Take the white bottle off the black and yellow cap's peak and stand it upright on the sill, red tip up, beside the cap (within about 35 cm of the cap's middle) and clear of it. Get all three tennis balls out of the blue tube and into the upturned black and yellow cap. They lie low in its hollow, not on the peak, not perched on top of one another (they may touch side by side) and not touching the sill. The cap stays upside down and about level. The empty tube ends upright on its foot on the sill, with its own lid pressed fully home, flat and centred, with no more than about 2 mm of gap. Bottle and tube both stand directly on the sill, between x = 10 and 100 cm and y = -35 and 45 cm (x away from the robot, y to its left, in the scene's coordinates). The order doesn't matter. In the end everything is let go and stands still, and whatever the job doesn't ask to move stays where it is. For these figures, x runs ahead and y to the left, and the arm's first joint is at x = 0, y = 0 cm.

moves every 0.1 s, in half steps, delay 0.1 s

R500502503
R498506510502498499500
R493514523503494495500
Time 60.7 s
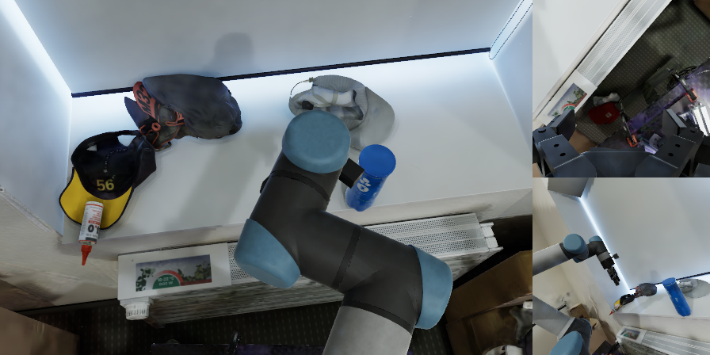C564 R518681319499600502575502434085

R489524540505490493500
R481534556507486489500
R473546571509482485500
R460556584512480483500
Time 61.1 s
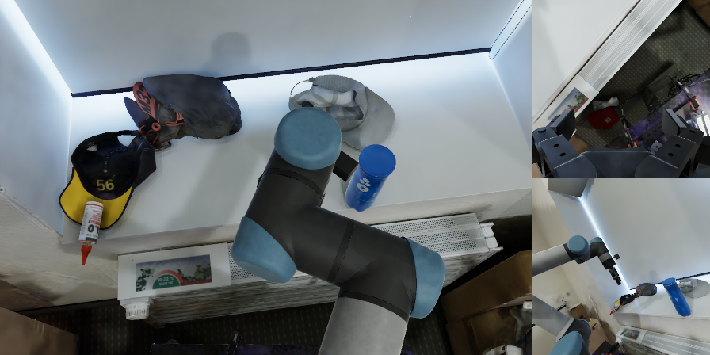C564 R516684326503600506578501438085

R443566595515476480500
R426574603519474479500
R406582607522472480500
R386588607525470480500
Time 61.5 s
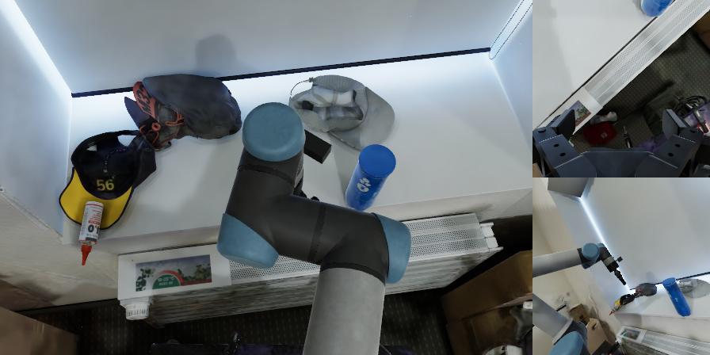C564 R510691337510599513584499445085

R367594602528468480500
R345598592532466482500
R325602579535466482500
R308602562537466485500
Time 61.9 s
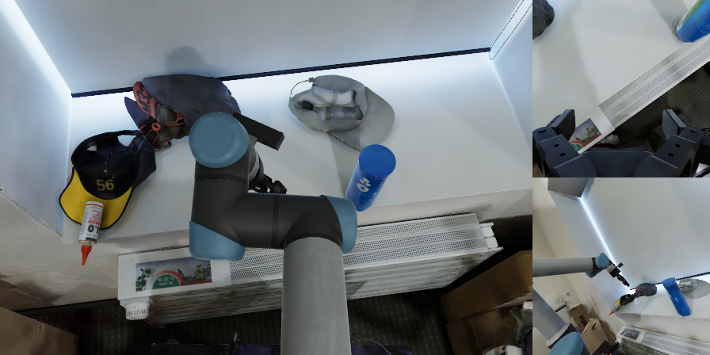C564 R494701349515595527590498457085

R297602541538466487500
R286600518539466491500
R282596494541466493500
R282592468542466497500
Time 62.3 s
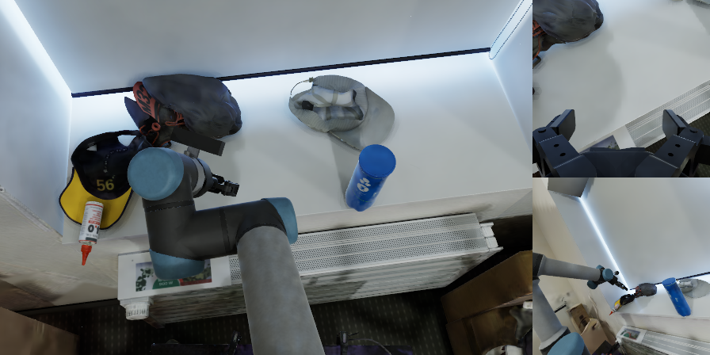C564 R469712355515589544595499470085

R287588446540466501500
R295582424539468504500
R308576408538470508500
R324570393536472510500
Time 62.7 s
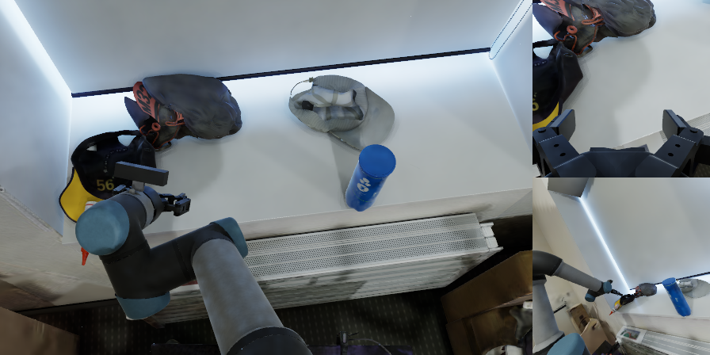C564 R444722349507579560599504483085

R342564384533474512500
R361556378528474513500
R379550379526476513500
R399542384523480512500
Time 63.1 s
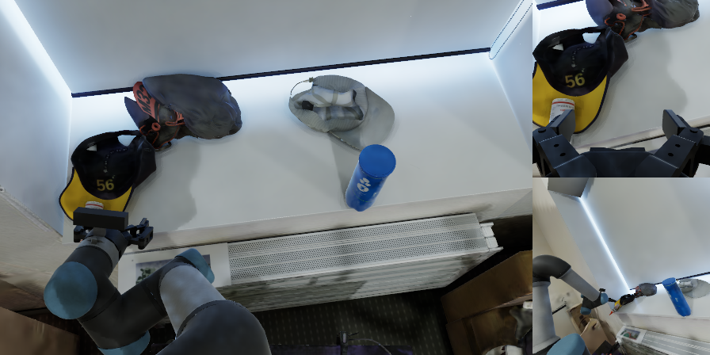C564 R424729336496570571599510495085

R418536392520482512500
R436530405516486510500
R453524422512488508500
R469518443508492507500
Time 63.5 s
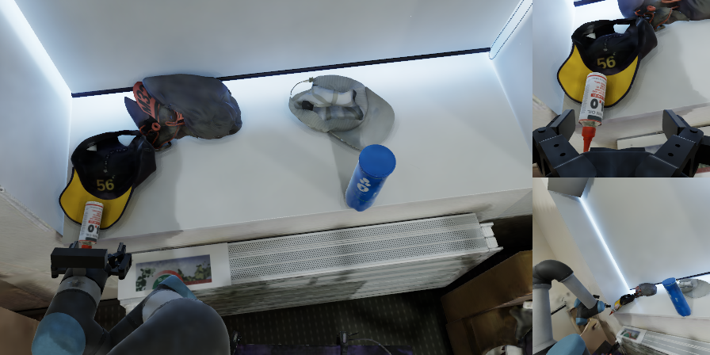C564 R414732324487564576599516503085

R481514461505494503500
R491510476
R497508487
R501508492
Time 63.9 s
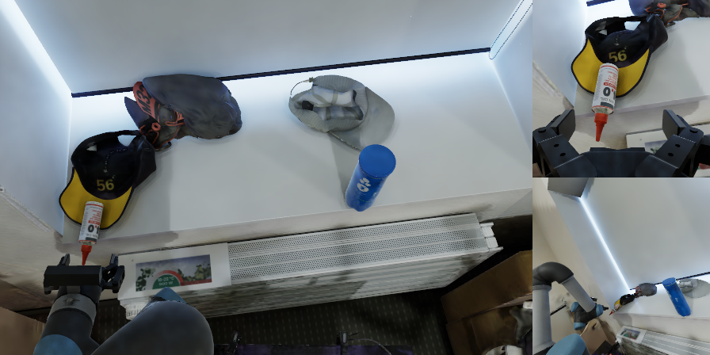C564 R412733320484562577598518506085

R502508493
R502506496
R502504496
hold
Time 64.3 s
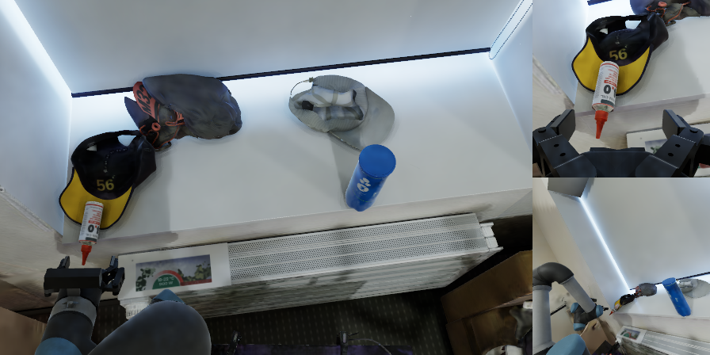C564 R412734320484562577598517506085

hold
hold
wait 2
R495506507500502500465
R490512513500502500465
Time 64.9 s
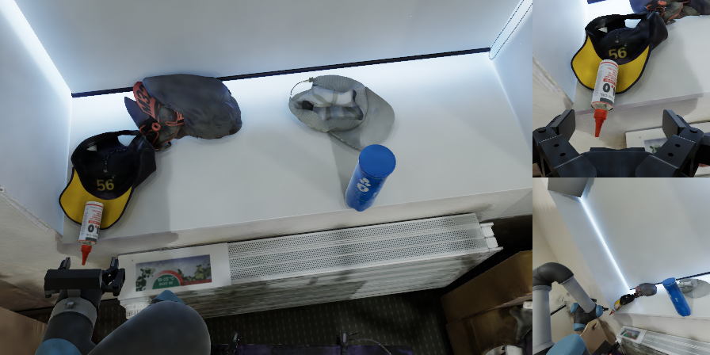C564 R412734319484562577598517506085

R485520520499504498465
R480524524
R477528526500504497477
R476530527500506497492
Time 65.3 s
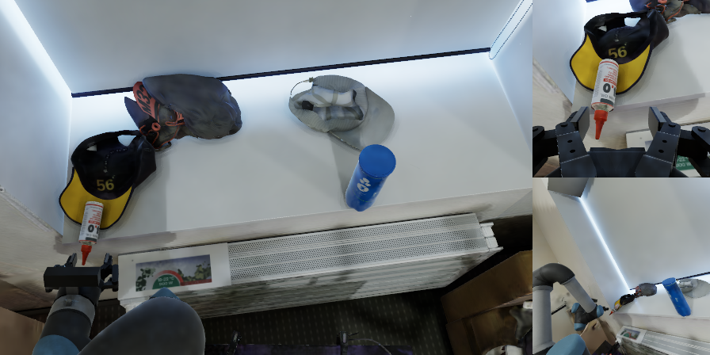C564 R411737321486562577599516505050

R477530529500506497500
R476530527500506497500
R476530527500506497500
R476530527500506497500
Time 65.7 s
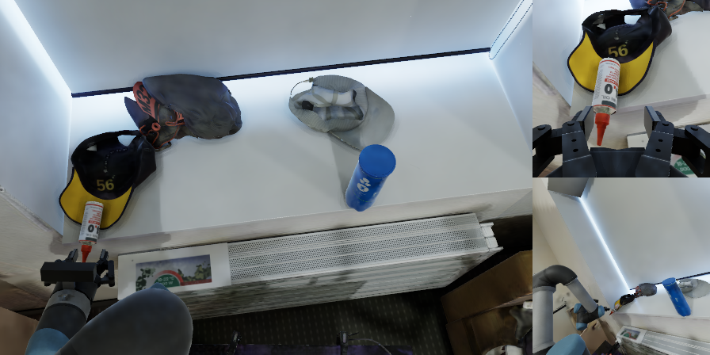C564 R408740325488562577599515503050

R476532527500504497500
R476532527500504497500
R476532527500504497500
R476532527500506497500
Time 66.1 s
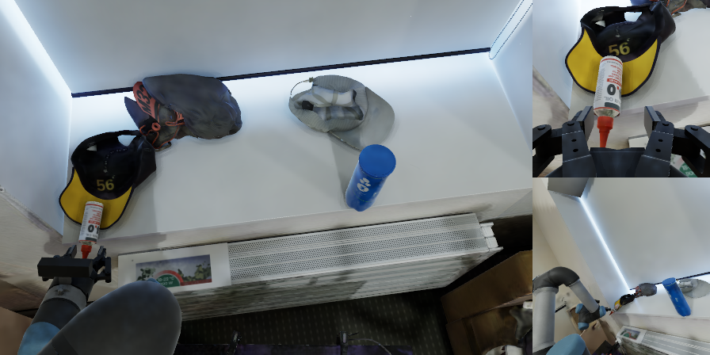C564 R405744328491562578599514501050

R476530527499506496500
R476530527499506496500
R477530526499506496500
R479532528
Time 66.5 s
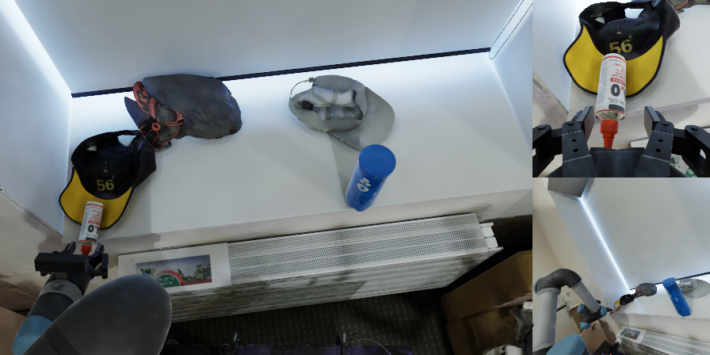C564 R403747331494563578599512498050

R480532529
R481532531500504497500
R485532533
R489530534
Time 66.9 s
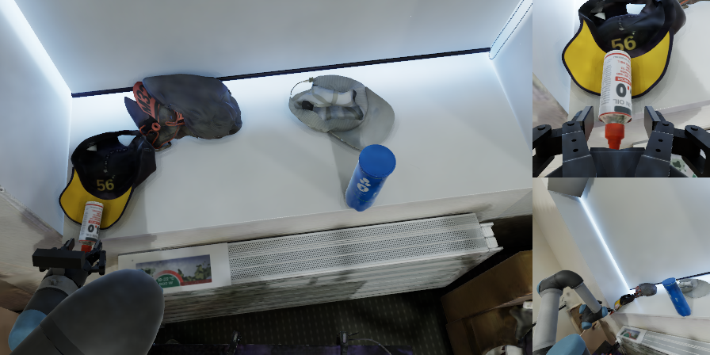C564 R400751334496563578599511497050

R493530536
R496528537
R496524534
R498522530
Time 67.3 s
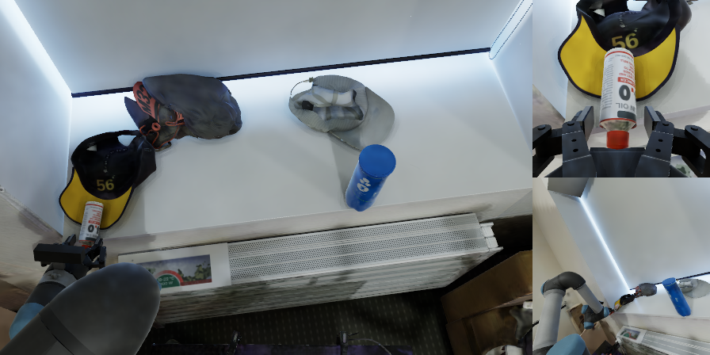C564 R399755338497563578599510496050

R500516526
R499514521
R500510516
R500506513
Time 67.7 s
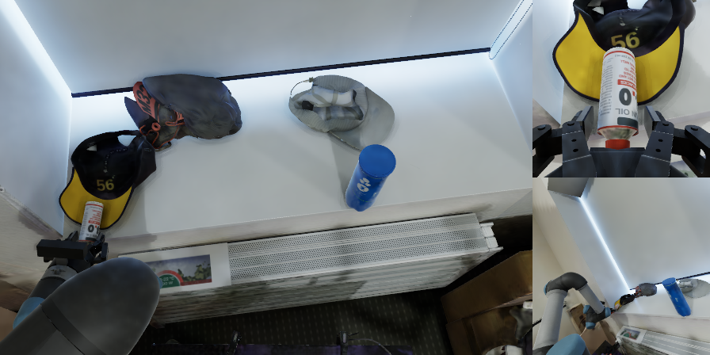C564 R399757340497563578599510496050

R500504510501500502460
R499502508501500502460
R499500506501500502460
R499500506
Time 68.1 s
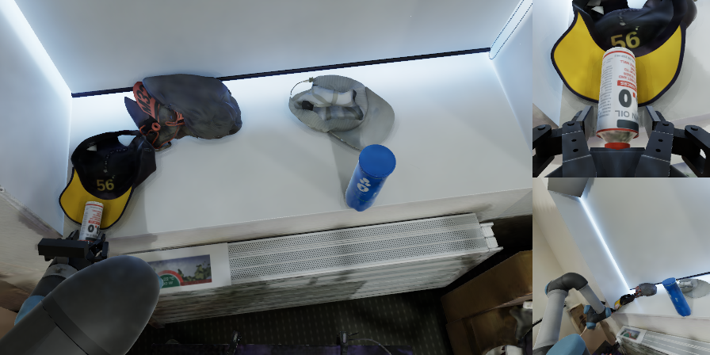C564 R399757341497563578599510496039

R499500506500500500461
R500500503500500500463
R500500503500500500463
R500500500500500500463
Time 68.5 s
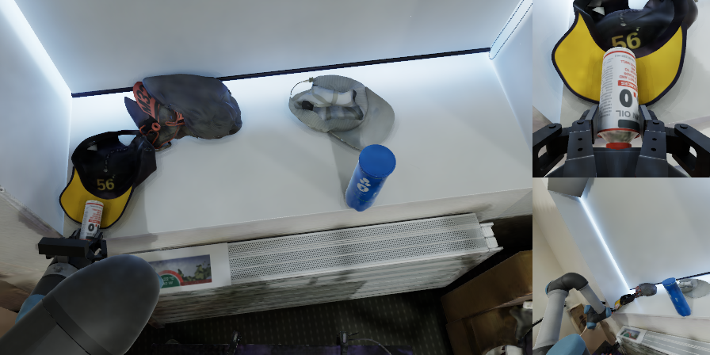C564 R399757341496563578599510496037

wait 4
R503492497
R507482497
R509470495
R512462496
R512454496
R513450494
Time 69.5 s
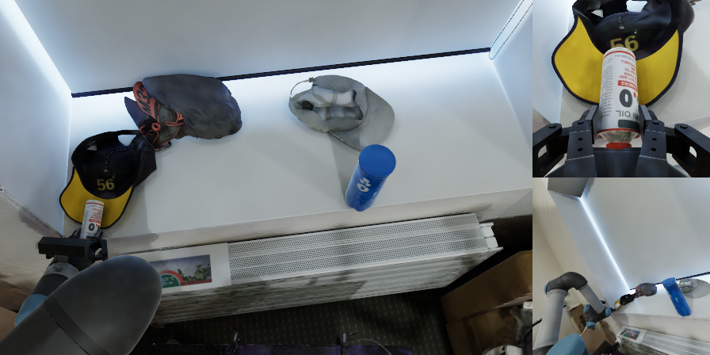C564 R400755341497563578599510496037

R512450496
R512450496
R510462497
R506472498
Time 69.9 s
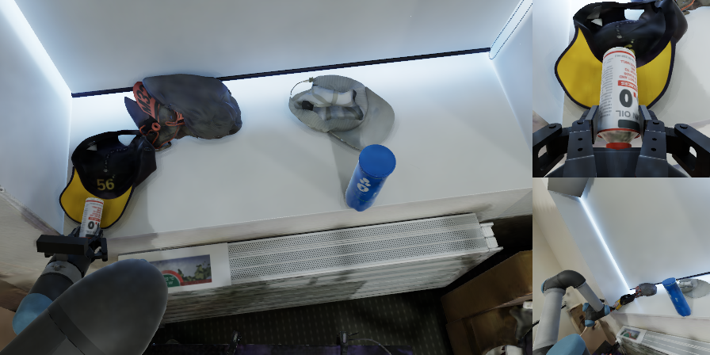C564 R402750340497563578599510496037

R504480499
R503486500
R501490502
R500490500
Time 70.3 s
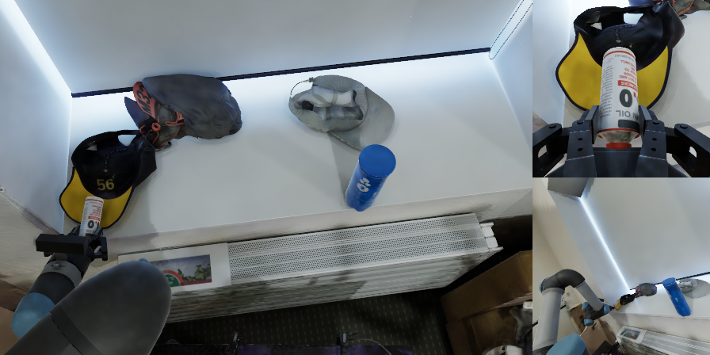C564 R402748340497563578599510496037

R500492500
R500494500
hold
hold
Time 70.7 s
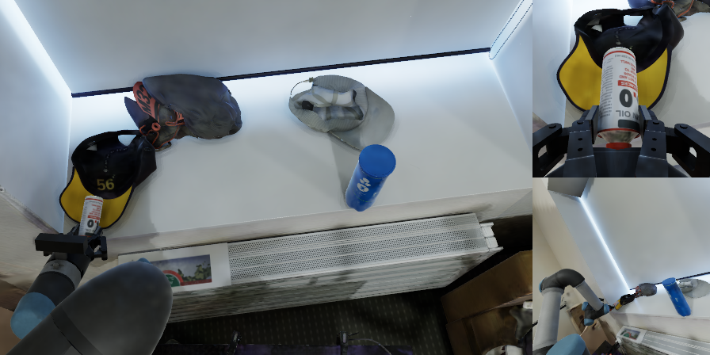C564 R402747340496563578599510496037

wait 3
R508498504497504503490
R516496507492506506490
R526492513489508509490
R531488516487510513490
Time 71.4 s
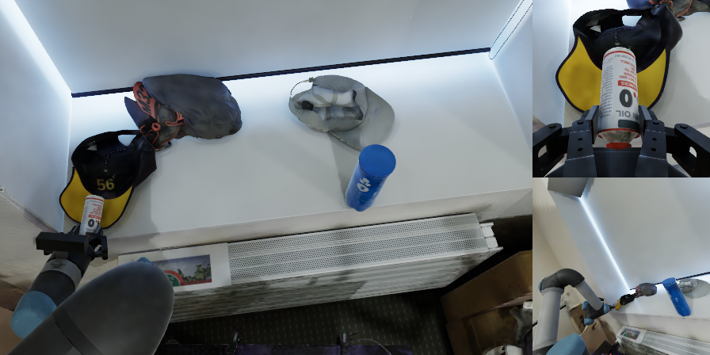C564 R403747341497564577599512495037

R535486518486512514490
R538484518484514515490
R538484518483514517490
R538484518483514517490
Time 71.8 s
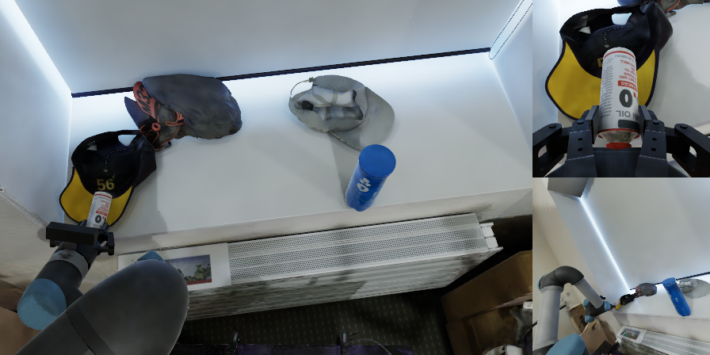C564 R408745343497568573598517489037

R539484517483514517490
R539484517483514517490
R539484517484514515490
R539484520484514515490
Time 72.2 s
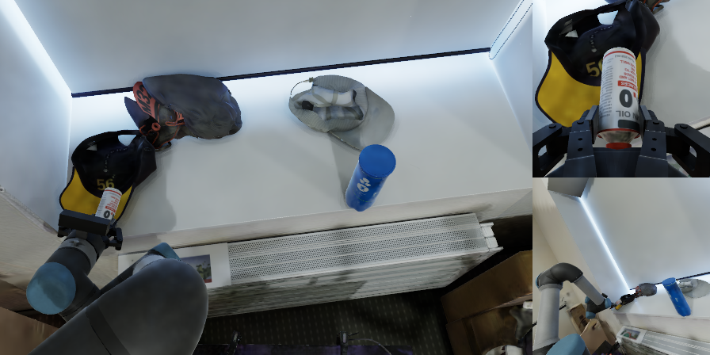C564 R412743345496573568596522482037

R539484520484514515490
R539484520483514517490
R539484520483514517490
R538484518483514517490
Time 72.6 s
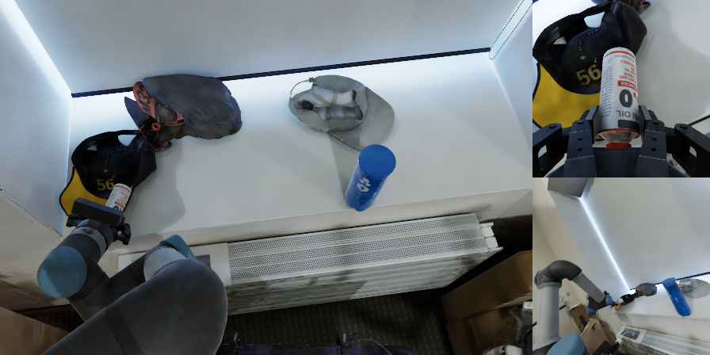C564 R417741347495577563593527475037

R538484518483514517490
R538484518483514517490
R539486520483516517490
R539486520481516518490
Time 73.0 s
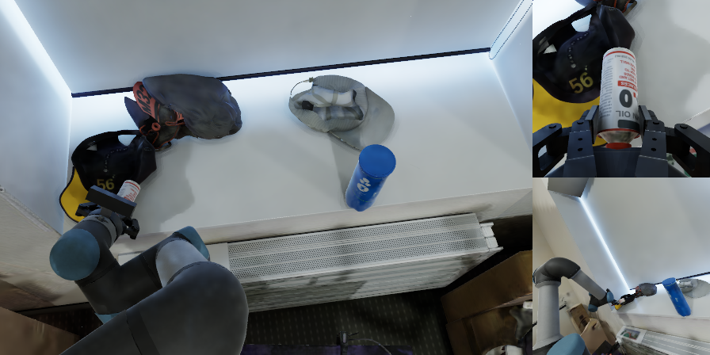C564 R421739350493581558589531468037

R538488521479516519490
R536488522479518519490
R536488525478518520490
R534488526476520522490
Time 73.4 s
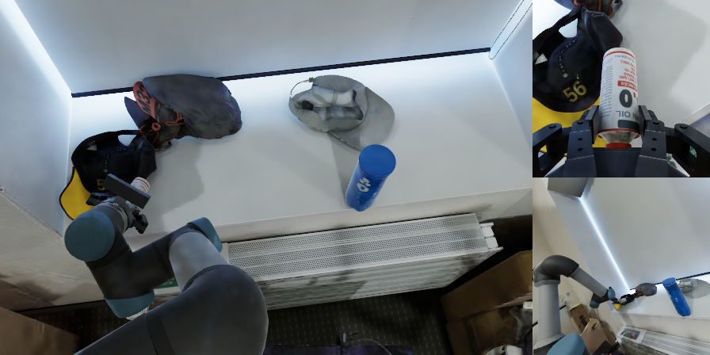C564 R426738352490585551584535459037

R534490529475522526490
R532492530473522527490
R529494533471524528490
R528496534470526529490
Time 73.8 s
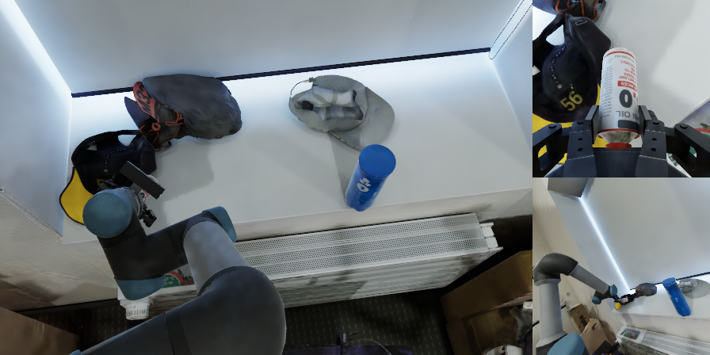C564 R430738355485589543577538448037

R526496535468526531490
R526496538468526531490
R526496538467528532490
R526496538467528532490
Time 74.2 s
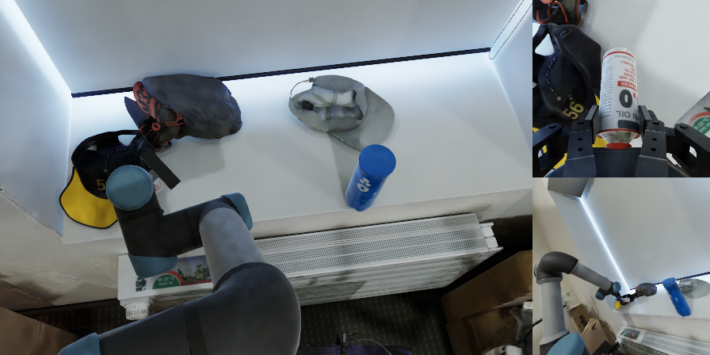C564 R433738359478592533565539435037

R526496538467528532490
R526498538467528532490
R524500540467528532490
R524500540467528532490
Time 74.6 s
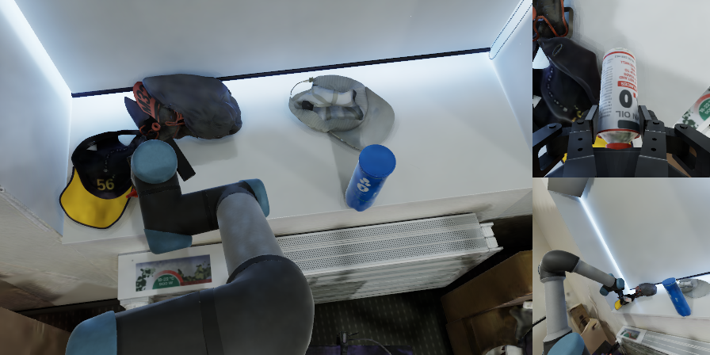C564 R436737364469592523552537423037

R526502538467526532490
R526502538465526530490
R526502538465526530490
R526504538465528530490
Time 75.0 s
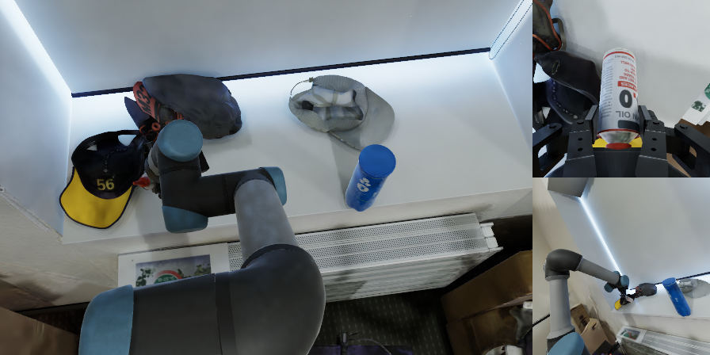C564 R439737368459590514539531413037

R526504538465528530490
R526504538467528532490
R526504538467528532490
R526504538467528532490
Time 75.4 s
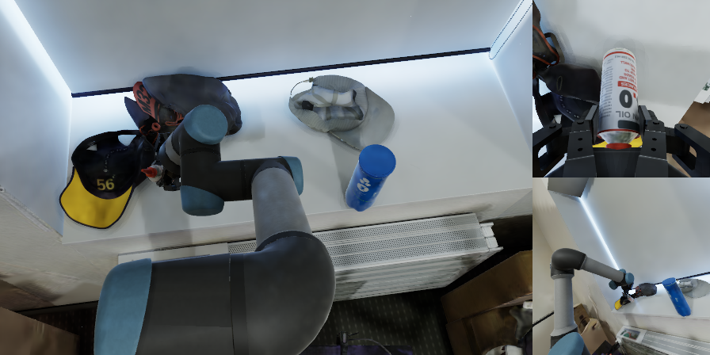C564 R443736372449586507525523406037

R526502538465528533490
R524502540464528532490
R524502540465526530490
R523502538465526530490
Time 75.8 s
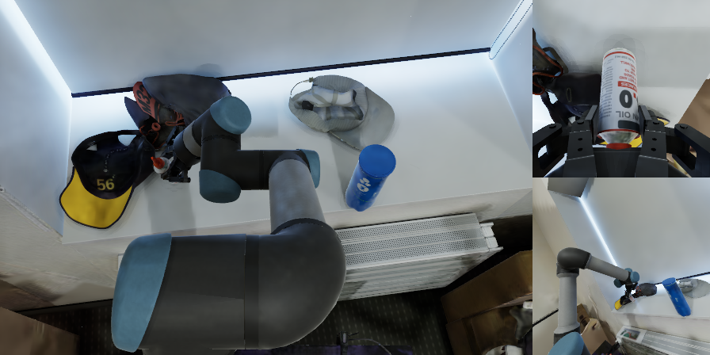C564 R446736377439579502511512401037

R521512532472522525490
R516520526478518520490
R511530517486512514490
R506538511491506508490
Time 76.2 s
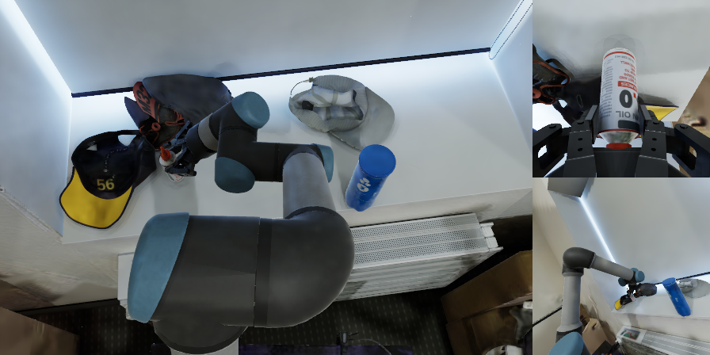C564 R448738380431572500502501400037

R502538506495504504490
R501536504
R500530503
R501526502
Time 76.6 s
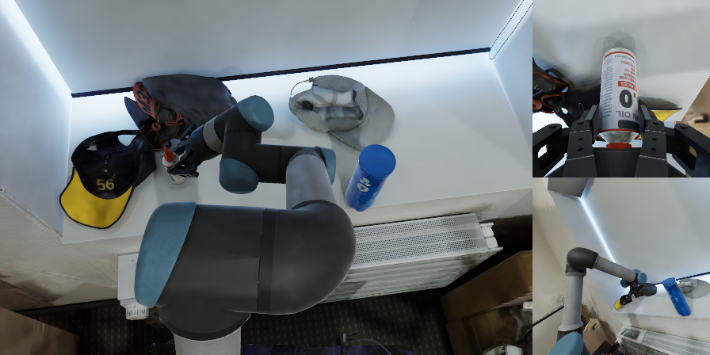C564 R448741381430572500501500400037

R500520500
R500518500
R500514500
R500512500
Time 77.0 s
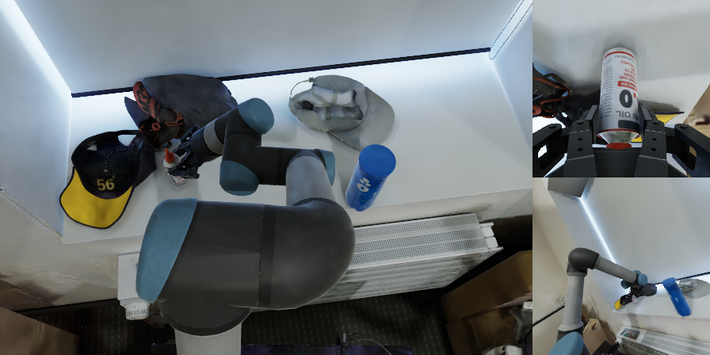C564 R448742381430572500501500400037

R500510500498500501524
R500508500498500501524
R500506500498500501524
R500504500498500501524
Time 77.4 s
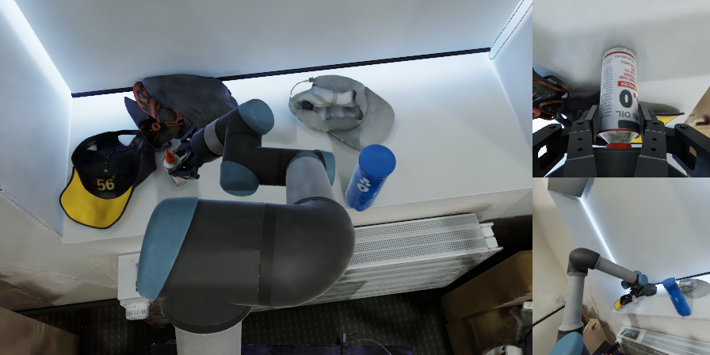C564 R448743381430571500500500400039

R500502500500500500523
R500500500500500500508
hold
hold
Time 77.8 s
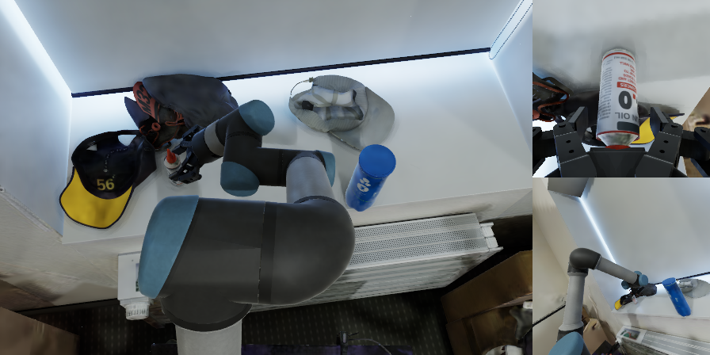C564 R448744381430571499500499400062

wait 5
R507492499500500500523
R513486500500500500523
R521478501500500500523
R526472500500500500523
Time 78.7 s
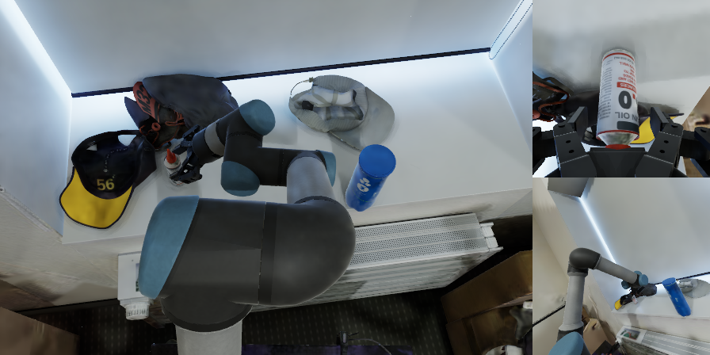C564 R449743381430571499500499400073

R530468502500500500512
R531466500
R530466502
R528468500
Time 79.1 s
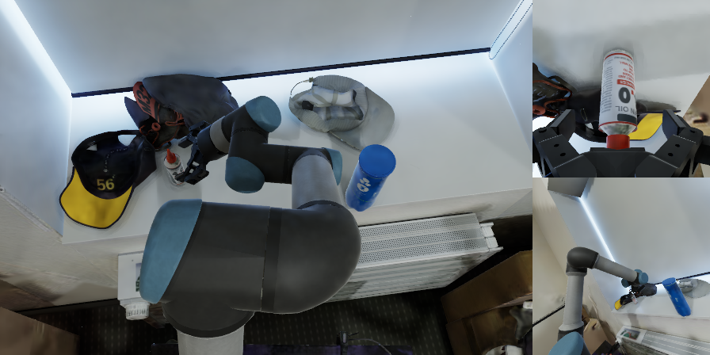C564 R453740381430571499500499400085

R521474501
R516482500
R508488501
R506492501
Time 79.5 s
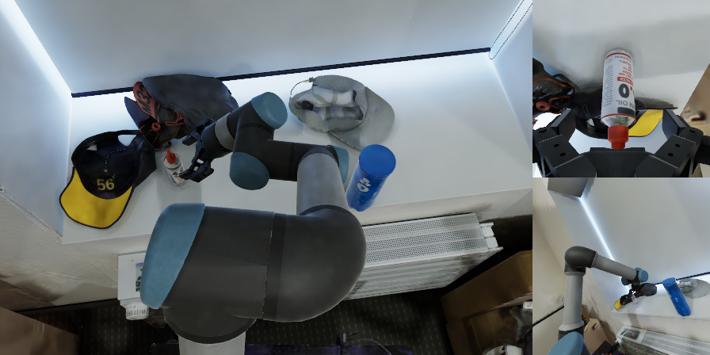C564 R455737381430571499500499400085

R503494500
R503496500
R501496502
hold
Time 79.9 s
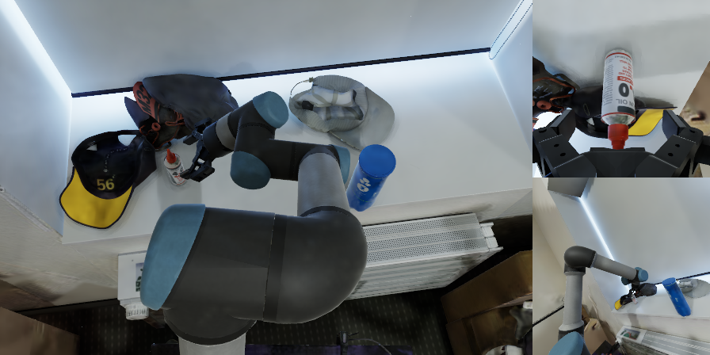C564 R455737381430571499500499400085

hold
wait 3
R515498503502500496500
R561488518504500486500
R629472532509502472500
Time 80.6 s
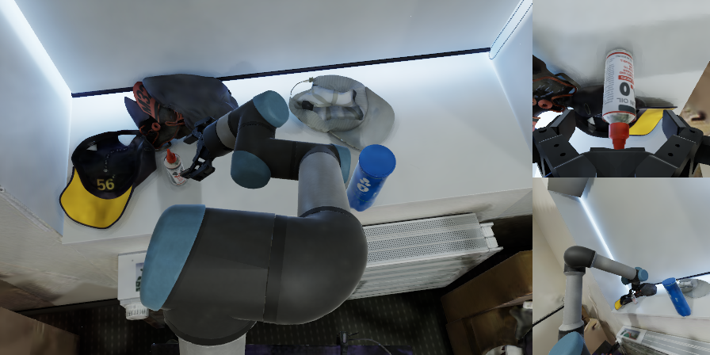C564 R456736381430572499500500400085

R712450542512504454500
R793426541514506437500
R750434529511504447500
R796412513508504440500
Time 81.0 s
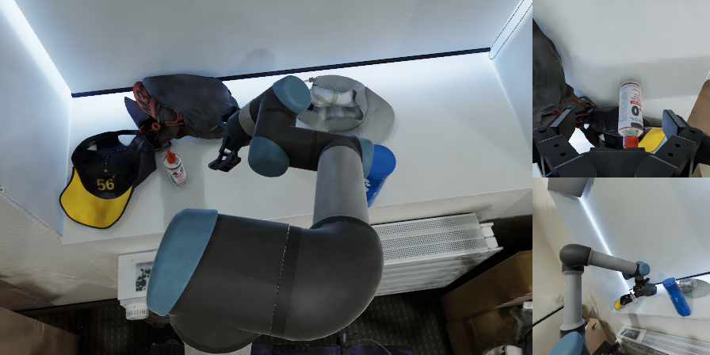C564 R482730387445584505499505400085

R720432502505504455500
R771408482500504446500
R705426481500502459500
R754400455497504448500
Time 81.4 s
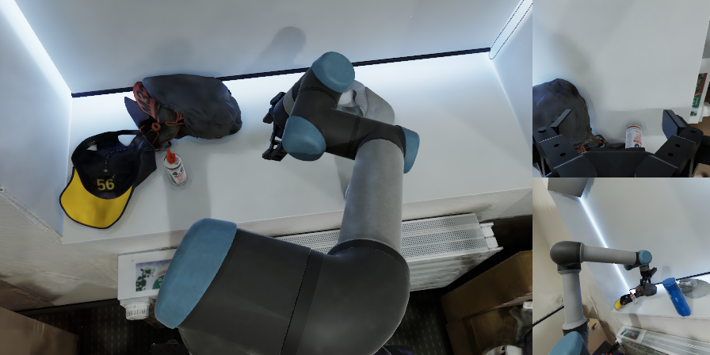C564 R515720386466594507499507400085

R693422459497502461500
R729398436492504452500
R739386417488504450500
R691406428489504460500
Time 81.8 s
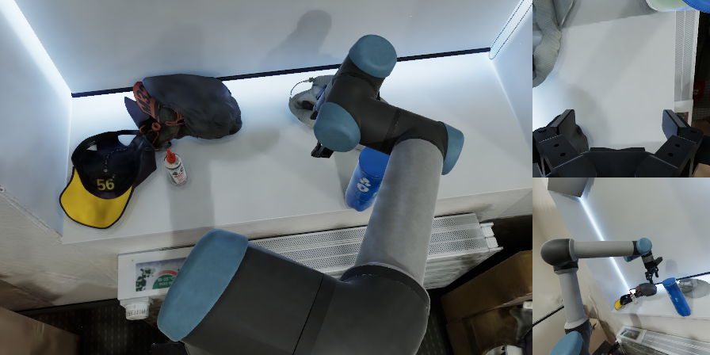C564 R538710381482598505499505400085

R680406421488504463500
R637424433490502472500
R595446452492502481500
R559466468496500488500
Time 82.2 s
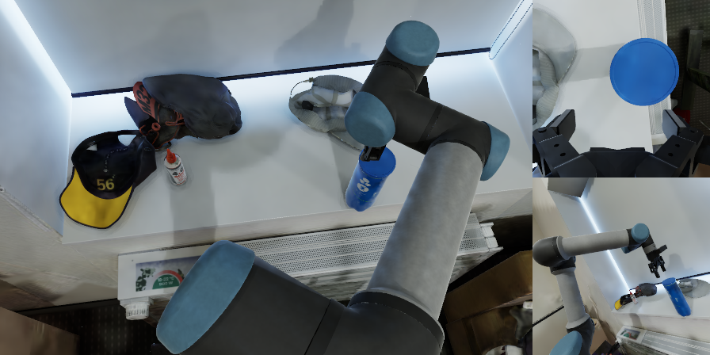C564 R559699372497600501498501400085

R532482482498500494500
R515492493
R507496497
hold
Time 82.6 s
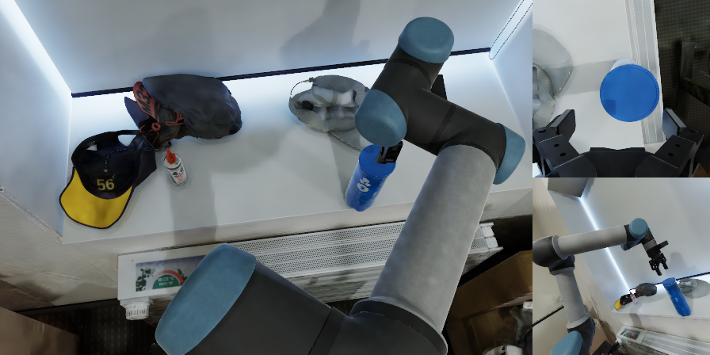C564 R562697370500600500498500400085

hold
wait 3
R500510497500502500500
R501520494500504500500
R502530490500508500500
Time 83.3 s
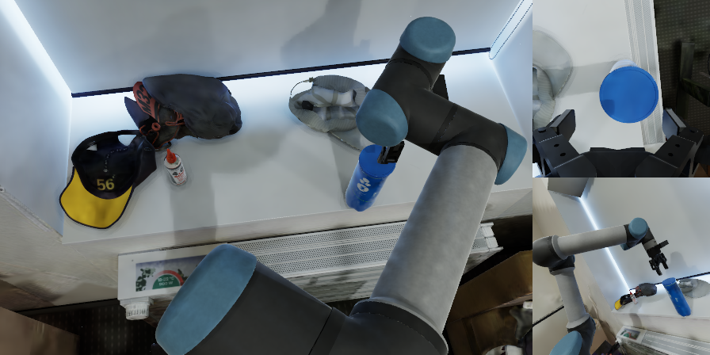C564 R563697370500600500498500400085

R506538488500510500500
R506542485500510500500
R507546484500510500500
R506546485500510500500
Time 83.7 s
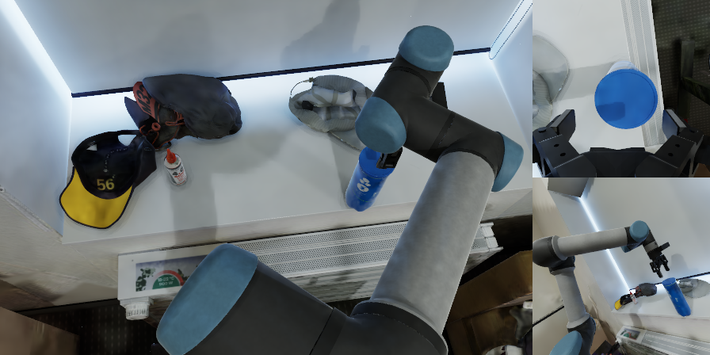C564 R564701369500600500494500400085

R506548488500508500500
R502548490500506500500
R502546493
R502544496
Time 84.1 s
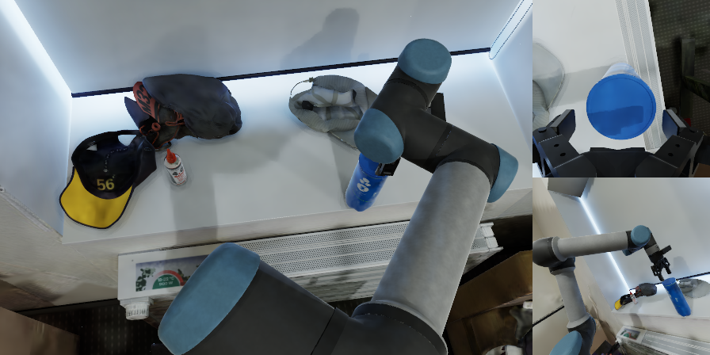C564 R564706367500600501491501400085

R500542497
R499536498
R499532498
R499526498
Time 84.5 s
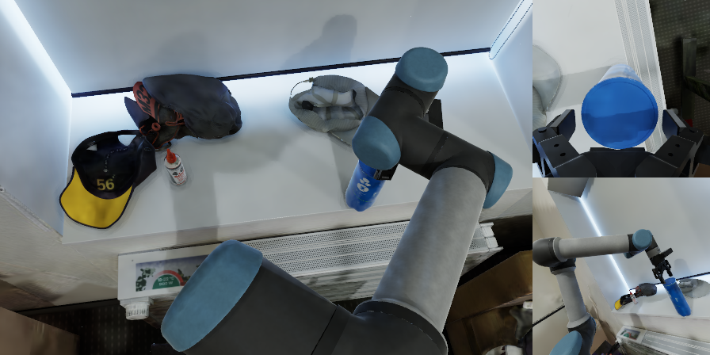C564 R564710367500600501491501400085

R499522498
R499516498
R500514500
R500512500498500501460
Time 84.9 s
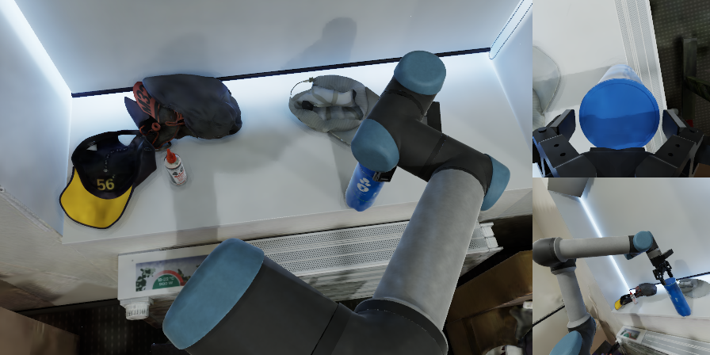C564 R564711367500600501491501400085

R500512500498500501460
R499510498498500501460
R499508498
R499506498498500501460
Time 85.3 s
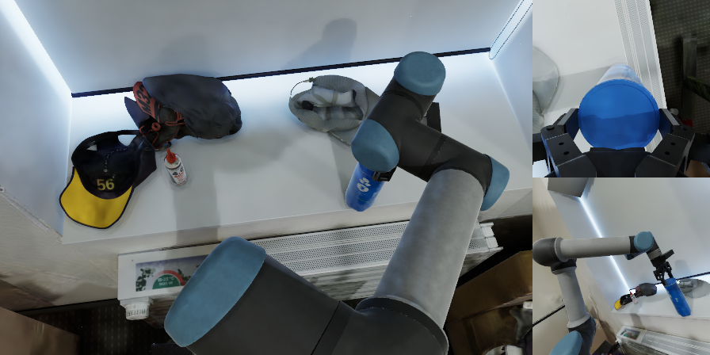C564 R564712367500600501491501400076

R499506498498500501460
R499506498498500501460
R499506498
R499504498
R499504498
R499504498
R499506498503500500490
R499508498507500499490
R497506500514500499490
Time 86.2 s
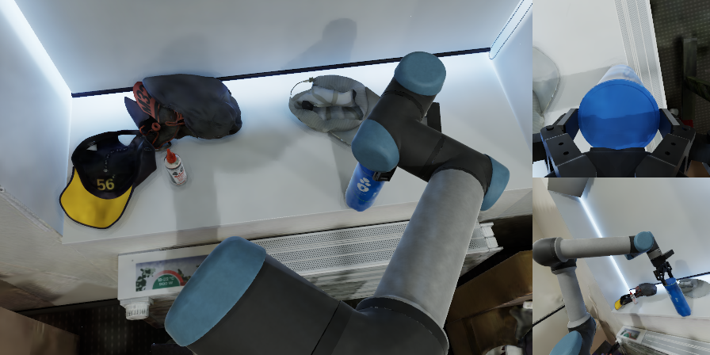C564 R565712367500600501491501400076

R497502500522500498490
R497500500526500497490
R497496500529500497490
R497494500532500498490
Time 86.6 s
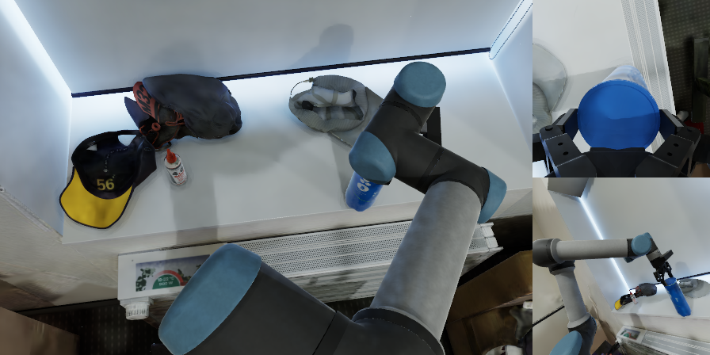C564 R565712367501599510490510401077

R497492500532500498490
R497490500534500498490
R497488500534500498490
R497486500526500497490
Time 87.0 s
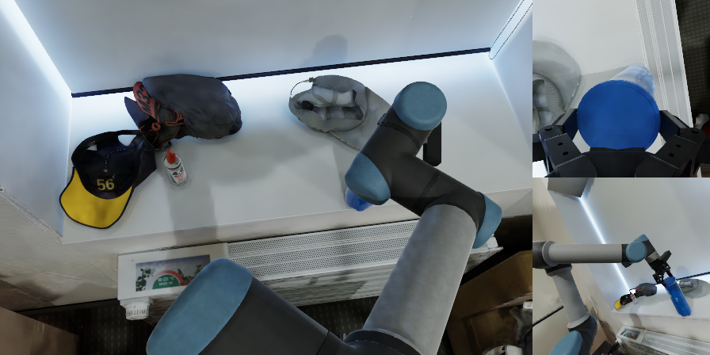C564 R565711368503597525490525404077

R497484500517500499490
R496478498510500500490
R497470500
R496464501
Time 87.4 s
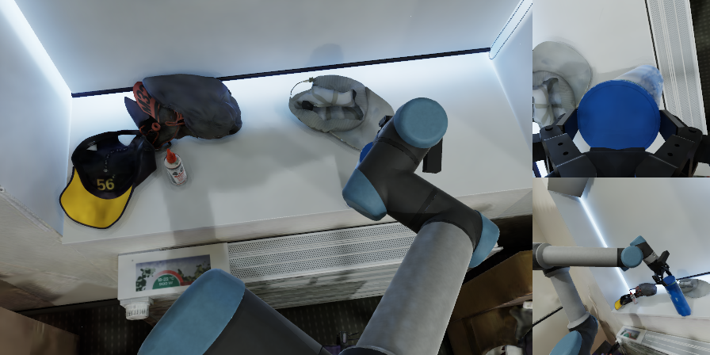C564 R565710368503595530490530405076

R494460502500498500460
R484460503493498501460
R475462504490498500460
R465464505484500500490
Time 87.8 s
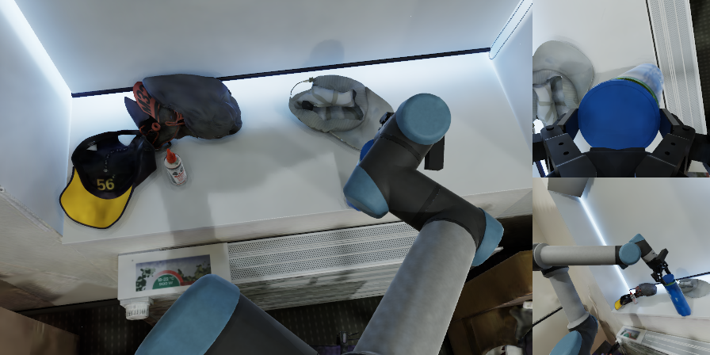C564 R564706368502596529490529405076

R460466504483500501490
R457466504480500501490
R457470504481500502490
R464476503486500501490
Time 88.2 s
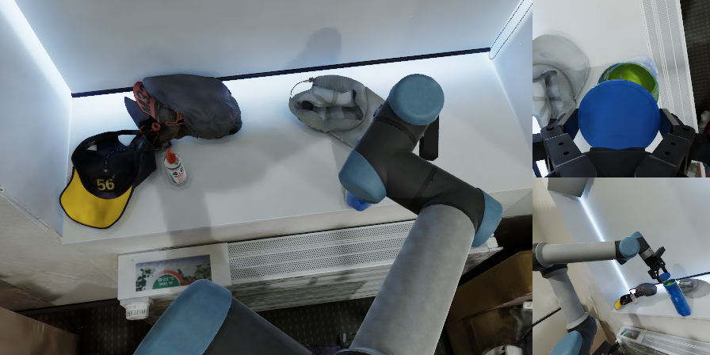C564 R559703368502598521490521403076

R467478504486500501490
R468480502487498500490
R471482503487498500490
R471482503487498500490
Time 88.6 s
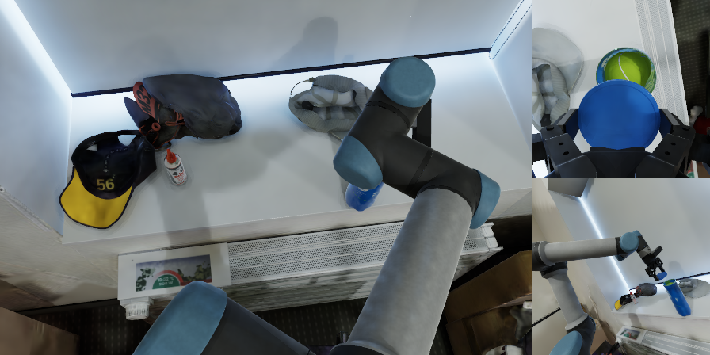C564 R556701368501599515490516402076

R471482503488500502490
R474484503488500502490
R476484502488500502490
R481488502493500501490
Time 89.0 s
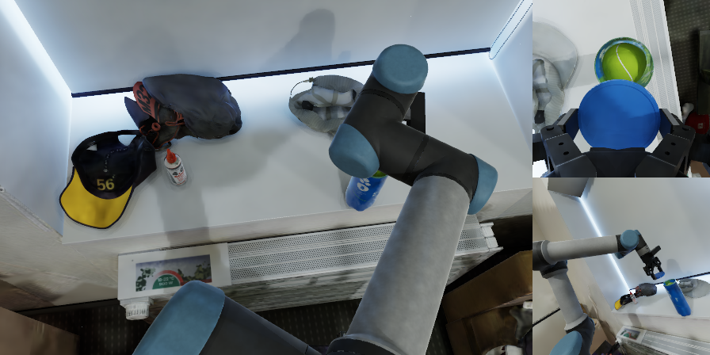C564 R553699368501599510490510401076

R483488504493498501490
R484488503493498501490
R484488503493498501490
R484488503493500501490
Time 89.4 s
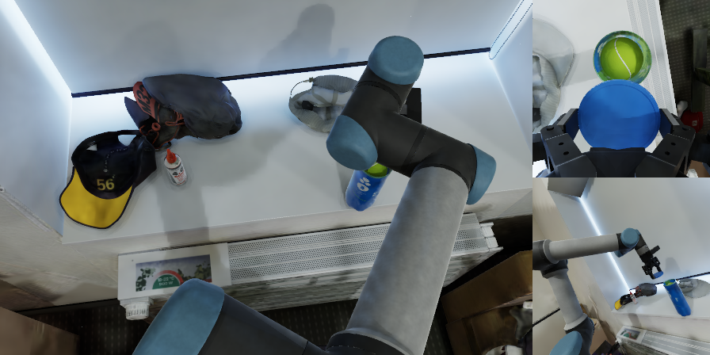C564 R551698368500600507490507401076

R484490503
R484490503
R486490501496500501490
R488492502
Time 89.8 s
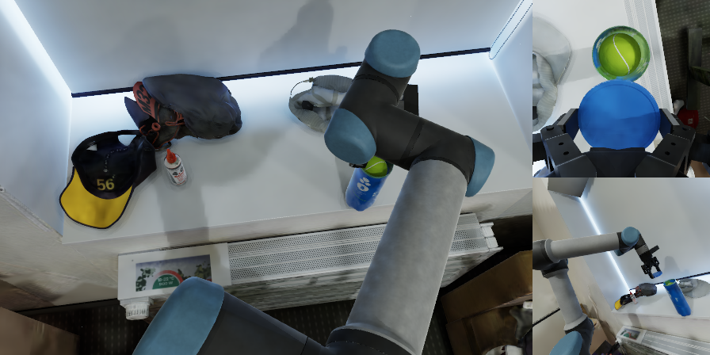C564 R549698368500600505490505401076

R488492502
R491492502497498500490
R491492502
R490492503496498498490
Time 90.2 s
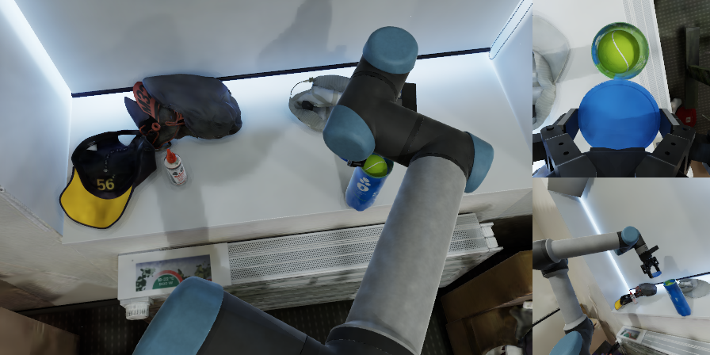C564 R549697368500600503490503401076

R488492502
R488492502496500501490
R488492502
R488492502496500501490
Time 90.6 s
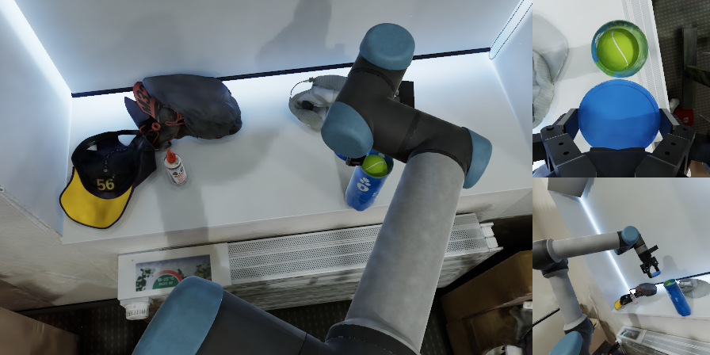C564 R548697368500600502490502401076

R488492502
R488492502
R491492502
R494494502
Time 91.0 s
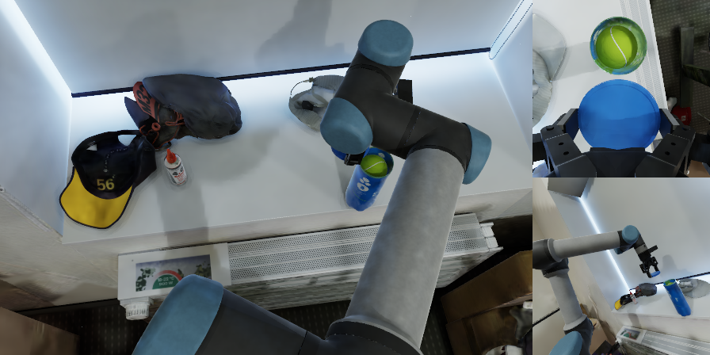C564 R547696369500600501490501401076

R494494502
R496494501
R496496501
R496496501
R498496501
hold
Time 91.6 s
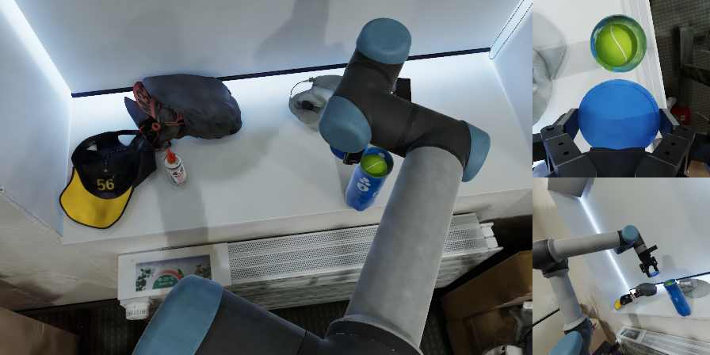C564 R546696369500600500490500400076

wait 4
R495516504
R484556515
R465614530
R440680541
R415736541
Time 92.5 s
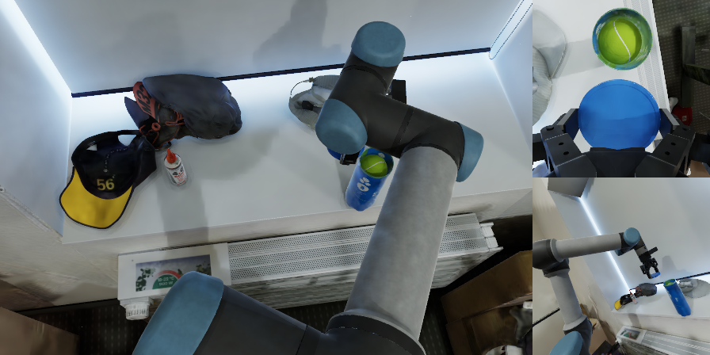C564 R544703371500600501490501400076

R424700530
R409722517
R398728500
R415682494
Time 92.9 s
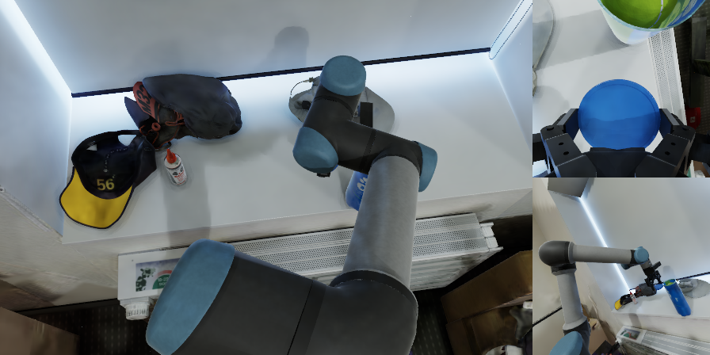C564 R534729375500600501490501400076

R410684480497498500490
R415666471
R429638470
R449600475
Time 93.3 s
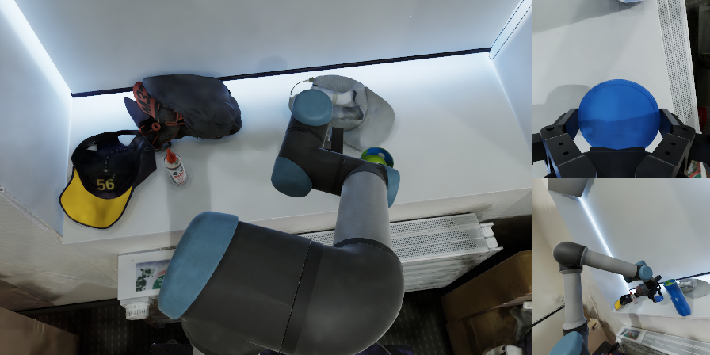C564 R524750374500600500491500400076

R468562482
R483536488
R491520492
R495512494
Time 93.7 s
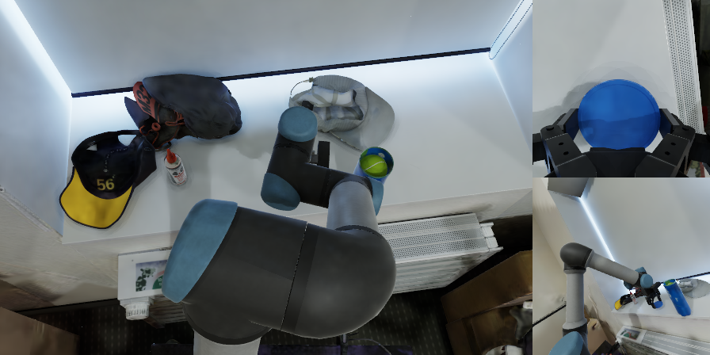C564 R520757372500600500491500400076

R496508495
R497506497
R499504498
hold
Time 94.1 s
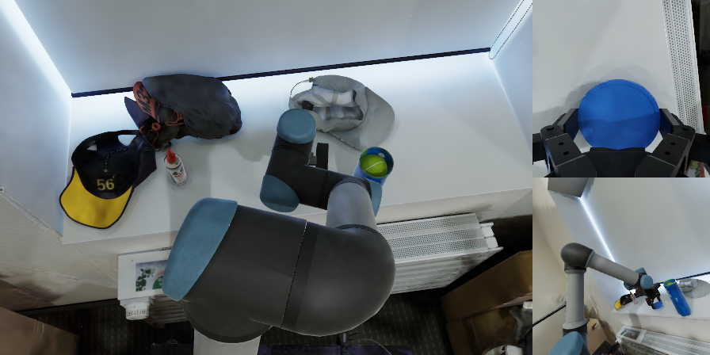C564 R520758371500600500491500400076

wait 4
R500508500
R500516500
R500522500
R500526500
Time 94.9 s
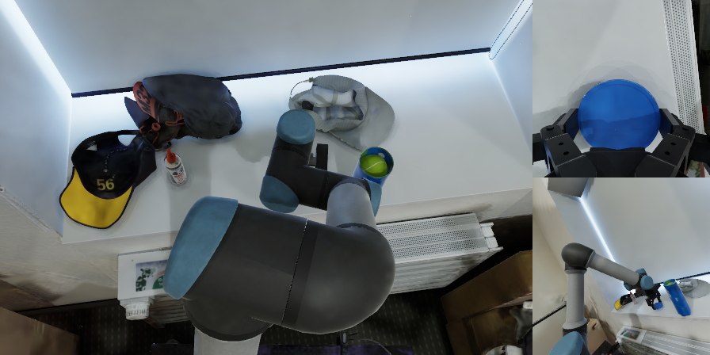C564 R520759371500600500491500400076

R500524500
R500520500
R500514500
R500508500
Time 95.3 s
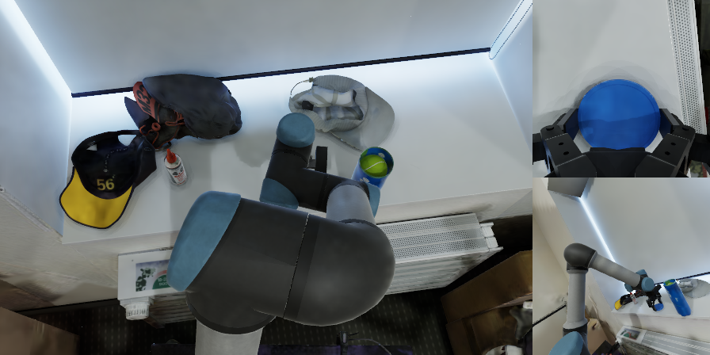C564 R520762371500600500491500400076

R500506500500500500514
R500502500500500500509
R500502500500500500509
R500500500500500500509
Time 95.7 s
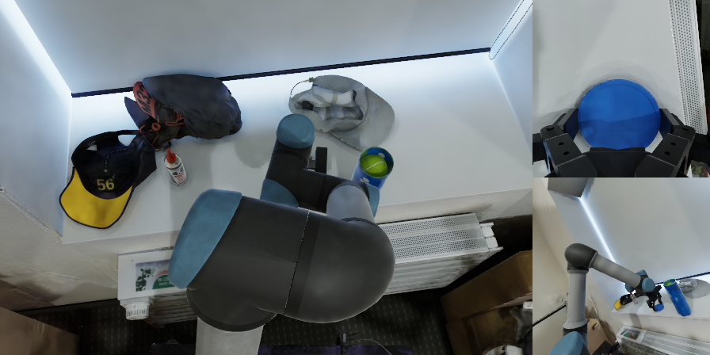C564 R520762371500600500491500400076

R500500500500500500509
hold
hold
hold
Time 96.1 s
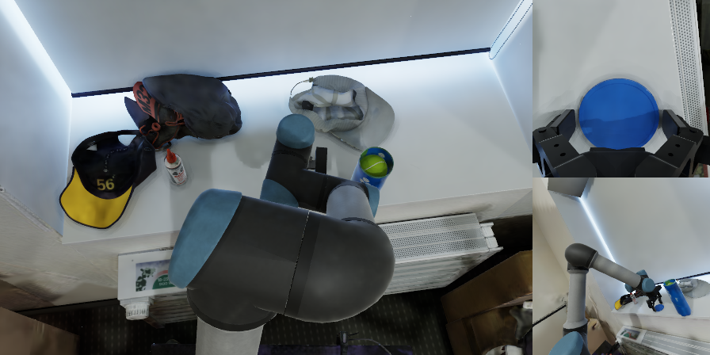C564 R520762371500600500491500400085

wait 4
R500490500
R500480500
R502470499
R504460499502498496500
R511460494506492488500
R518464491511486478500
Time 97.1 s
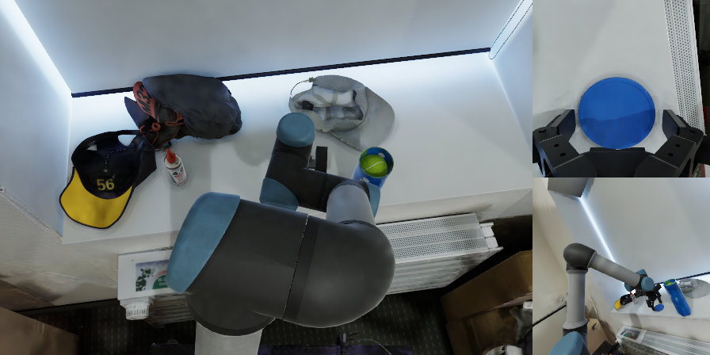C564 R520760371501600499491500400085

R526470484515478470500
R531472480517474463500
R534474478517472461500
R535474477517470458500
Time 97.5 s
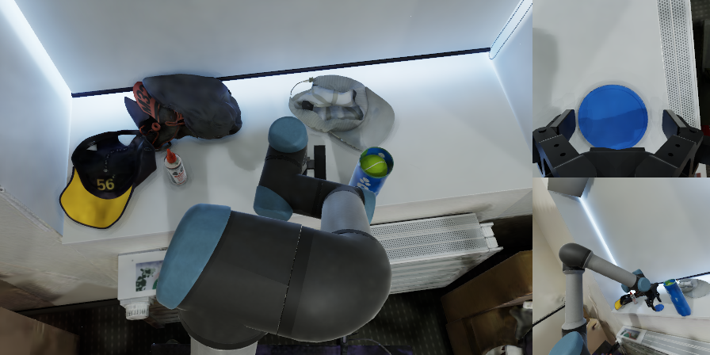C564 R523757369513599505501505400085

R537474475519470456500
R537474475519468456500
R537474475519468456500
R537474475519468456500
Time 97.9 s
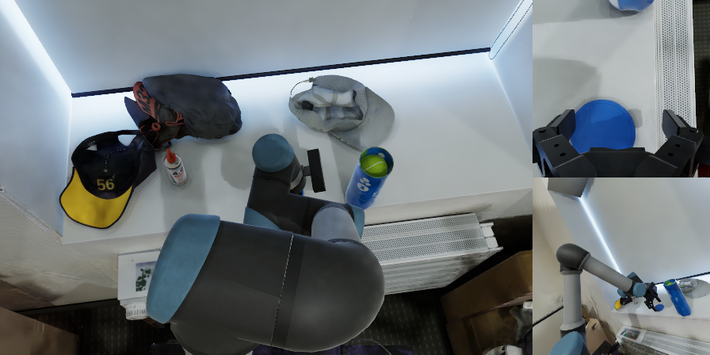C564 R527755366529595515515511402085

R535474477520468455500
R535474477520470455500
R535476477519470456500
R535476477517470458500
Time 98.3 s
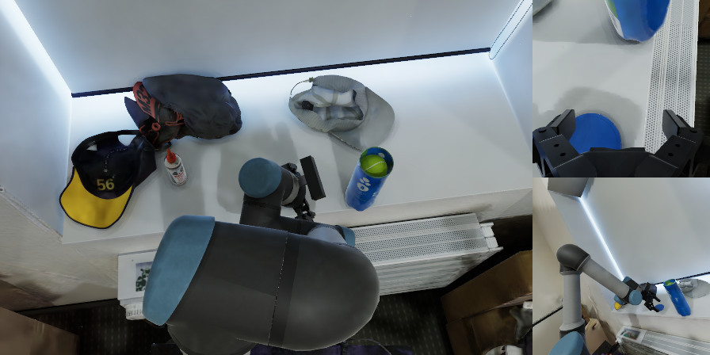C564 R532752363543586527530515406085

R538476480516472459500
R537476483515474462500
R540474486514476466500
R540474489512478467500
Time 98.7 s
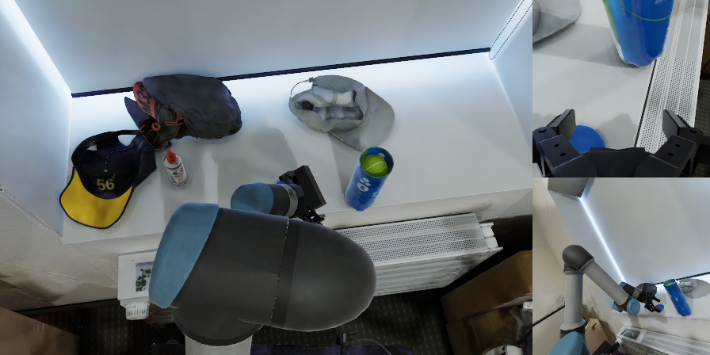C564 R536749361553575540545515412085

R541474490512480470500
R542474492512480470500
R542474492512480470500
R543474493512480470500
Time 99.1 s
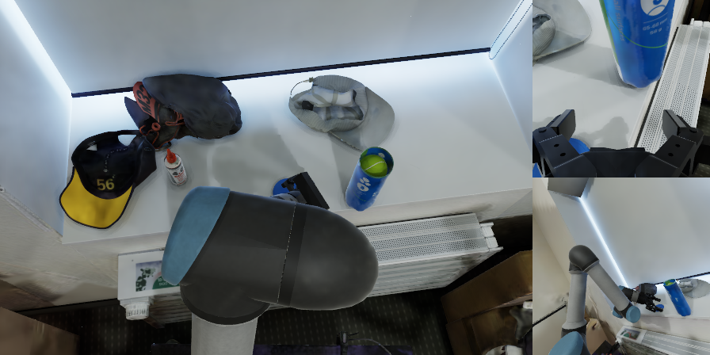C564 R540746360558567547553513416085

R543476493512480470500
R542476495511482473500
R533480494508484478500
R532482495509486480500
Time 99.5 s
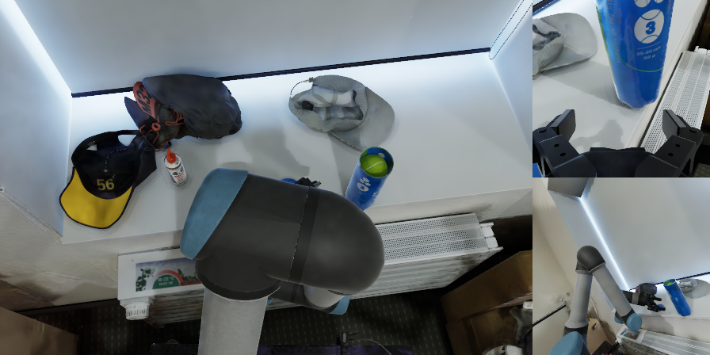C564 R545743359561557555561511421085

R529484495508486481500
R527484496508488481500
R527484496506488482500
R526486497507490484500
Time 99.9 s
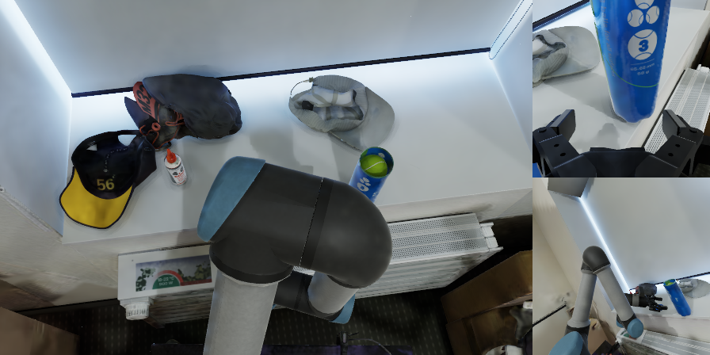C564 R549741359562550561567508426085

R523486497506490485500
R522488498506490485500
R517490496504492489500
R516492497504492489500
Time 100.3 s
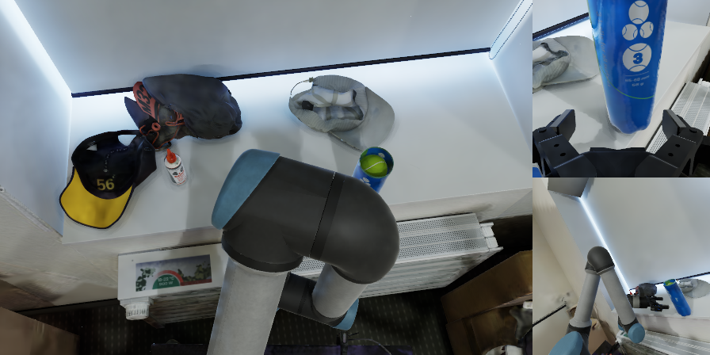C564 R551740358562545564570506428085

R514492499504494492500
R514494499504494492500
R514494499504494492500
R513494497504494492500
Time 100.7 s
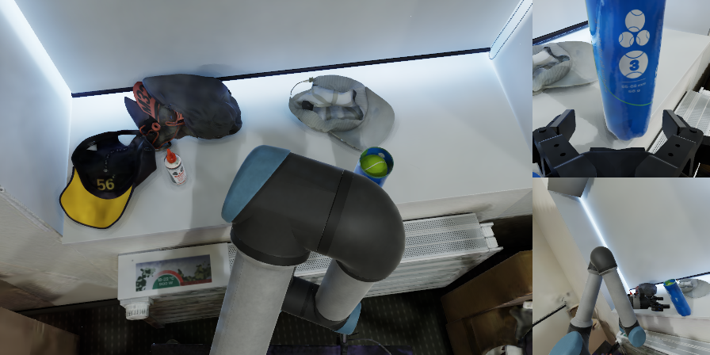C564 R552739358562542566572504430085

R512494498502496493500
R512494498502496493500
R510494500502496493500
R509496498
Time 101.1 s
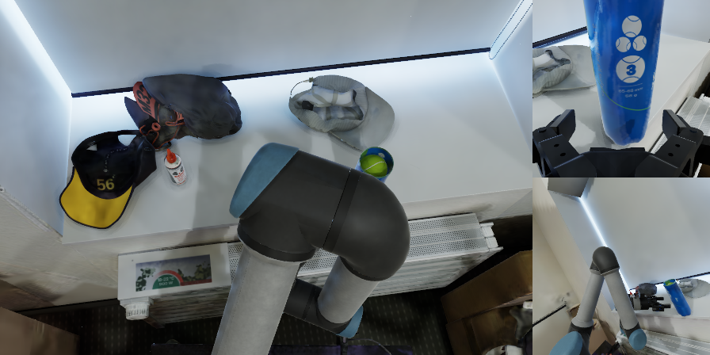C564 R553738358562539568573503432085

R509496498
R509496498502498496500
R509496498
R509496498502496496500
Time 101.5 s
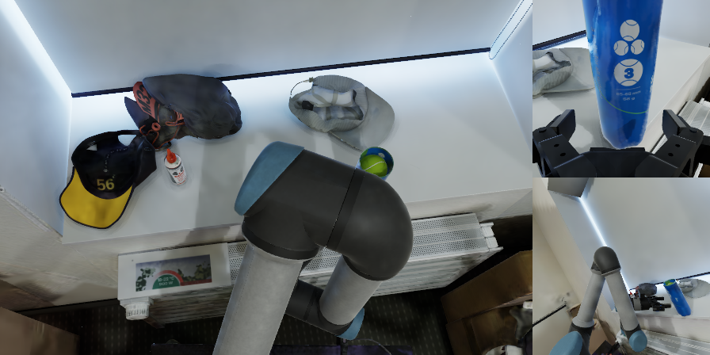C564 R554738358562538569574502433085

R509496498502496496500
R510496500503496495500
R510496500502496493500
R510496500502496493500
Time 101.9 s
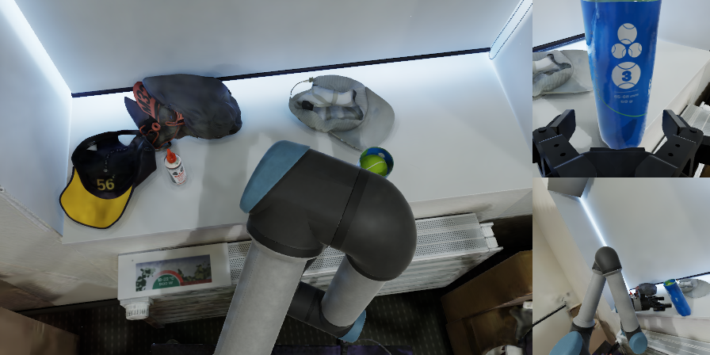C564 R555737358561536570575501434085

R507498499
R506498501
R504498499
R503500500
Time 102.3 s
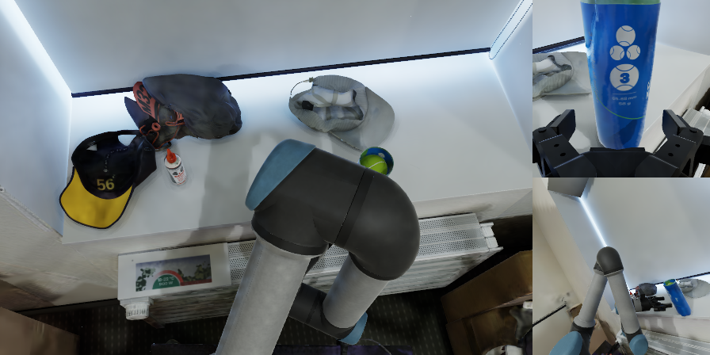C564 R556737358561534571576500435085

hold
hold
hold
hold
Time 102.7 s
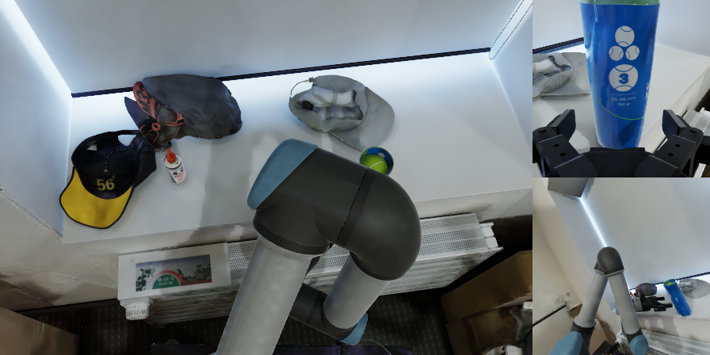C564 R556737358561534571576500435085

hold
R506500508
R513500516
R520500522
R525498528
R528496531
R529496533
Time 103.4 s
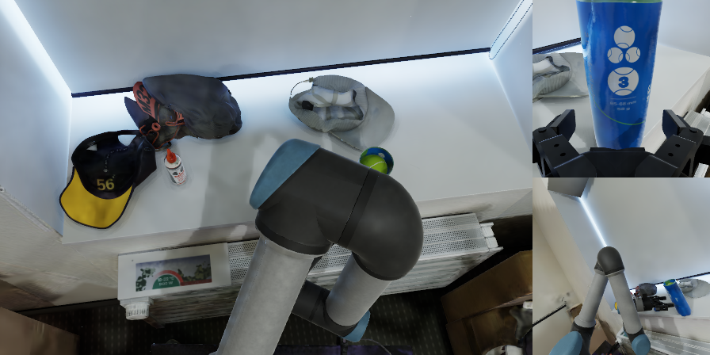C564 R558737360561534571576500435085

R530496535
R530494535
R529494536
R528494534
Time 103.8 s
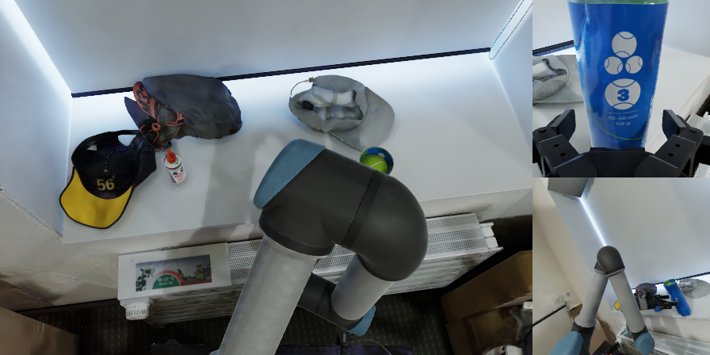C564 R562738364561534571576500435085

R525494531
R521494526
R518494522
R514494517
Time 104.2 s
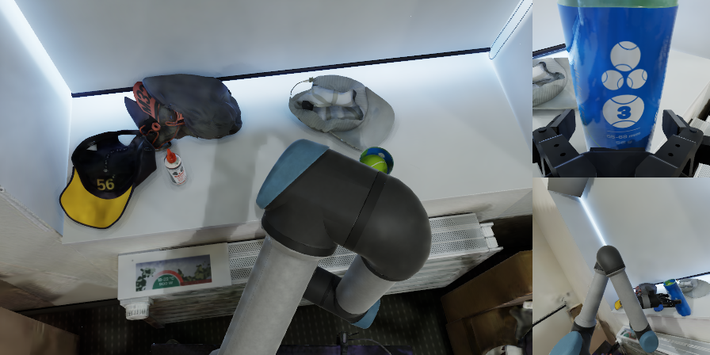C564 R565738368561534571576500435085

R510494512
R508494509
R505494506500500500460
R504494505500500500460
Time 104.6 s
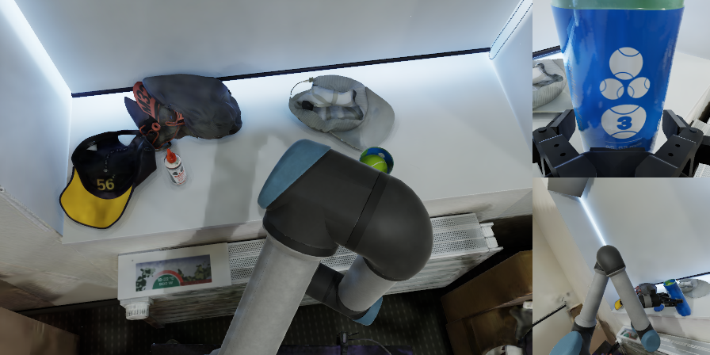C564 R566738369561535571576500435085

R503494503500500500460
R501494502
R501494502500500500460
R500494500502500499460
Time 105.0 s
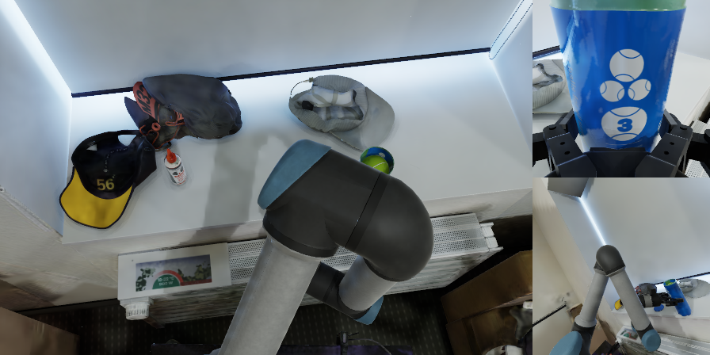C564 R566737369561535571576500435073

R500496500502500499460
hold
hold
hold
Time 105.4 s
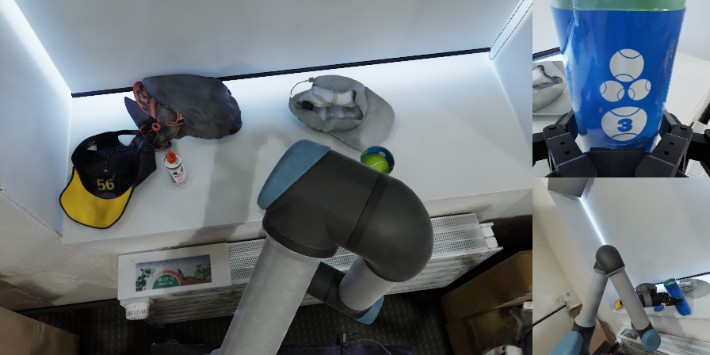C564 R566737369561534571576500435073

hold
R500494500
R500486500
R500478500
R500470500
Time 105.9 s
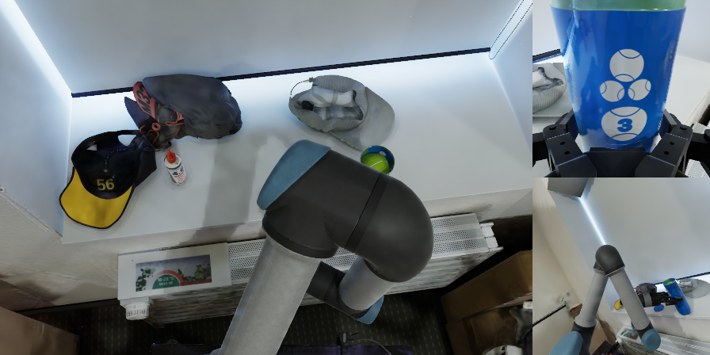C564 R566735369561534571576500435073

R499466498
R499462498
R499464498
R499464498
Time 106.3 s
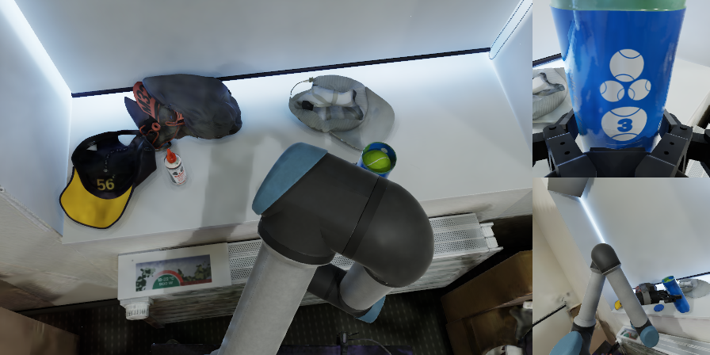C564 R566731369561534571576500435073

R499474498
R499482498
R499490498
R499496498
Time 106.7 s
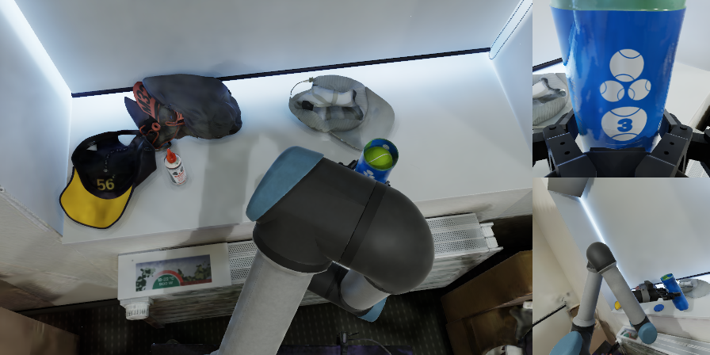C564 R566728369561534571576500435073

hold
hold
hold
hold
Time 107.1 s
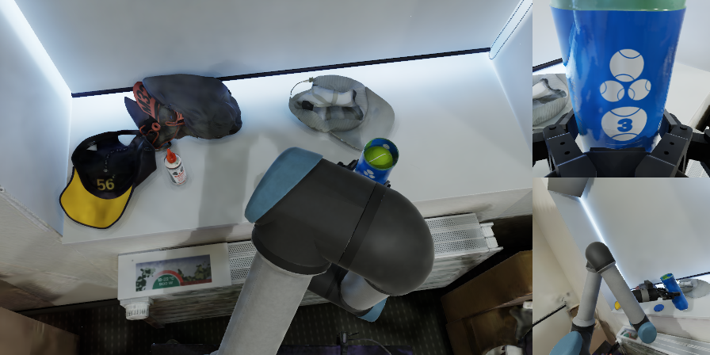C564 R566728369561534571576500435073

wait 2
R488500504500498500490
R459498515500492503490
R410496529500484503490
R352494543498474504490
R290492552497462503490
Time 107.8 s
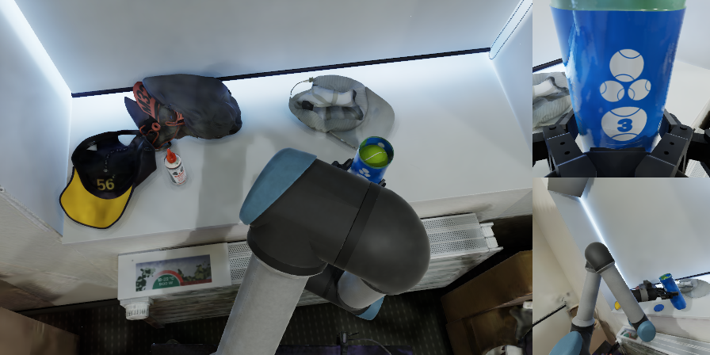C564 R560728371558535574578500438073

R230490551497452503490
R274490538497460503490
R237488525497454503490
R201486505497448503490
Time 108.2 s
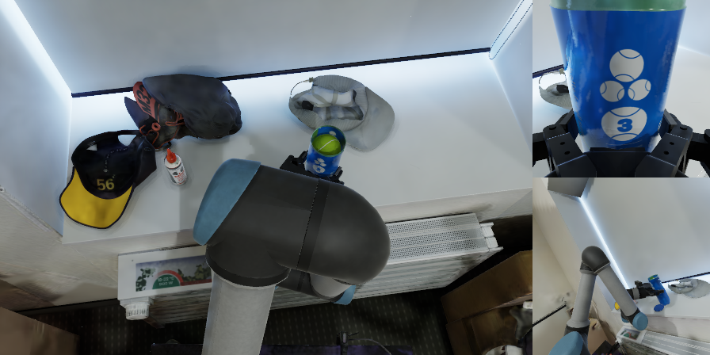C564 R532727377544537582588500453073

R255488500497456503490
R215488478497450503490
R289490478497462503490
R246488453496454501490
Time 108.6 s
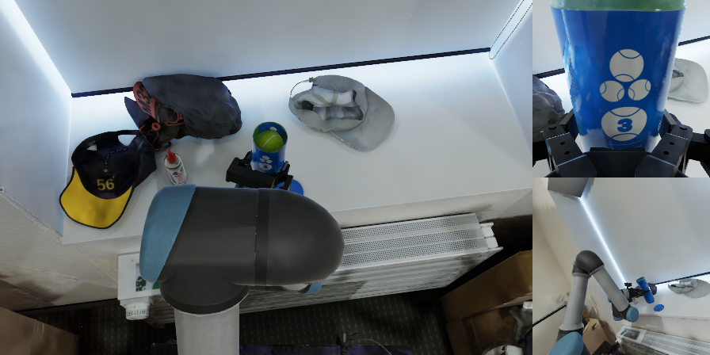C564 R496726376525539589596500473073

R212486424496448501490
R263488432497456500490
R236486402497450500490
R309488423498464501490
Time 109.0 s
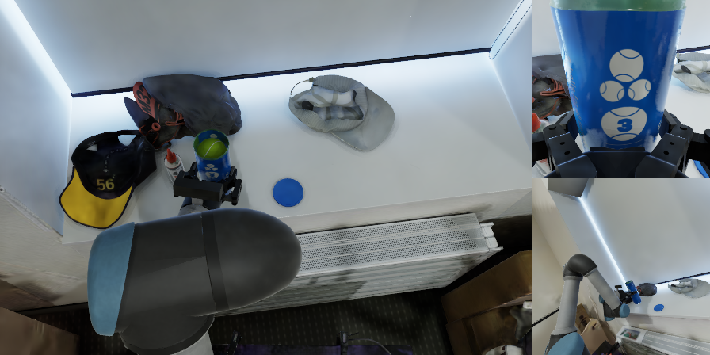C564 R469725369509540591599500490073

R286486398497458500490
R277486374497456500490
R321488396497464500490
R318488380497462500490
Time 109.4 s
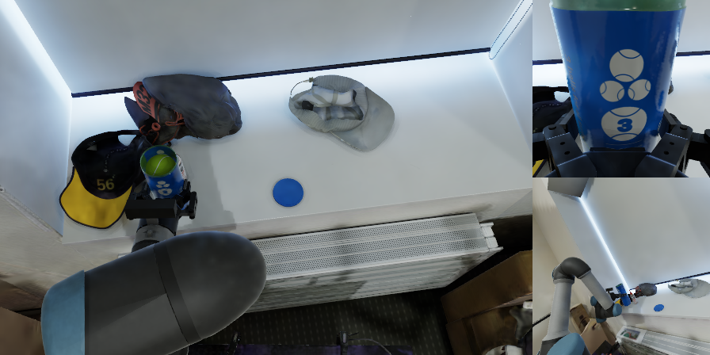C564 R444723356494541591600500507073

R335488379497464500490
R352488383498466501490
R382490402500472500490
R422492432500482500490
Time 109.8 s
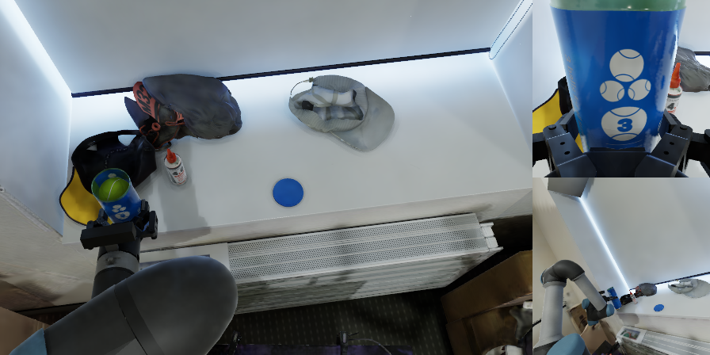C564 R425722342481542589598500521073

R453494458500490500490
R475496479
R487498490
R493498498
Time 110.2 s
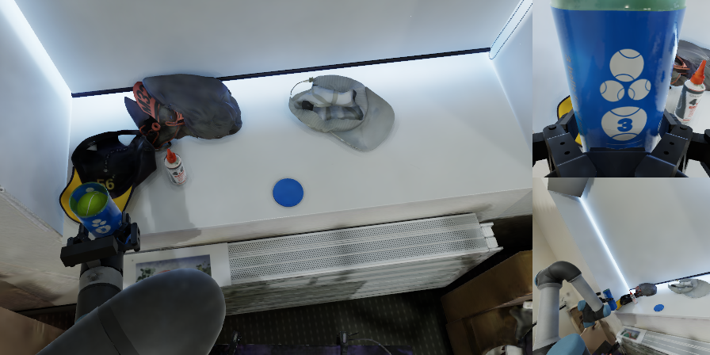C564 R420722337477543588597500525073

R494498499
hold
hold
hold
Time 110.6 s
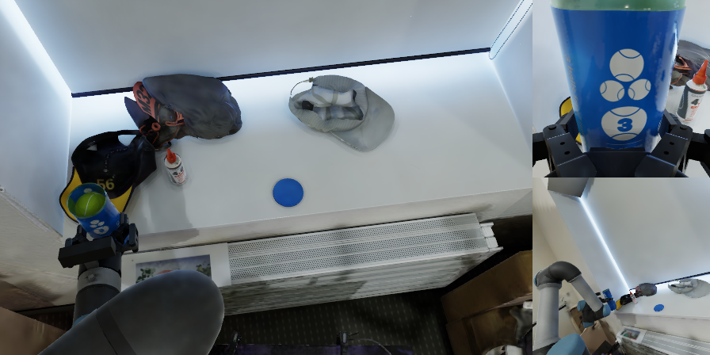C564 R419721337477542588597500525073

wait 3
R501506504493500498490
R501512507485500497490
R499522511471500493490
R498528517461500490490
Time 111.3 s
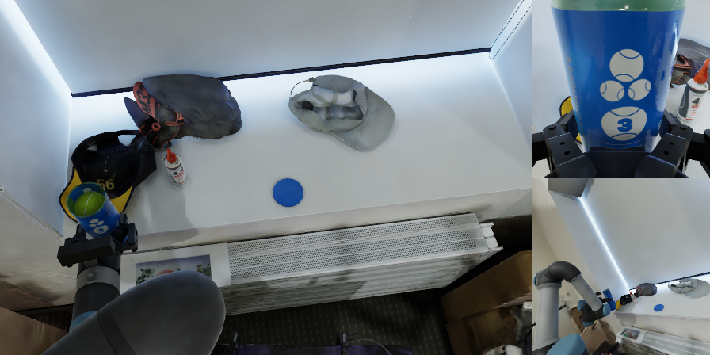C564 R419722338477546586597500526073

R496534521452500488490
R498538523447500486490
R498540523445500486490
R498540523443500484490
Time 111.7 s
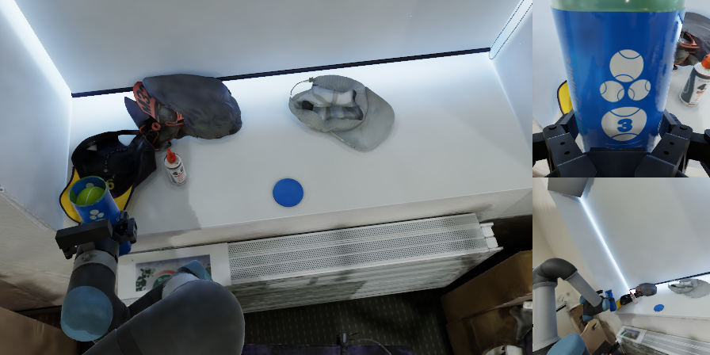C564 R418727340481565573597500526073

R498540523442500485490
R498538523442500485490
R498538523442500485490
R498538523442502485490
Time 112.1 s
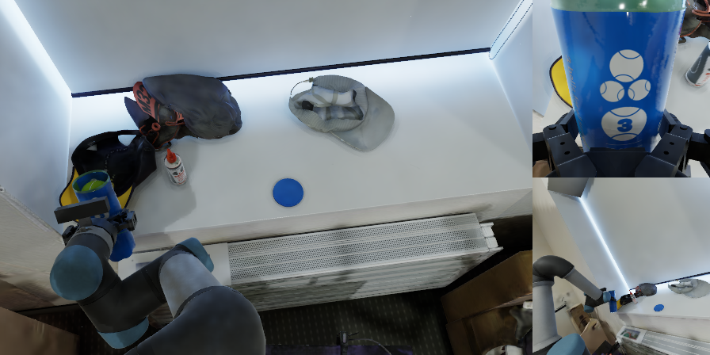C564 R417732343485582555596500526073

R498538523442502485490
R498538523442502485490
R498538523443500487490
R499540521442500485490
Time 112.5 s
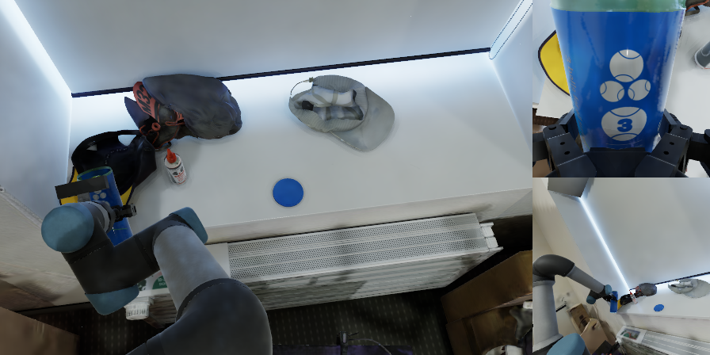C564 R417736345490592537597500526073

R498540523442500485490
R498540523441500484490
R496536524438500483490
R496534524435500483490
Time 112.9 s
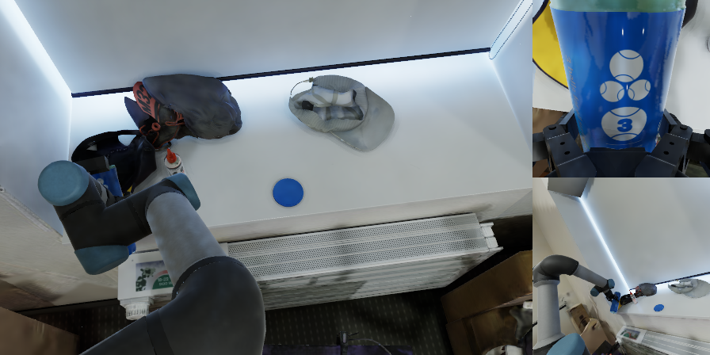C564 R416740348496599514596500526073

R497530525435502483490
R497526525435502483490
R498520520449502487490
R498518520452500488490
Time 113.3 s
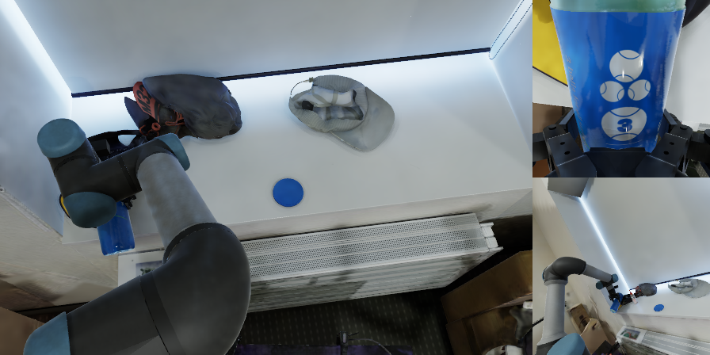C564 R415743351503599488597500526073

R499516518454500488490
R498516517460500489490
R500516516463500489490
R499516514467500491490
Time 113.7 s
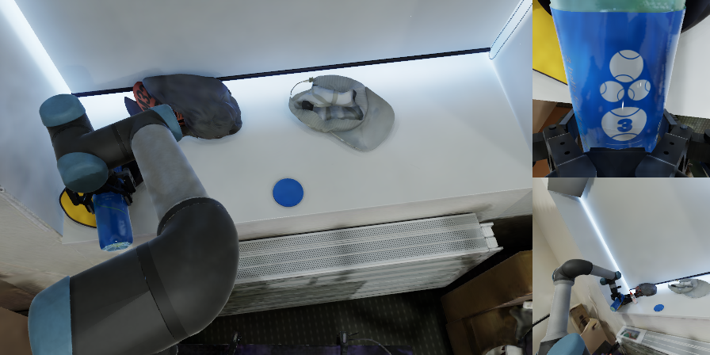C564 R415744354508595469597500526073

R500506513464500490490
R500498513462500492490
R500492513464502490490
R500488510467502491490
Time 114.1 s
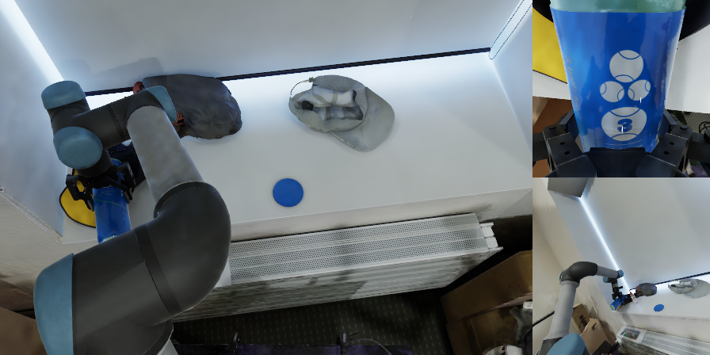C564 R414744355512590458596500526073

R500488510471502493490
R500488510474500493490
R500490510478500495490
R502492509478500495490
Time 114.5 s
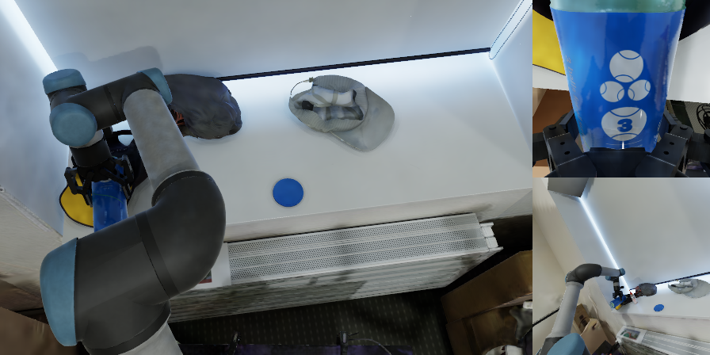C564 R414742356514584448597500526073

R501494507481500495490
R501496507483500495490
R502498506486502496490
R502498506487502497490
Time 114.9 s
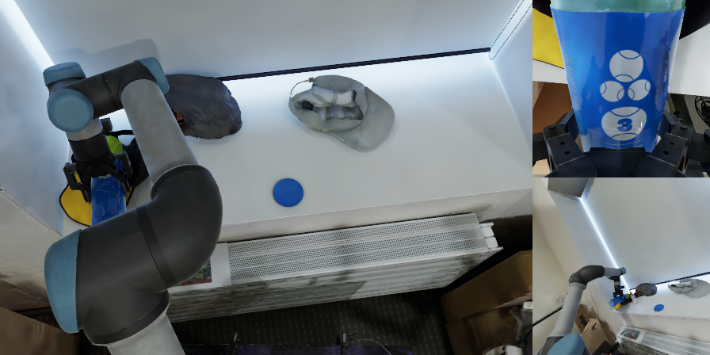C564 R414740357516580442596500526073

R503502503490502498490
R503504503493500498490
R501506502
R501508502
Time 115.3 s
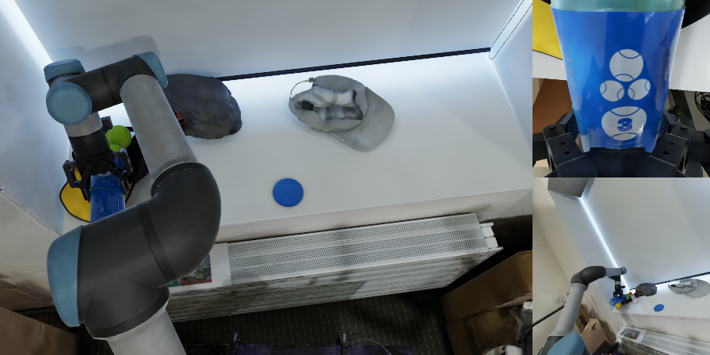C564 R414739357517578440597500526073

R503508500
R503506500
R503504500
hold
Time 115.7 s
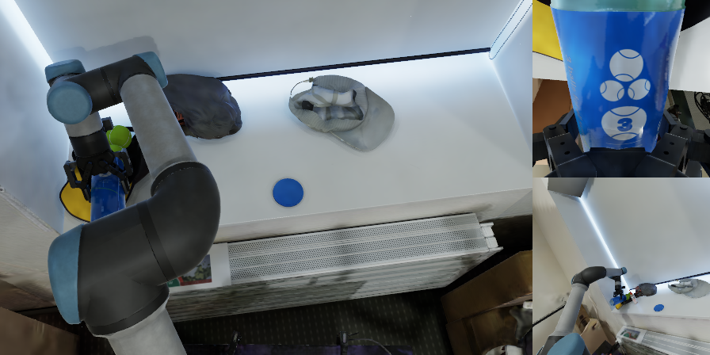C564 R414740357517577439597500526073

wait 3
R499494498494500499490
R499490498489502499490
R501484494483502495490
R501480492481502495490
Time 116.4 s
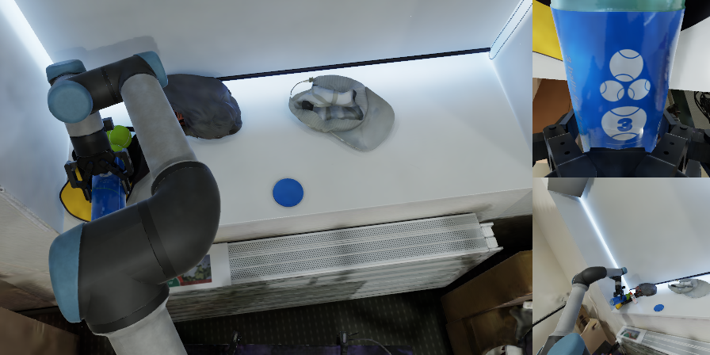C564 R414739357517575436597500526073

R503480487481500495490
R505480483481500495490
R505480481481500495490
R504482479482500497490
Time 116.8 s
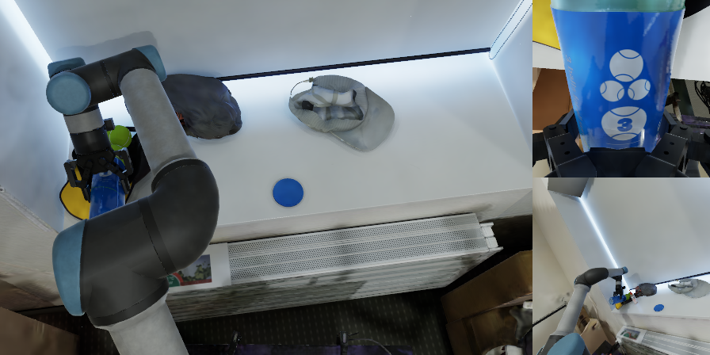C564 R415737356519570431597500526073

R504482476485500497490
R504484476487500497490
R504486473490500498490
R506488472494500499490
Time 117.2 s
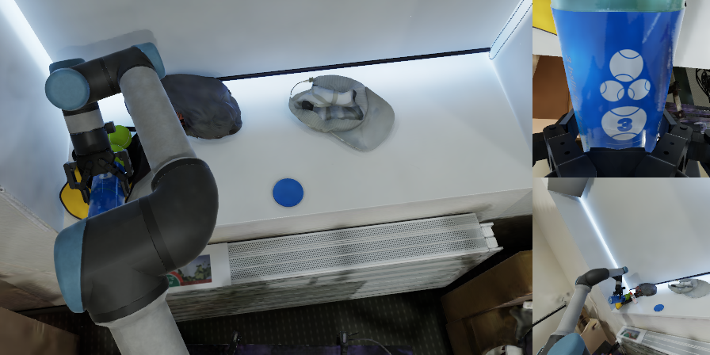C564 R416736353520565427597500526073

R506488469
R506486467
R506484467
R505482465
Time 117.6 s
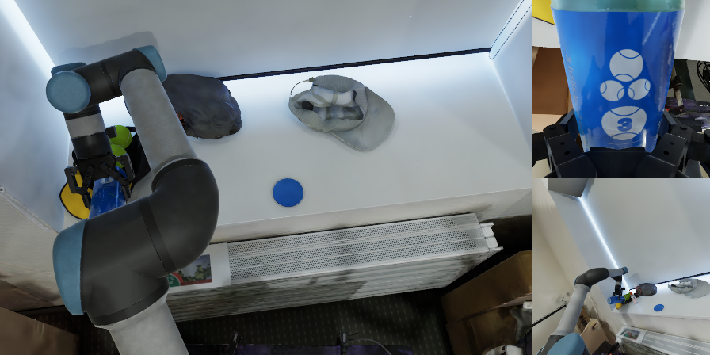C564 R417735350520564426597500526073

R504480466
R504480466
R502478465
R502476465
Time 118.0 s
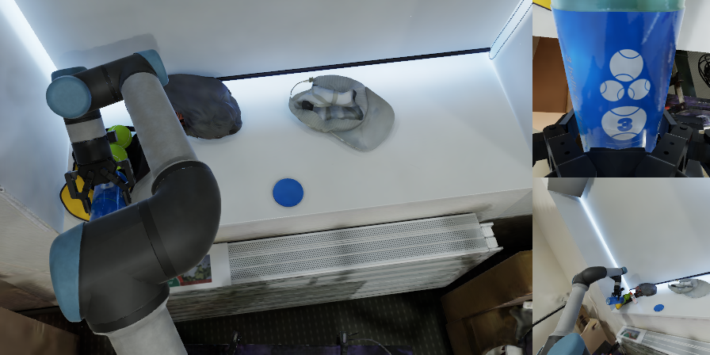C564 R418734346520564426597500526073

R504476463
R504476461504500502490
R506476457510500502490
R508476455515500503490
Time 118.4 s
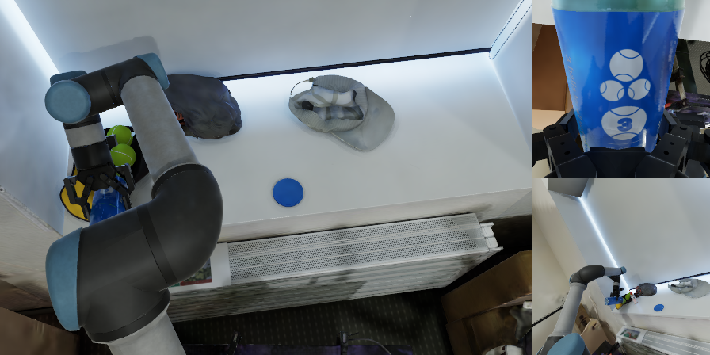C564 R419732341520565426597500526073

R504480463515500503490
R504484466519500505490
R502486470523500507490
R503488469533500509490
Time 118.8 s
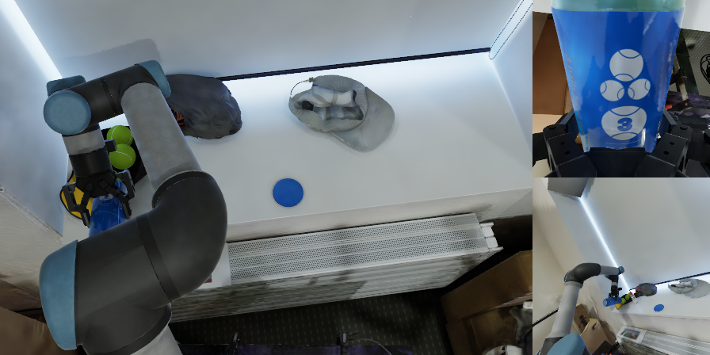C564 R420731338519569430597500526073

R505488465543500512490
R507488461550500514490
R507488458553500514490
R508488455555500514490
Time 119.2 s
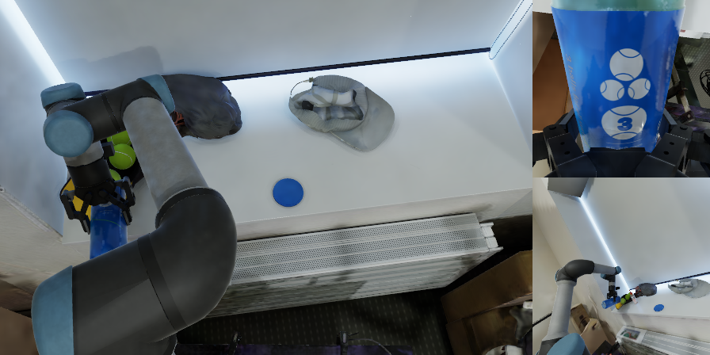C564 R421730334515581443597500525073

R508486455555500514490
R505488465543500512490
R505488471546500512490
R504488473550498514490
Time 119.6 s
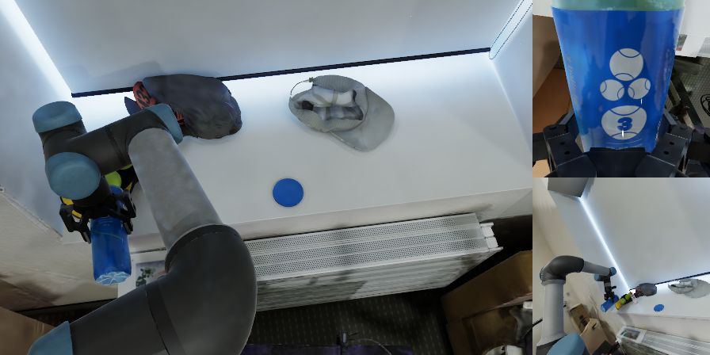C564 R422729329510592461597500525073

R502486483557498516490
R498486491562498517490
R496484501563500518490
R493484508566500518490
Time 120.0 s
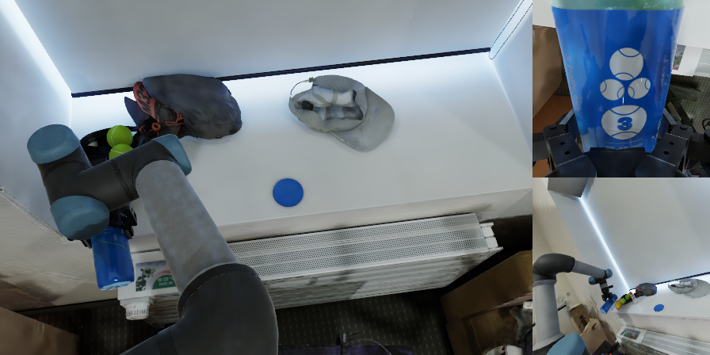C564 R423729328505598483597500526073

R492484512566500518490
R491482515568500520490
R493482516568500520490
R493480516569500519490
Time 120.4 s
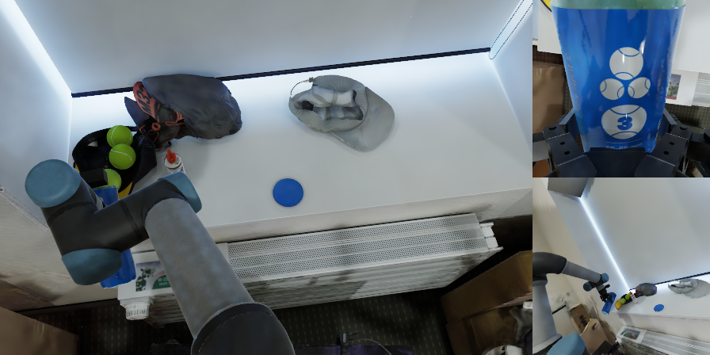C564 R422728330496599514597500526073

R493480516569500519490
R493480516569500519490
R493480516568500520490
R493478516568500520490
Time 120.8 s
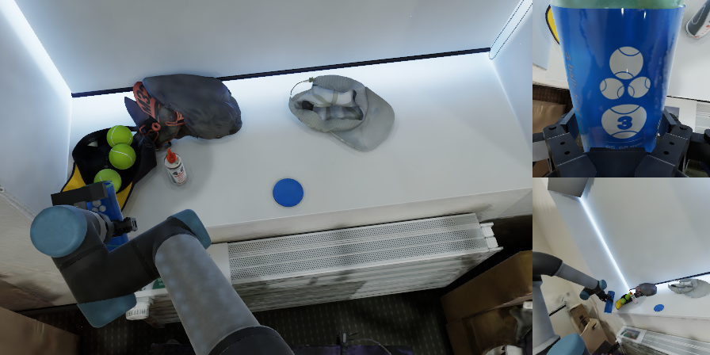C564 R421726332490592538597500526073

R493480513566500518490
R493482513566500518490
R493482513566500518490
R493482513566500518490
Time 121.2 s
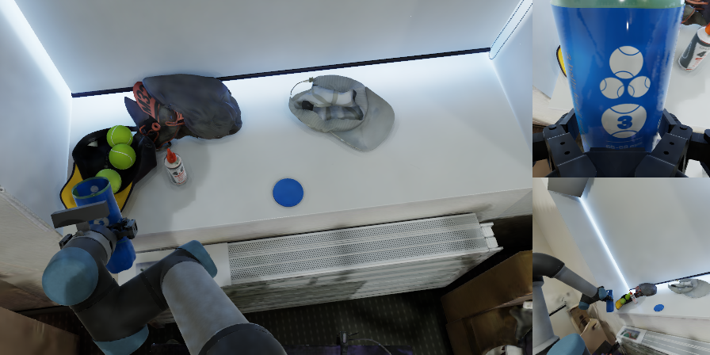C564 R421724335484577562597500525073

R494484512566498518490
R494484512566498518490
R496486508558498515490
R497488505548500512490
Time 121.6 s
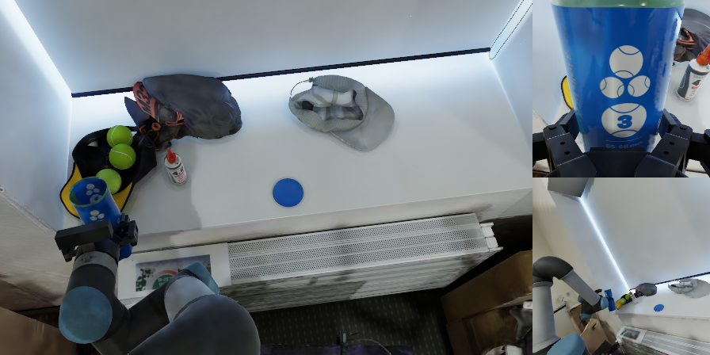C564 R420722337478555580597500526073

R497492503533500509490
R497496500519500505490
R496498498511500504490
R496498498
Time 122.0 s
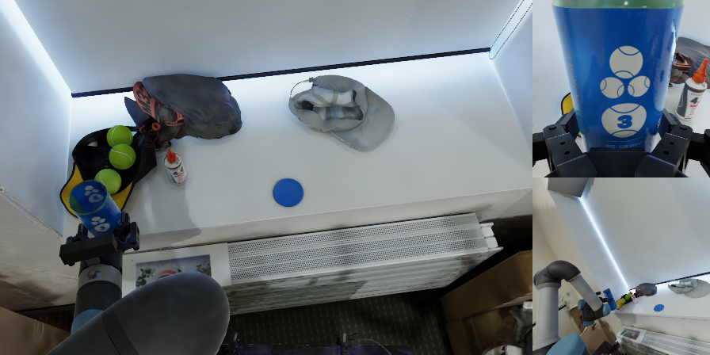C564 R420722338477544587597500526073

R496498498
R496498498
R496500498
hold
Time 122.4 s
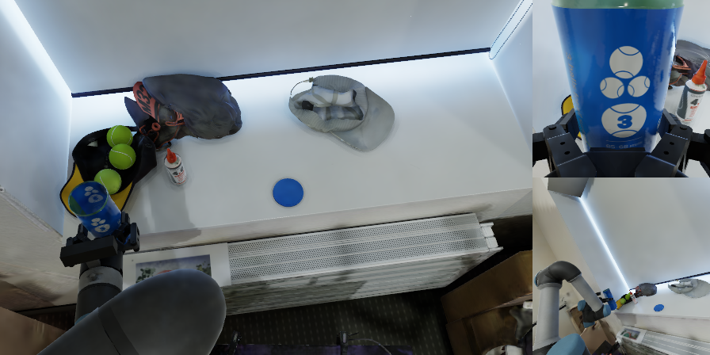C564 R420721338477542588597501526073

hold
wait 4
R509500508499502498490
R531502532500508500490
R566504565502516499490
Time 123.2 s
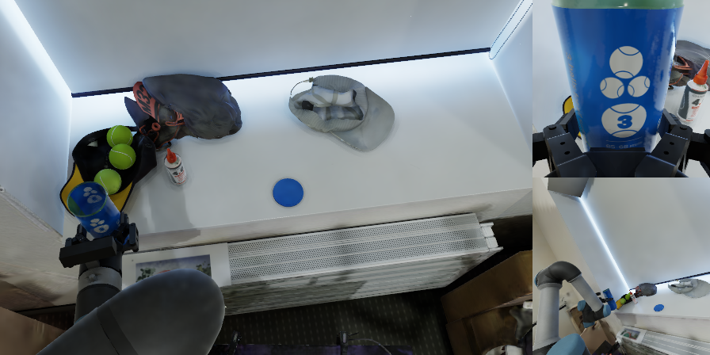C564 R420722338477542588597500525073

R613506604503528500490
R663510641503538500490
R716514665504548502490
R683512635503540500490
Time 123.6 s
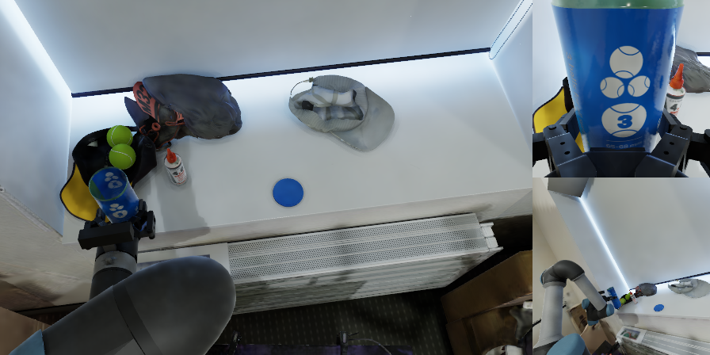C564 R437723353490541590599500511073

R721514640506546501490
R762516640506552501490
R717514610504544499490
R764516611504550499490
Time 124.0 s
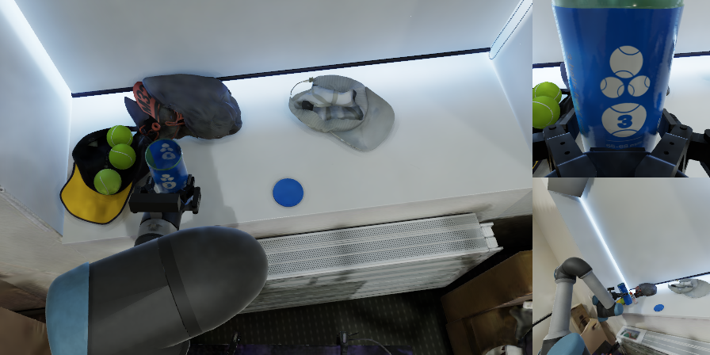C564 R461724368505540592600500494073

R701512577503538500490
R751514575504546499490
R795518566504552499490
R747514548504544499490
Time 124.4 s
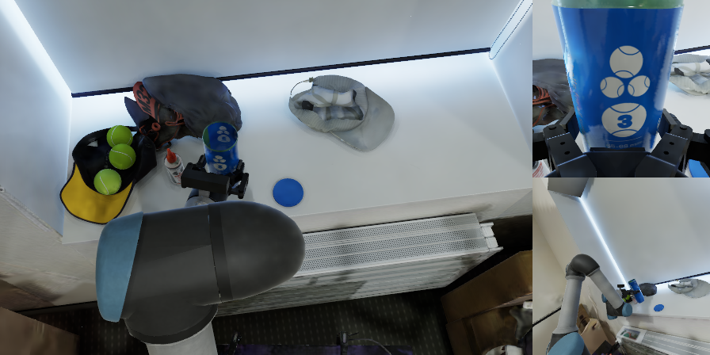C564 R493726379524538589596500473073

R783516536504550499490
R710512518503536497490
R741514506503542497490
R763514491503544497490
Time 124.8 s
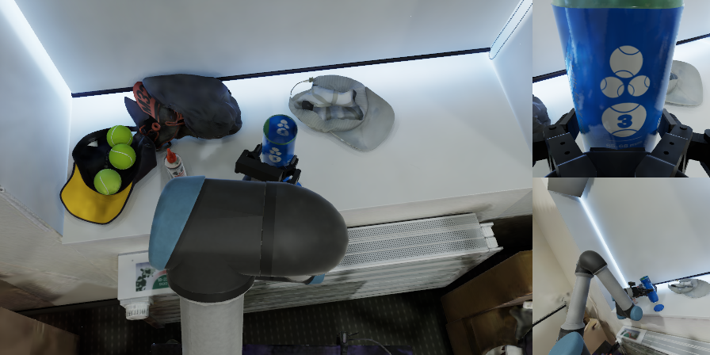C564 R519728382538537585591500459073

R712512488503536497490
R723512477503538497490
R710512467503536497490
R693512462503534497490
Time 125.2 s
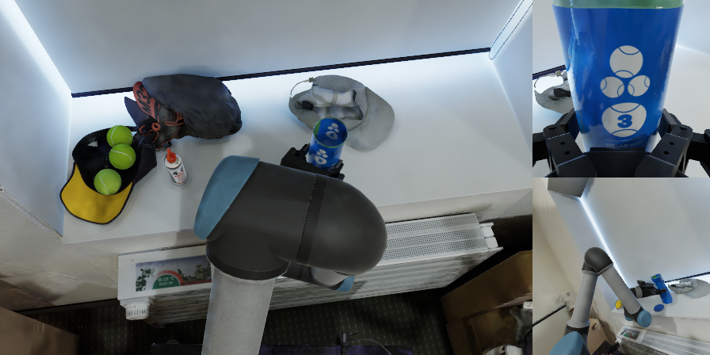C564 R546729381552536578583500444073

R654510465503528497490
R607506473502520499490
R563504483502512499490
R534502491
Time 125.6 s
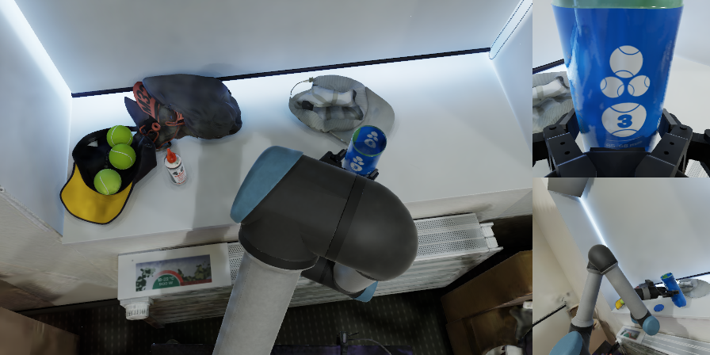C564 R563730377560535572577500436073

R517500496
R510500497
R506500498
R504500499
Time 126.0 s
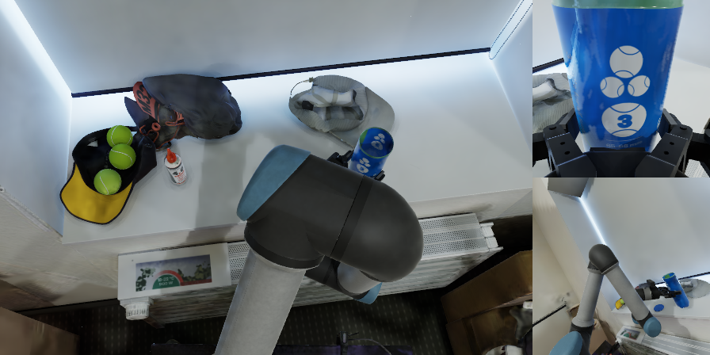C564 R565731377561534571576500435073

hold
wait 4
R497510500
R499522498
R499528498
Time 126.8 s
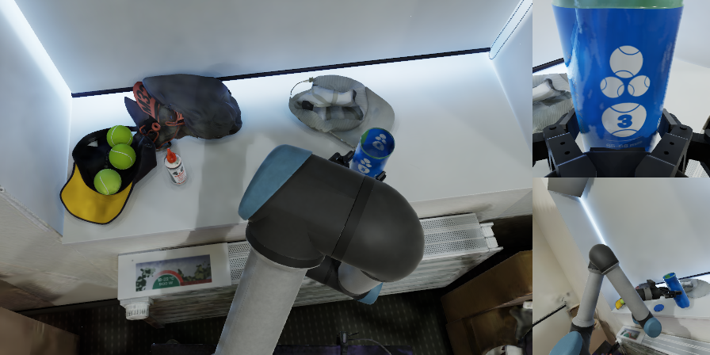C564 R565731377562534571576500435073

R500532500
R498530501
R500528500
R500522500
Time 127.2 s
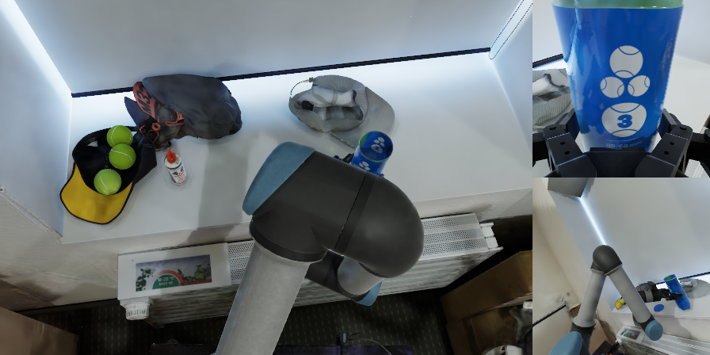C564 R565735377561534571576500435073

R500518500
R500512500
R500508500
R500504500500500500514
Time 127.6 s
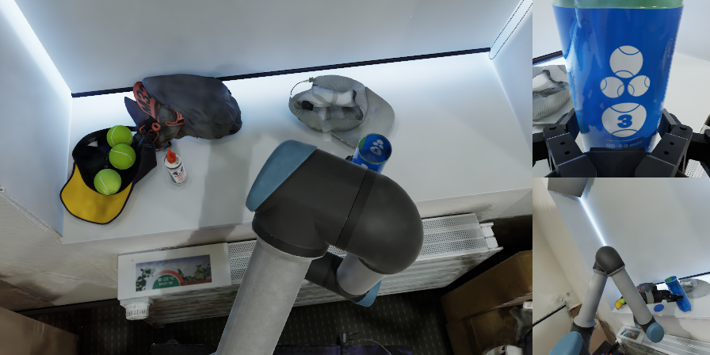C564 R565737377561534571576500435073

R500502500500500500512
R500500500500500500512
R500500500500500500512
R500500500500500500512
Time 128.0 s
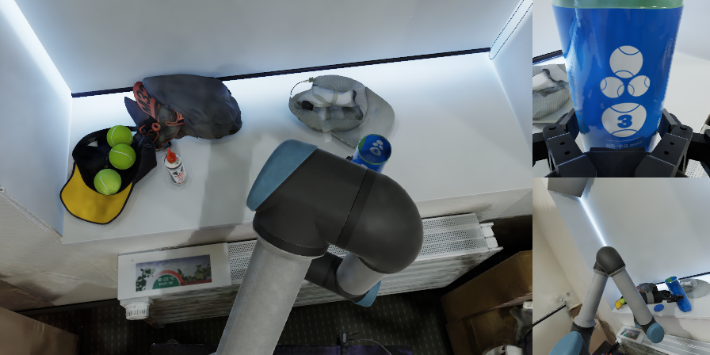C564 R565737377561534571576500435085

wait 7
R494500492
R486500486
R478500476
R473498470
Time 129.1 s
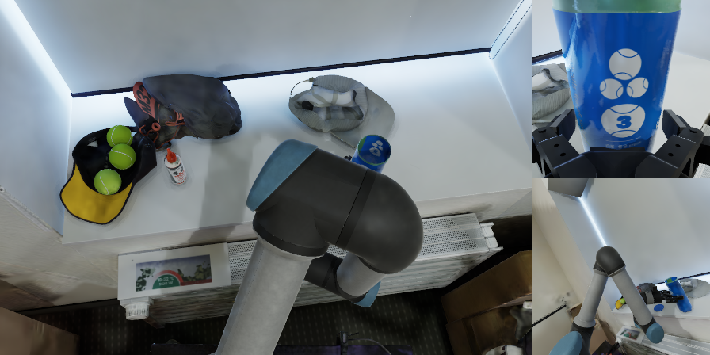C564 R565737376561534571576500435085

R471498467
R470498465
R467496465
R467496465
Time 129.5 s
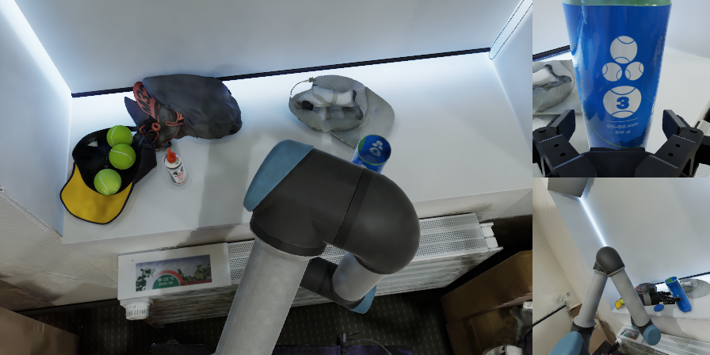C564 R561737372561534571576500435085

R465496466
R465498466500500503500
R464500468498502507500
R462500472496504508500
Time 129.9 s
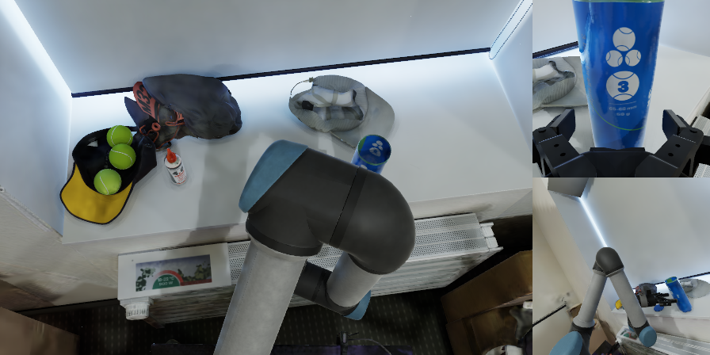C564 R558738368561535571576500435085

R460504479494508515500
R457506486491512520500
R457510491489516524500
R455512495486518527500
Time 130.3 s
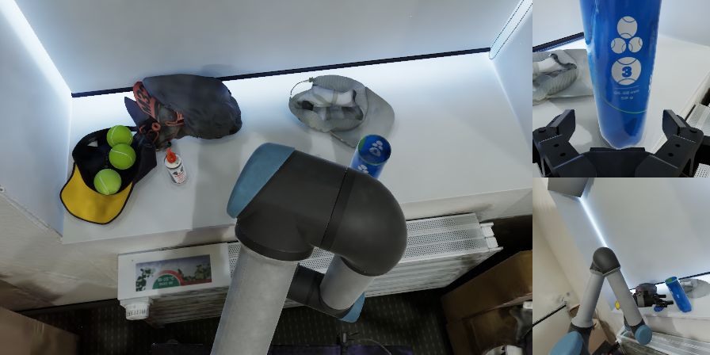C564 R553739365561541567573503432085

R453514496485518530500
R453514499485520530500
R453514499484520531500
R453514499484520531500
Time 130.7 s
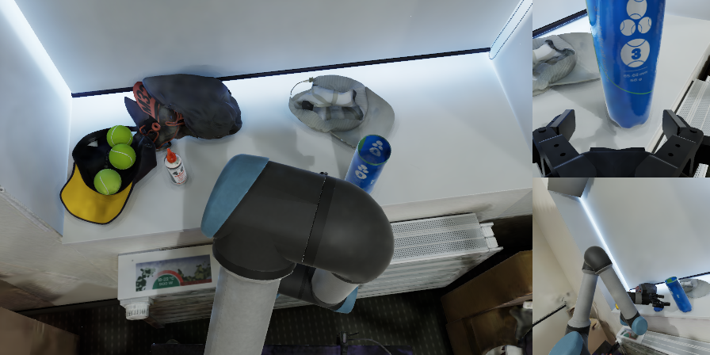C564 R548741365560553560567507426085

R453512499484520531500
R453512499484520531500
R453512499485520530500
R454512501485520530500
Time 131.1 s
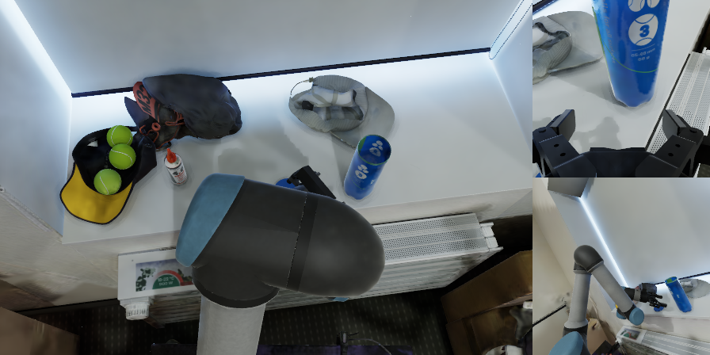C564 R542744365557566549558510419085

R453512502485520533500
R454514504484520534500
R454514506483522537500
R454514506482522538500
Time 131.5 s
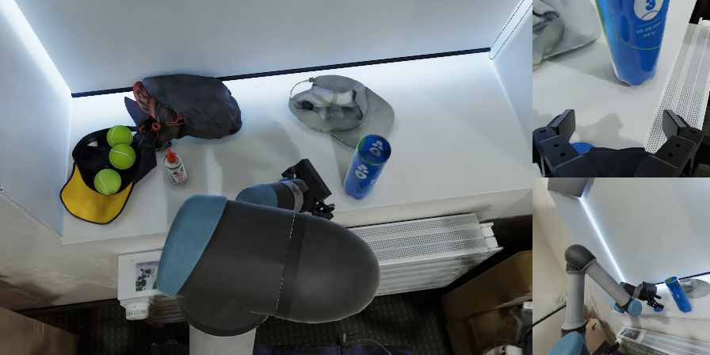C564 R538746365552575541551512415085

R454514509480524539500
R455514511480526542500
R456514512480526542500
R459512513480526542500
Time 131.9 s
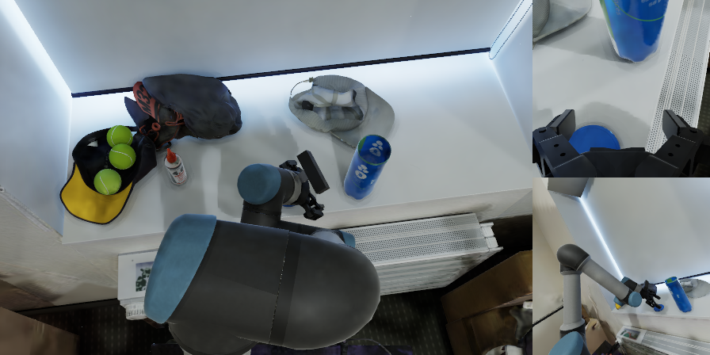C564 R532749367542586529540512409085

R468508511484522534500
R470508511484520531500
R473506511485518530500
R475506510487518528500
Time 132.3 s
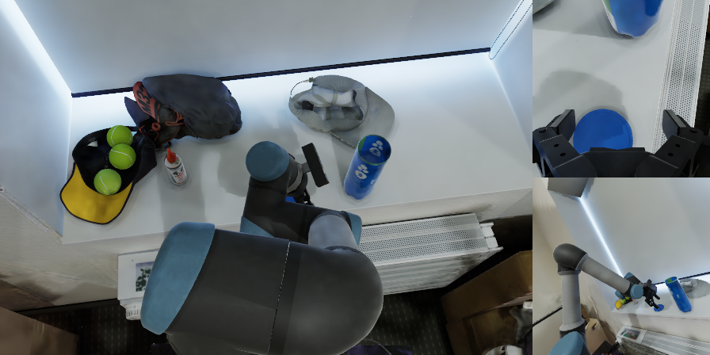C564 R528751368531593519530510405085

R481504508489514522500
R481502508491514520500
R483502508492512519500
R483502508492512519500
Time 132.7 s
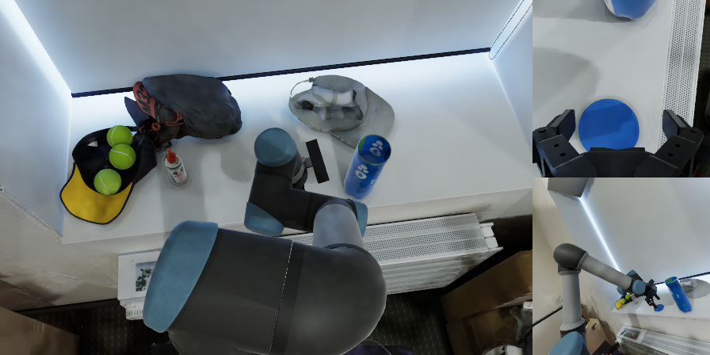C564 R526751369522597513523508403085

R483504508491512518500
R485504507491512518500
R485506504491510515500
R487506503491510515500
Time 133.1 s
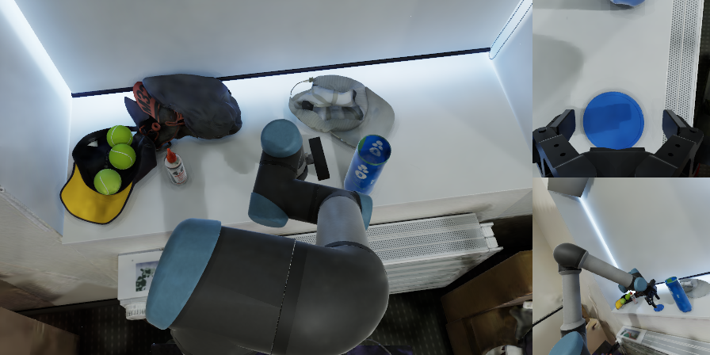C564 R524752370516598509518506402085

R488506504493508513500
R490506503494508512500
R490506503494508512500
R491504502495508509500
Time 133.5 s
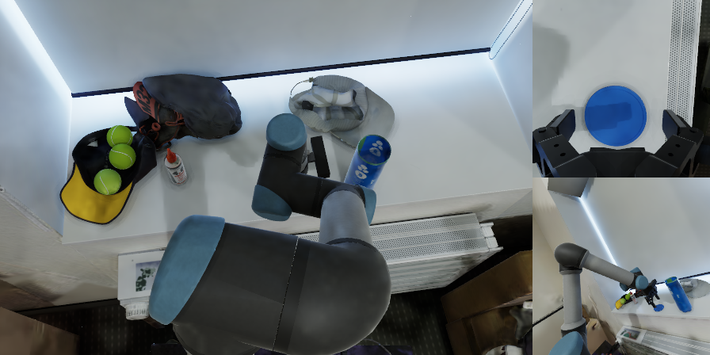C564 R522753370511599506514504401085

R491504502495506509500
R491504502495506509500
R493504503495506509500
R494504502496504508500
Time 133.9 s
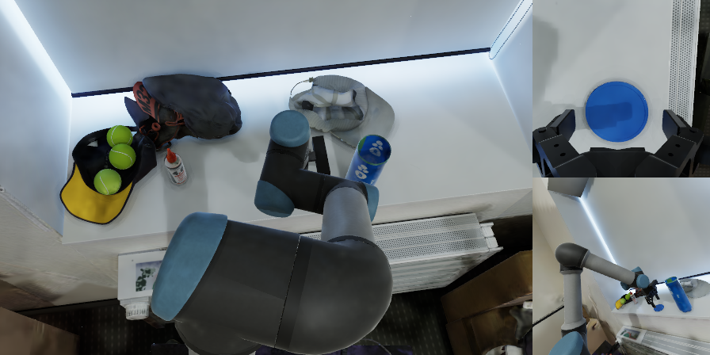C564 R521753371506600503511503401085

R494504502495504507500
R494504502495504507500
R494504502495504507500
R494504502496506508500
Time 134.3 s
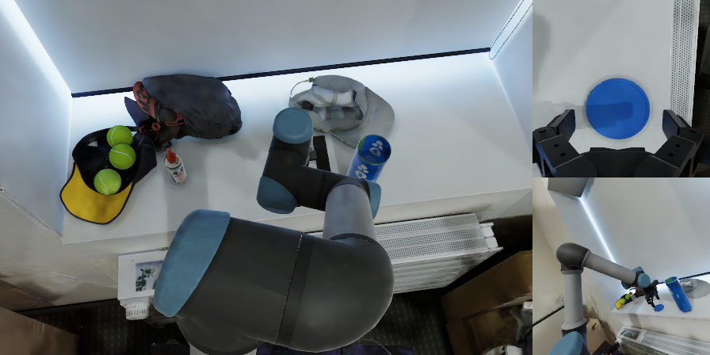C564 R521753371504600502510502401085

R493504501496506508500
R493504501496506508500
R496504501497504505500
R496502501
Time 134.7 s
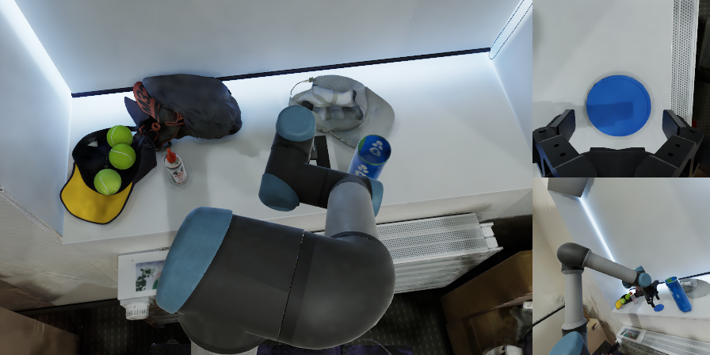C564 R520754371501600501508500400085

hold
hold
hold
hold
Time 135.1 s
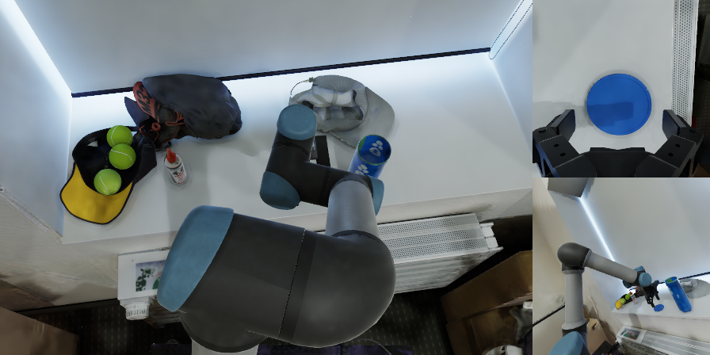C564 R520754371500600500507500400085

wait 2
R500508500
R500516500
R500526500
R500532500
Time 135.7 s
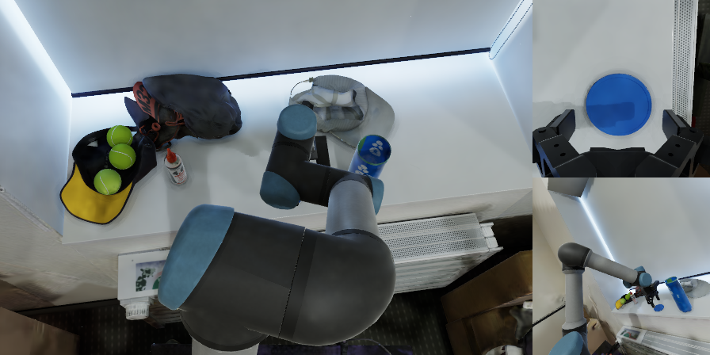C564 R520755371500600500507500400085

R499528498
R499528498
R499528498
R499522498
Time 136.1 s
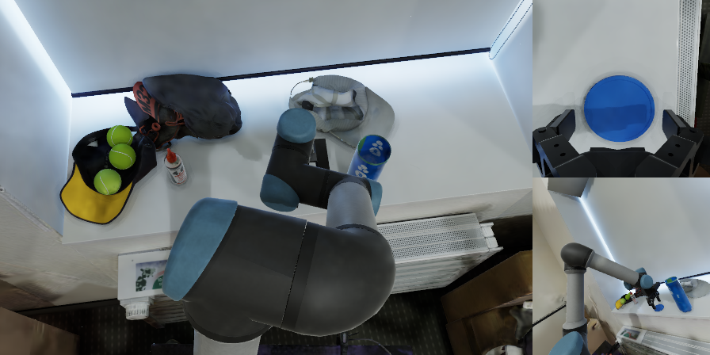C564 R520758372500600500507500400085

R499522498
R499522498
R499518498
R499516498
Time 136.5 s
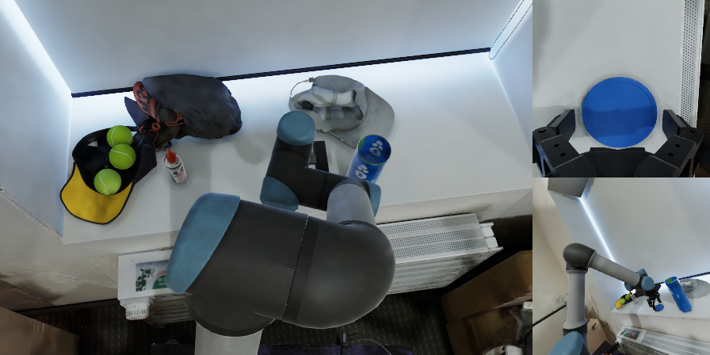C564 R520761372500600500507500400085

R499514498
R499512498
R499510498
R499506498
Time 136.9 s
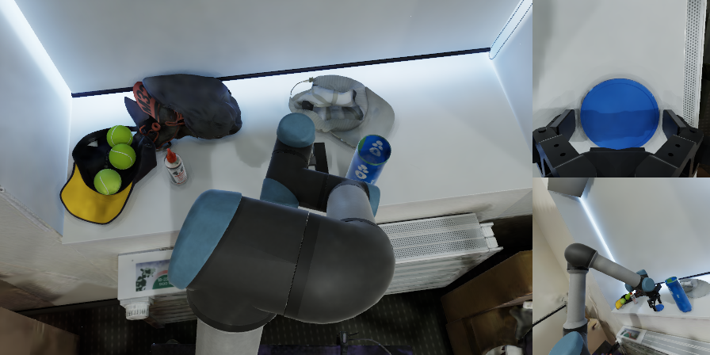C564 R520762372500600500507500400085

R499504498
R499502498500500500460
R499502498500500500460
R499502498500500500460
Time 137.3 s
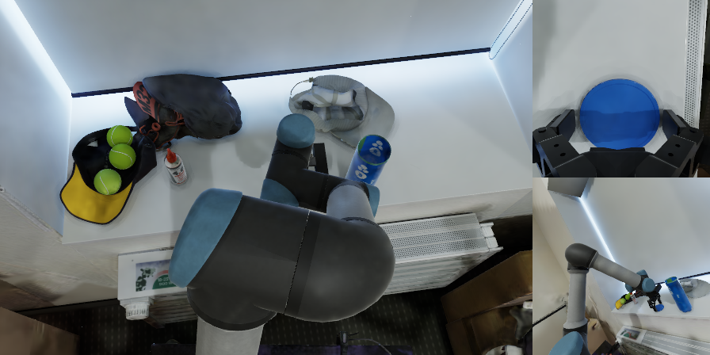C564 R520763372500600500507500400085

hold
R499498498500500500460
R497496497500500500460
R497496497500500500460
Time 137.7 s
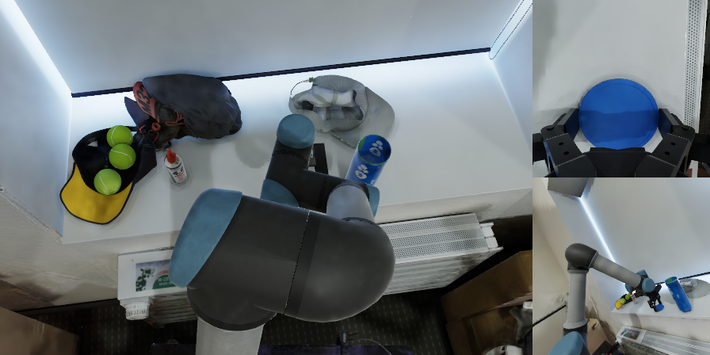C564 R520763372500600500507500400075

R497496497
R499496498
R499496498
R499496498
R499488498
R499482498
R499474498
R500466500
R500464500
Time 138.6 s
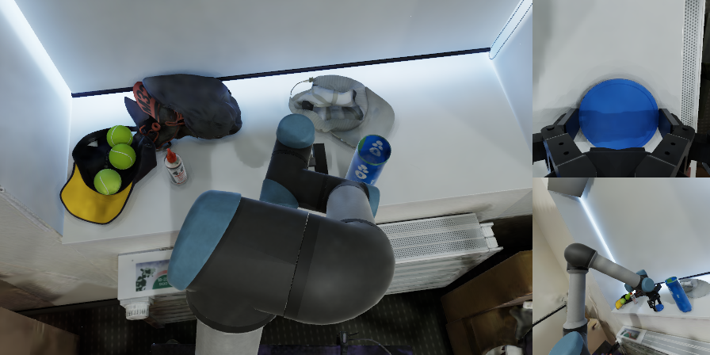C564 R519761371500600499507499400075

R500462503
R501468504
R501474504
R501482504
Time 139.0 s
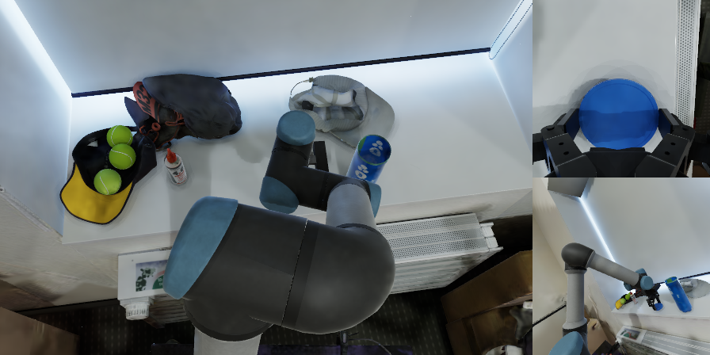C564 R519758371500600499507499400075

R501486504
R501488504
R501488504
R501490504
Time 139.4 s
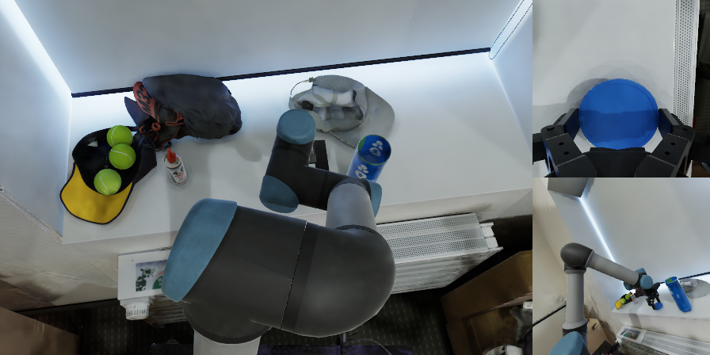C564 R519758371500600499507499400075

R501492504
R501496502
hold
hold
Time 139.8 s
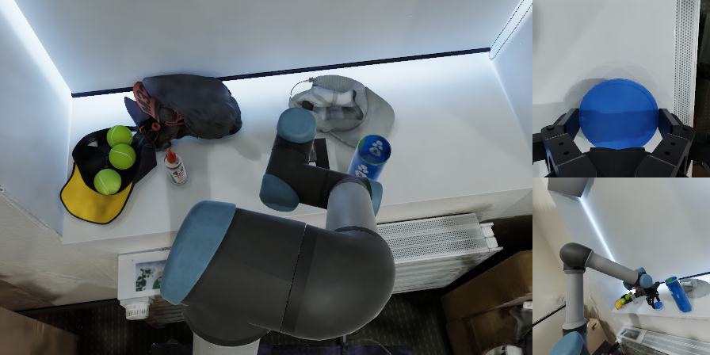C564 R519756371500600500507500400075

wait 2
R508490504
R527452514
R555398527
R587334535
R610278532
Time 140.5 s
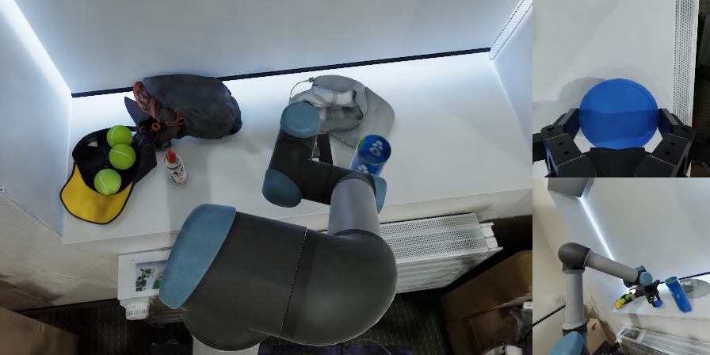C564 R525746374500600500507500400075

R593312523
R599288508
R593282491
R586284479
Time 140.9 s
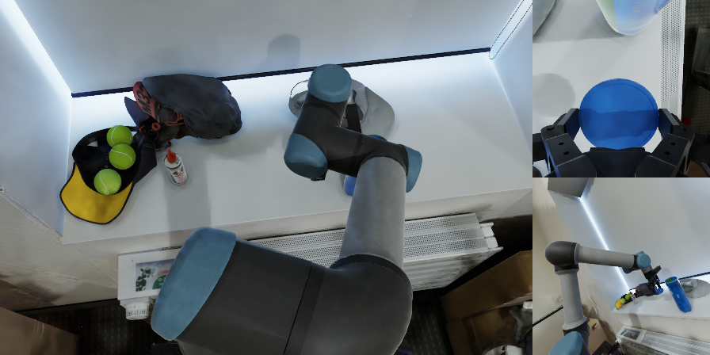C564 R535725376500600500507500400075

R571316476
R549370478
R529422485
R517458492
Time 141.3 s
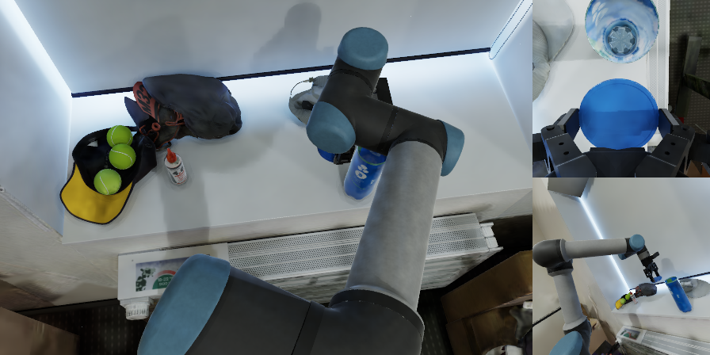C564 R543704374500600500507500400075

R509480495
R506490498
R504496499
R504498499
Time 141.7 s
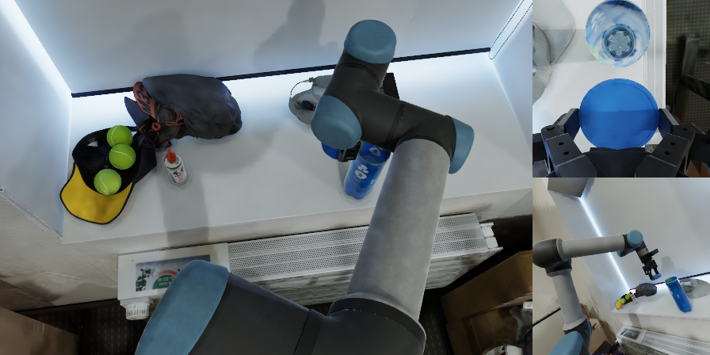C564 R544702373500600500507500400075

hold
hold
hold
hold
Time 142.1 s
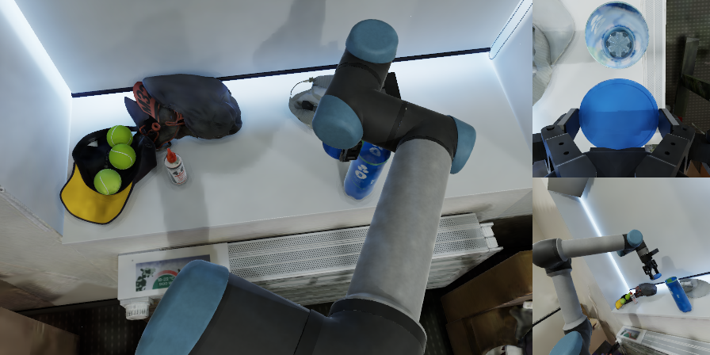C564 R544701373500600500507500400075

hold
R508502501
R517504502
R527504504
R535506505
R539508507
R541508506
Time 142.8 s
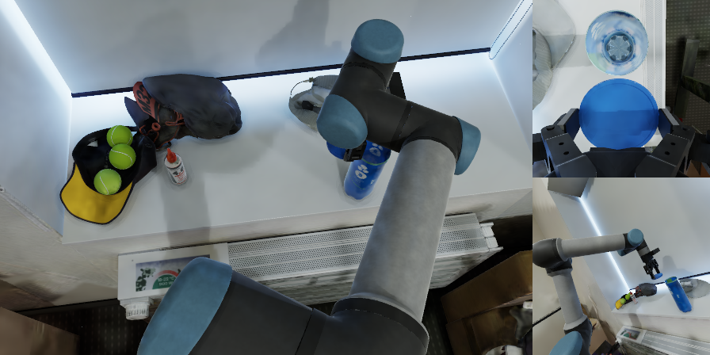C564 R547701373500600500507500400075

R543510506
R543510506
R543510506
R543510506
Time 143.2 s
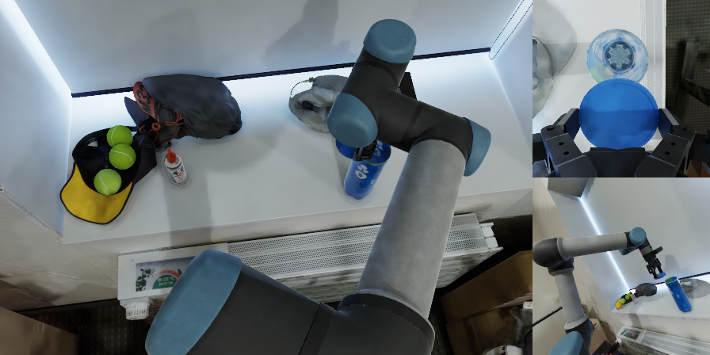C564 R553702374500600500507500400075

R543510506
R543510506
R543510506
R545510508
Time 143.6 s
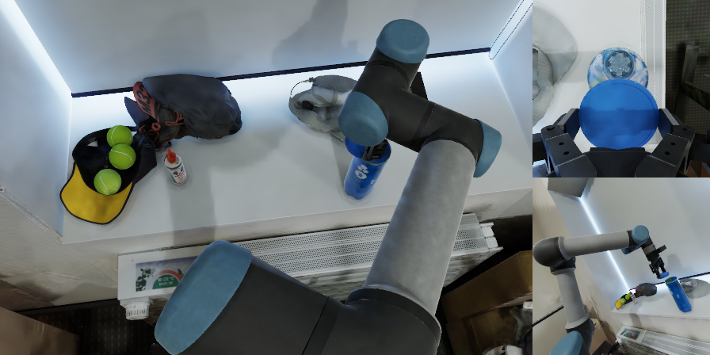C564 R557702374500600500507500400075

R543514506
R542518507
R532524505
R524532504
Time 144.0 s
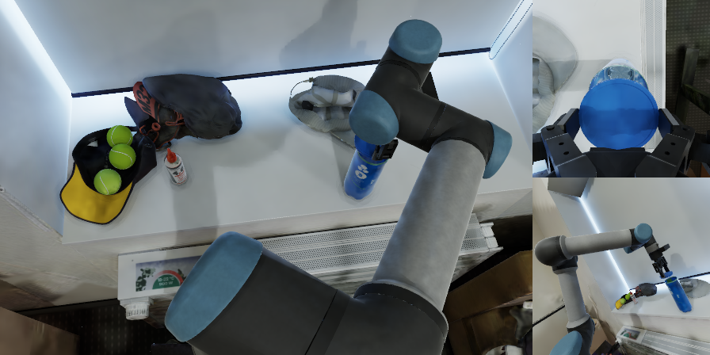C564 R562703375500600500507500400075

R514534501
R507538502
R503536500
R500536500
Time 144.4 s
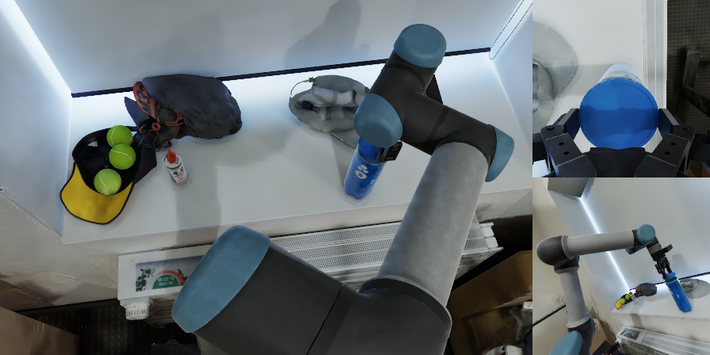C564 R564706375500600500507500400075

R500532500
R500530500
R500528500
R499526498
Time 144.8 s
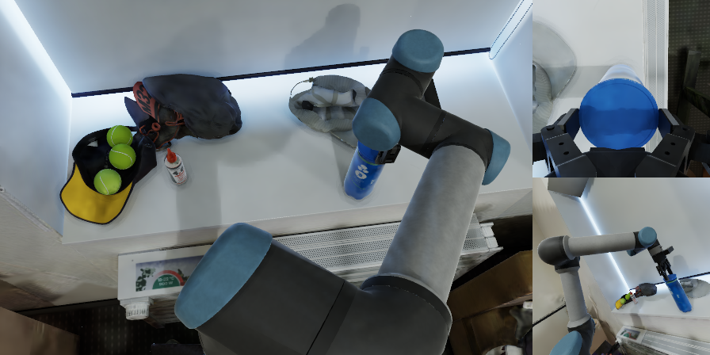C564 R564709375500600500507500400075

R499522498
R499518498
R499516498
R499514498
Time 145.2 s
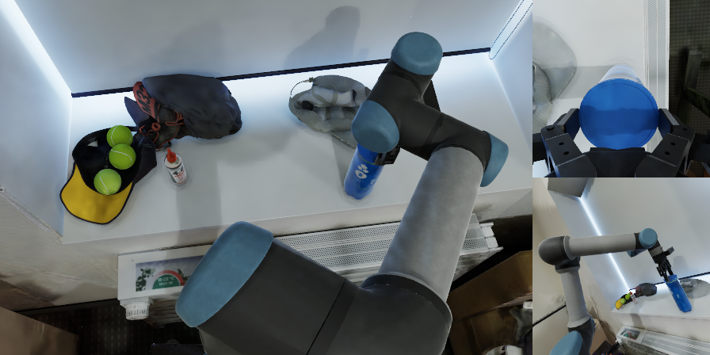C564 R564710375501600501507501400075

R499512498
R499508498
R499504498498500501514
R499502498500500500510
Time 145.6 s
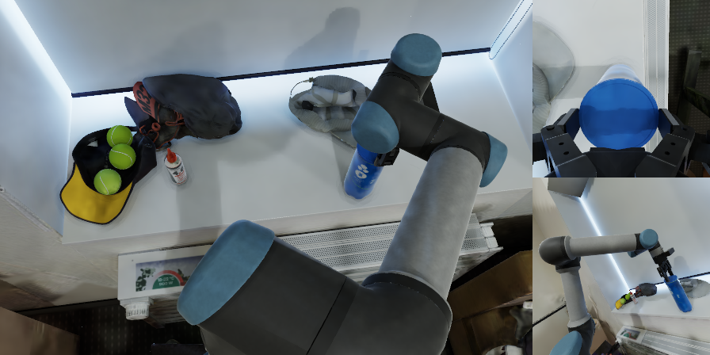C564 R564711375500600500507500400075

R499502498500500500510
R499502498500500500510
R499502498500500500510
hold
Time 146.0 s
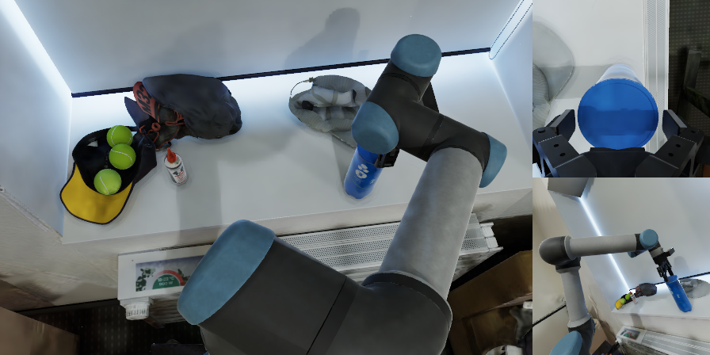C564 R564711375500600500507500400085

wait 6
R501488502
R501478502
R501468502
R500458500
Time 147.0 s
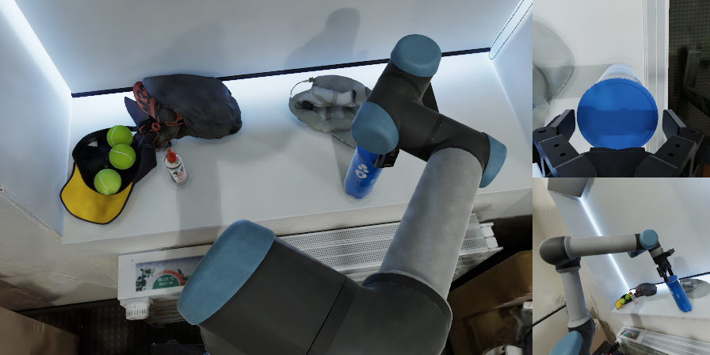C564 R564710375500600500507500400085

R500454500
R500450500
R500450500
R500448500
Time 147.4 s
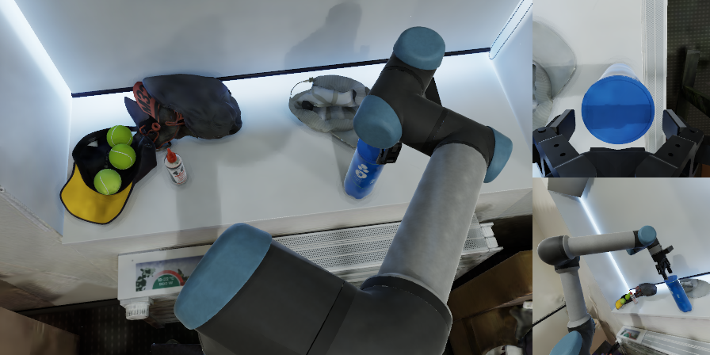C564 R564706375500600500507500400085

R500448500
R500448500
R500450500
R500452500
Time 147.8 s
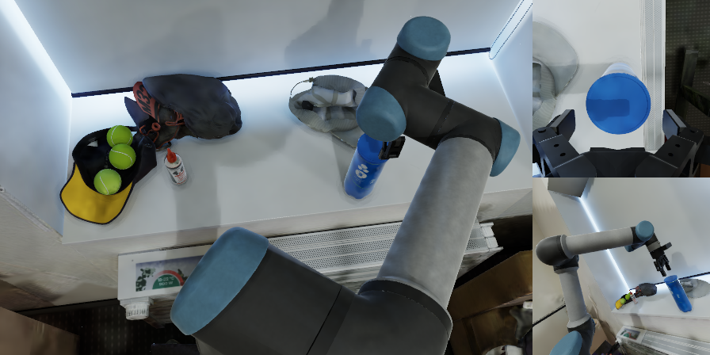C564 R564700375500600500507500400085

R500462500
R500472500
R500480500
R500486500
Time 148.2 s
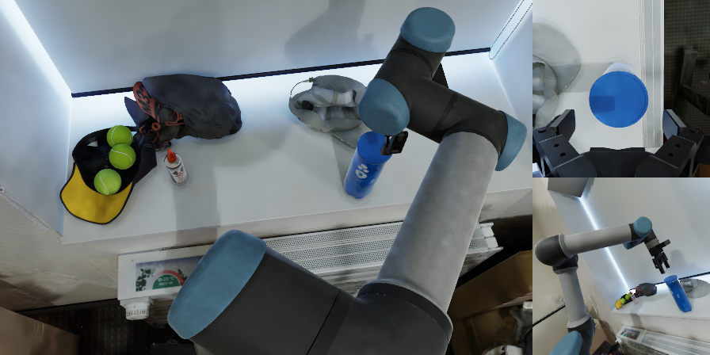C564 R564697375500600500507500400085

R500490500
R500494500
hold
hold
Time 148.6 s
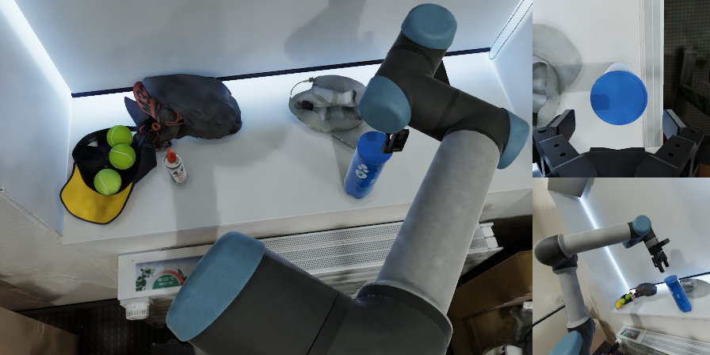C564 R564695375500600500507500400085

hold
hold
hold
hold
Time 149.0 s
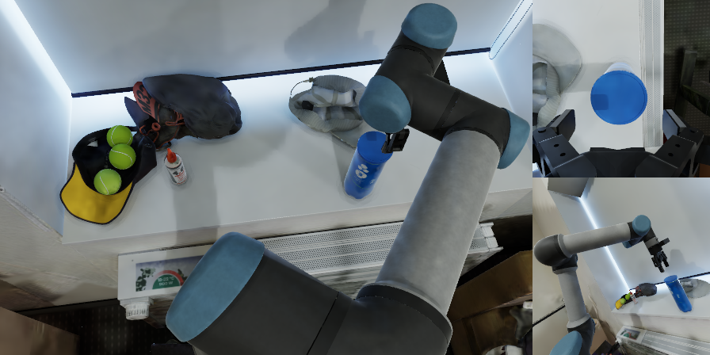C564 R564695375500600500507500400085

hold
hold
hold
hold
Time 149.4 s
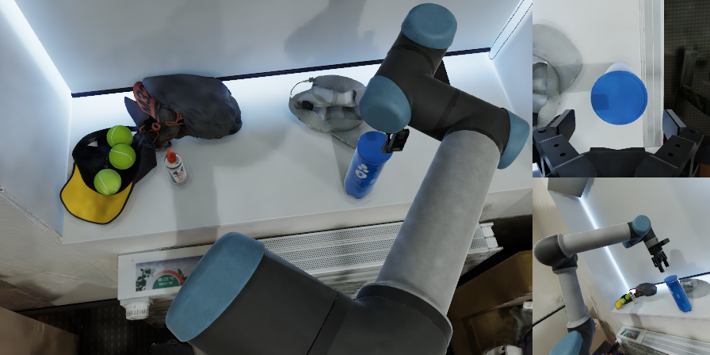C564 R564695375500600500507500400085

hold
hold
hold
hold
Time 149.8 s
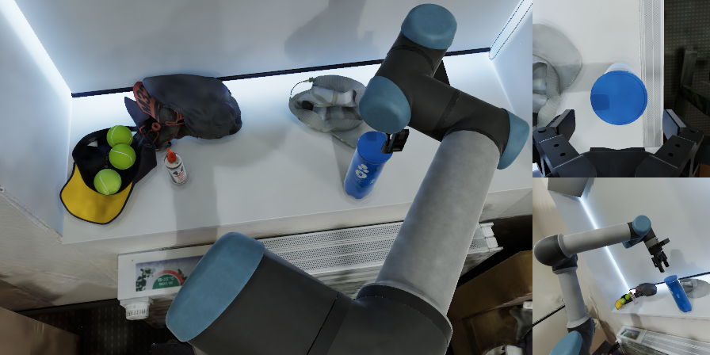C564 R564695375500600500507500400085

done
